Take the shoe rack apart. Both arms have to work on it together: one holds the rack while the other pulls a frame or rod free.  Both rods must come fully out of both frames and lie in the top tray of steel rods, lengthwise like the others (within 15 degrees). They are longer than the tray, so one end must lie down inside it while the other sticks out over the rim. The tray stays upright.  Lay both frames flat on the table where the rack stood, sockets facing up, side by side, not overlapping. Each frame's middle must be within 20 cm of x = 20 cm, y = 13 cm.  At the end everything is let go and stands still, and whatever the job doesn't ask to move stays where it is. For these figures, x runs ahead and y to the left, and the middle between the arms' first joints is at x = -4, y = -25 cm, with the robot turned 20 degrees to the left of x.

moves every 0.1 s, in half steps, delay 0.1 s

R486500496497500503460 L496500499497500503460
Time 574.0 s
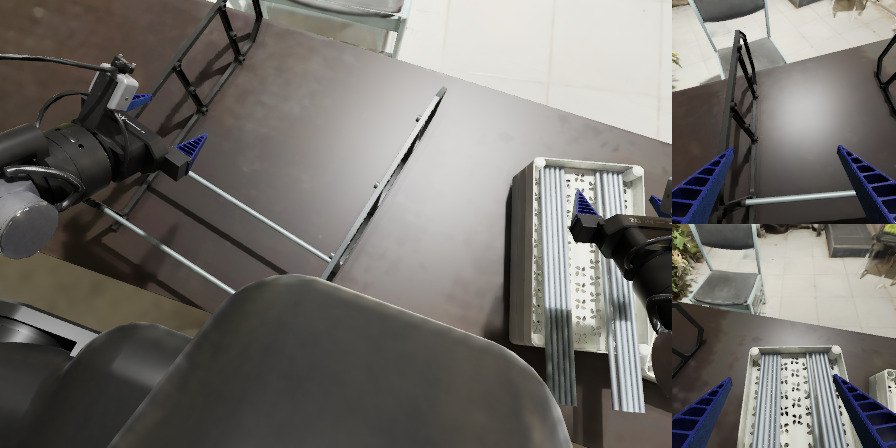C578 R598669295504560580600502493104e588639177 L441671324545561565582501442103e385640221

R472502492493502504460 L489500497491500505460
R443500485486502509461 L478498497485498511461
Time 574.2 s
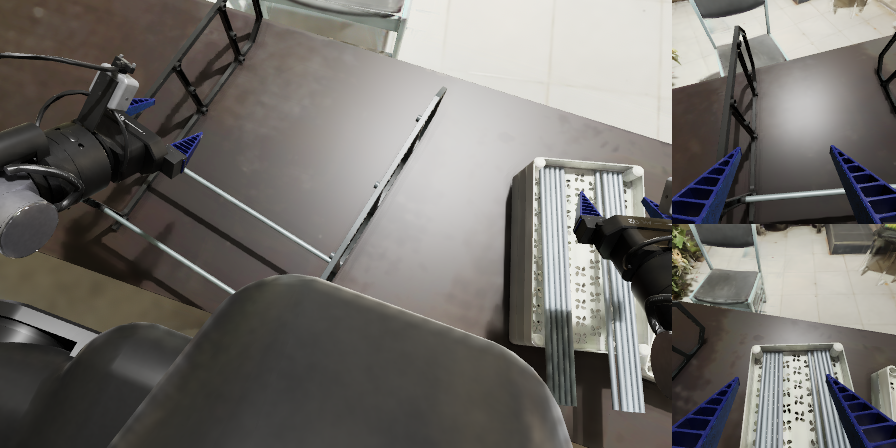C578 R596670294504562578600503492069e588639178 L440671324544564563582500442070e383639223

R419500478480502515480 L469498495480498515480
R397498475475502519493 L462496494475498519492
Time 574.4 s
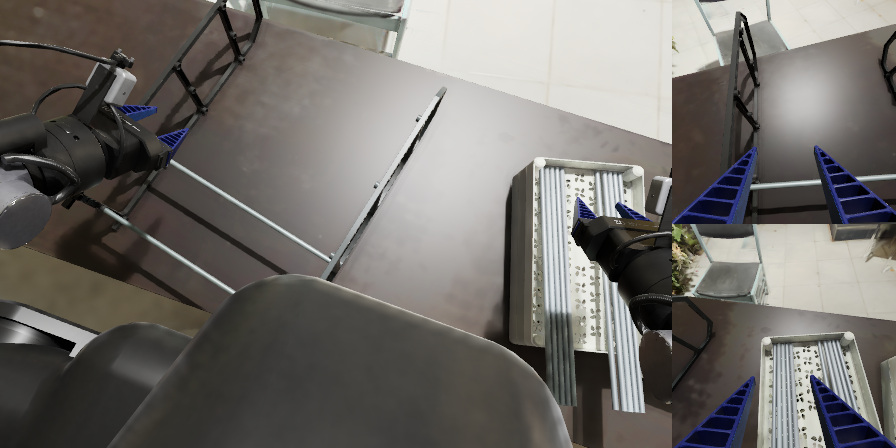C578 R590670292502567574599508490054e588639180 L438671323541570559582500443054e381637227

R383500471471502520500 L453498492469498521500
R379498470471502522500 L452496495467498521500
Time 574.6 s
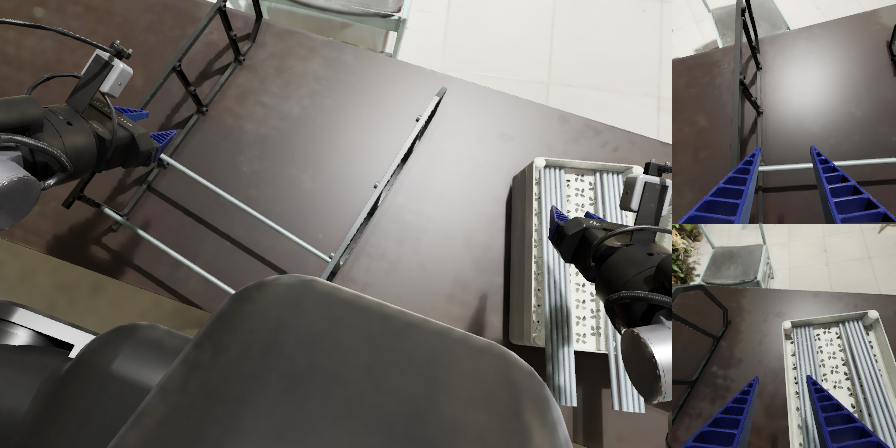C578 R579671289498574567598514487050e590640186 L433672321535578551582500443050e378632234

R379498470471502522500 L450496495468496523500
R379498470471502520500 L452498495468498523500
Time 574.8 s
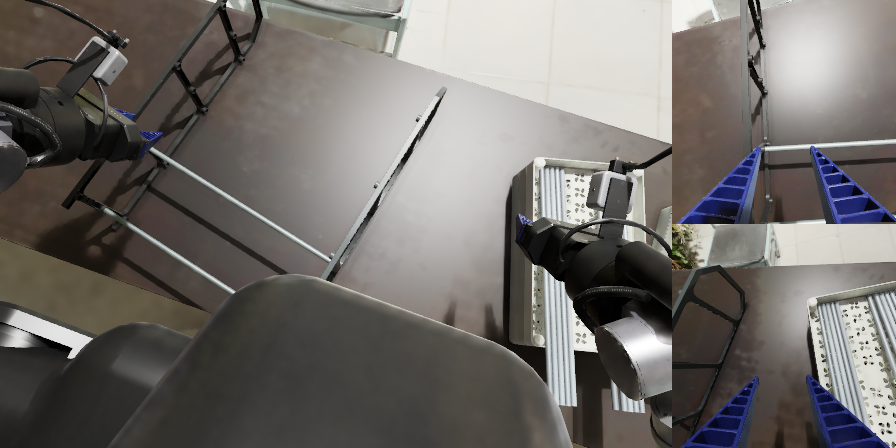C578 R566671285493581558596521483050e590641194 L428671320528587541583499444050e375626242

R379498470471502522500e508484588 L453500492467498521500
R378500468470502523500e507478584 L453500490467496521500
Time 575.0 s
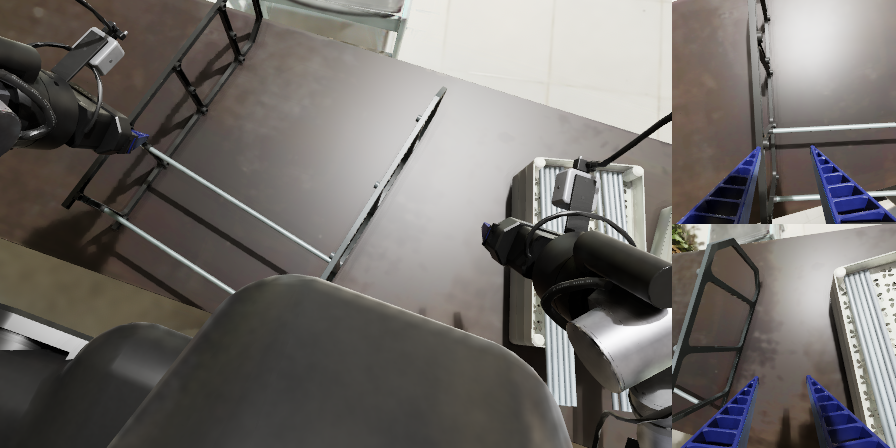C578 R550671281484587546593530477050e590641205 L422671319518595527584499445050e373618252

R386502466469502521500 L453500490468496523500e498416566
R382502467469502521500 L458500493471496520500e502412558
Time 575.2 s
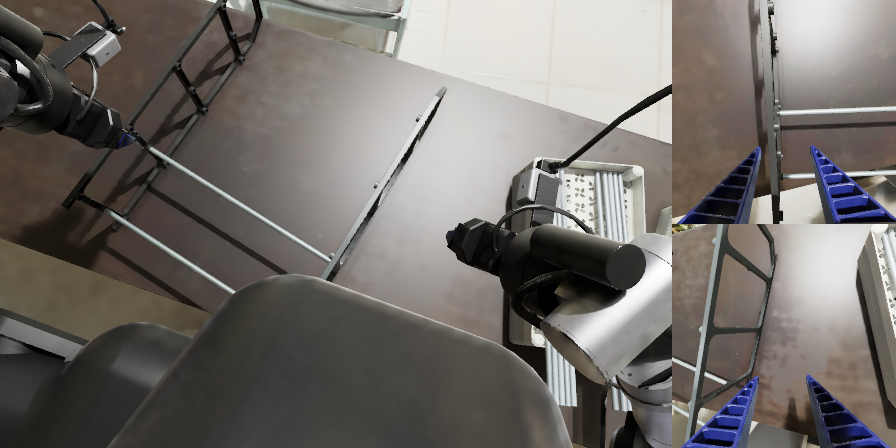C578 R541672278479590539590533473050e589640212 L418671318512598518584499446050e373613257

R382502467470502523500e471498573 L460500494474496517500
R382502467470502523500e474492563 L473500494481498513500
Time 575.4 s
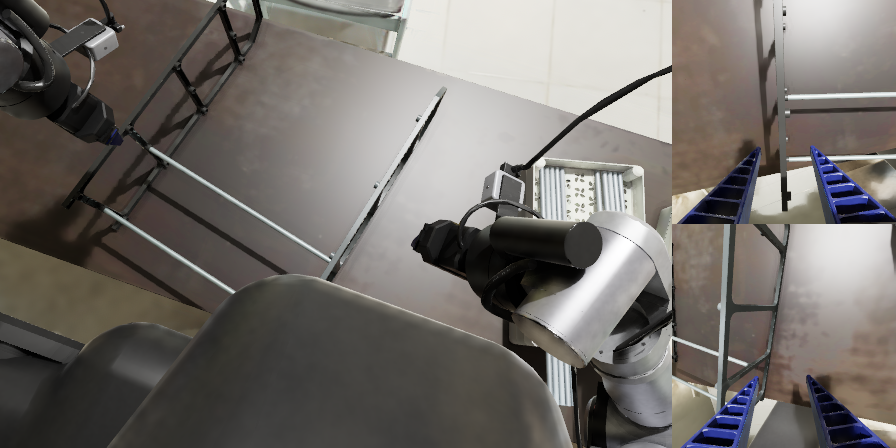C578 R524672273469592526586538466050e585641221 L413671317504600505585500447050e374604264

R388504467469504521500 L484500497488500508500e507460523
R395502469473504519500 L493500498495500504500e502460512
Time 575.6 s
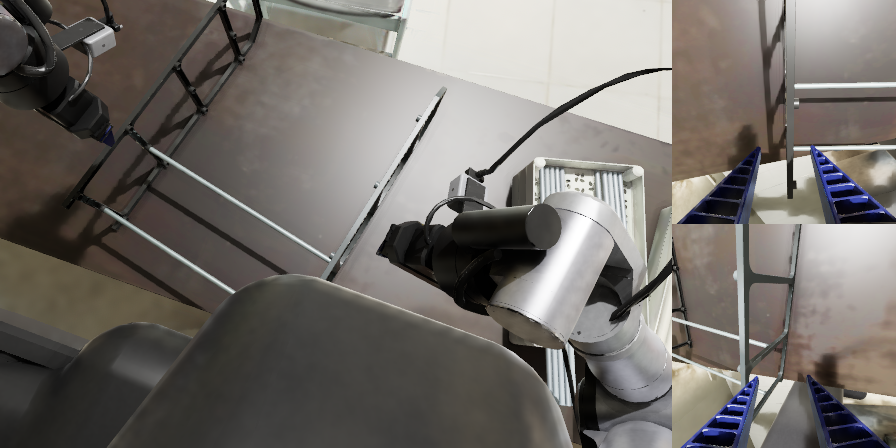C578 R513672270462591516582541460050e580641227 L411671316501600500585499447050e375600266

R409502473476504516500e474498536 L494500502
R437502483483502512500e499482528
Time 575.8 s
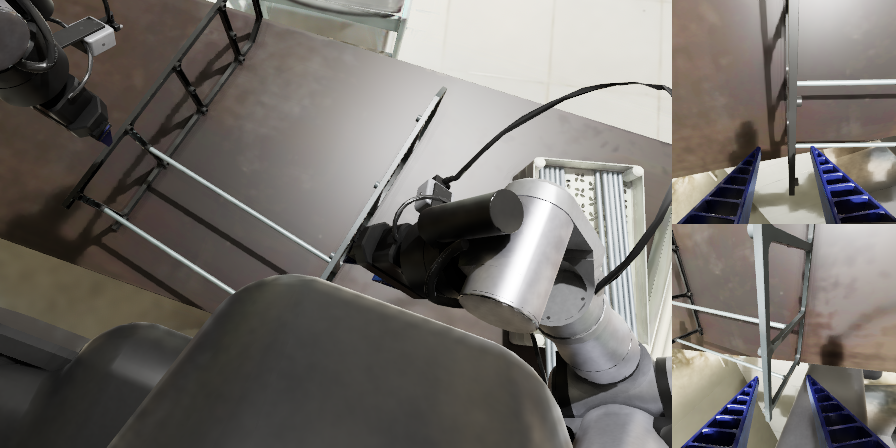C578 R502672266456589508578542454050e577642231 L411671316500600500585500447050e375598267

R465504490489500506500
R485502494 Le501480502
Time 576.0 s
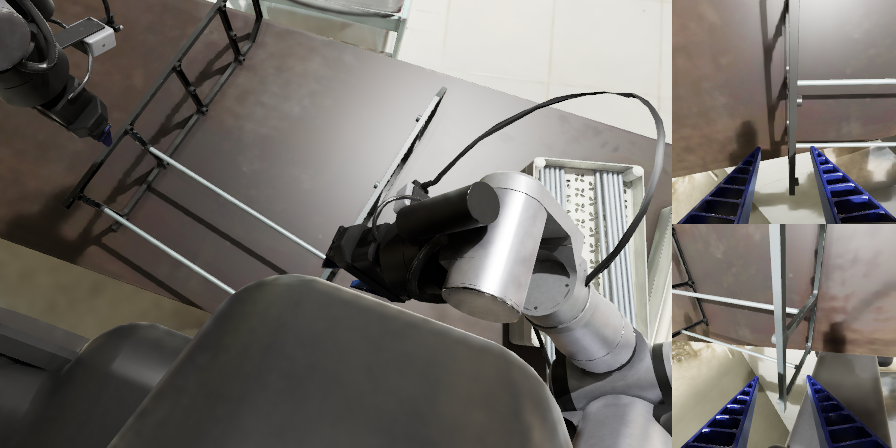C578 R499672265454589505577542453050e577641233 L411671316500600500585500447050e375597267

R493500498e506494504 Le501480502
Re507492502
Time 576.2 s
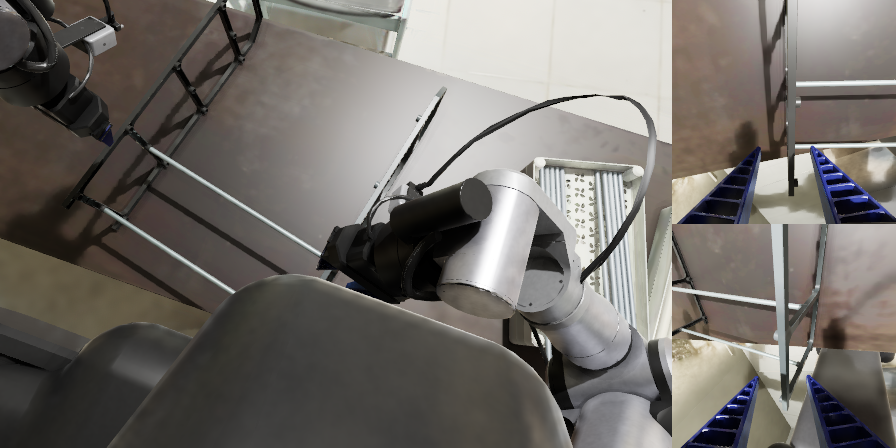C578 R497672265454589504577543452050e577640233 L411671317500600501585500447050e375596267

hold
hold
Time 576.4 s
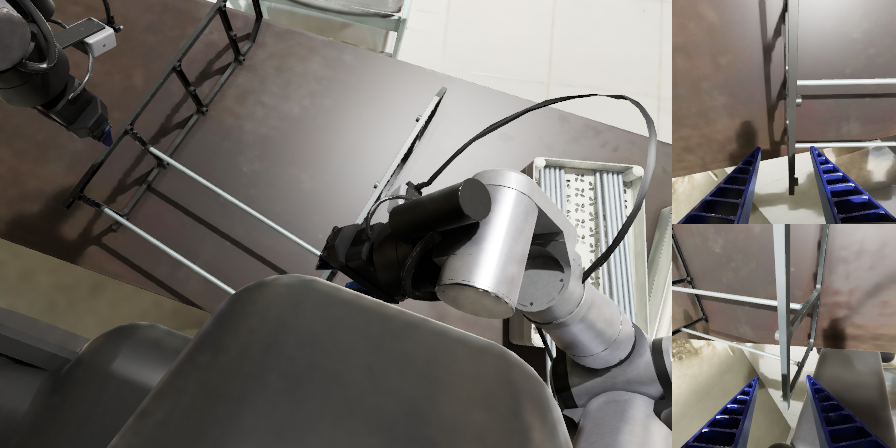C578 R498672265454589504577542452050e577640234 L411671316500600500585500447050e375596267

hold
hold
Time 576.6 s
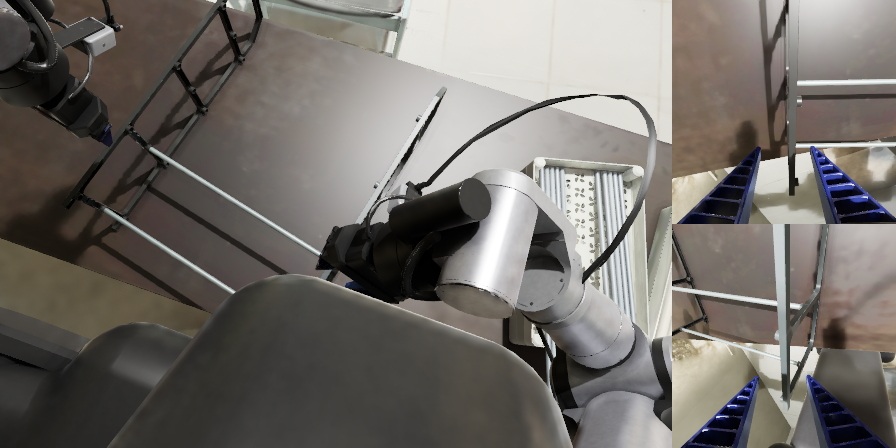C578 R498672265454589504577542452050e577640234 L411671316500600500585500447050e375596267

hold
hold
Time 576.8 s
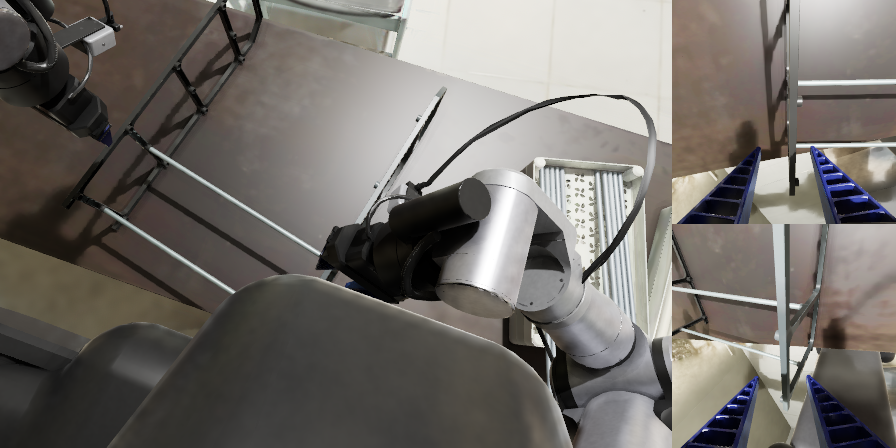C578 R498672265454589504577542452050e577640234 L411671316500600500585500448050e375595267

hold
R497506499500500500490 L504506499500500500489
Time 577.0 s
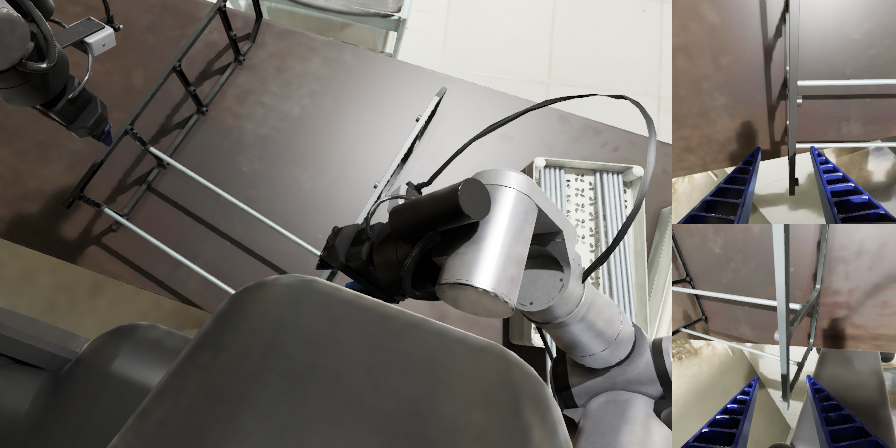C578 R498672265454589504577542452050e577640234 L411671316500600500585500448050e375595267

R491512499500500500490 L508514498500500500489
R484522497500500500494e513488502 L512526498500502500494
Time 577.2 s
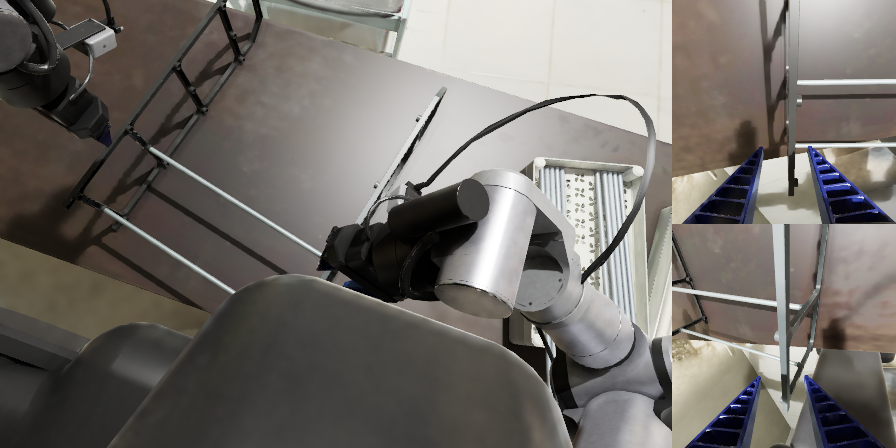C578 R497673265454589504577542452043e577640234 L411672316500600500585500448043e375596267

R480530496e513486502 L513534500
R485532499499500498489 L512536498500502500489
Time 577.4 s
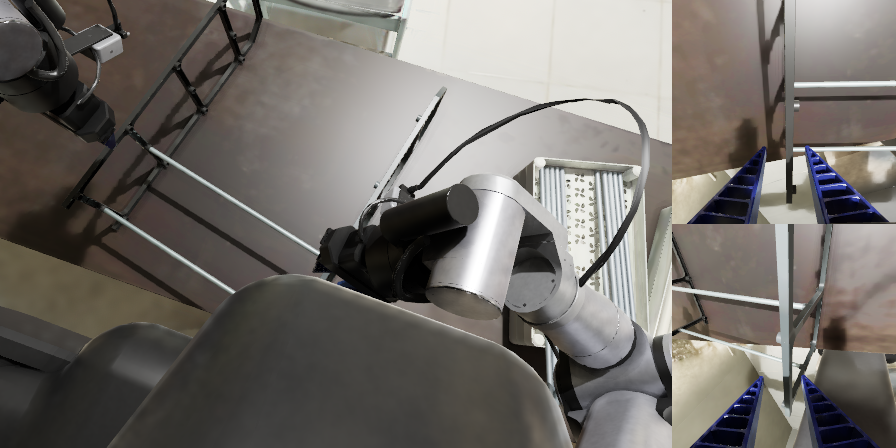C578 R495676265454589504577542452040e578639234 L412677316500600500585500447040e375599268

R482530497500500500490 L510534499500502500489
R486520496501500502495 L506524500500502500494
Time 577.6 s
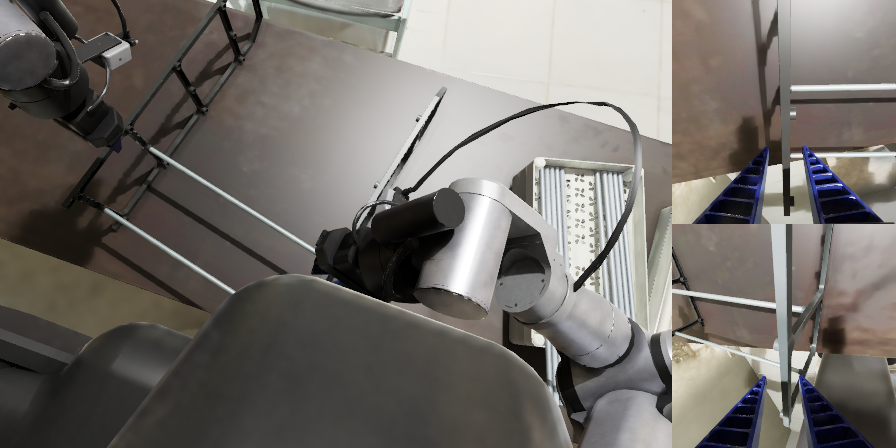C578 R494679265454589505577542452033e578639234 L413679315500600500585500447033e376600268

R492514496e504496501 L503514501
R496506499500500500469e506492504 L501504504502500499470
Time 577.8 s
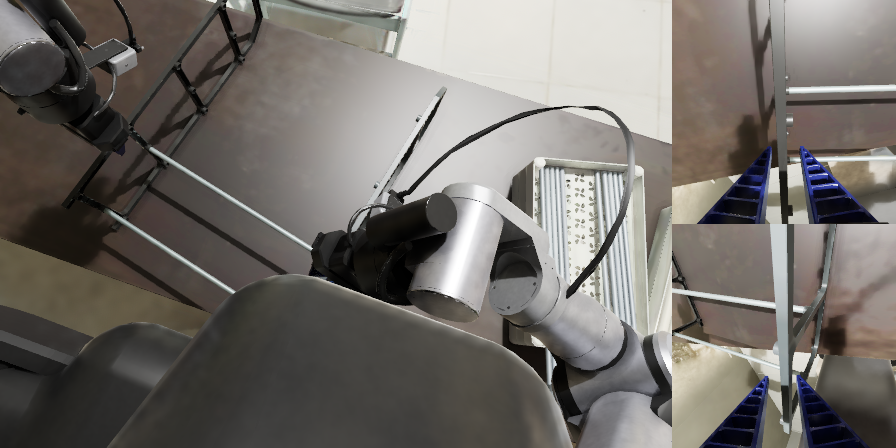C578 R492681265453588505577543452030e578639233 L413682315499600499585500447030e376602268

R500502500499500498470 L501500504502500499470
R500500500500500500485 L501500502502500499485
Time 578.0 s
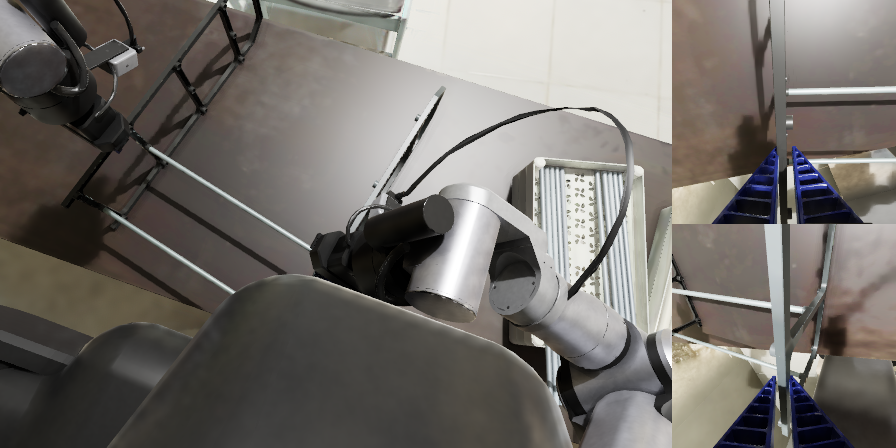C578 R492681265454589505577542452014e578639234 L413682315500600500585500447012e376602268

R498498501500500500488 L503500501499500498492
R498498501500500500488 L503500501499500498492
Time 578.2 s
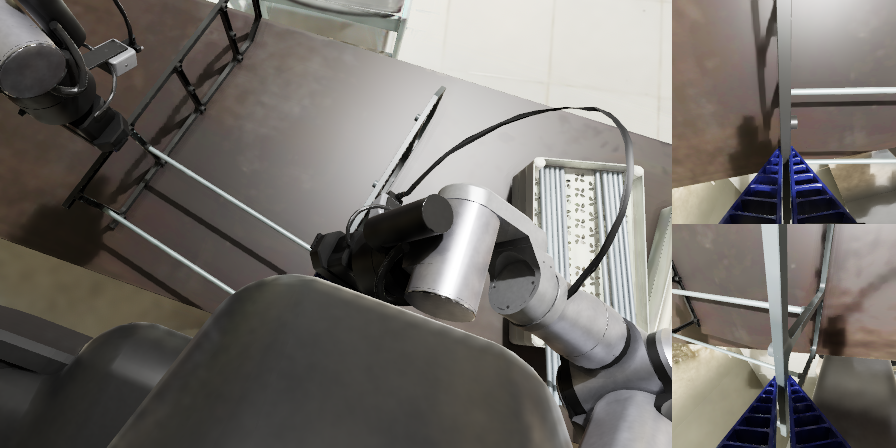C578 R493681265454589504577542452012e578639234 L413682316500600500585500447008e376602268

R498500501501500502488 L502500499500500500492
R500500500 L502500499
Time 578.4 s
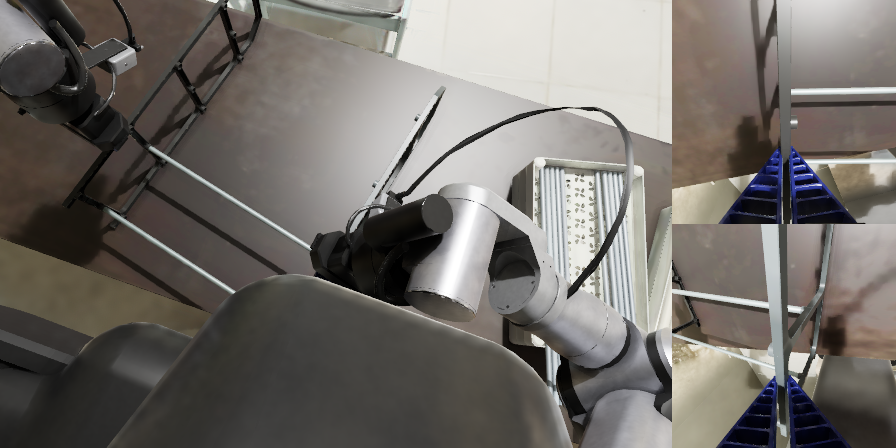C578 R493681265454589504577542452012e578639234 L413682316500600500585500447008e376602268

R502498499
R507498496
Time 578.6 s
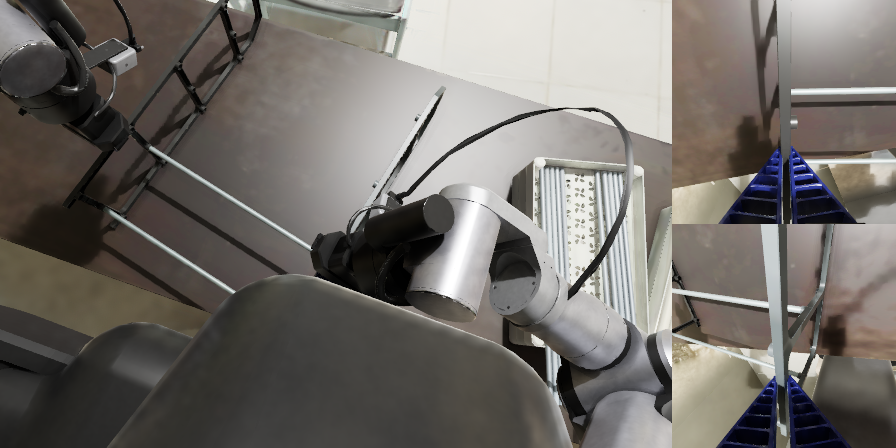C578 R493681265454589504577542452012e578639233 L413682316500600500585500447008e376602268

R510498492
R515500489
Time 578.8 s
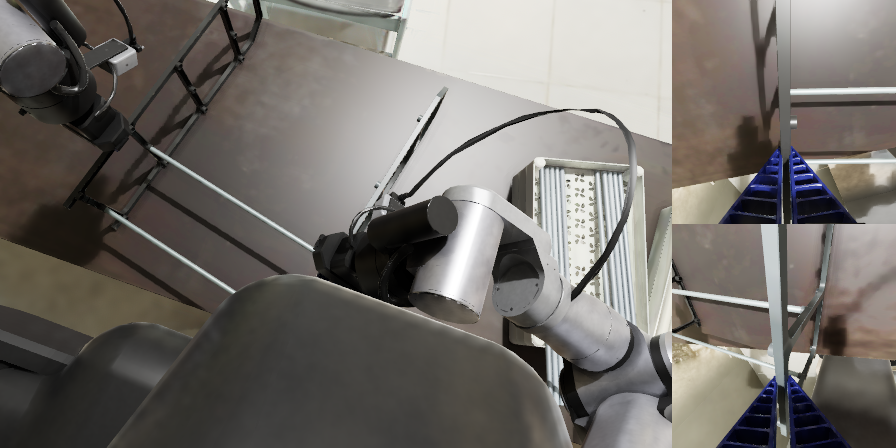C578 R494681264454589505577542452012e579639232 L414682316500600500585500447008e376602268

R521500487
R527500481e529488480
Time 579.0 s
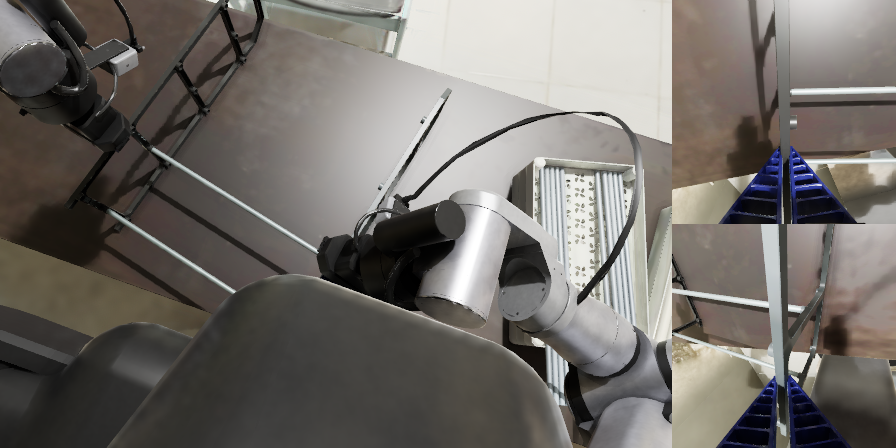C578 R495681263453588505576543452012e581638231 L414682315500600500585499447008e376602268

R532502477e532486475 L496498501
R534504476
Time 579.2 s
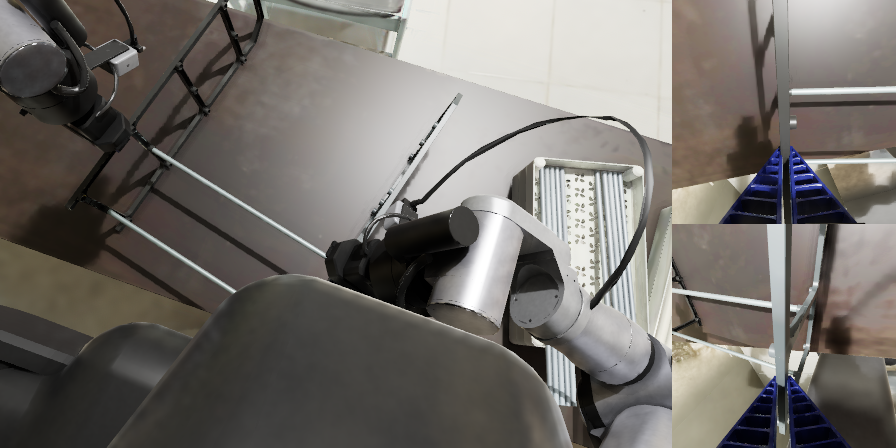C578 R498681261453588505576543452012e584637228 L414682315500600500585499447008e376602268

R534502476 L496500501
R526502483 L497500503
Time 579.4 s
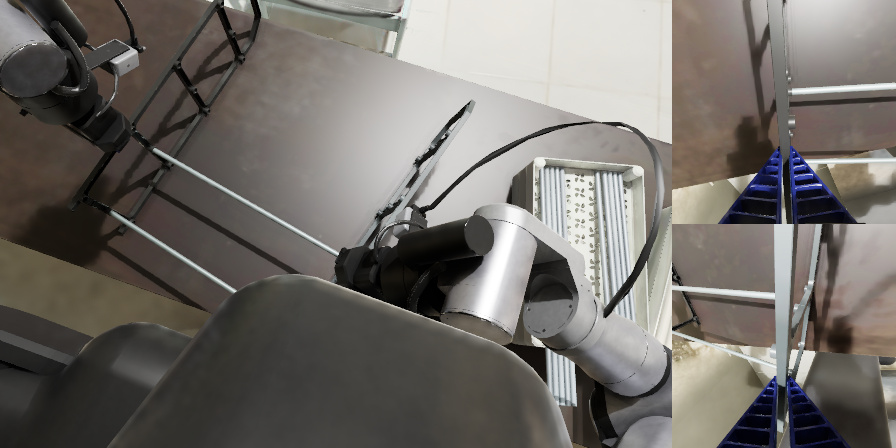C578 R501681260453588505576543452011e586636226 L414682315500600500585500447009e376602268

R517502488
R508500493
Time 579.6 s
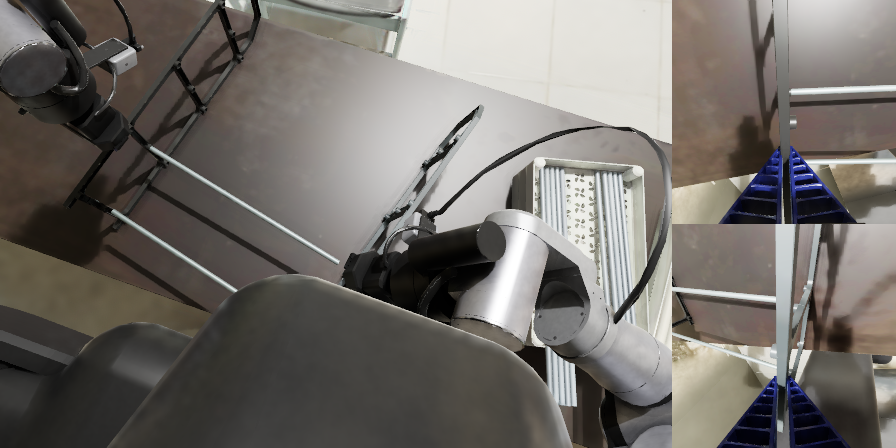C578 R503681258454589505577543452011e588636224 L413682316499600500585501447008e376602268

R503500497
hold
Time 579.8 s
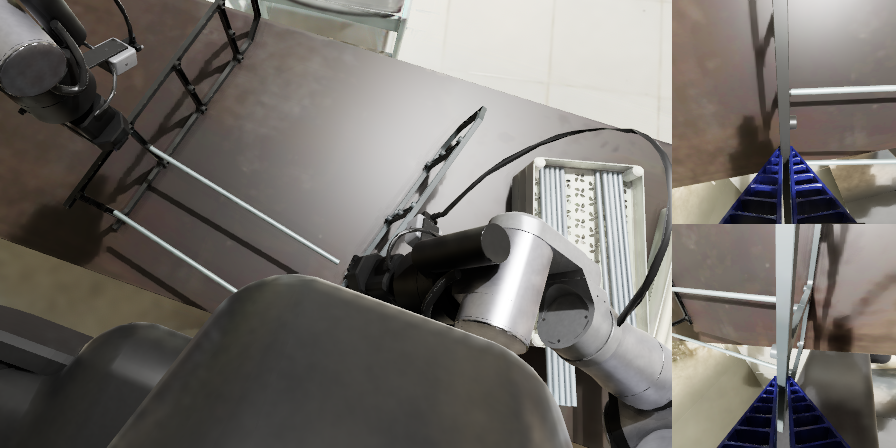C578 R504681258454589505577543452011e589636223 L413682316499600500585501447008e376602268

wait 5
R500500506501498502490 L494496500
R501498510503496503490 L488492502500496500492
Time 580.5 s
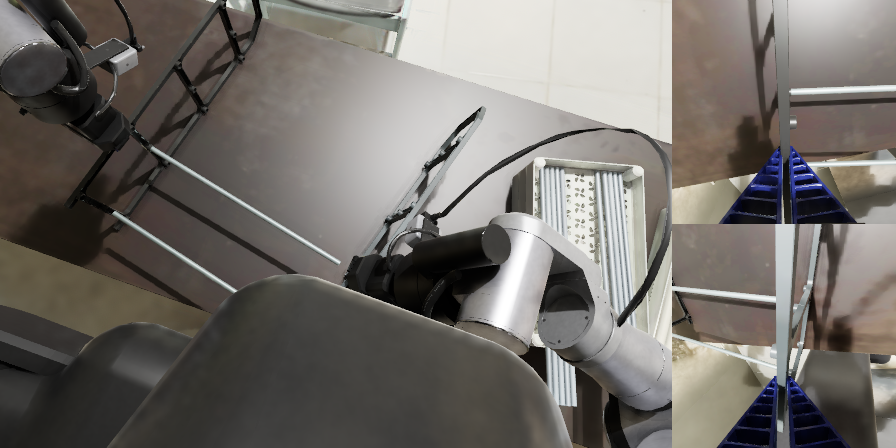C578 R504681258453588505577543453011e589636223 L413682316500600500585500447008e376602268

R504500524504494507490 L474484504500492500492
R502500533506492511490 L466480507502488499492
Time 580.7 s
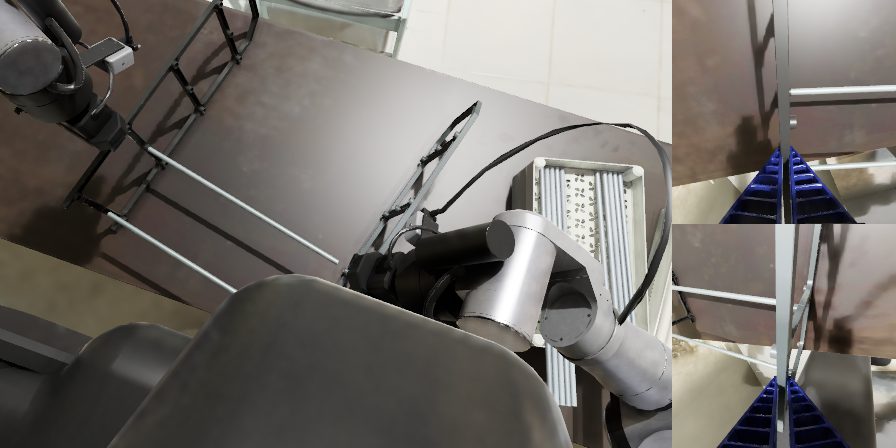C578 R503681260450587505577546457011e589635223 L411680316500600499586499449008e375600267

R502508546506492513490 L458476507503486501492
R498514551508488516490 L457474504500484500492
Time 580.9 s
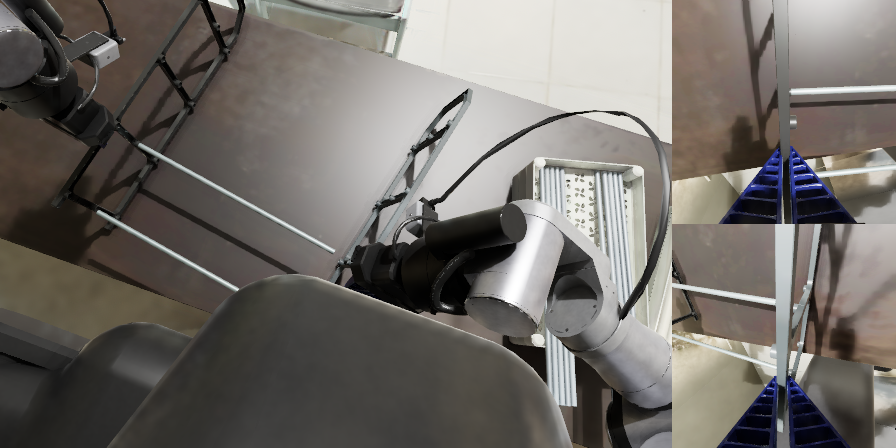C578 R504681264446584505577551461011e589636223 L407678316500600500589500453008e374598266

R491524556506488517490 L457476504500484500492
R487532557506488517490 L460480505501484502492
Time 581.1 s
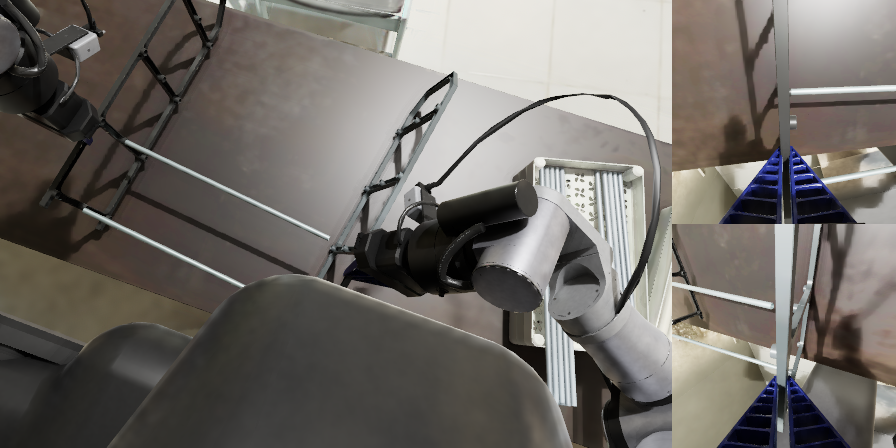C578 R503682268442581505575556466011e588637223 L404676316501600499590499457008e373596264

R488540552505490515490 L469484502501486502492
R494548546504492511490 L475486500502488499492
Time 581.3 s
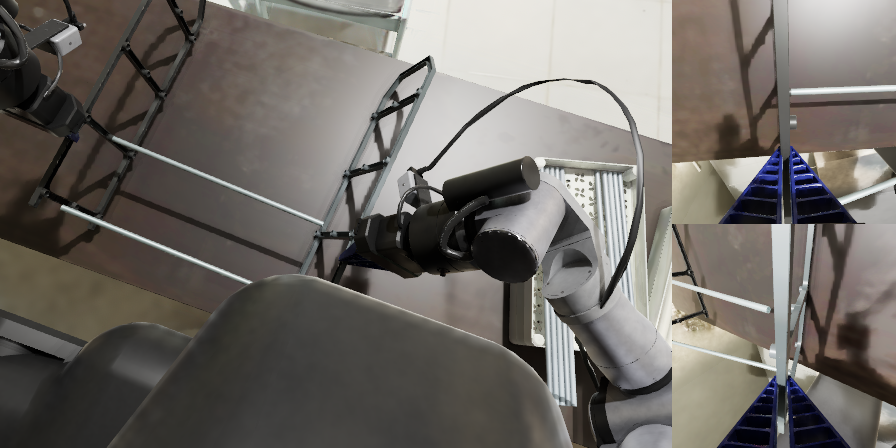C578 R501687275435576504573563473010e585639225 L400674316500600500593500463008e372594262

R497552530501494508500 L485490499502492499492
R502556518499498504500 L494496500
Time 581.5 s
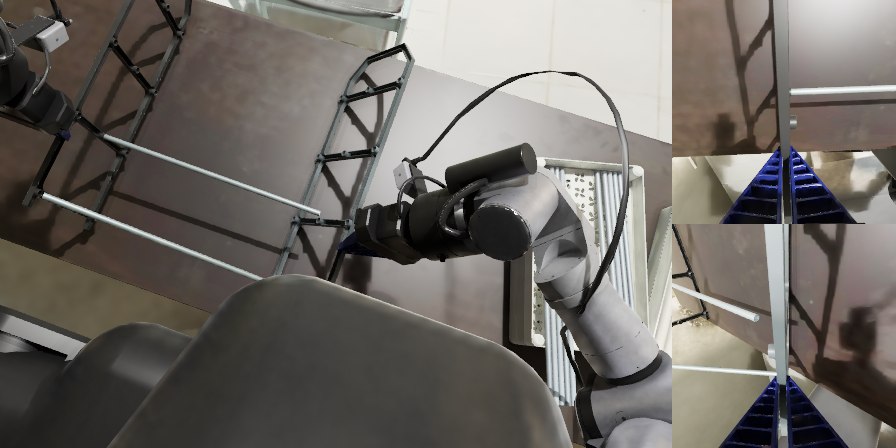C578 R500691279432573503571566476009e582641226 L398673316500600500594500466008e372594261

R504560505497500499500 L500500500
R507568496494500496506 L502502499
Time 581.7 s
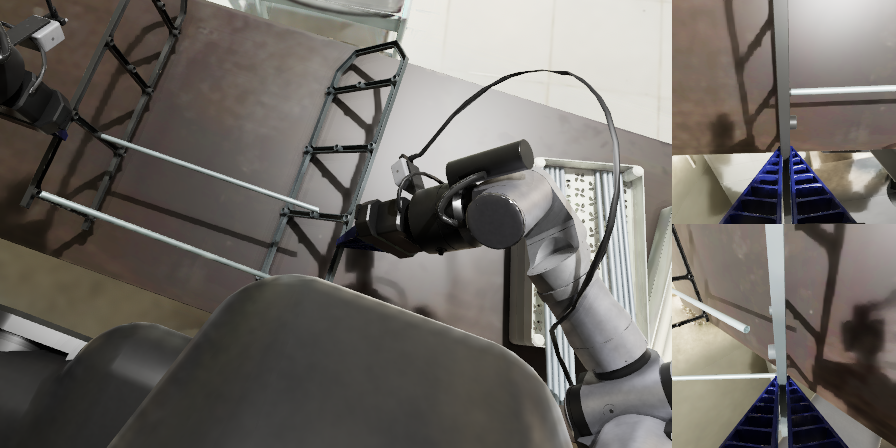C578 R500695281431573503570567476010e581642226 L398673316500600500594500466008e372594261

R499568496496500493500 L504504499
R495568497496500493500 L504504499
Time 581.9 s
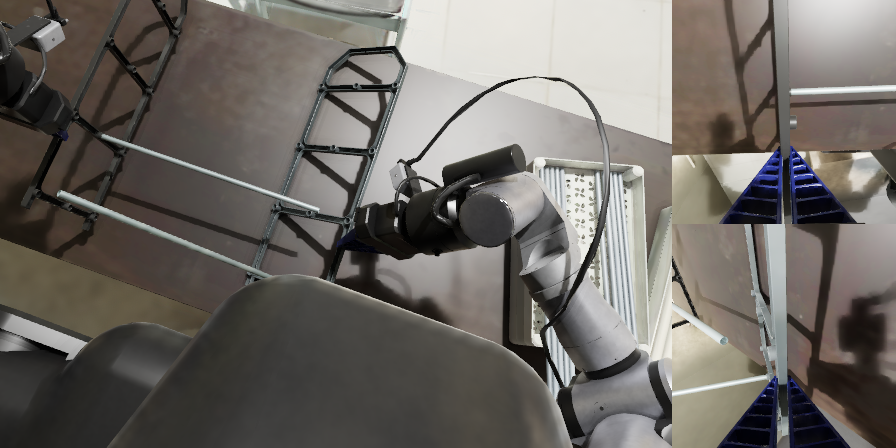C578 R500701281433574502571566476012e579643226 L398673316500600500594500467008e372594261

R487560500496500495490 L504502501
R490558501496500495495 L504502501
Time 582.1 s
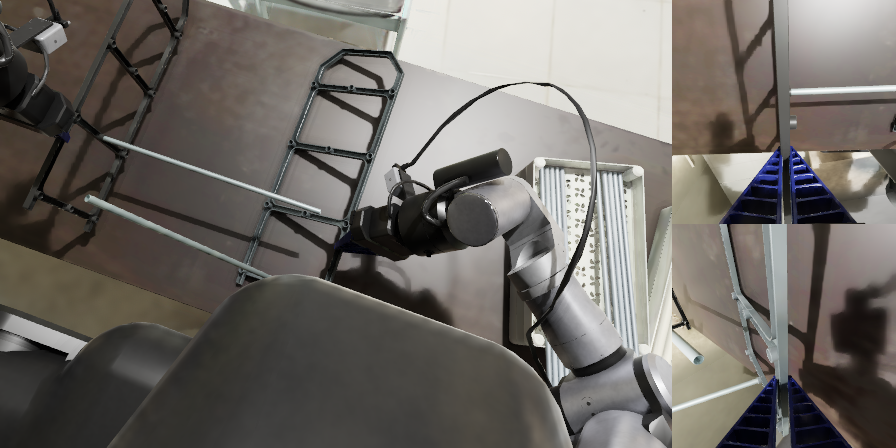C578 R499708281434575502572564475013e576645227 L398673316501600500594499467008e372594261

R490550501499500496495 L504502501
R490542501498500494495 L504504501
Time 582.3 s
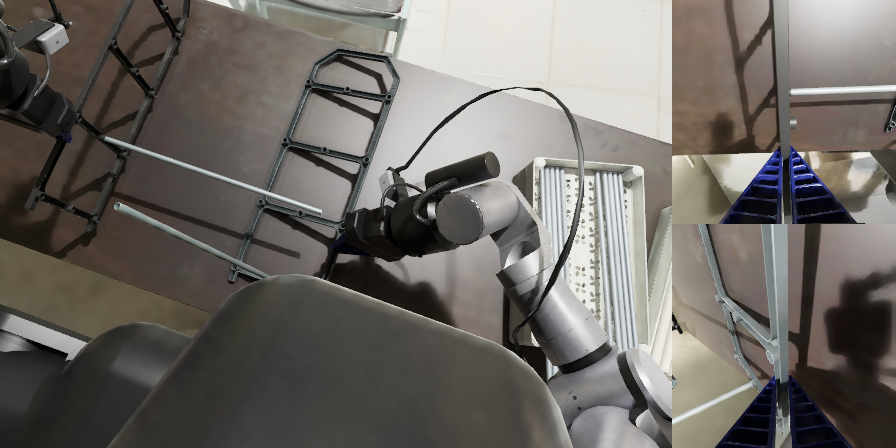C578 R498713281435576501573564475013e573646228 L399674316501600500594499467008e372594261

R492530501 L504504501
R496520499 L504502501
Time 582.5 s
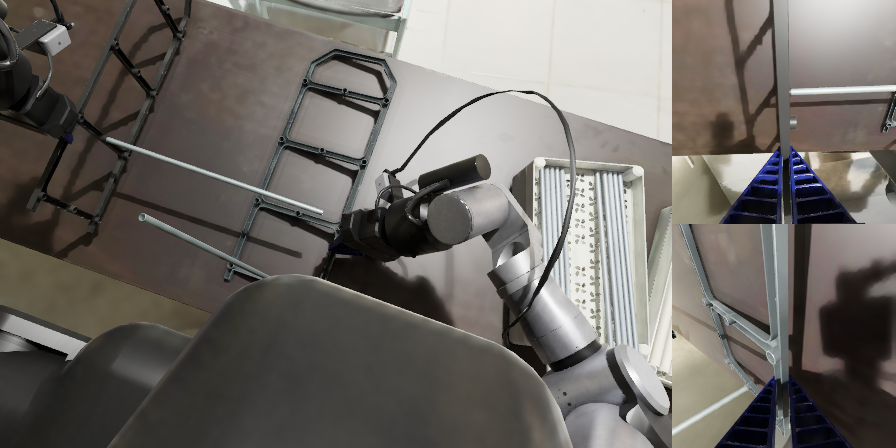C578 R497716281436576501574562474014e571647229 L399674315501600500594499467008e372594261

R502510499501496497514 L504502501
R504504499503492497511 L504502501
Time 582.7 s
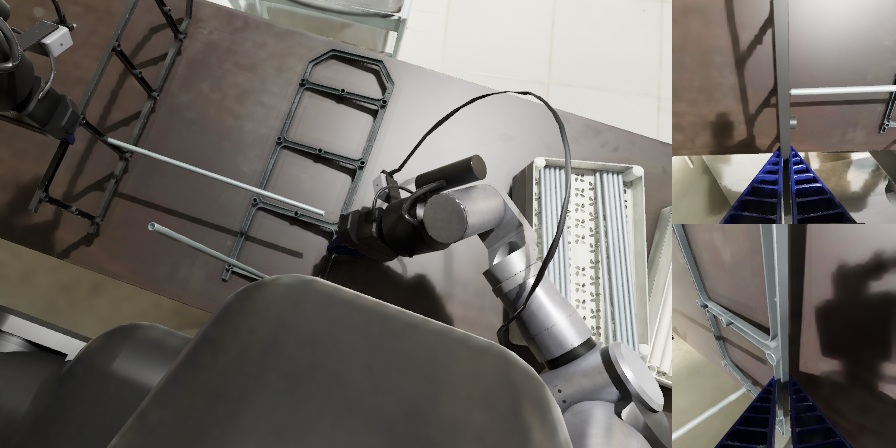C578 R496718281436577501574562475017e570647229 L400674315501600500594499467008e372594261

R508494498509486495506 L504504501
R511490494513480494500 L504504501
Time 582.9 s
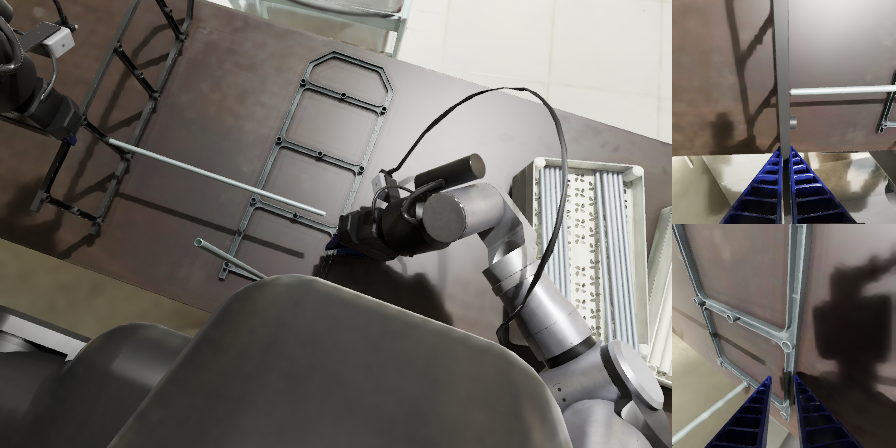C578 R497718281437578500576562481024e571647230 L401675315500600500594500467008e372594261

R513476494516472491500 L504502501
R515466495520468489500 L503502501
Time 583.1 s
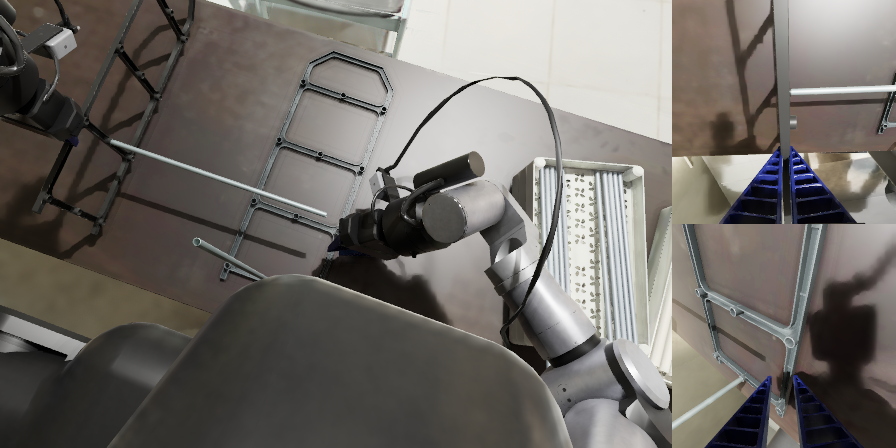C578 R498716280440580498579560491024e572645231 L401675315501600500594499467008e372595261

R514448498522468491520e516482510 L504502501
R513436496520468489520e516480511 L504504501
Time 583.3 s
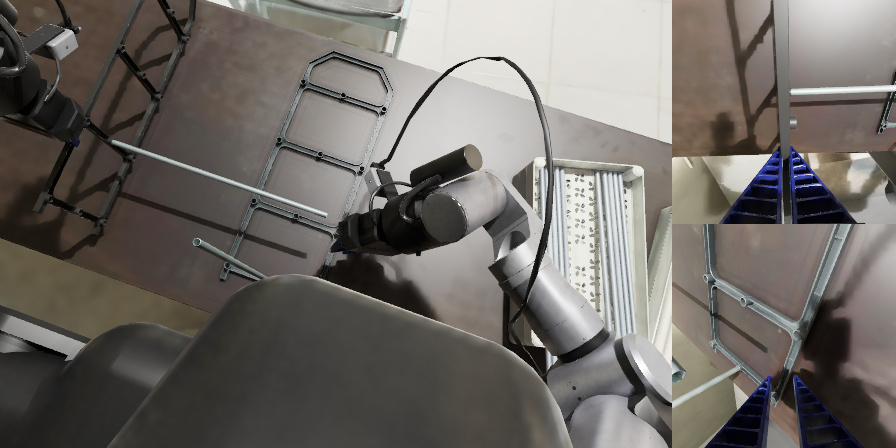C578 R500712280442581498581558502029e574644232 L401675315500600500594499467008e372595262

R506420500520468491511 L508504499
R505414503522468491500 L514504498
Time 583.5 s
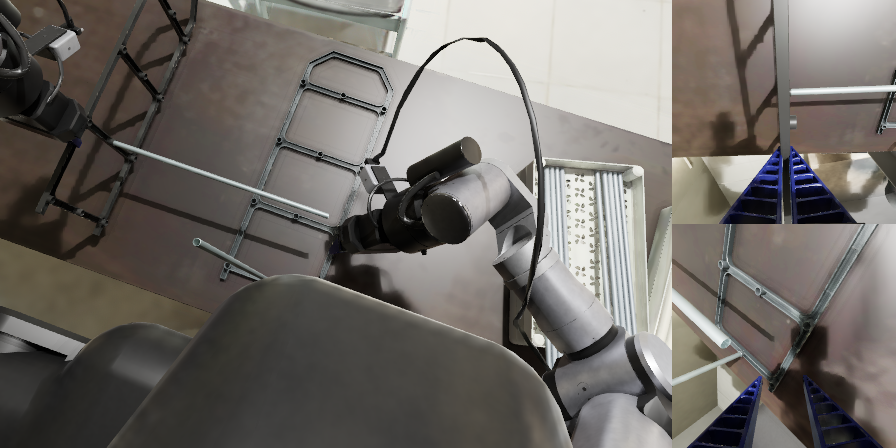C578 R501703280446584497582554519044e576641234 L402676314500600500594500467008e372595262

R499420504522468491500 L522504495
R496426508522468491500 L525506494
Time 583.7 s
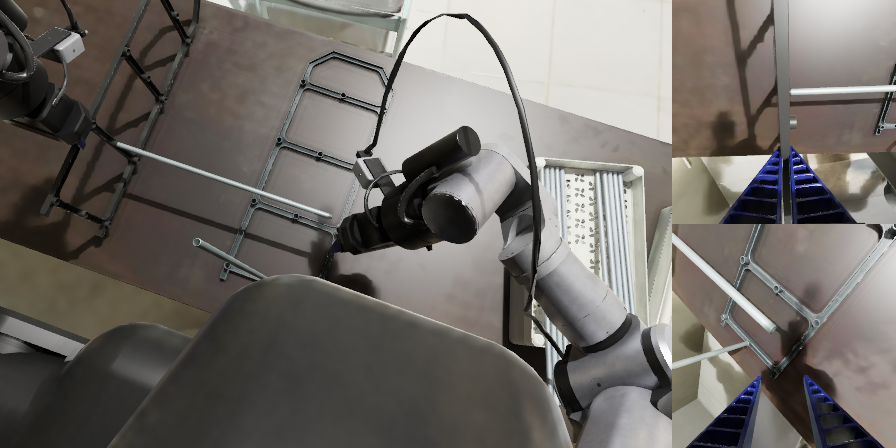C578 R501696280448585498581550529044e577638236 L404676314500600500594500467008e372595262

R491448511520468491500 L529506493
R489464516520468491500 L531506492
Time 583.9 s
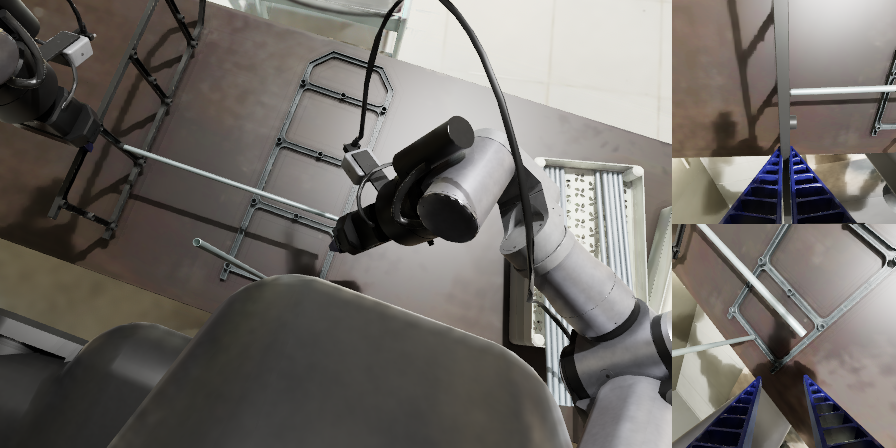C578 R501690281451587498579545543044e577634239 L406677313500600500594500467008e373595263

R481484519520468489500 L531506492
R478496522522468489500 L531506492
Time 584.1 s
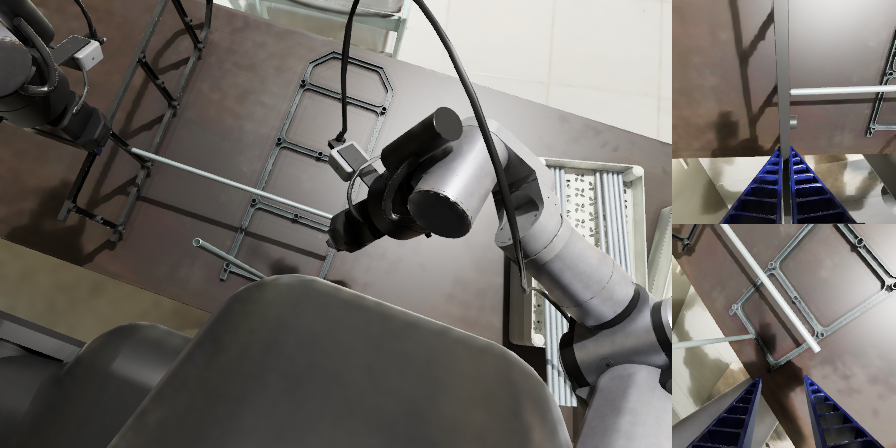C578 R498686283455589500573537558044e575632244 L410678312500600500594500467008e373596264

R478502522520468489500 L531506492
R478502524520468489500 L530506490
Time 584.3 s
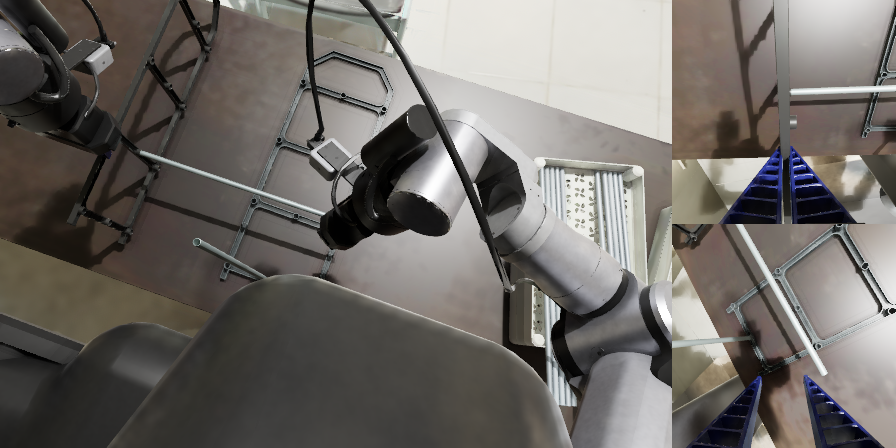C578 R496686285457590501568531566044e573630246 L413678311500600500594500467008e373597265

R479500526520470489500 L530508490
R477500526520470489500 L530508490
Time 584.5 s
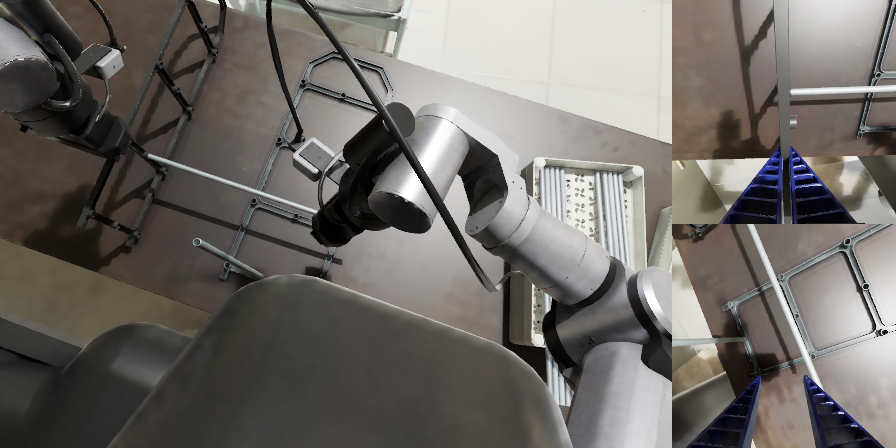C578 R494686288460592503560524576044e570629249 L416679310500600500594500467008e374598266

R477502526520470489500 L529506493
R476502525520470489500 L525506494
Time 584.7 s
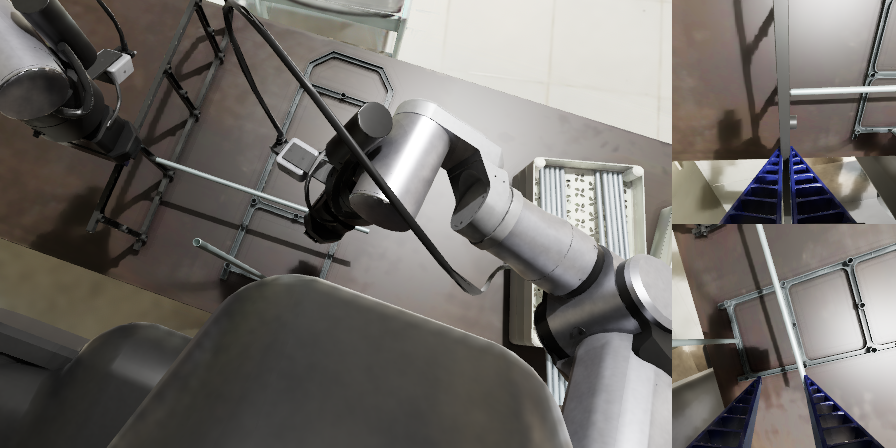C578 R491686290463593506552516584044e567627252 L419680309500600500594500467008e375600267

R482502521516472491500 L518506496
R483500518515476493500 L511506496
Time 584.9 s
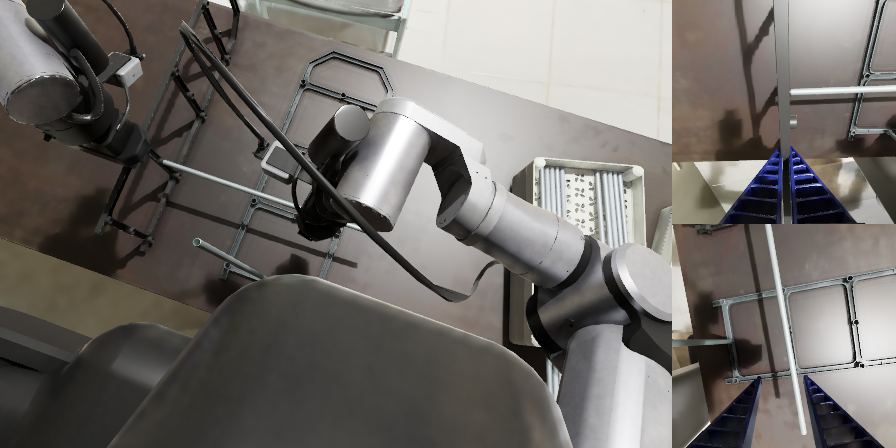C578 R488686293465593508540507591044e564626254 L422681308500600500594500467008e375601268

R490500516511484494500 L508506499
R492502509507490496500 L504504501
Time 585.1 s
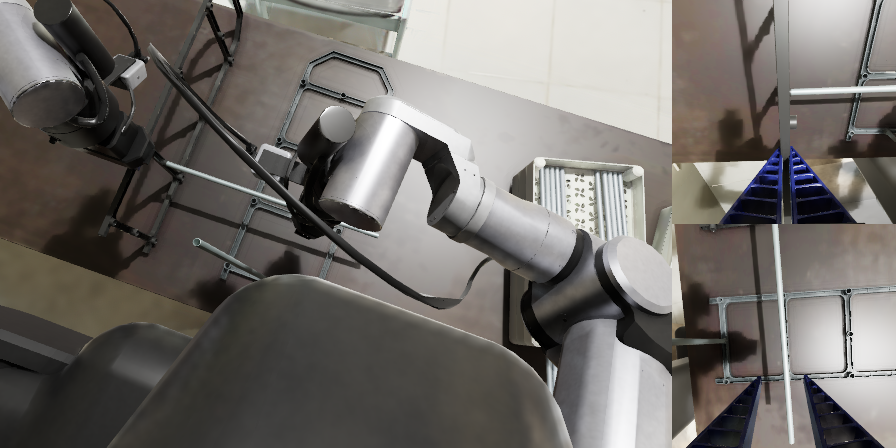C578 R487686294466594510535503594044e563625255 L422681308500600500594500467008e376602268

R498502507
hold
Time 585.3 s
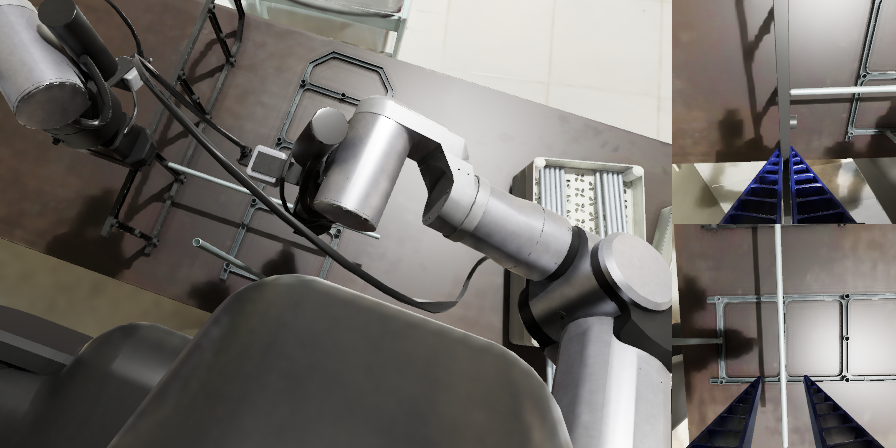C578 R487686295467594511532500595044e562624256 L423682307501600500594499467008e376602268

hold
hold
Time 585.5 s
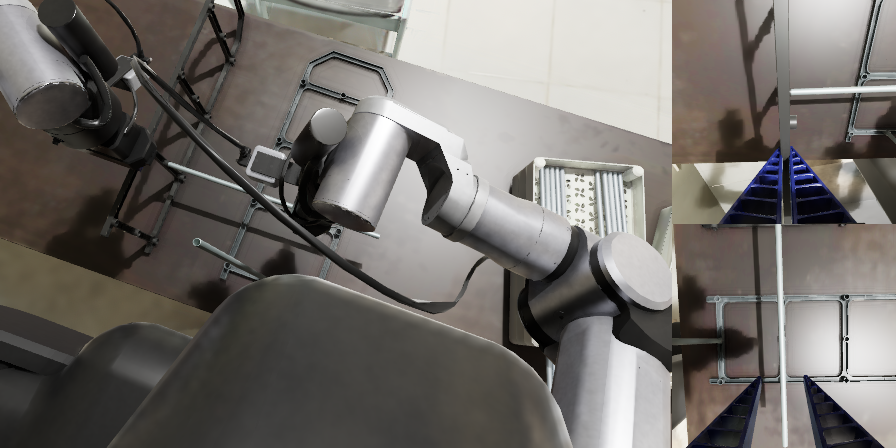C578 R487686295467594511532500595044e562624256 L423682308500600500594500467008e376602268

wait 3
R496508499500500500491
R494516500500500500491
R487534500499500498495
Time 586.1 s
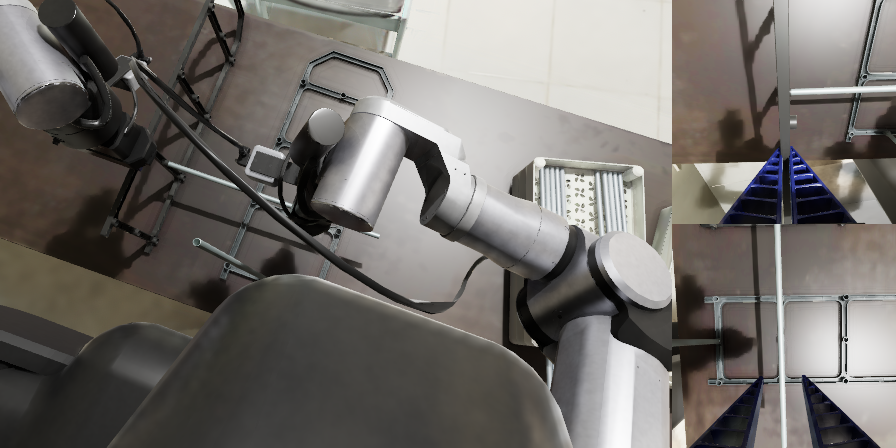C578 R486687296467594511532500595036e561625256 L423682308500600500594500467008e376602268

R483548499
R480554498497500499492
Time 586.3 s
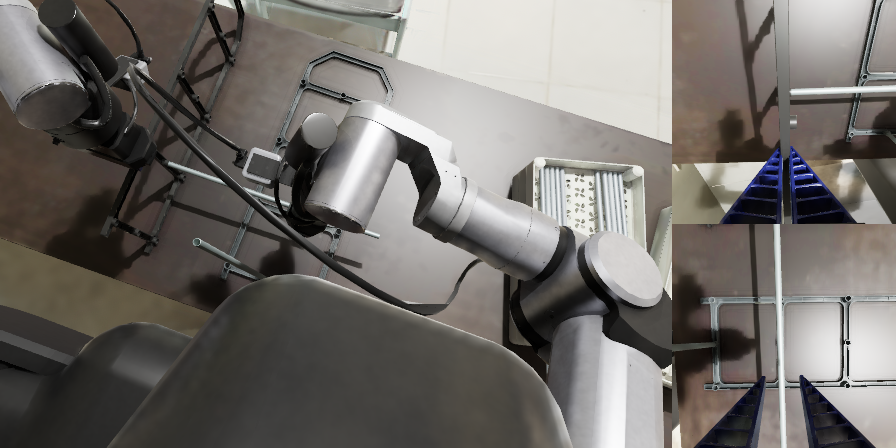C578 R484692296468594512532499595036e559626256 L423682308500600500594500467008e376602268

R481556500497500499492
R485546501
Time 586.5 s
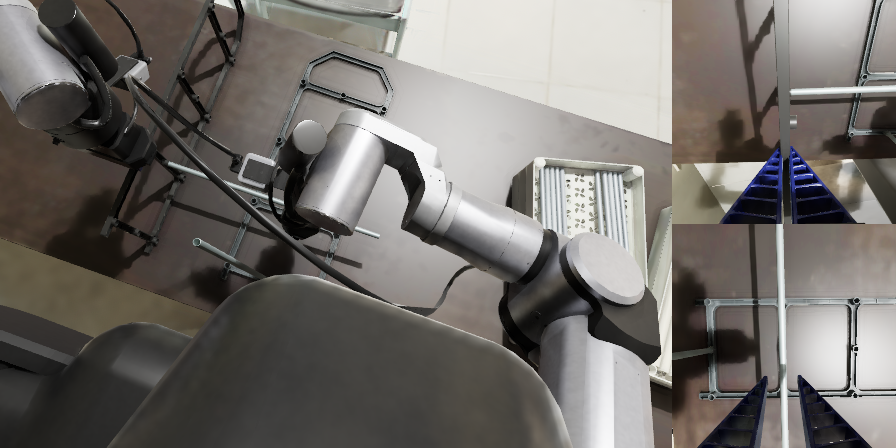C578 R482697296468594511532500595029e556628256 L423682308500600500594500467008e376602268

R491536499
R496522499e496494506
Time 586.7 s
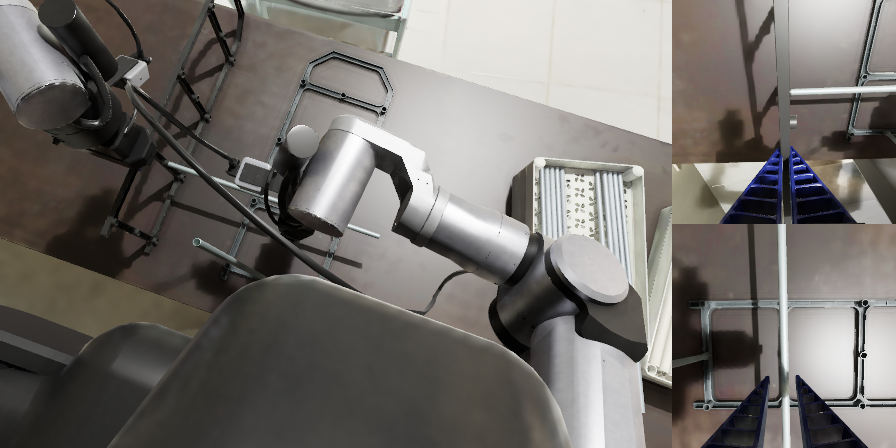C578 R481701297468594511532500595028e555629256 L423682308500600500594500467008e376602268

R497514499e498488507
R503506503499500498471
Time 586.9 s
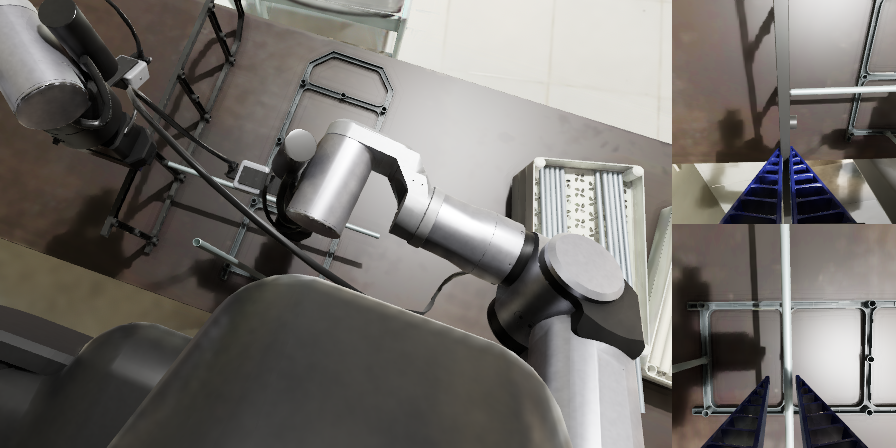C578 R480702296468594511532500595028e554629256 L423682308500600500594500467008e376602268

R503504501500500500471
R500500500500500500486
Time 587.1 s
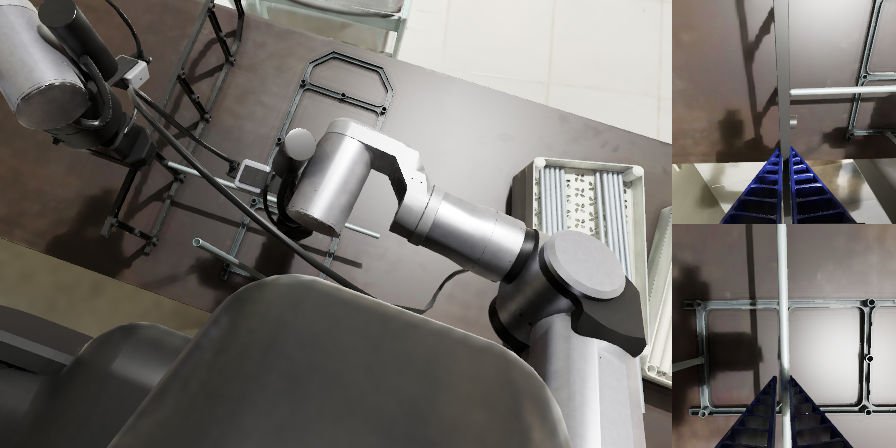C578 R480703297469594510532500595008e554628256 L423682308500600500594500467008e376602268

R499500498500500500492
R499500498500500500492
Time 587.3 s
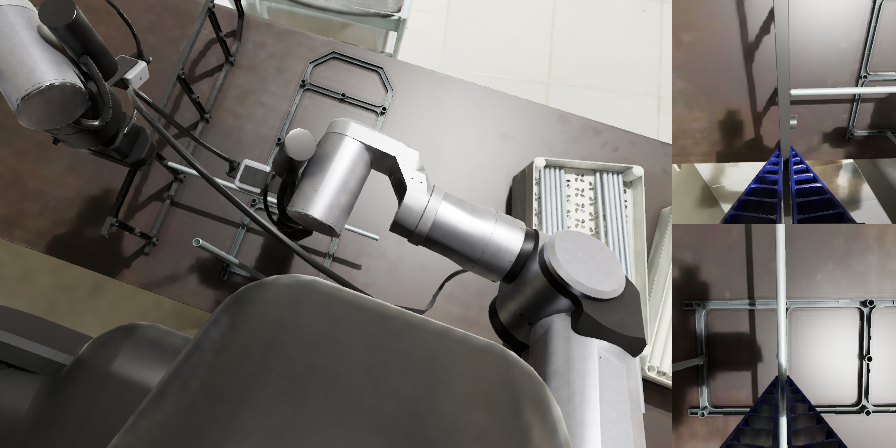C578 R480703297469594511532500595008e554628256 L423682308500600500594500467008e376602268

R499500498500500500492
R503500497
R505500496
R515500493
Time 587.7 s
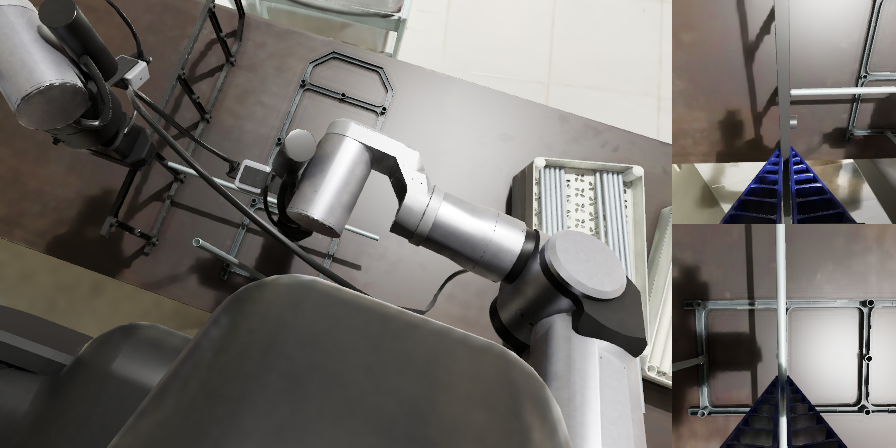C578 R481703297469594511532500595008e555628256 L423682308500600500594500467008e376602268

R523500493
R540498487
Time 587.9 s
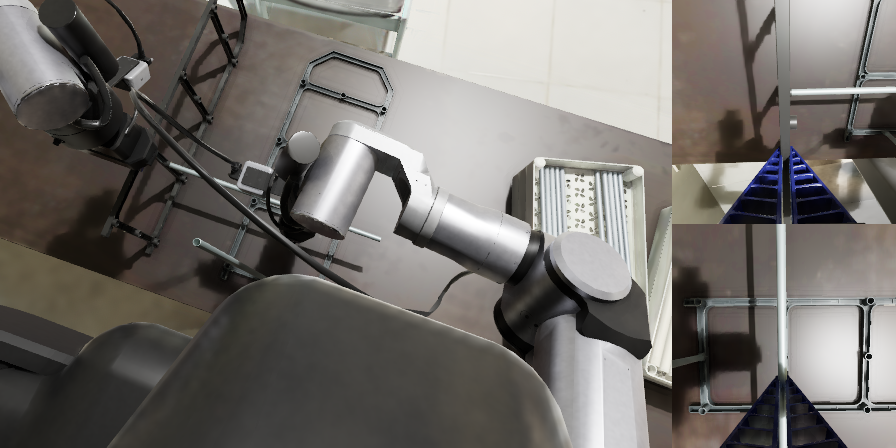C578 R482702296468594511532500595008e556628256 L423682307501600500594499466008e376603268

R553494481497504499492 L496500501
R569480473498510501492
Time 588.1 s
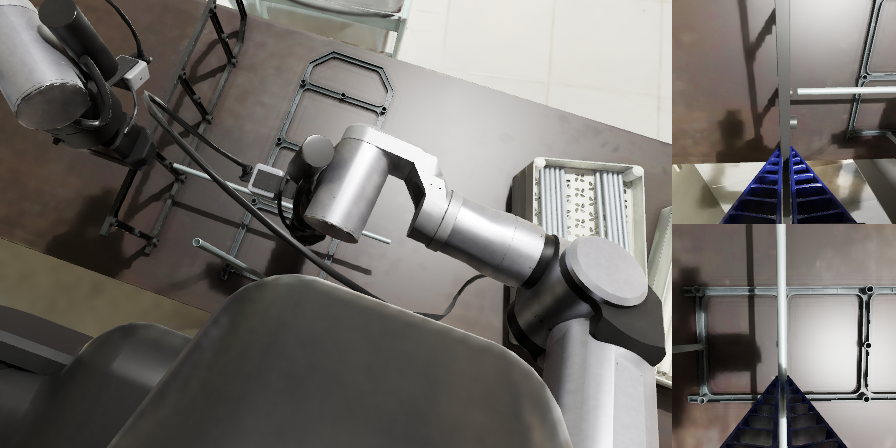C578 R487702295469594511532500595008e561628254 L423682308500600500594500467008e376603268

R582468467498514501492
R598460459497520499492
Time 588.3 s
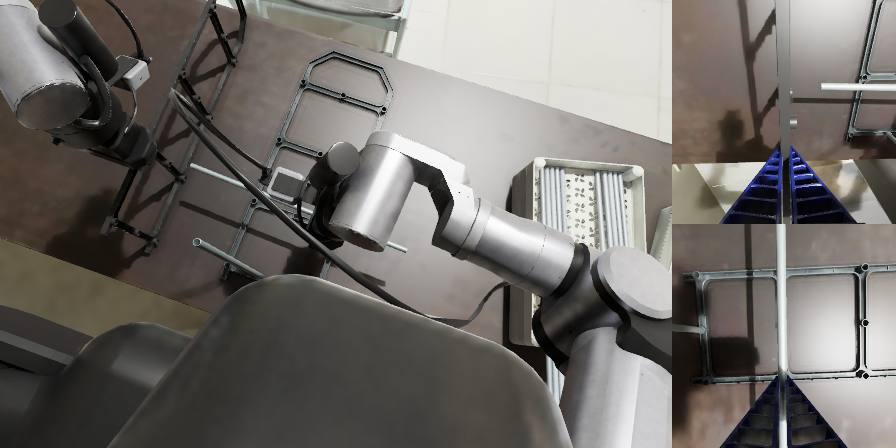C578 R497699291470595512538501592008e571627250 L423682308500600500594500467008e376602268

R605454455497524499492
R611452453499526498492
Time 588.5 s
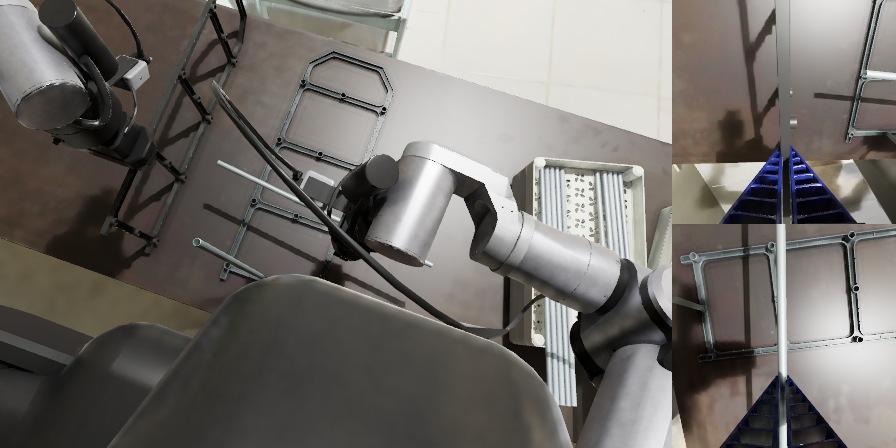C578 R509694286472595513547502588008e580624245 L423682308500600500594500467008e376602268

R611450453499526498492
R613452452497528499492
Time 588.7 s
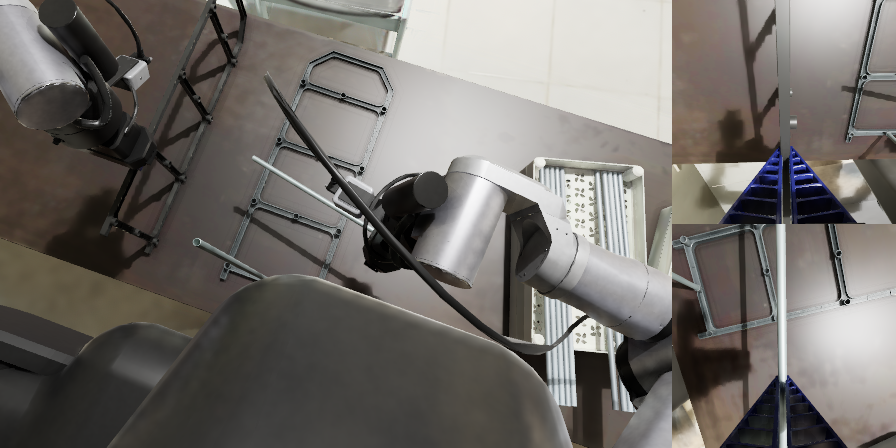C578 R518690283473595515553501585008e588621239 L423682308500600500594500467008e376602268

R613456454497532499492
R615468452497538499492
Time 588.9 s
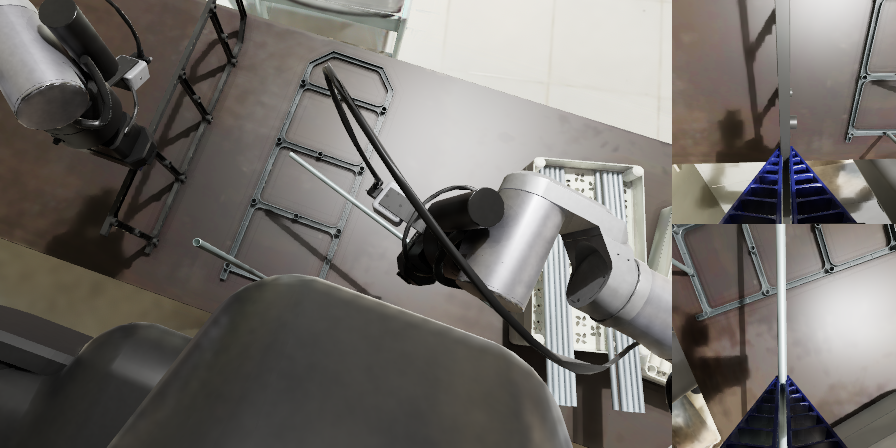C578 R530685278476596517563502578008e596616230 L423682308500600500594500467008e376602268

R616476449497540499492
R619484446497546497492
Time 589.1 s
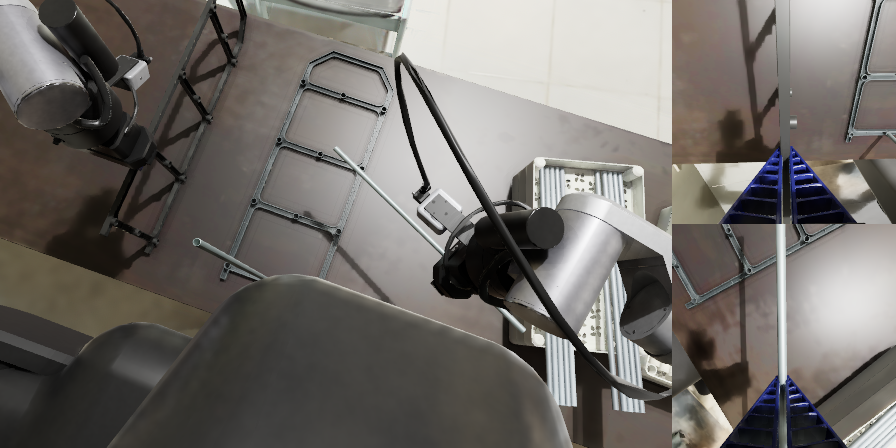C578 R542682273479596519573503568008e603610220 L423682308500600500594500467008e376602268

R621490446497550497492e530436387
R620494444495550497492e517426391
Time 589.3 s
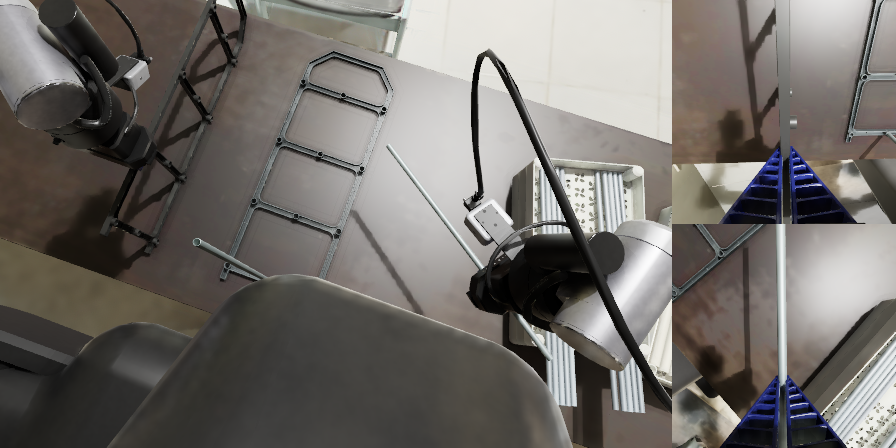C578 R559681266485596522587502550008e608601205 L423682308500600500594500467008e376602268

R620494444495552497492
R618502449494552496492
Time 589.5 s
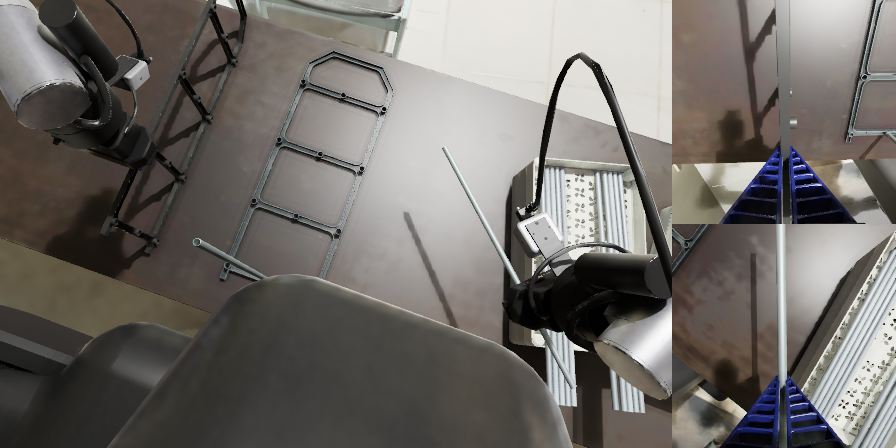C578 R571680260489597523595503533008e609592195 L423682308500600500594500467008e376602268

R615512454494552496492
R596522466495546497492
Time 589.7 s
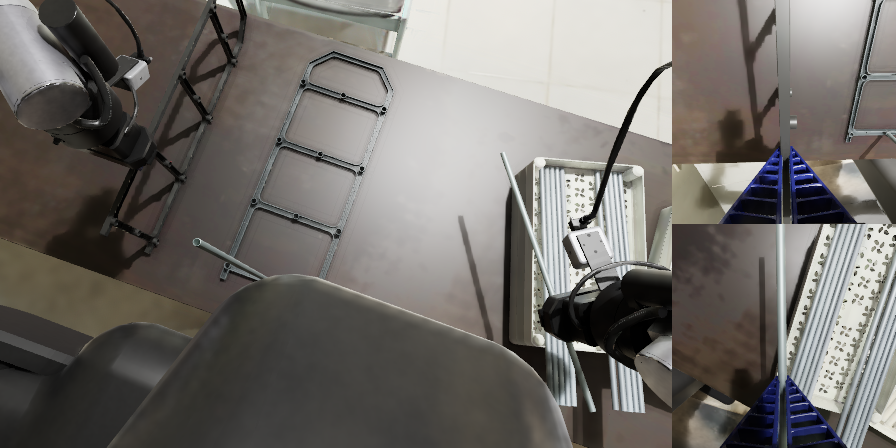C578 R580680256494597523598502519008e608585190 L423682308500600500594500467008e376602268

R582530473494540496492
R551528483495530497492
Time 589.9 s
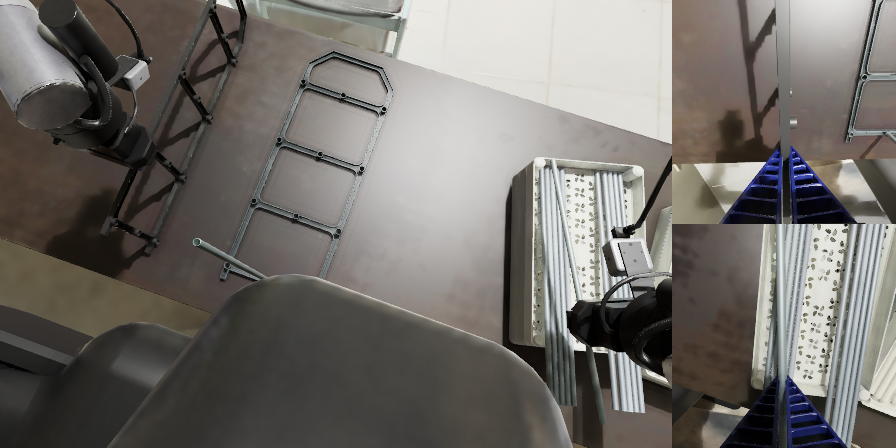C578 R589683253498598522600501503008e607580188 L423682308500600500594500467008e376602268

R533524491497520499492
R514514498500508500492
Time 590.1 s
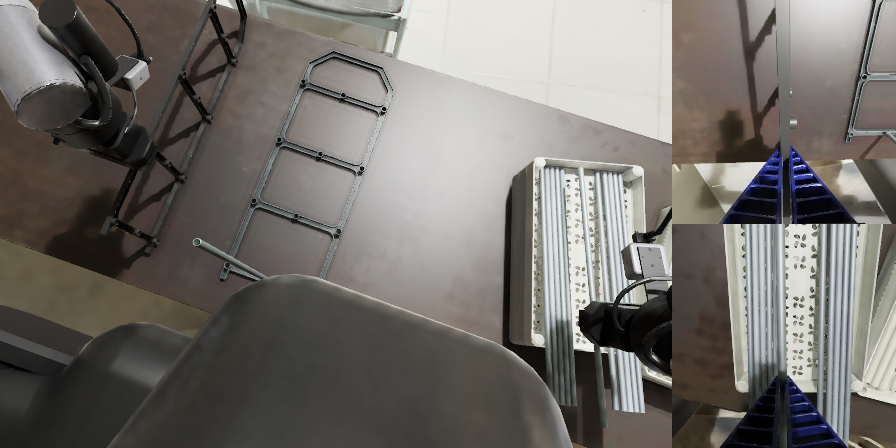C578 R594685252501598520600500493008e607581187 L423682308500600500594500467008e376602268

R506506498
hold
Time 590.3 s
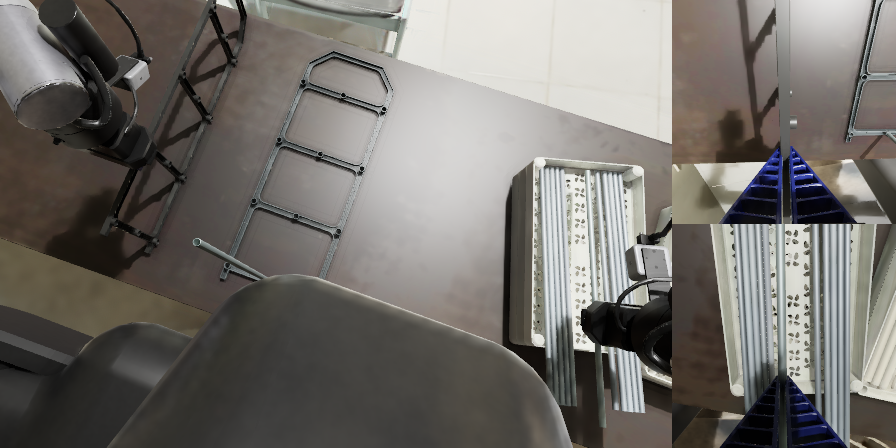C578 R595687252501598520600500491008e607582187 L423682308500600500594500467008e376602268

hold
hold
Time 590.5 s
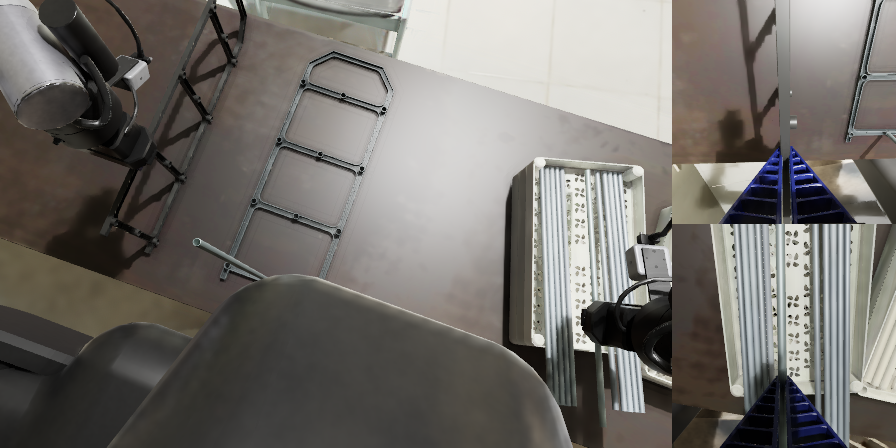C578 R595687252502598521600500491008e607582187 L423682308500600500594500467008e376602268

R502506499 L498500501496498495492
R503512501 L496500501494498489492
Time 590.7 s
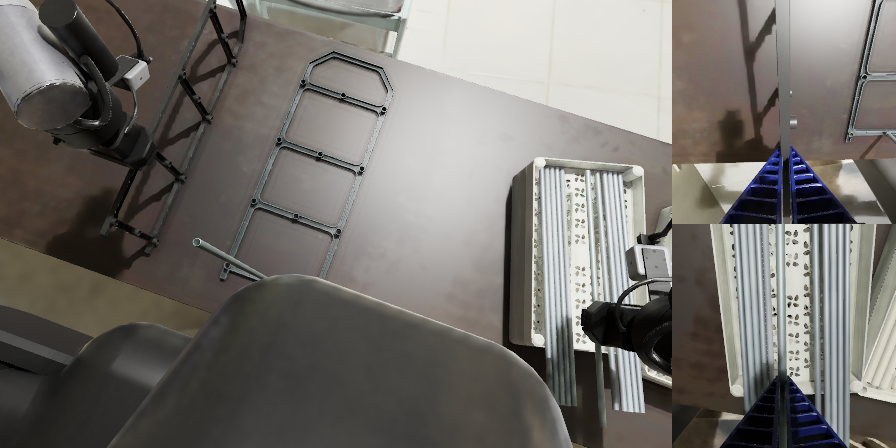C578 R595687252502598521600500491008e607582187 L423682308501600500594499467008e376602268

R503526503 L489500506493500479492
R507536502 L487500504491500471492
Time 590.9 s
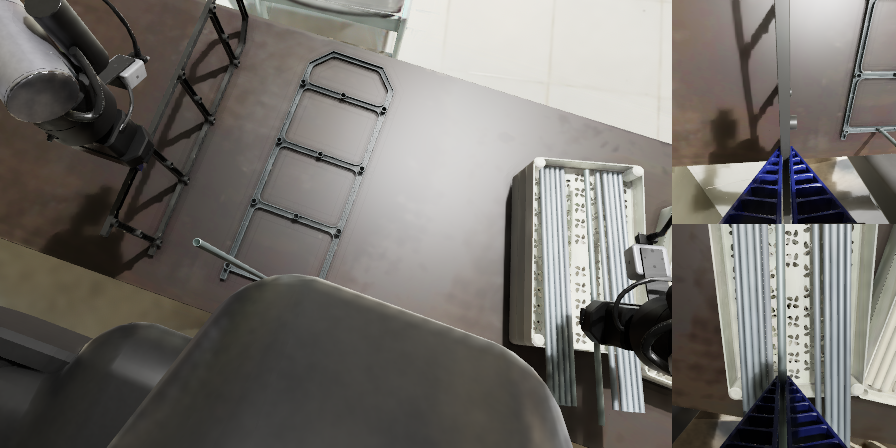C578 R595689253502598521600500491008e608585188 L423682307510599496593489466008e374602266

R506540500 L484504508488496464492
R505540503 L486512509486496456492
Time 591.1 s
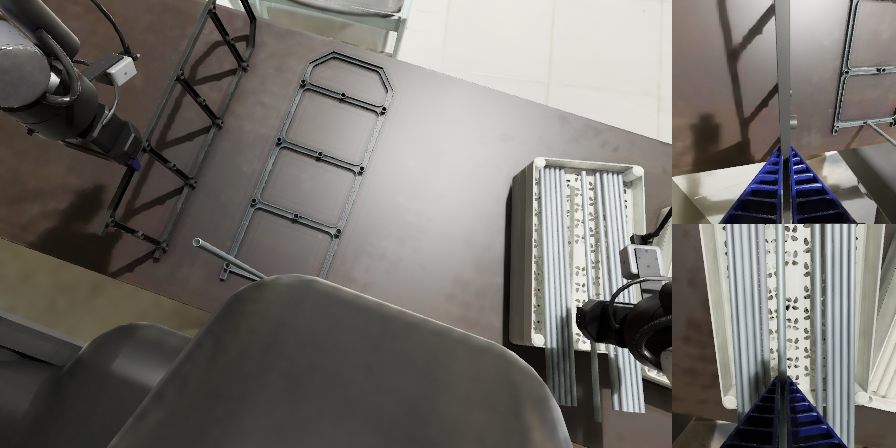C578 R596693253502598521600500491008e608588188 L422682307523597491591475466008e373603263

R503530501 L488522508486494456492
R502522499 L491530505484494457492
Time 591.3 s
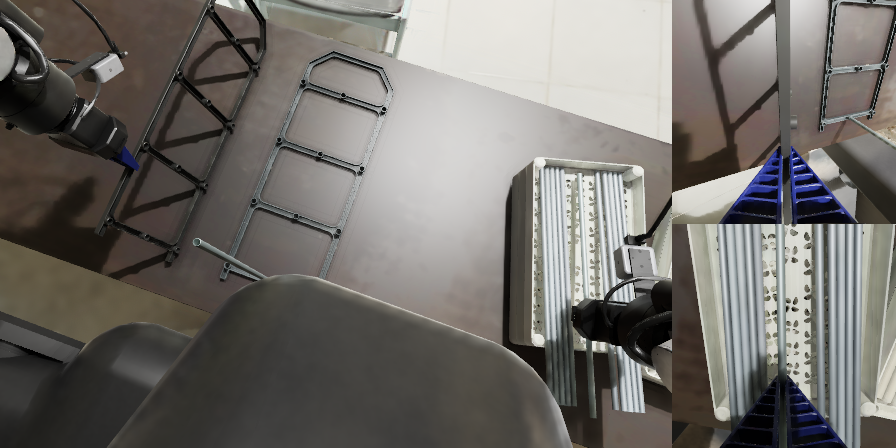C578 R596696253502598521600500491008e608591189 L422683308535593487587463468008e373607261

R502514499 L492538507485496461492
R501510497 L488544508489496466492
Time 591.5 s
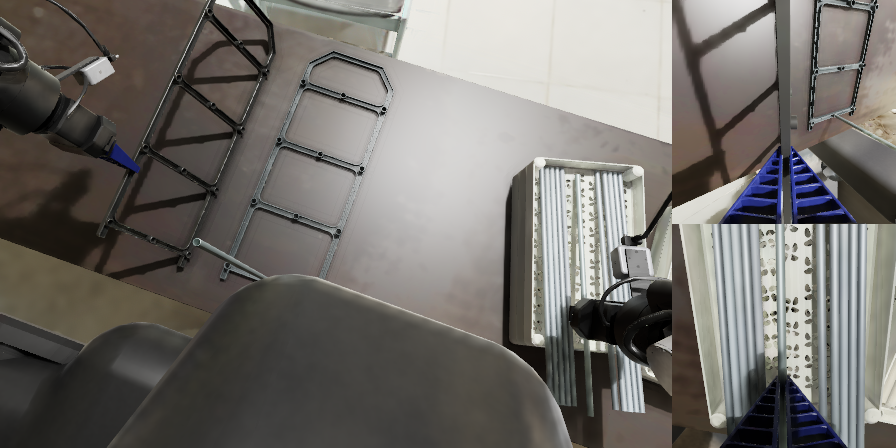C578 R596698253502598521600500491008e608593189 L421687308549585482580448471008e375613262

R501504497500500500514 L480548511493496477507
R499502498500500500507 L473552513494496489500
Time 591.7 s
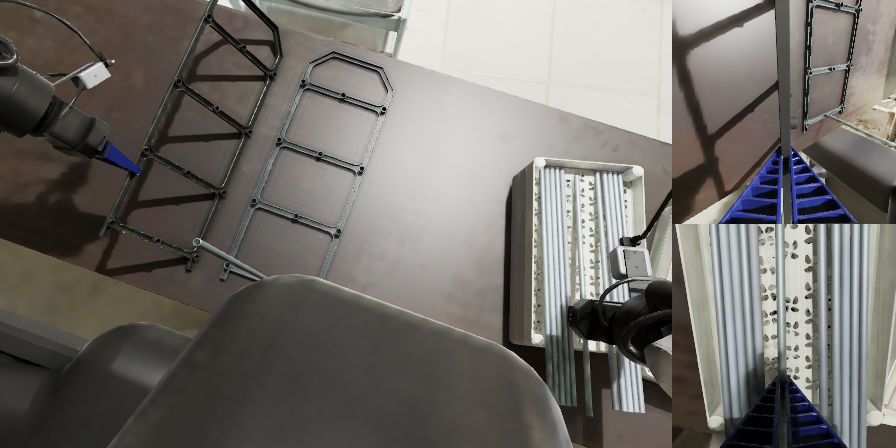C578 R596699253502598521600500491009e608593189 L420691308559578480573438473009e378619264

R499490498 L466560511498498501500
R500478500 L464562512500498506500
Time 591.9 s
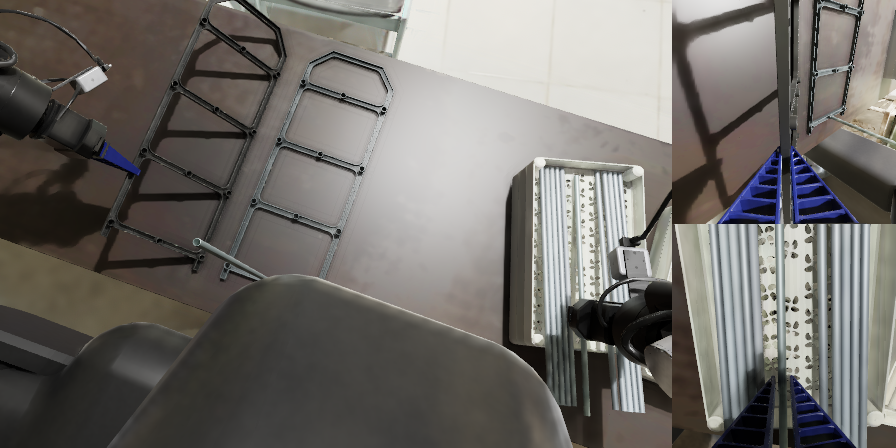C578 R596698253501598520600500491015e608592189 L416698310561576479572435474011e382623268

R495456504500496500500 L468560511503498510500
R488440508503494501500 L475560508504500511500
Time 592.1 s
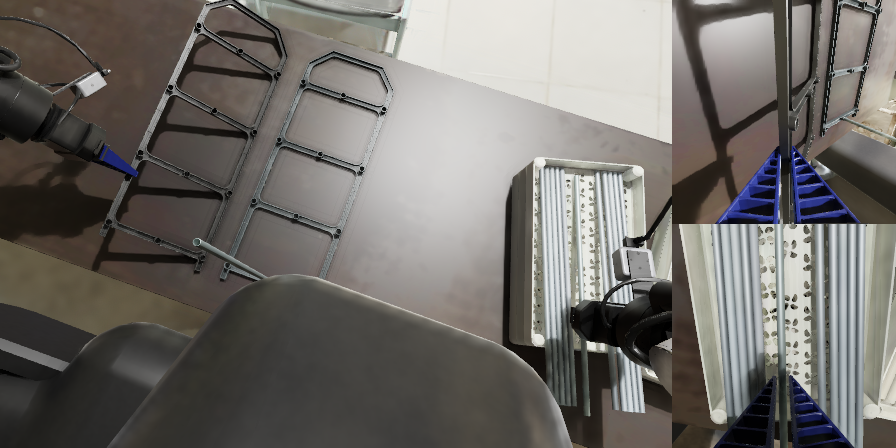C578 R596695253501598520600501491015e608589188 L413704311559578480574438474012e385625270

R465436522510488505540 L480558504503500510490
R444440529514480510540 L487554504501500508490
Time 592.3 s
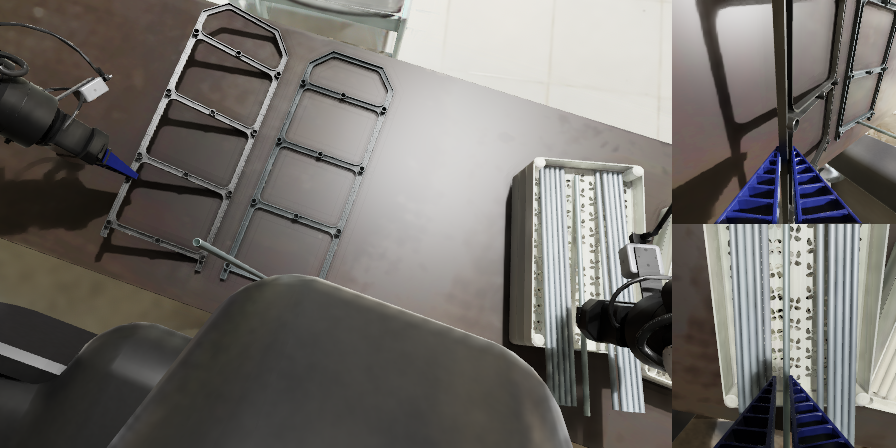C578 R594690254499598522600502494022e608585188 L411709312557580481576440473013e386626271

R416452538520472515530 L490546501501500508490
R400462548525466517511 L494540502502498508490e510508505
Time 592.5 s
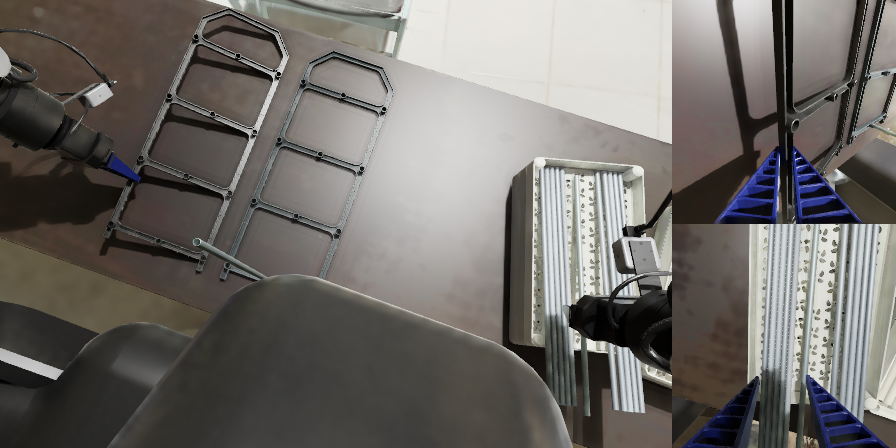C578 R587684257493596527600507502053e607581187 L410714312554582481577442473013e389628272

R389466547525462519500 L496530499502500506490
R387468548526462521500 L495518497
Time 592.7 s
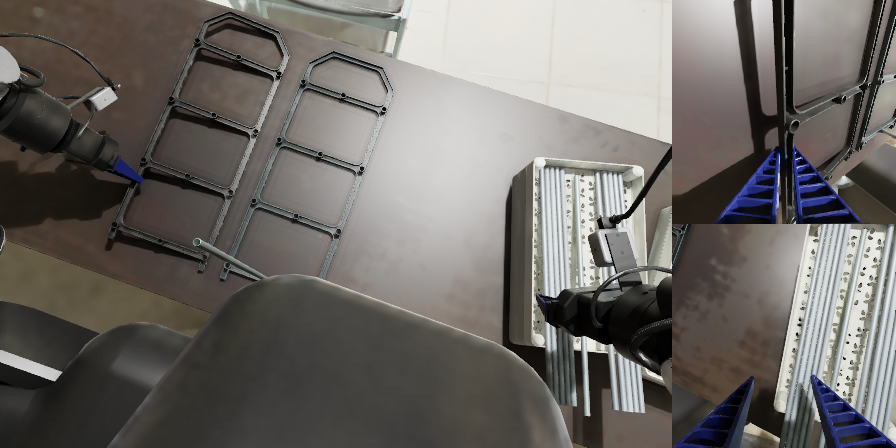C578 R574680263480591535597513520059e607582188 L410718312552583482579445473014e390629273

R385468548526462521500 L496508499501500502514
R387468548526464521500 L494502500501500502511
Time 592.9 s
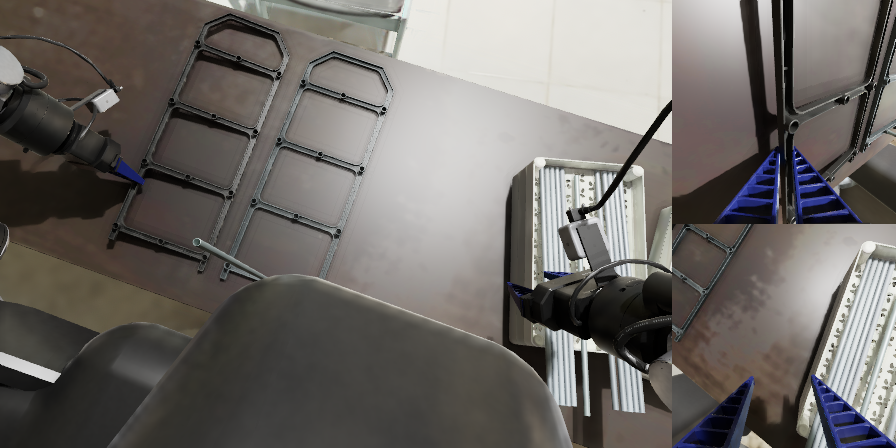C578 R564677267470587539593517532059e608584188 L410719312552583482579445472014e390629273

R383470541526464521500 L490494501500500500507
R382474532526464521500e501584516 L486486502
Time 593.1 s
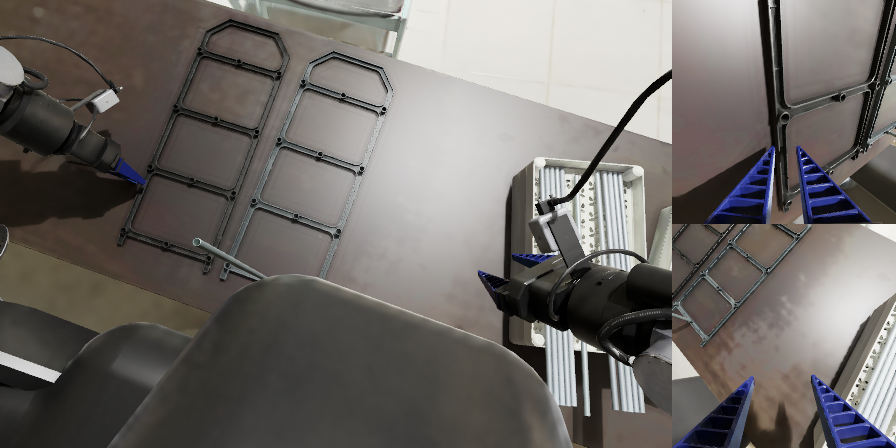C578 R552674272459581542586521546059e608590190 L409719312552584482579445472023e390629273

R381478516526464521500e497586511 L490472501
R382484501526464521500 L495462497
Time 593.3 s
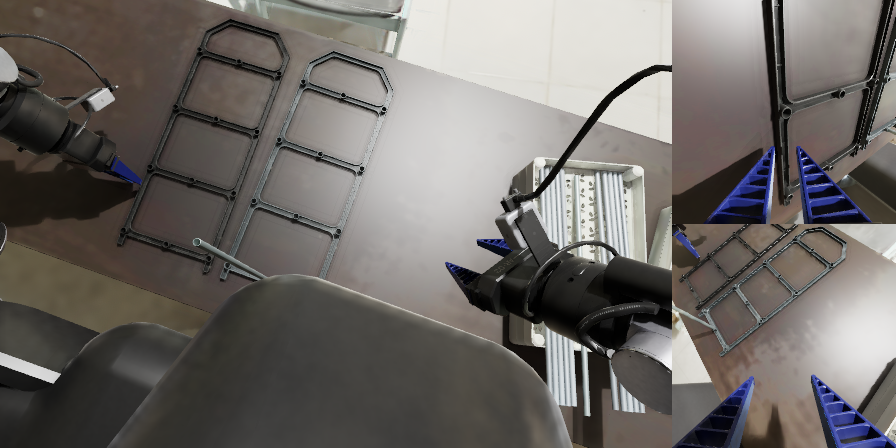C578 R537671275444571543575521562059e608601192 L408716313552583482579445473023e388628273

R378488487526464521500 L518458477499502498476
R375494478523464520500 L540456462499502498476
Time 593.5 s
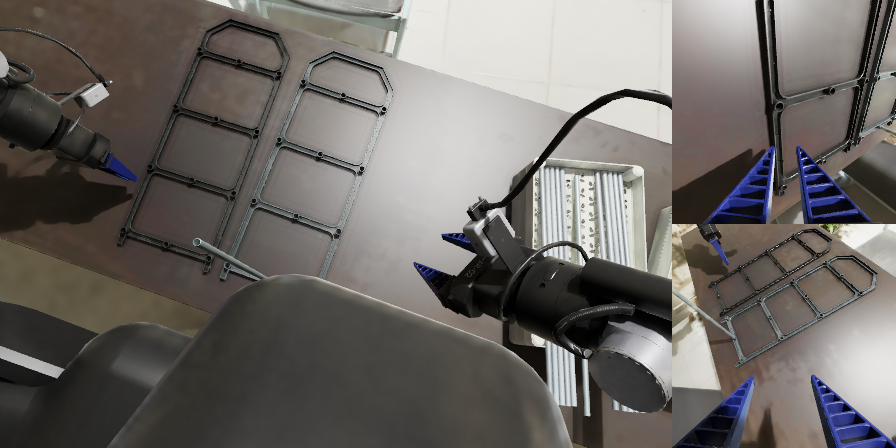C578 R527670275436564542567520572059e607607193 L408712312552583482579445473017e386626270

R374494476523462520500 L567466440500502500490
R375490478524462522500 L587476425
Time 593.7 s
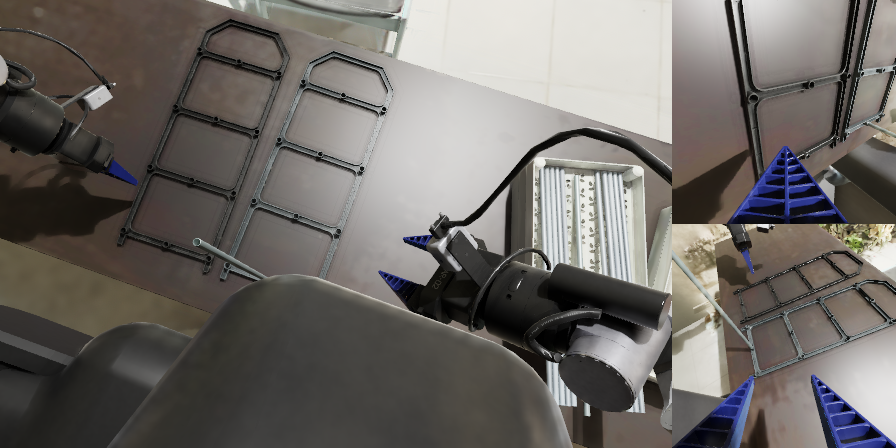C578 R514670272426556538555517582059e605615195 L414708308553583482579445474000e380623264

R378492481524464522500 L600492414
R377494479523466520500 L602502414501504497500
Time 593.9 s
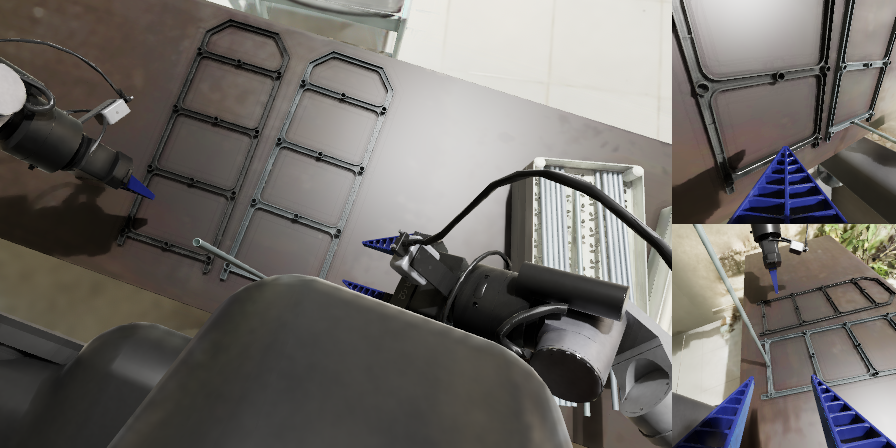C578 R501668270417546531541512590059e602624199 L423706300552583482579445474000e376621257

R393496482518470517500 L602506412e493516454
R408496484516472516500 L602508412499504496500e500524460
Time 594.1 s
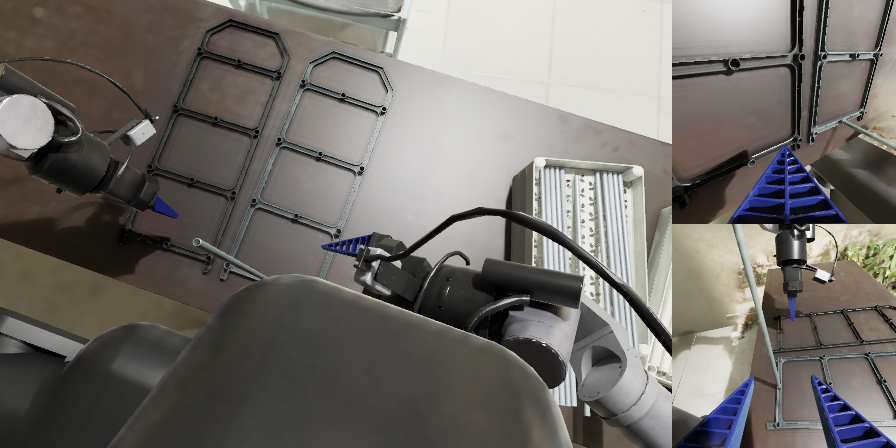C578 R485667267409536523526506596059e595634204 L436707289552583482579445474000e375622251

R438498491512480511500e459546524 L598514421
R460500494508488506500e469532514 L591522424
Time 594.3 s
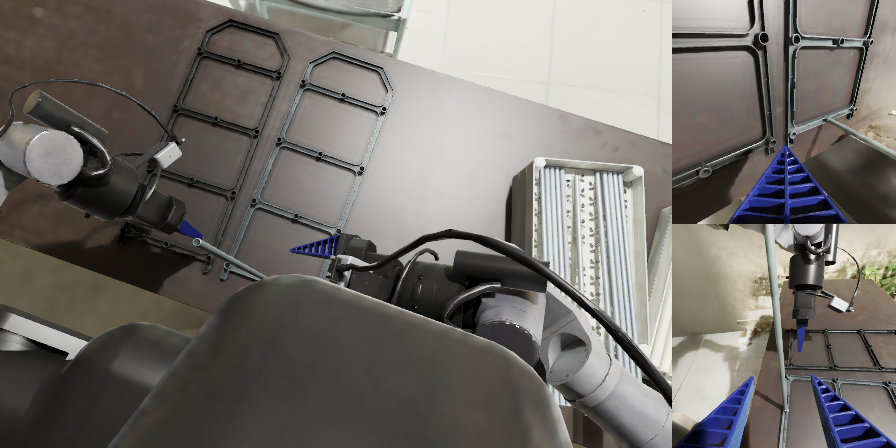C578 R479667266407532518519502598059e592638206 L444708283553583482578444474000e375624248

R482500497503496503500 L577526435
R495502497 L563526448
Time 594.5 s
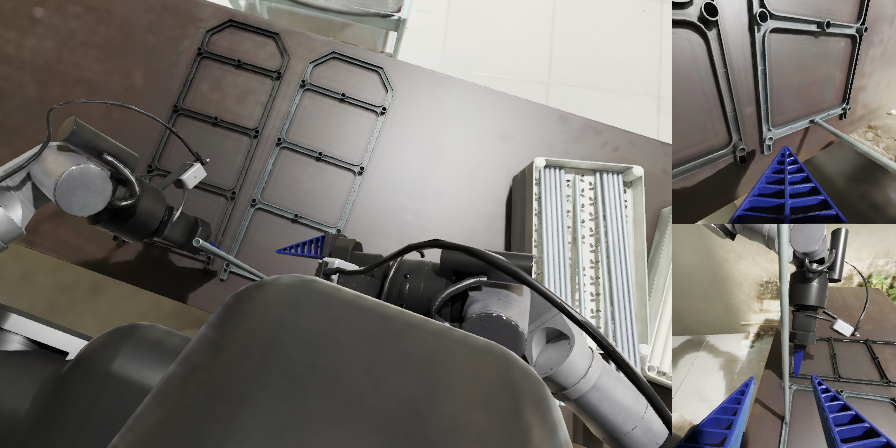C578 R476667266406529515516500599059e590641207 L453711276553583482578444473000e376628247

L542520467
L529514478
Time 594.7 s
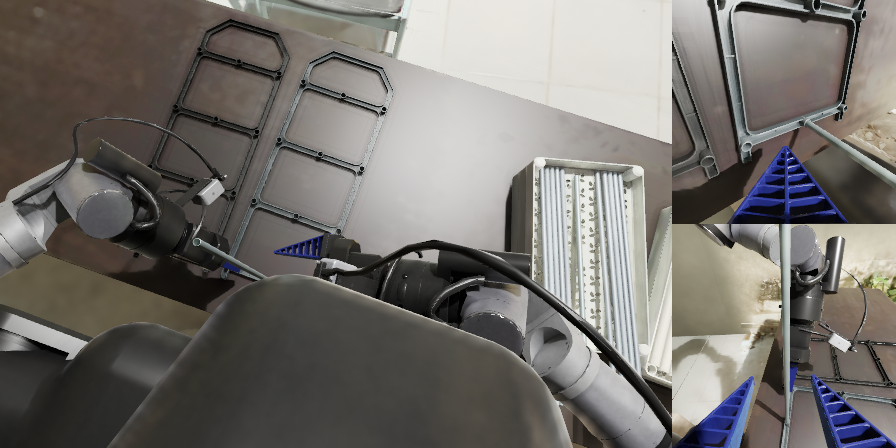C578 R476667266406529515516500599059e589641208 L460714270554582481578443473000e378631245

L512508492
L504500499
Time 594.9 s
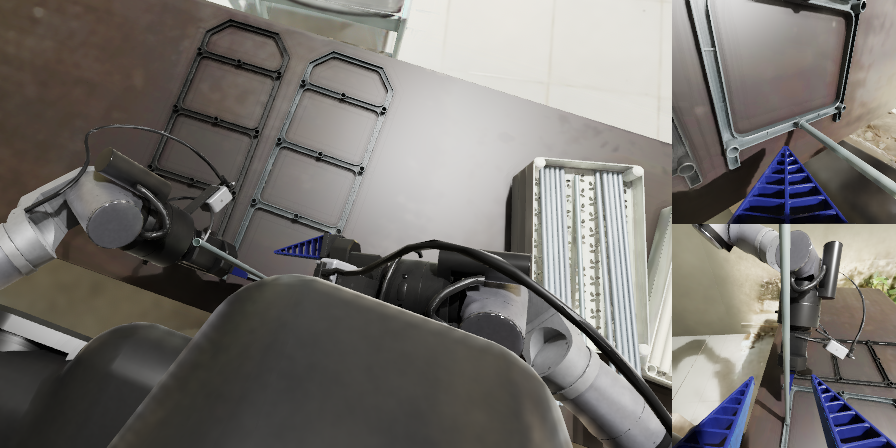C578 R476667266406529515516500599059e589641208 L461715269554582481578443473000e379632245

hold
hold
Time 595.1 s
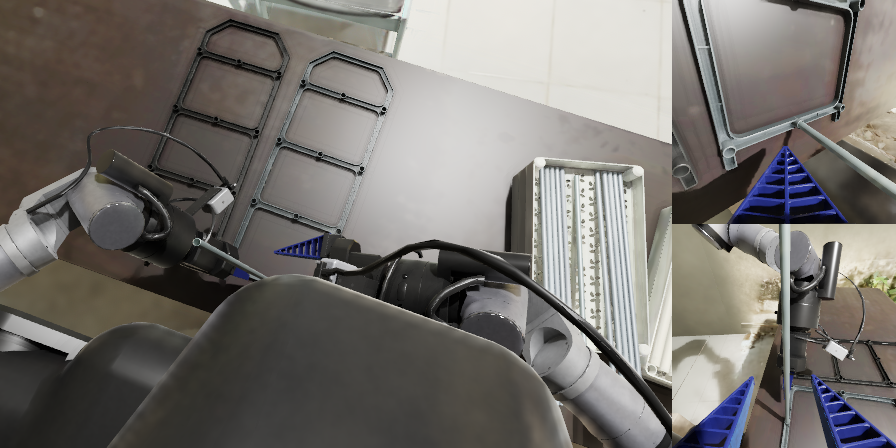C578 R476667266406529515516500599059e589641207 L461715268554582481578443473000e379633245

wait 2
R492502502500500500480 L500504506
R485506505501500502480 L501508508
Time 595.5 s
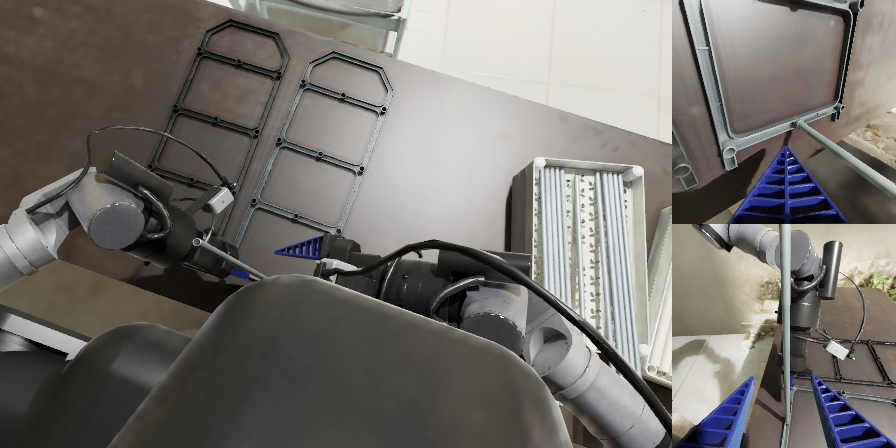C578 R475667266406529515516501599055e589641208 L461715269554582481578443473000e379633245

R473510509501500504490 L502512508
R464514512 L502514506
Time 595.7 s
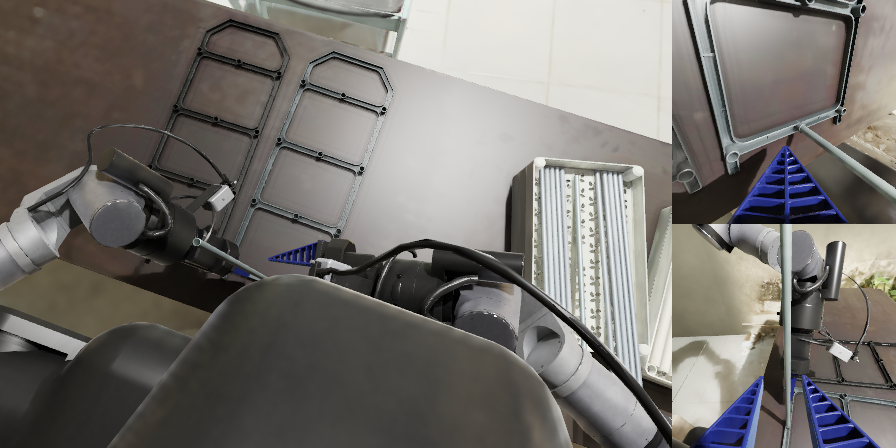C578 R473669266405528515516501599040e587643209 L462716270554582481578443473000e380634245

R463512510501500502489 L501514504
R467508509501500504490 L501514502
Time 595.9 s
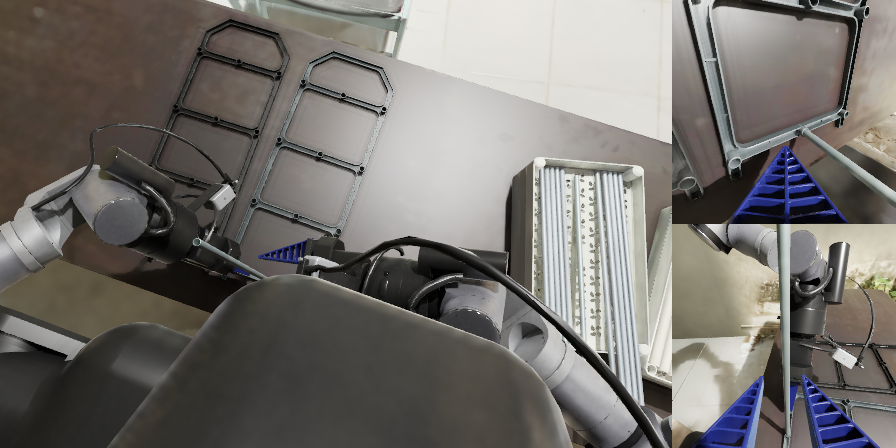C578 R469670267405528515516501599038e585645210 L462717271554582481578443473000e380634246

R477506507501500502495 L500510500
R487504504 L500506500
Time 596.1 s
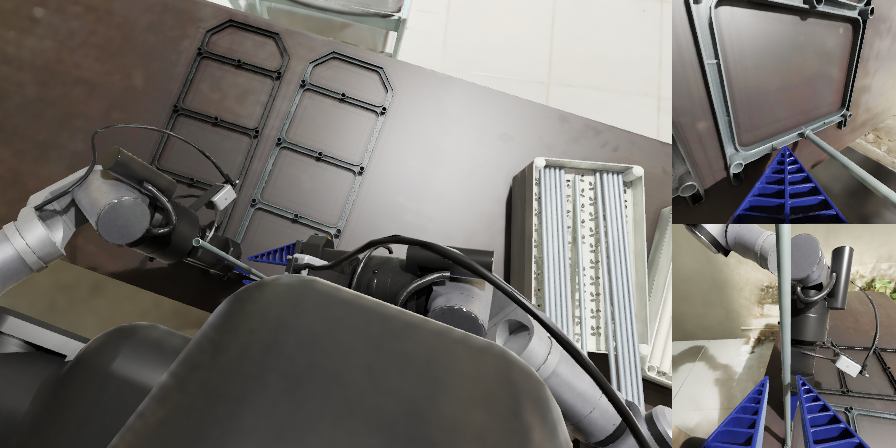C578 R466671267405526515516501599030e582647211 L462718271554582481578443473000e380635246

R495500504502500499469
R499498503502500499469
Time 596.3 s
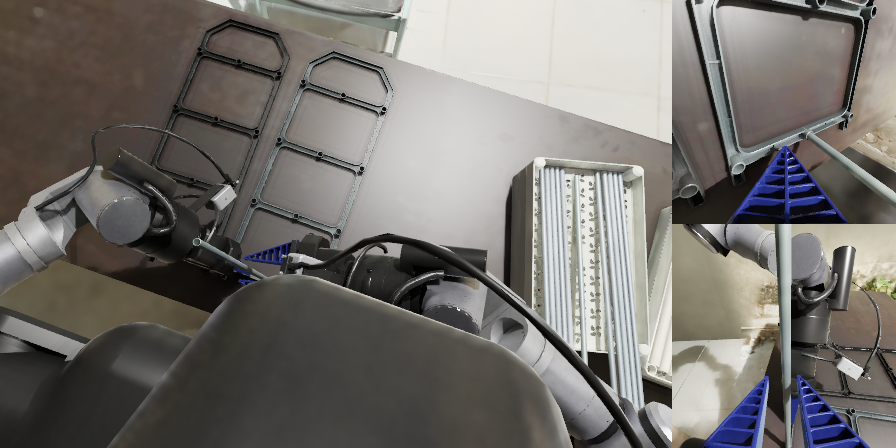C578 R465671268405527515516501599015e581647212 L462718271554582481578443473000e381635246

R499498503500500500484
R499498503500500500493
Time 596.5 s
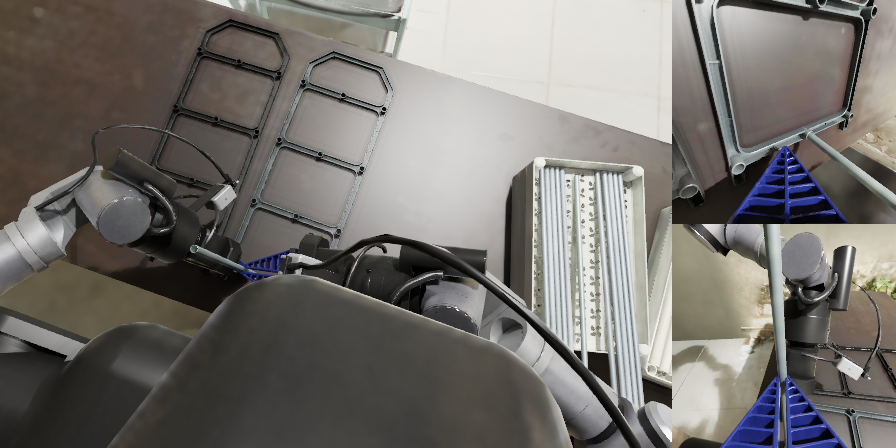C578 R465671268405527515516501599008e581647212 L462718271554582481578443473000e381635246

R501498502500500500493
R501498502502500499493
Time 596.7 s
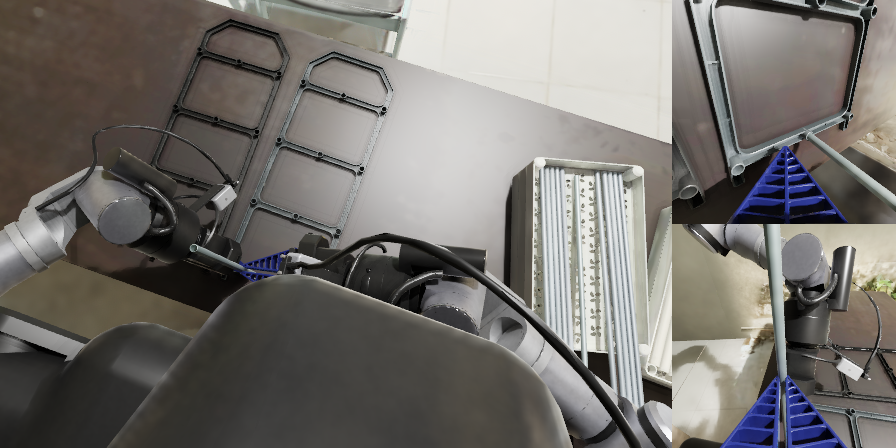C578 R465671268405527515516500599008e581647212 L462718271554582481578443473000e381635246

R501496502
R500492500
R500484500
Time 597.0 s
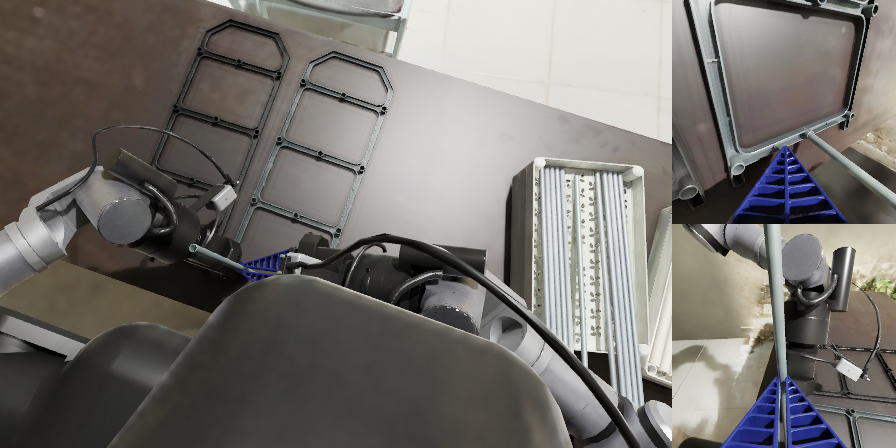C578 R465671268405527515516500599008e581647212 L462719271554582481578443473000e381635246

R499476503
R508466504499502498493
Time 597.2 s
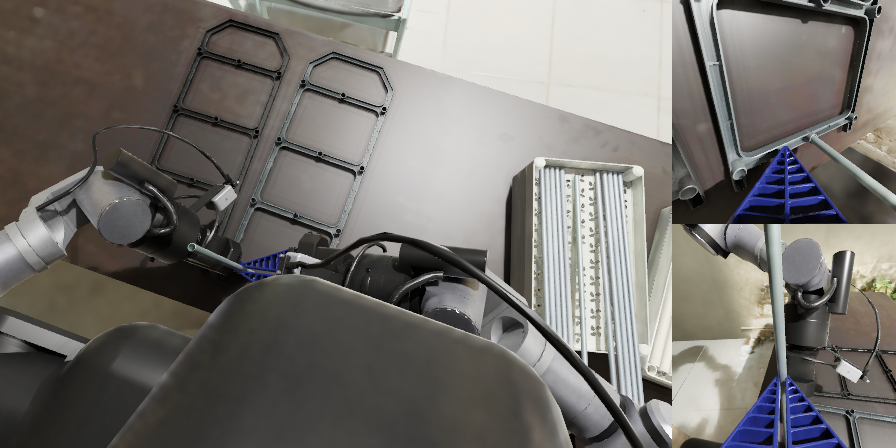C578 R465669268405527515516501599008e582646213 L462718271554582481578443473000e381635246

R514458504497504499493
R544462505491508490493
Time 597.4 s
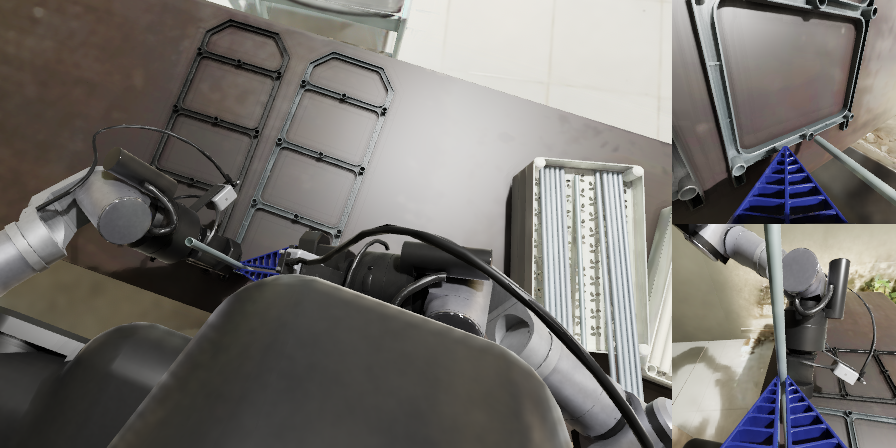C578 R466666268405528516517502599008e583645213 L462718271554582481578443473000e381635246

R570466507482514485493e551450502
R599472512479520480493 L496494499
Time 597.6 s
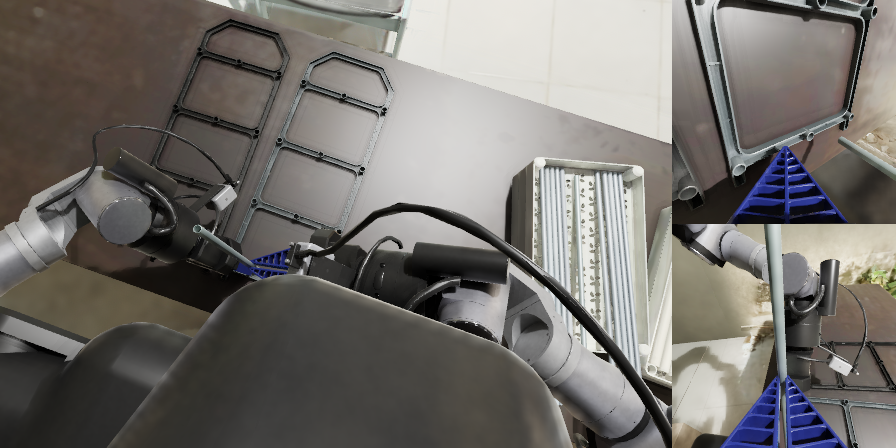C578 R472662269407533518521508597008e587641213 L462718271554582481578443473000e381635246

R618482512473522475493 L494488500
R627484515470524474493 L487474504
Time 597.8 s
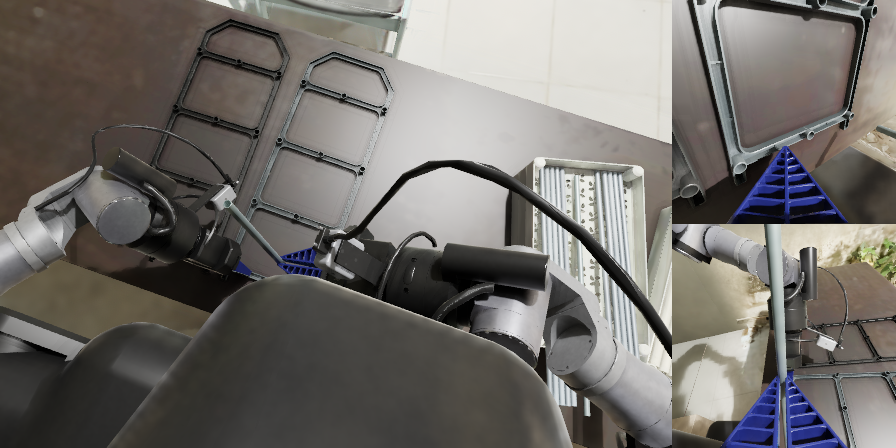C578 R486660270413545522532518593008e596631212 L461718271554582481578443472000e380634246

R632484518470526472493 L482462508
R632486518470528472493 L473452515499498498540
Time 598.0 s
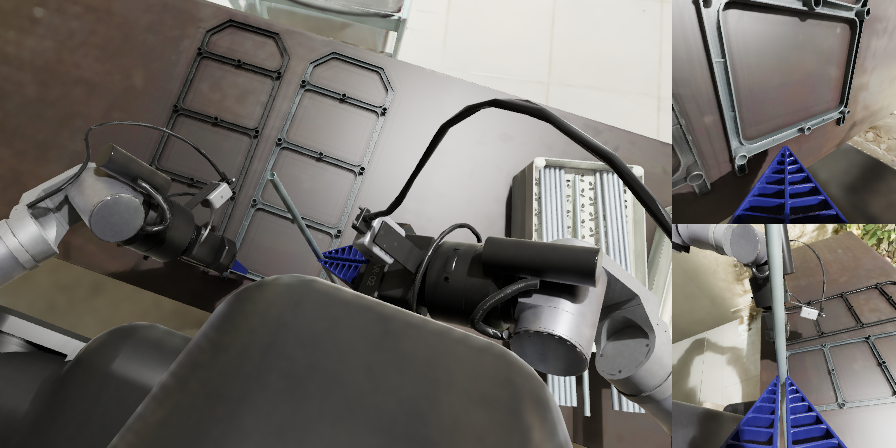C578 R500659271420556523543526587008e602622210 L459714272554582481578443473000e378631246

R634486517470528472493 L468444519499498498540
R633496515469528470493 L460442526500500500528
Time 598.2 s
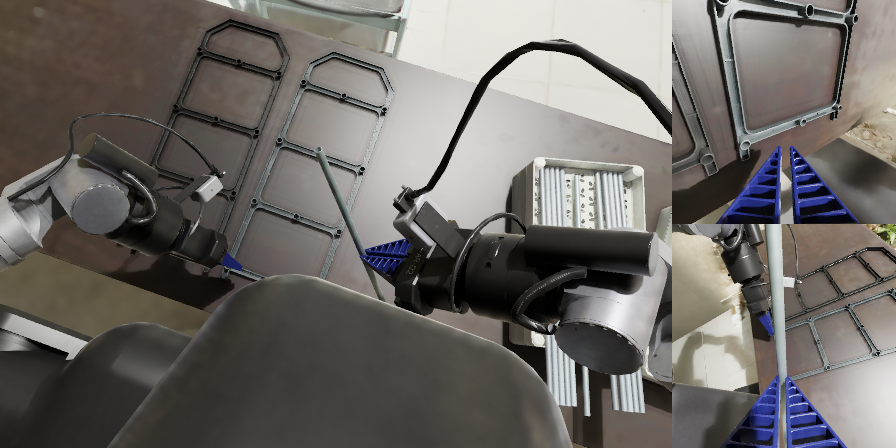C578 R510658272426564523551530580008e605615209 L457710273554582481577442473021e376628246

R632504511469528470493e513446496 L458442526500500500508
R628516504468528473493e507462496 L457442529
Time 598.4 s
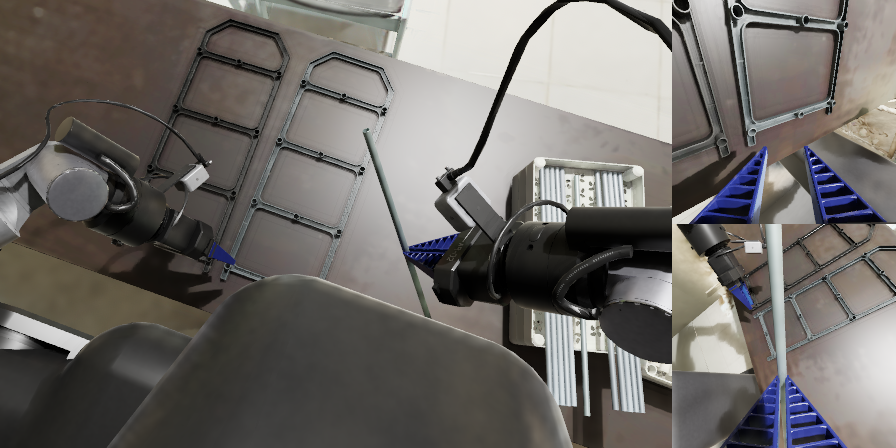C578 R528659272439576521565533568008e607606208 L452702276555582481577442473038e373622247

R626526499466528473493 L459442528
R626538492465528471493 L463448527
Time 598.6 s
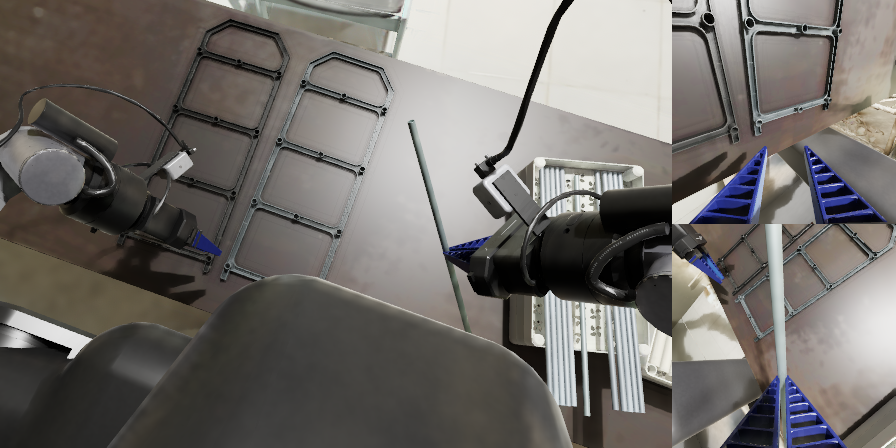C578 R538660272446582518572534560008e608604207 L448697278555581481577442474038e372618247

R625544489465530471493 L466456524
R622544487465530471493 L476468516
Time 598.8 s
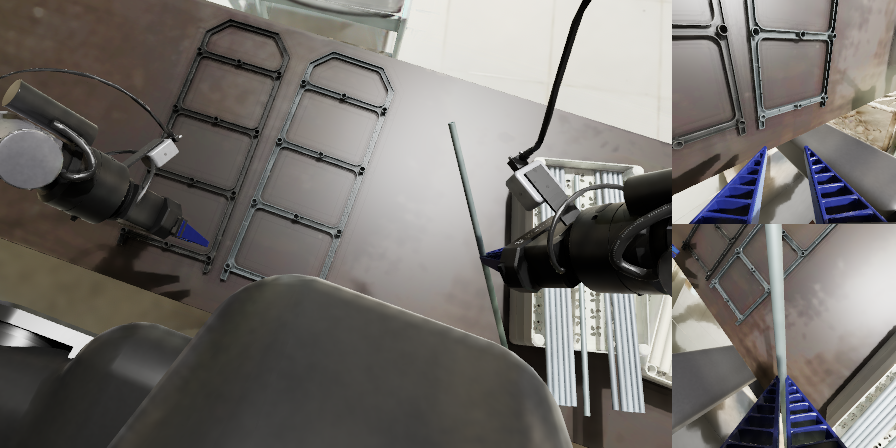C578 R551665271457590511582533547008e608601208 L445692281555582481577442473038e371614247

R623544485465530471493 L485480511
R621544485463528472493 L493490504
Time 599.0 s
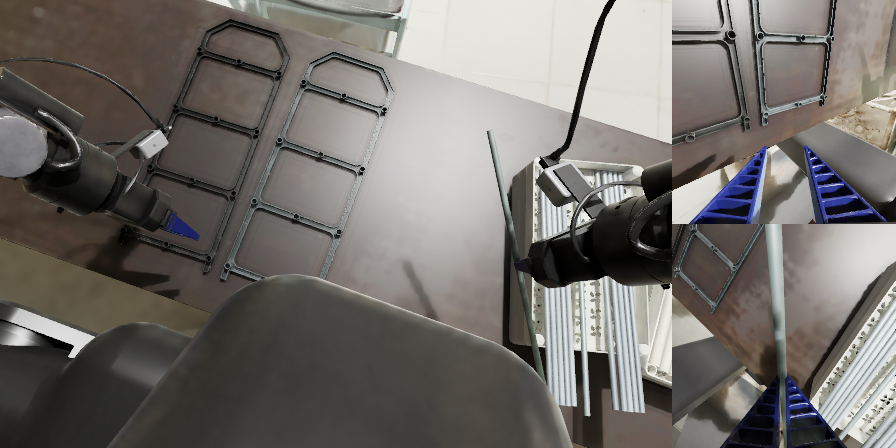C578 R564670269468595504589529534008e608601210 L443689282555582481577442473038e370612248

R621546485463528472493 L496496501
R614548488465530471493
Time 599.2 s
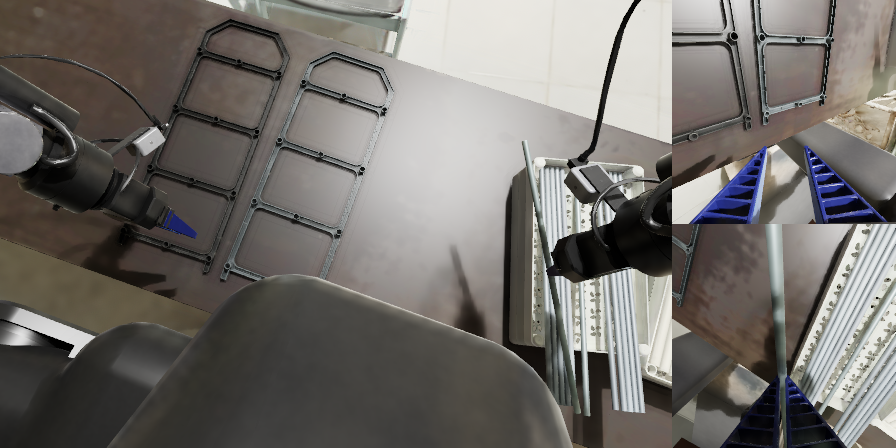C578 R577674267478597493595523521008e607602214 L442689283554582481577442473038e370612248

R609550485465530471493
R589548488469526476493
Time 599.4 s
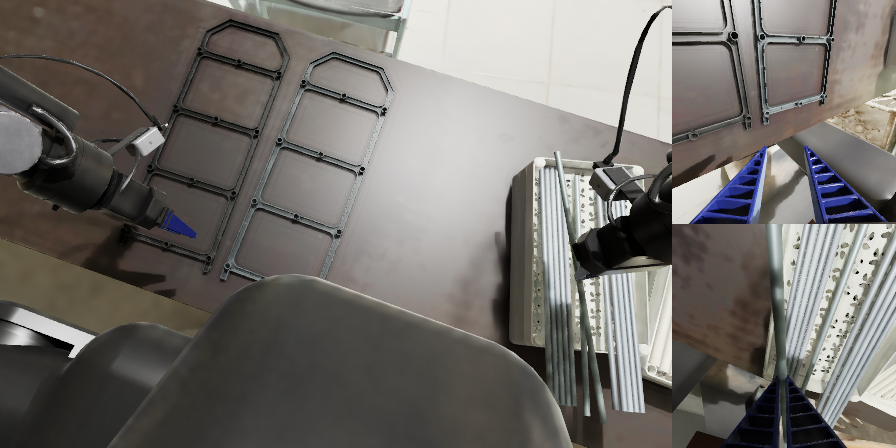C578 R589680266487598483599515508008e605604219 L442689283554582481577442473038e370612247

R573544491472524480493
R547532495480518485493e478498549
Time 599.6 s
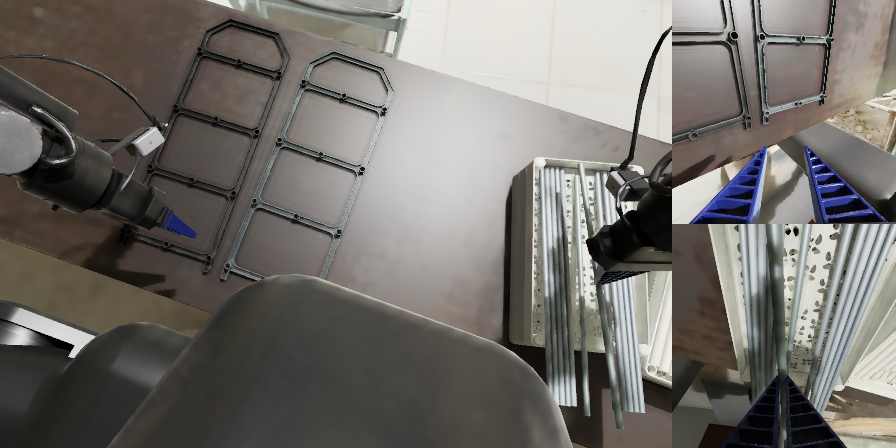C578 R599686264494595471600505496008e602606226 L442689283555582481577442473038e370611247

R528522497486512490493e485488537
R518510498494504494493
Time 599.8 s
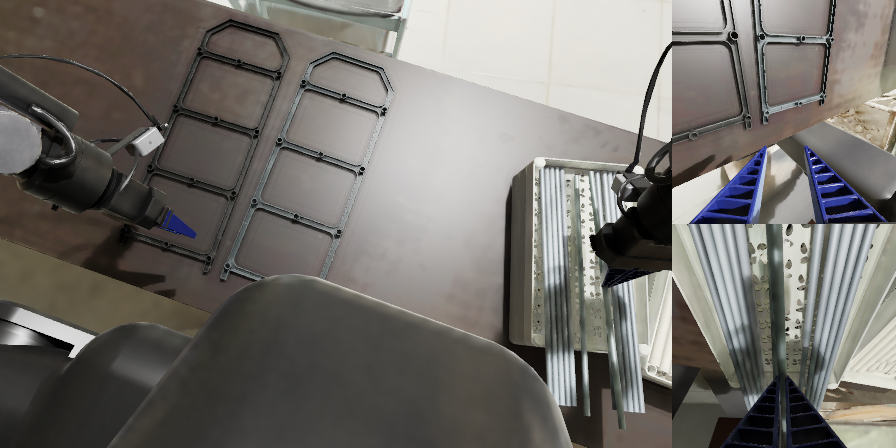C578 R602688264496594466600501492008e600606230 L442689283555582481577442474038e370611247

R504504499
hold
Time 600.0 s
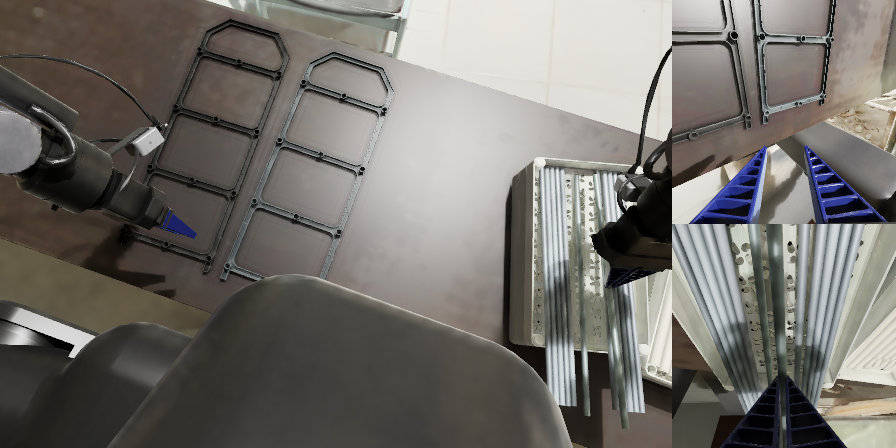C578 R603688264496594465600501491008e599606231 L442689283555582481577442474038e370611247

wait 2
R502506499
R500514500
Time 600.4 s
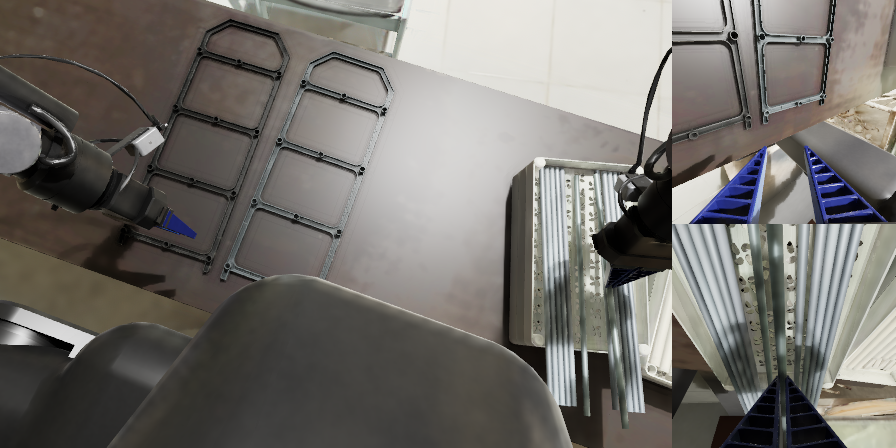C578 R603689264496594466600501492008e599606231 L442689283555582481577442474038e370611247

R499528498502500499493
R499536496504500499493e503502495
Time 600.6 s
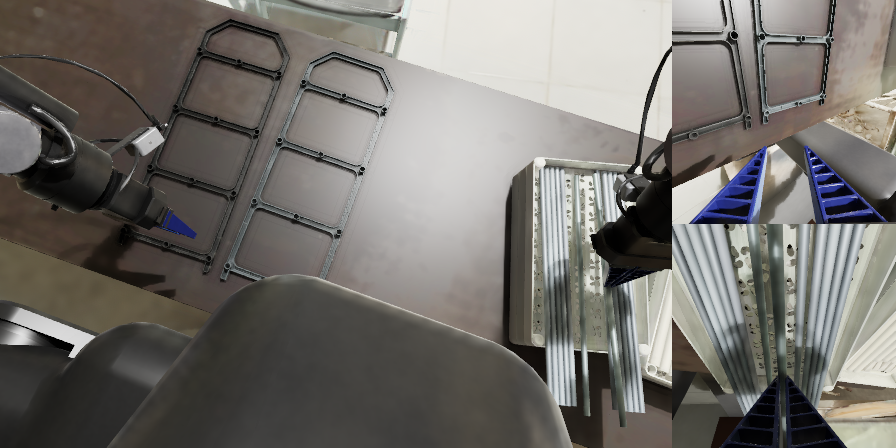C578 R603690264497594466600501492008e599607231 L442689283555582481577442474038e370611247

R498540494e503502495
R501538496504500499493
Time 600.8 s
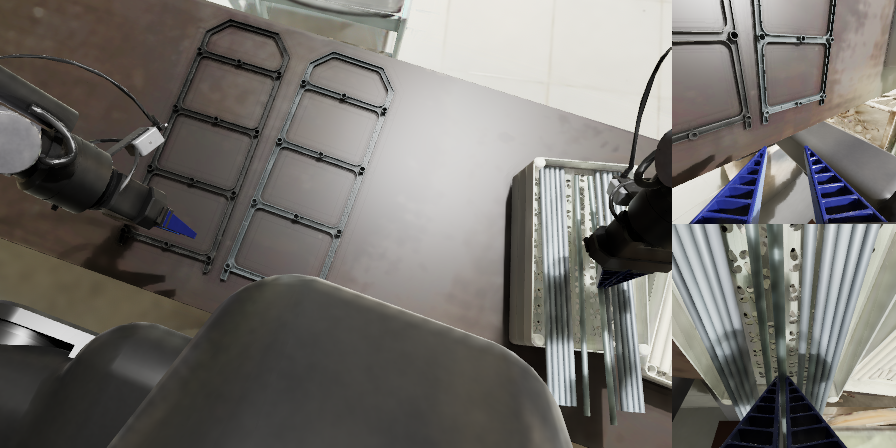C578 R602694264497595468600501491008e599607231 L442689283555582481577442474038e370611247

R499530498
R500522494
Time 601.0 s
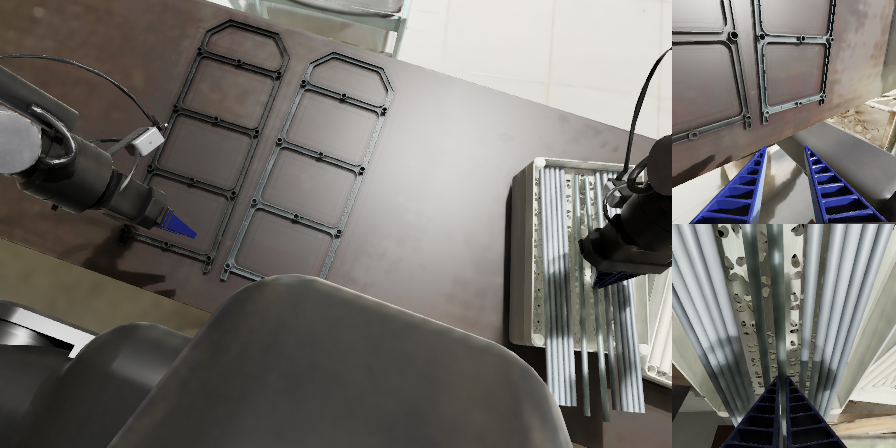C578 R602698264497595469600501492008e599608231 L442689283555582481577442474038e370611247

R501514497
R501512497
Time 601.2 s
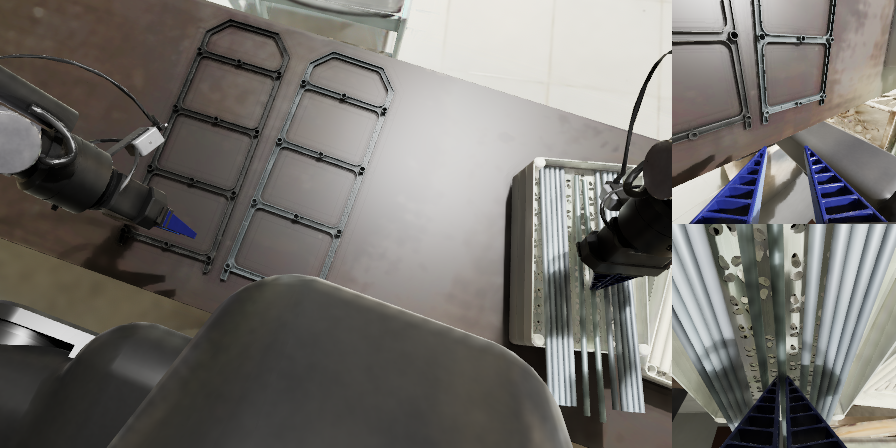C578 R602699264497595470600501492008e599609230 L442689283555582481577442474038e370611247

R501508497497500499514
R501508497499500498507
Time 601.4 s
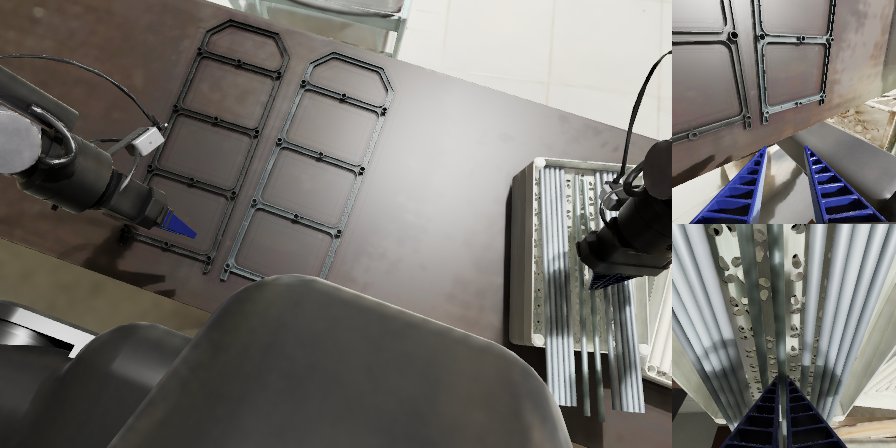C578 R602700264497595469600501491009e599609231 L442689283555582481577442474038e370611247

R501506497
hold
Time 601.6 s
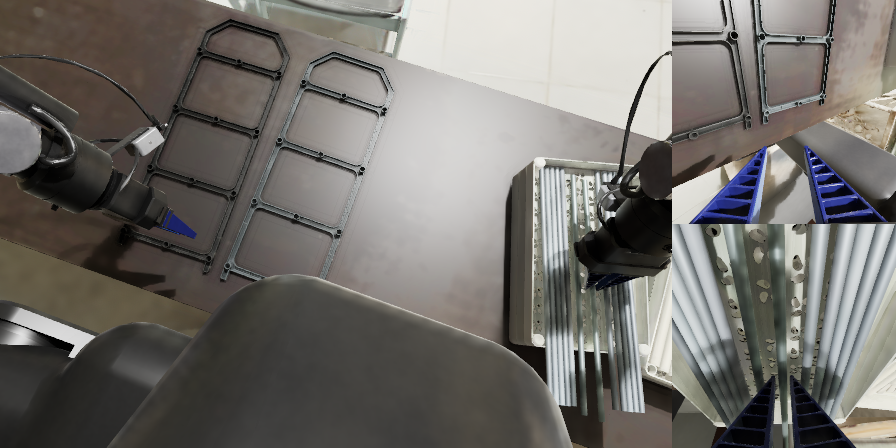C578 R602701264497595469600500492015e599609231 L442689283555582481577442474038e370611247

hold
hold
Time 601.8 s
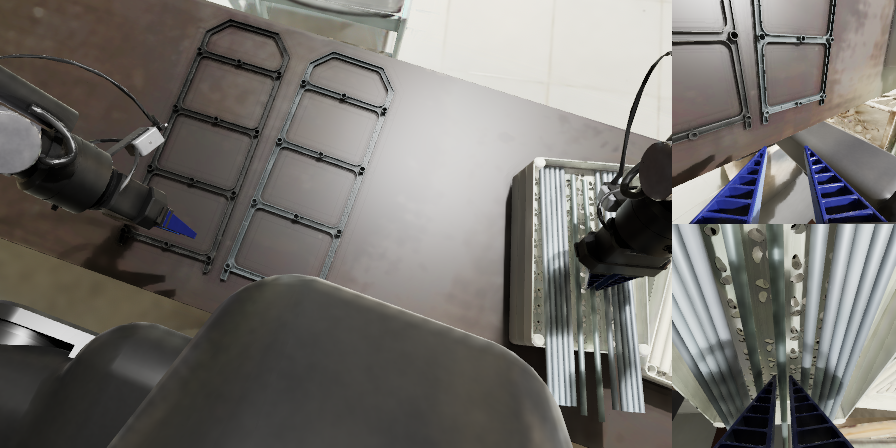C578 R602701264497595469600500492015e599609231 L442689283555582481577442474038e370611247

hold
R500494500
R500486500
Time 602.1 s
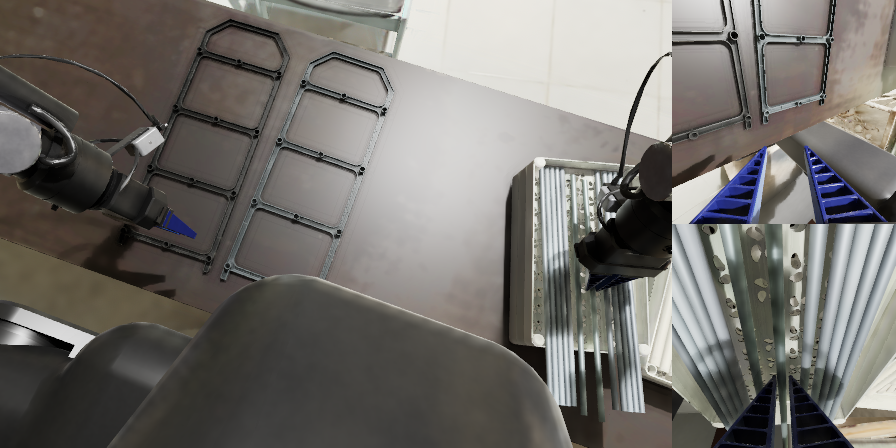C578 R602701263497595469600500491015e599609231 L442689283555582481577442474038e370611247

R500470500
R499456503
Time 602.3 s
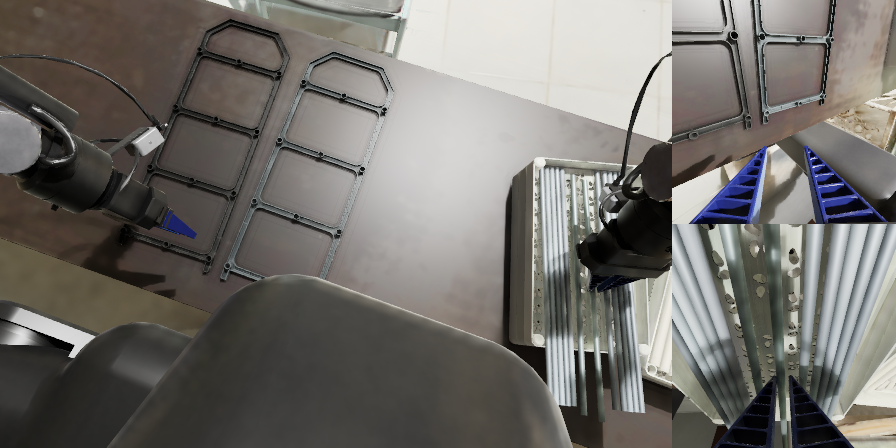C578 R602699263497595469600500491015e599608230 L442689283555582481577442474038e370611247

R498442501500500500525e513456494
R495432497500498500525e513450489
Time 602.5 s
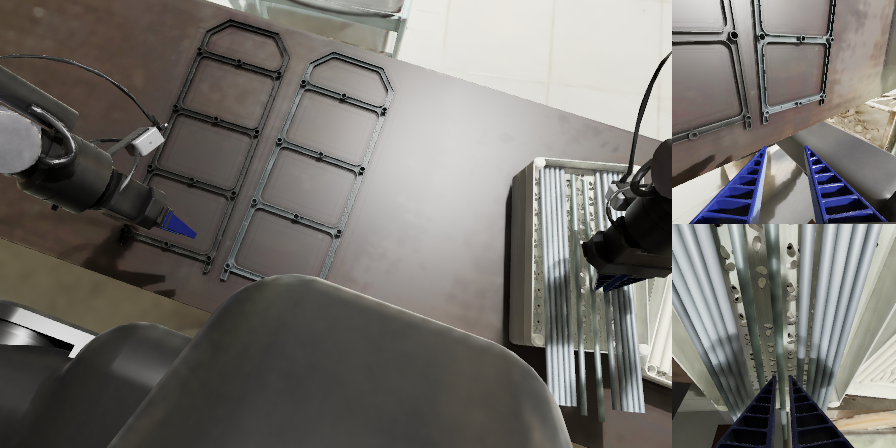C578 R602692263497595469600501491026e601604229 L442689283555582481577442474038e370611247

R497426490502498499513
R493424485
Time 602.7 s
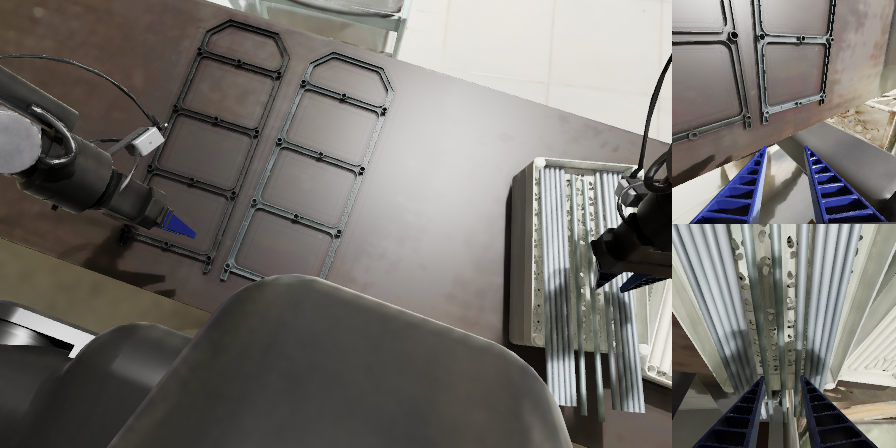C578 R602687262497595469600500491039e602600228 L442689283555582481577442474038e370611247

R494428489
R493436492
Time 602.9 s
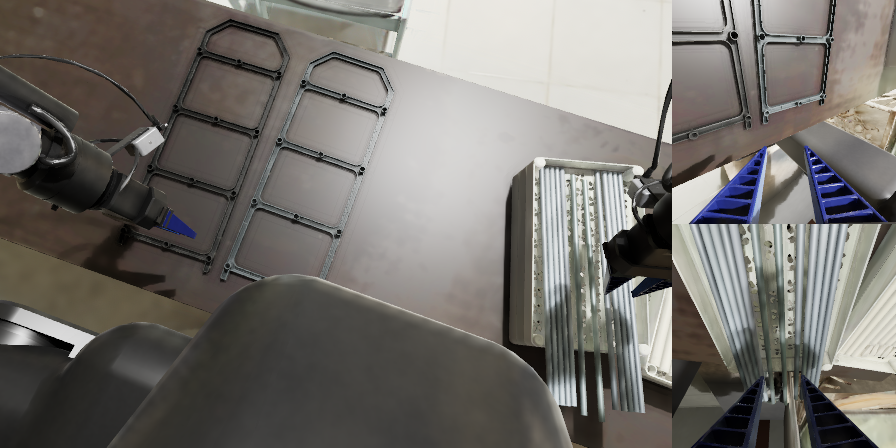C578 R601678260497595469600500491039e604595224 L442689283555582481577442474038e370611247

R496454493
R497470497e499468498
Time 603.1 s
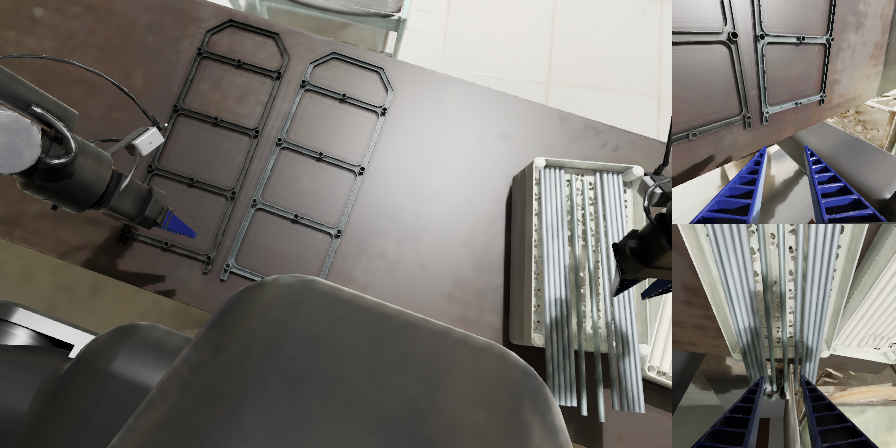C578 R601673259497595469600500491039e604593223 L442689283555582481577442474038e370611247

R497486499e499476503
R502494499
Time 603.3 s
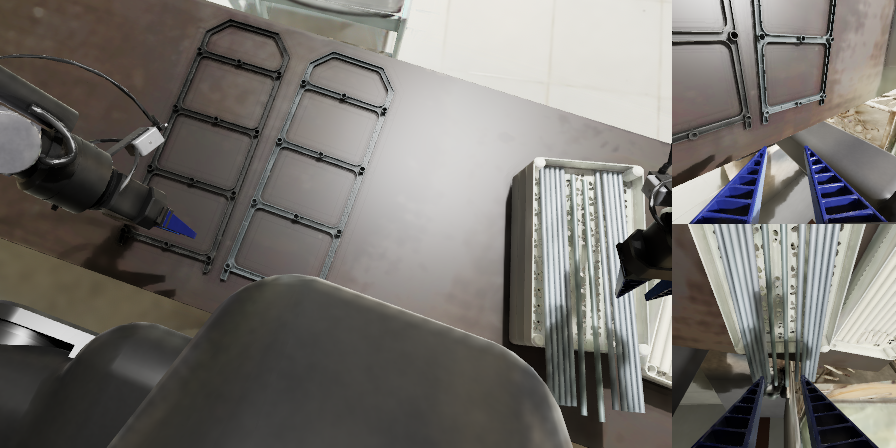C578 R600671259497595469600501491039e604591223 L442689283555582481577442474038e370611247

hold
hold
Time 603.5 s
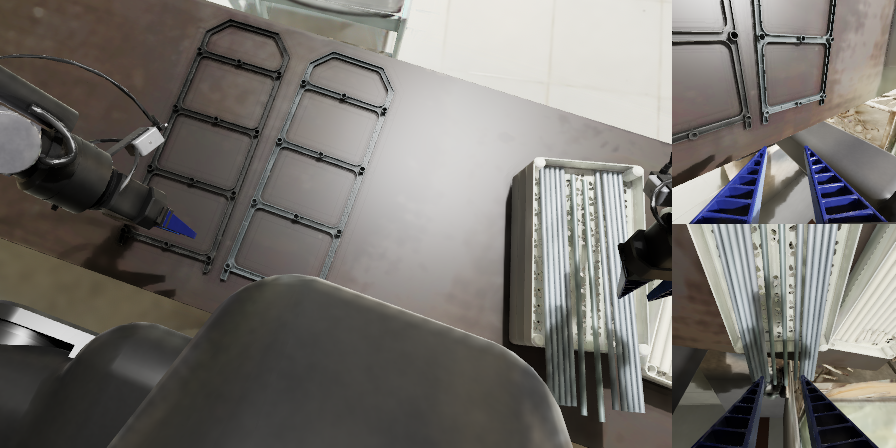C578 R601671258497595469600500491039e604590223 L442689283555582481577442474038e370611247

hold
hold
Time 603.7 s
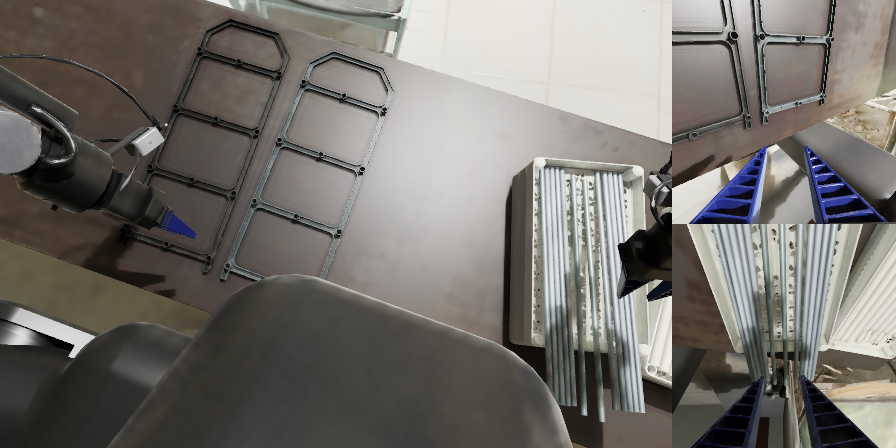C578 R601671258497595469600500492039e604590223 L442689283555582481577442474038e370611247

hold
hold
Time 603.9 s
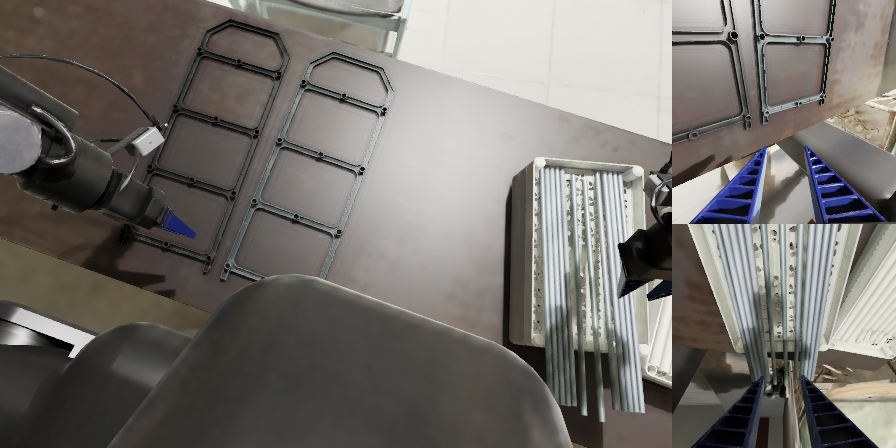C578 R601671259497595469600500492039e604590223 L442689283555582481577442474038e370611247

hold
hold
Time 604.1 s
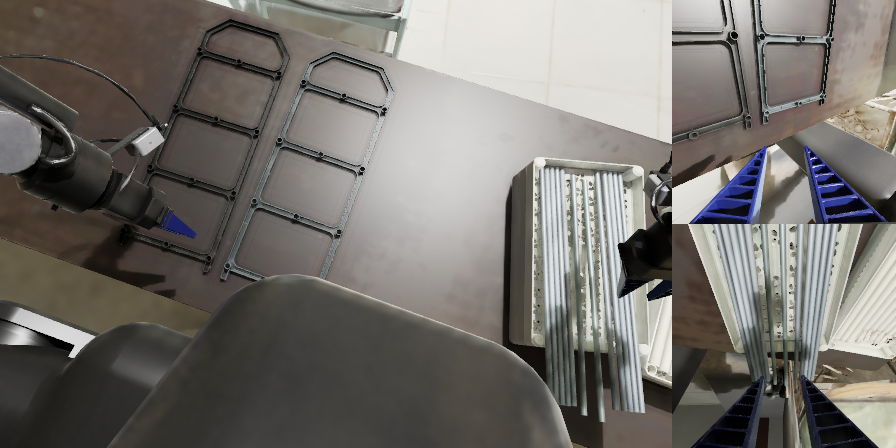C578 R601671259497595469600500492039e604590223 L442689283555582481577442474038e370611247

hold
hold
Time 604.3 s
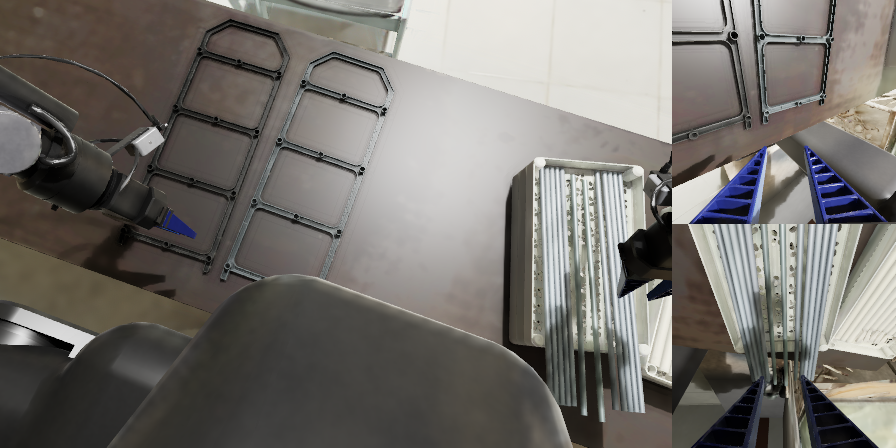C578 R601671259497595469600500492039e604590223 L442689283555582481577442474038e370611247

hold
hold
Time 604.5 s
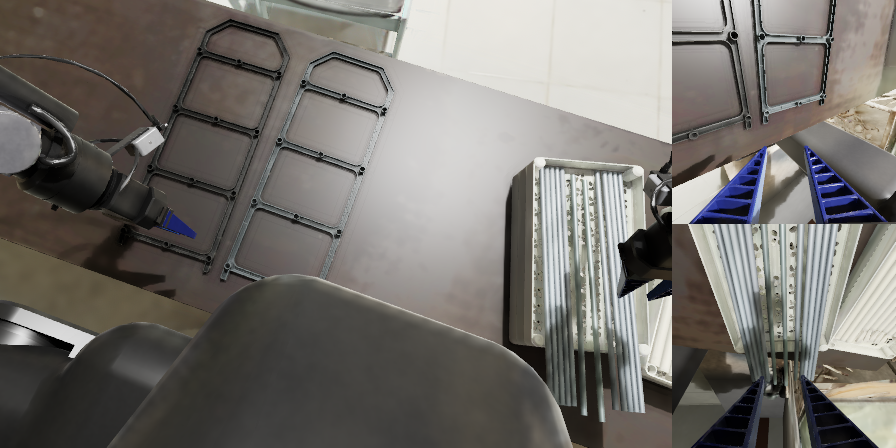C578 R601671259497595469600500492039e604590223 L442689283555582481577442474038e370611247

hold
hold
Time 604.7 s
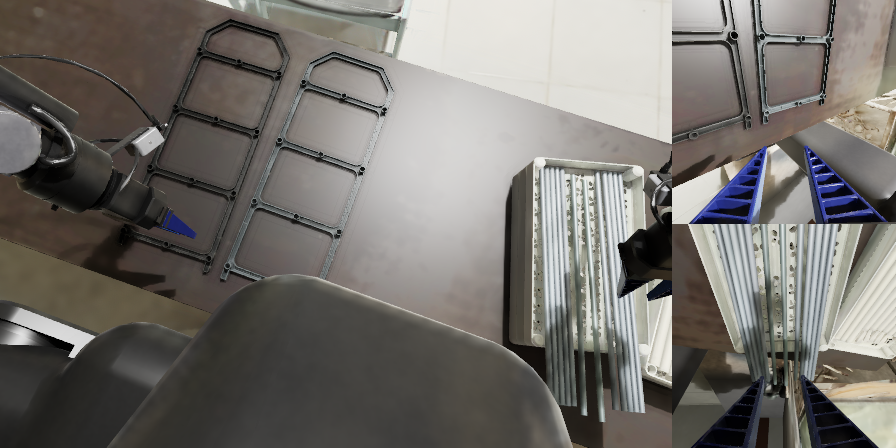C578 R601671259497595469600500492039e604590223 L442689283555582481577442474038e370611247

done
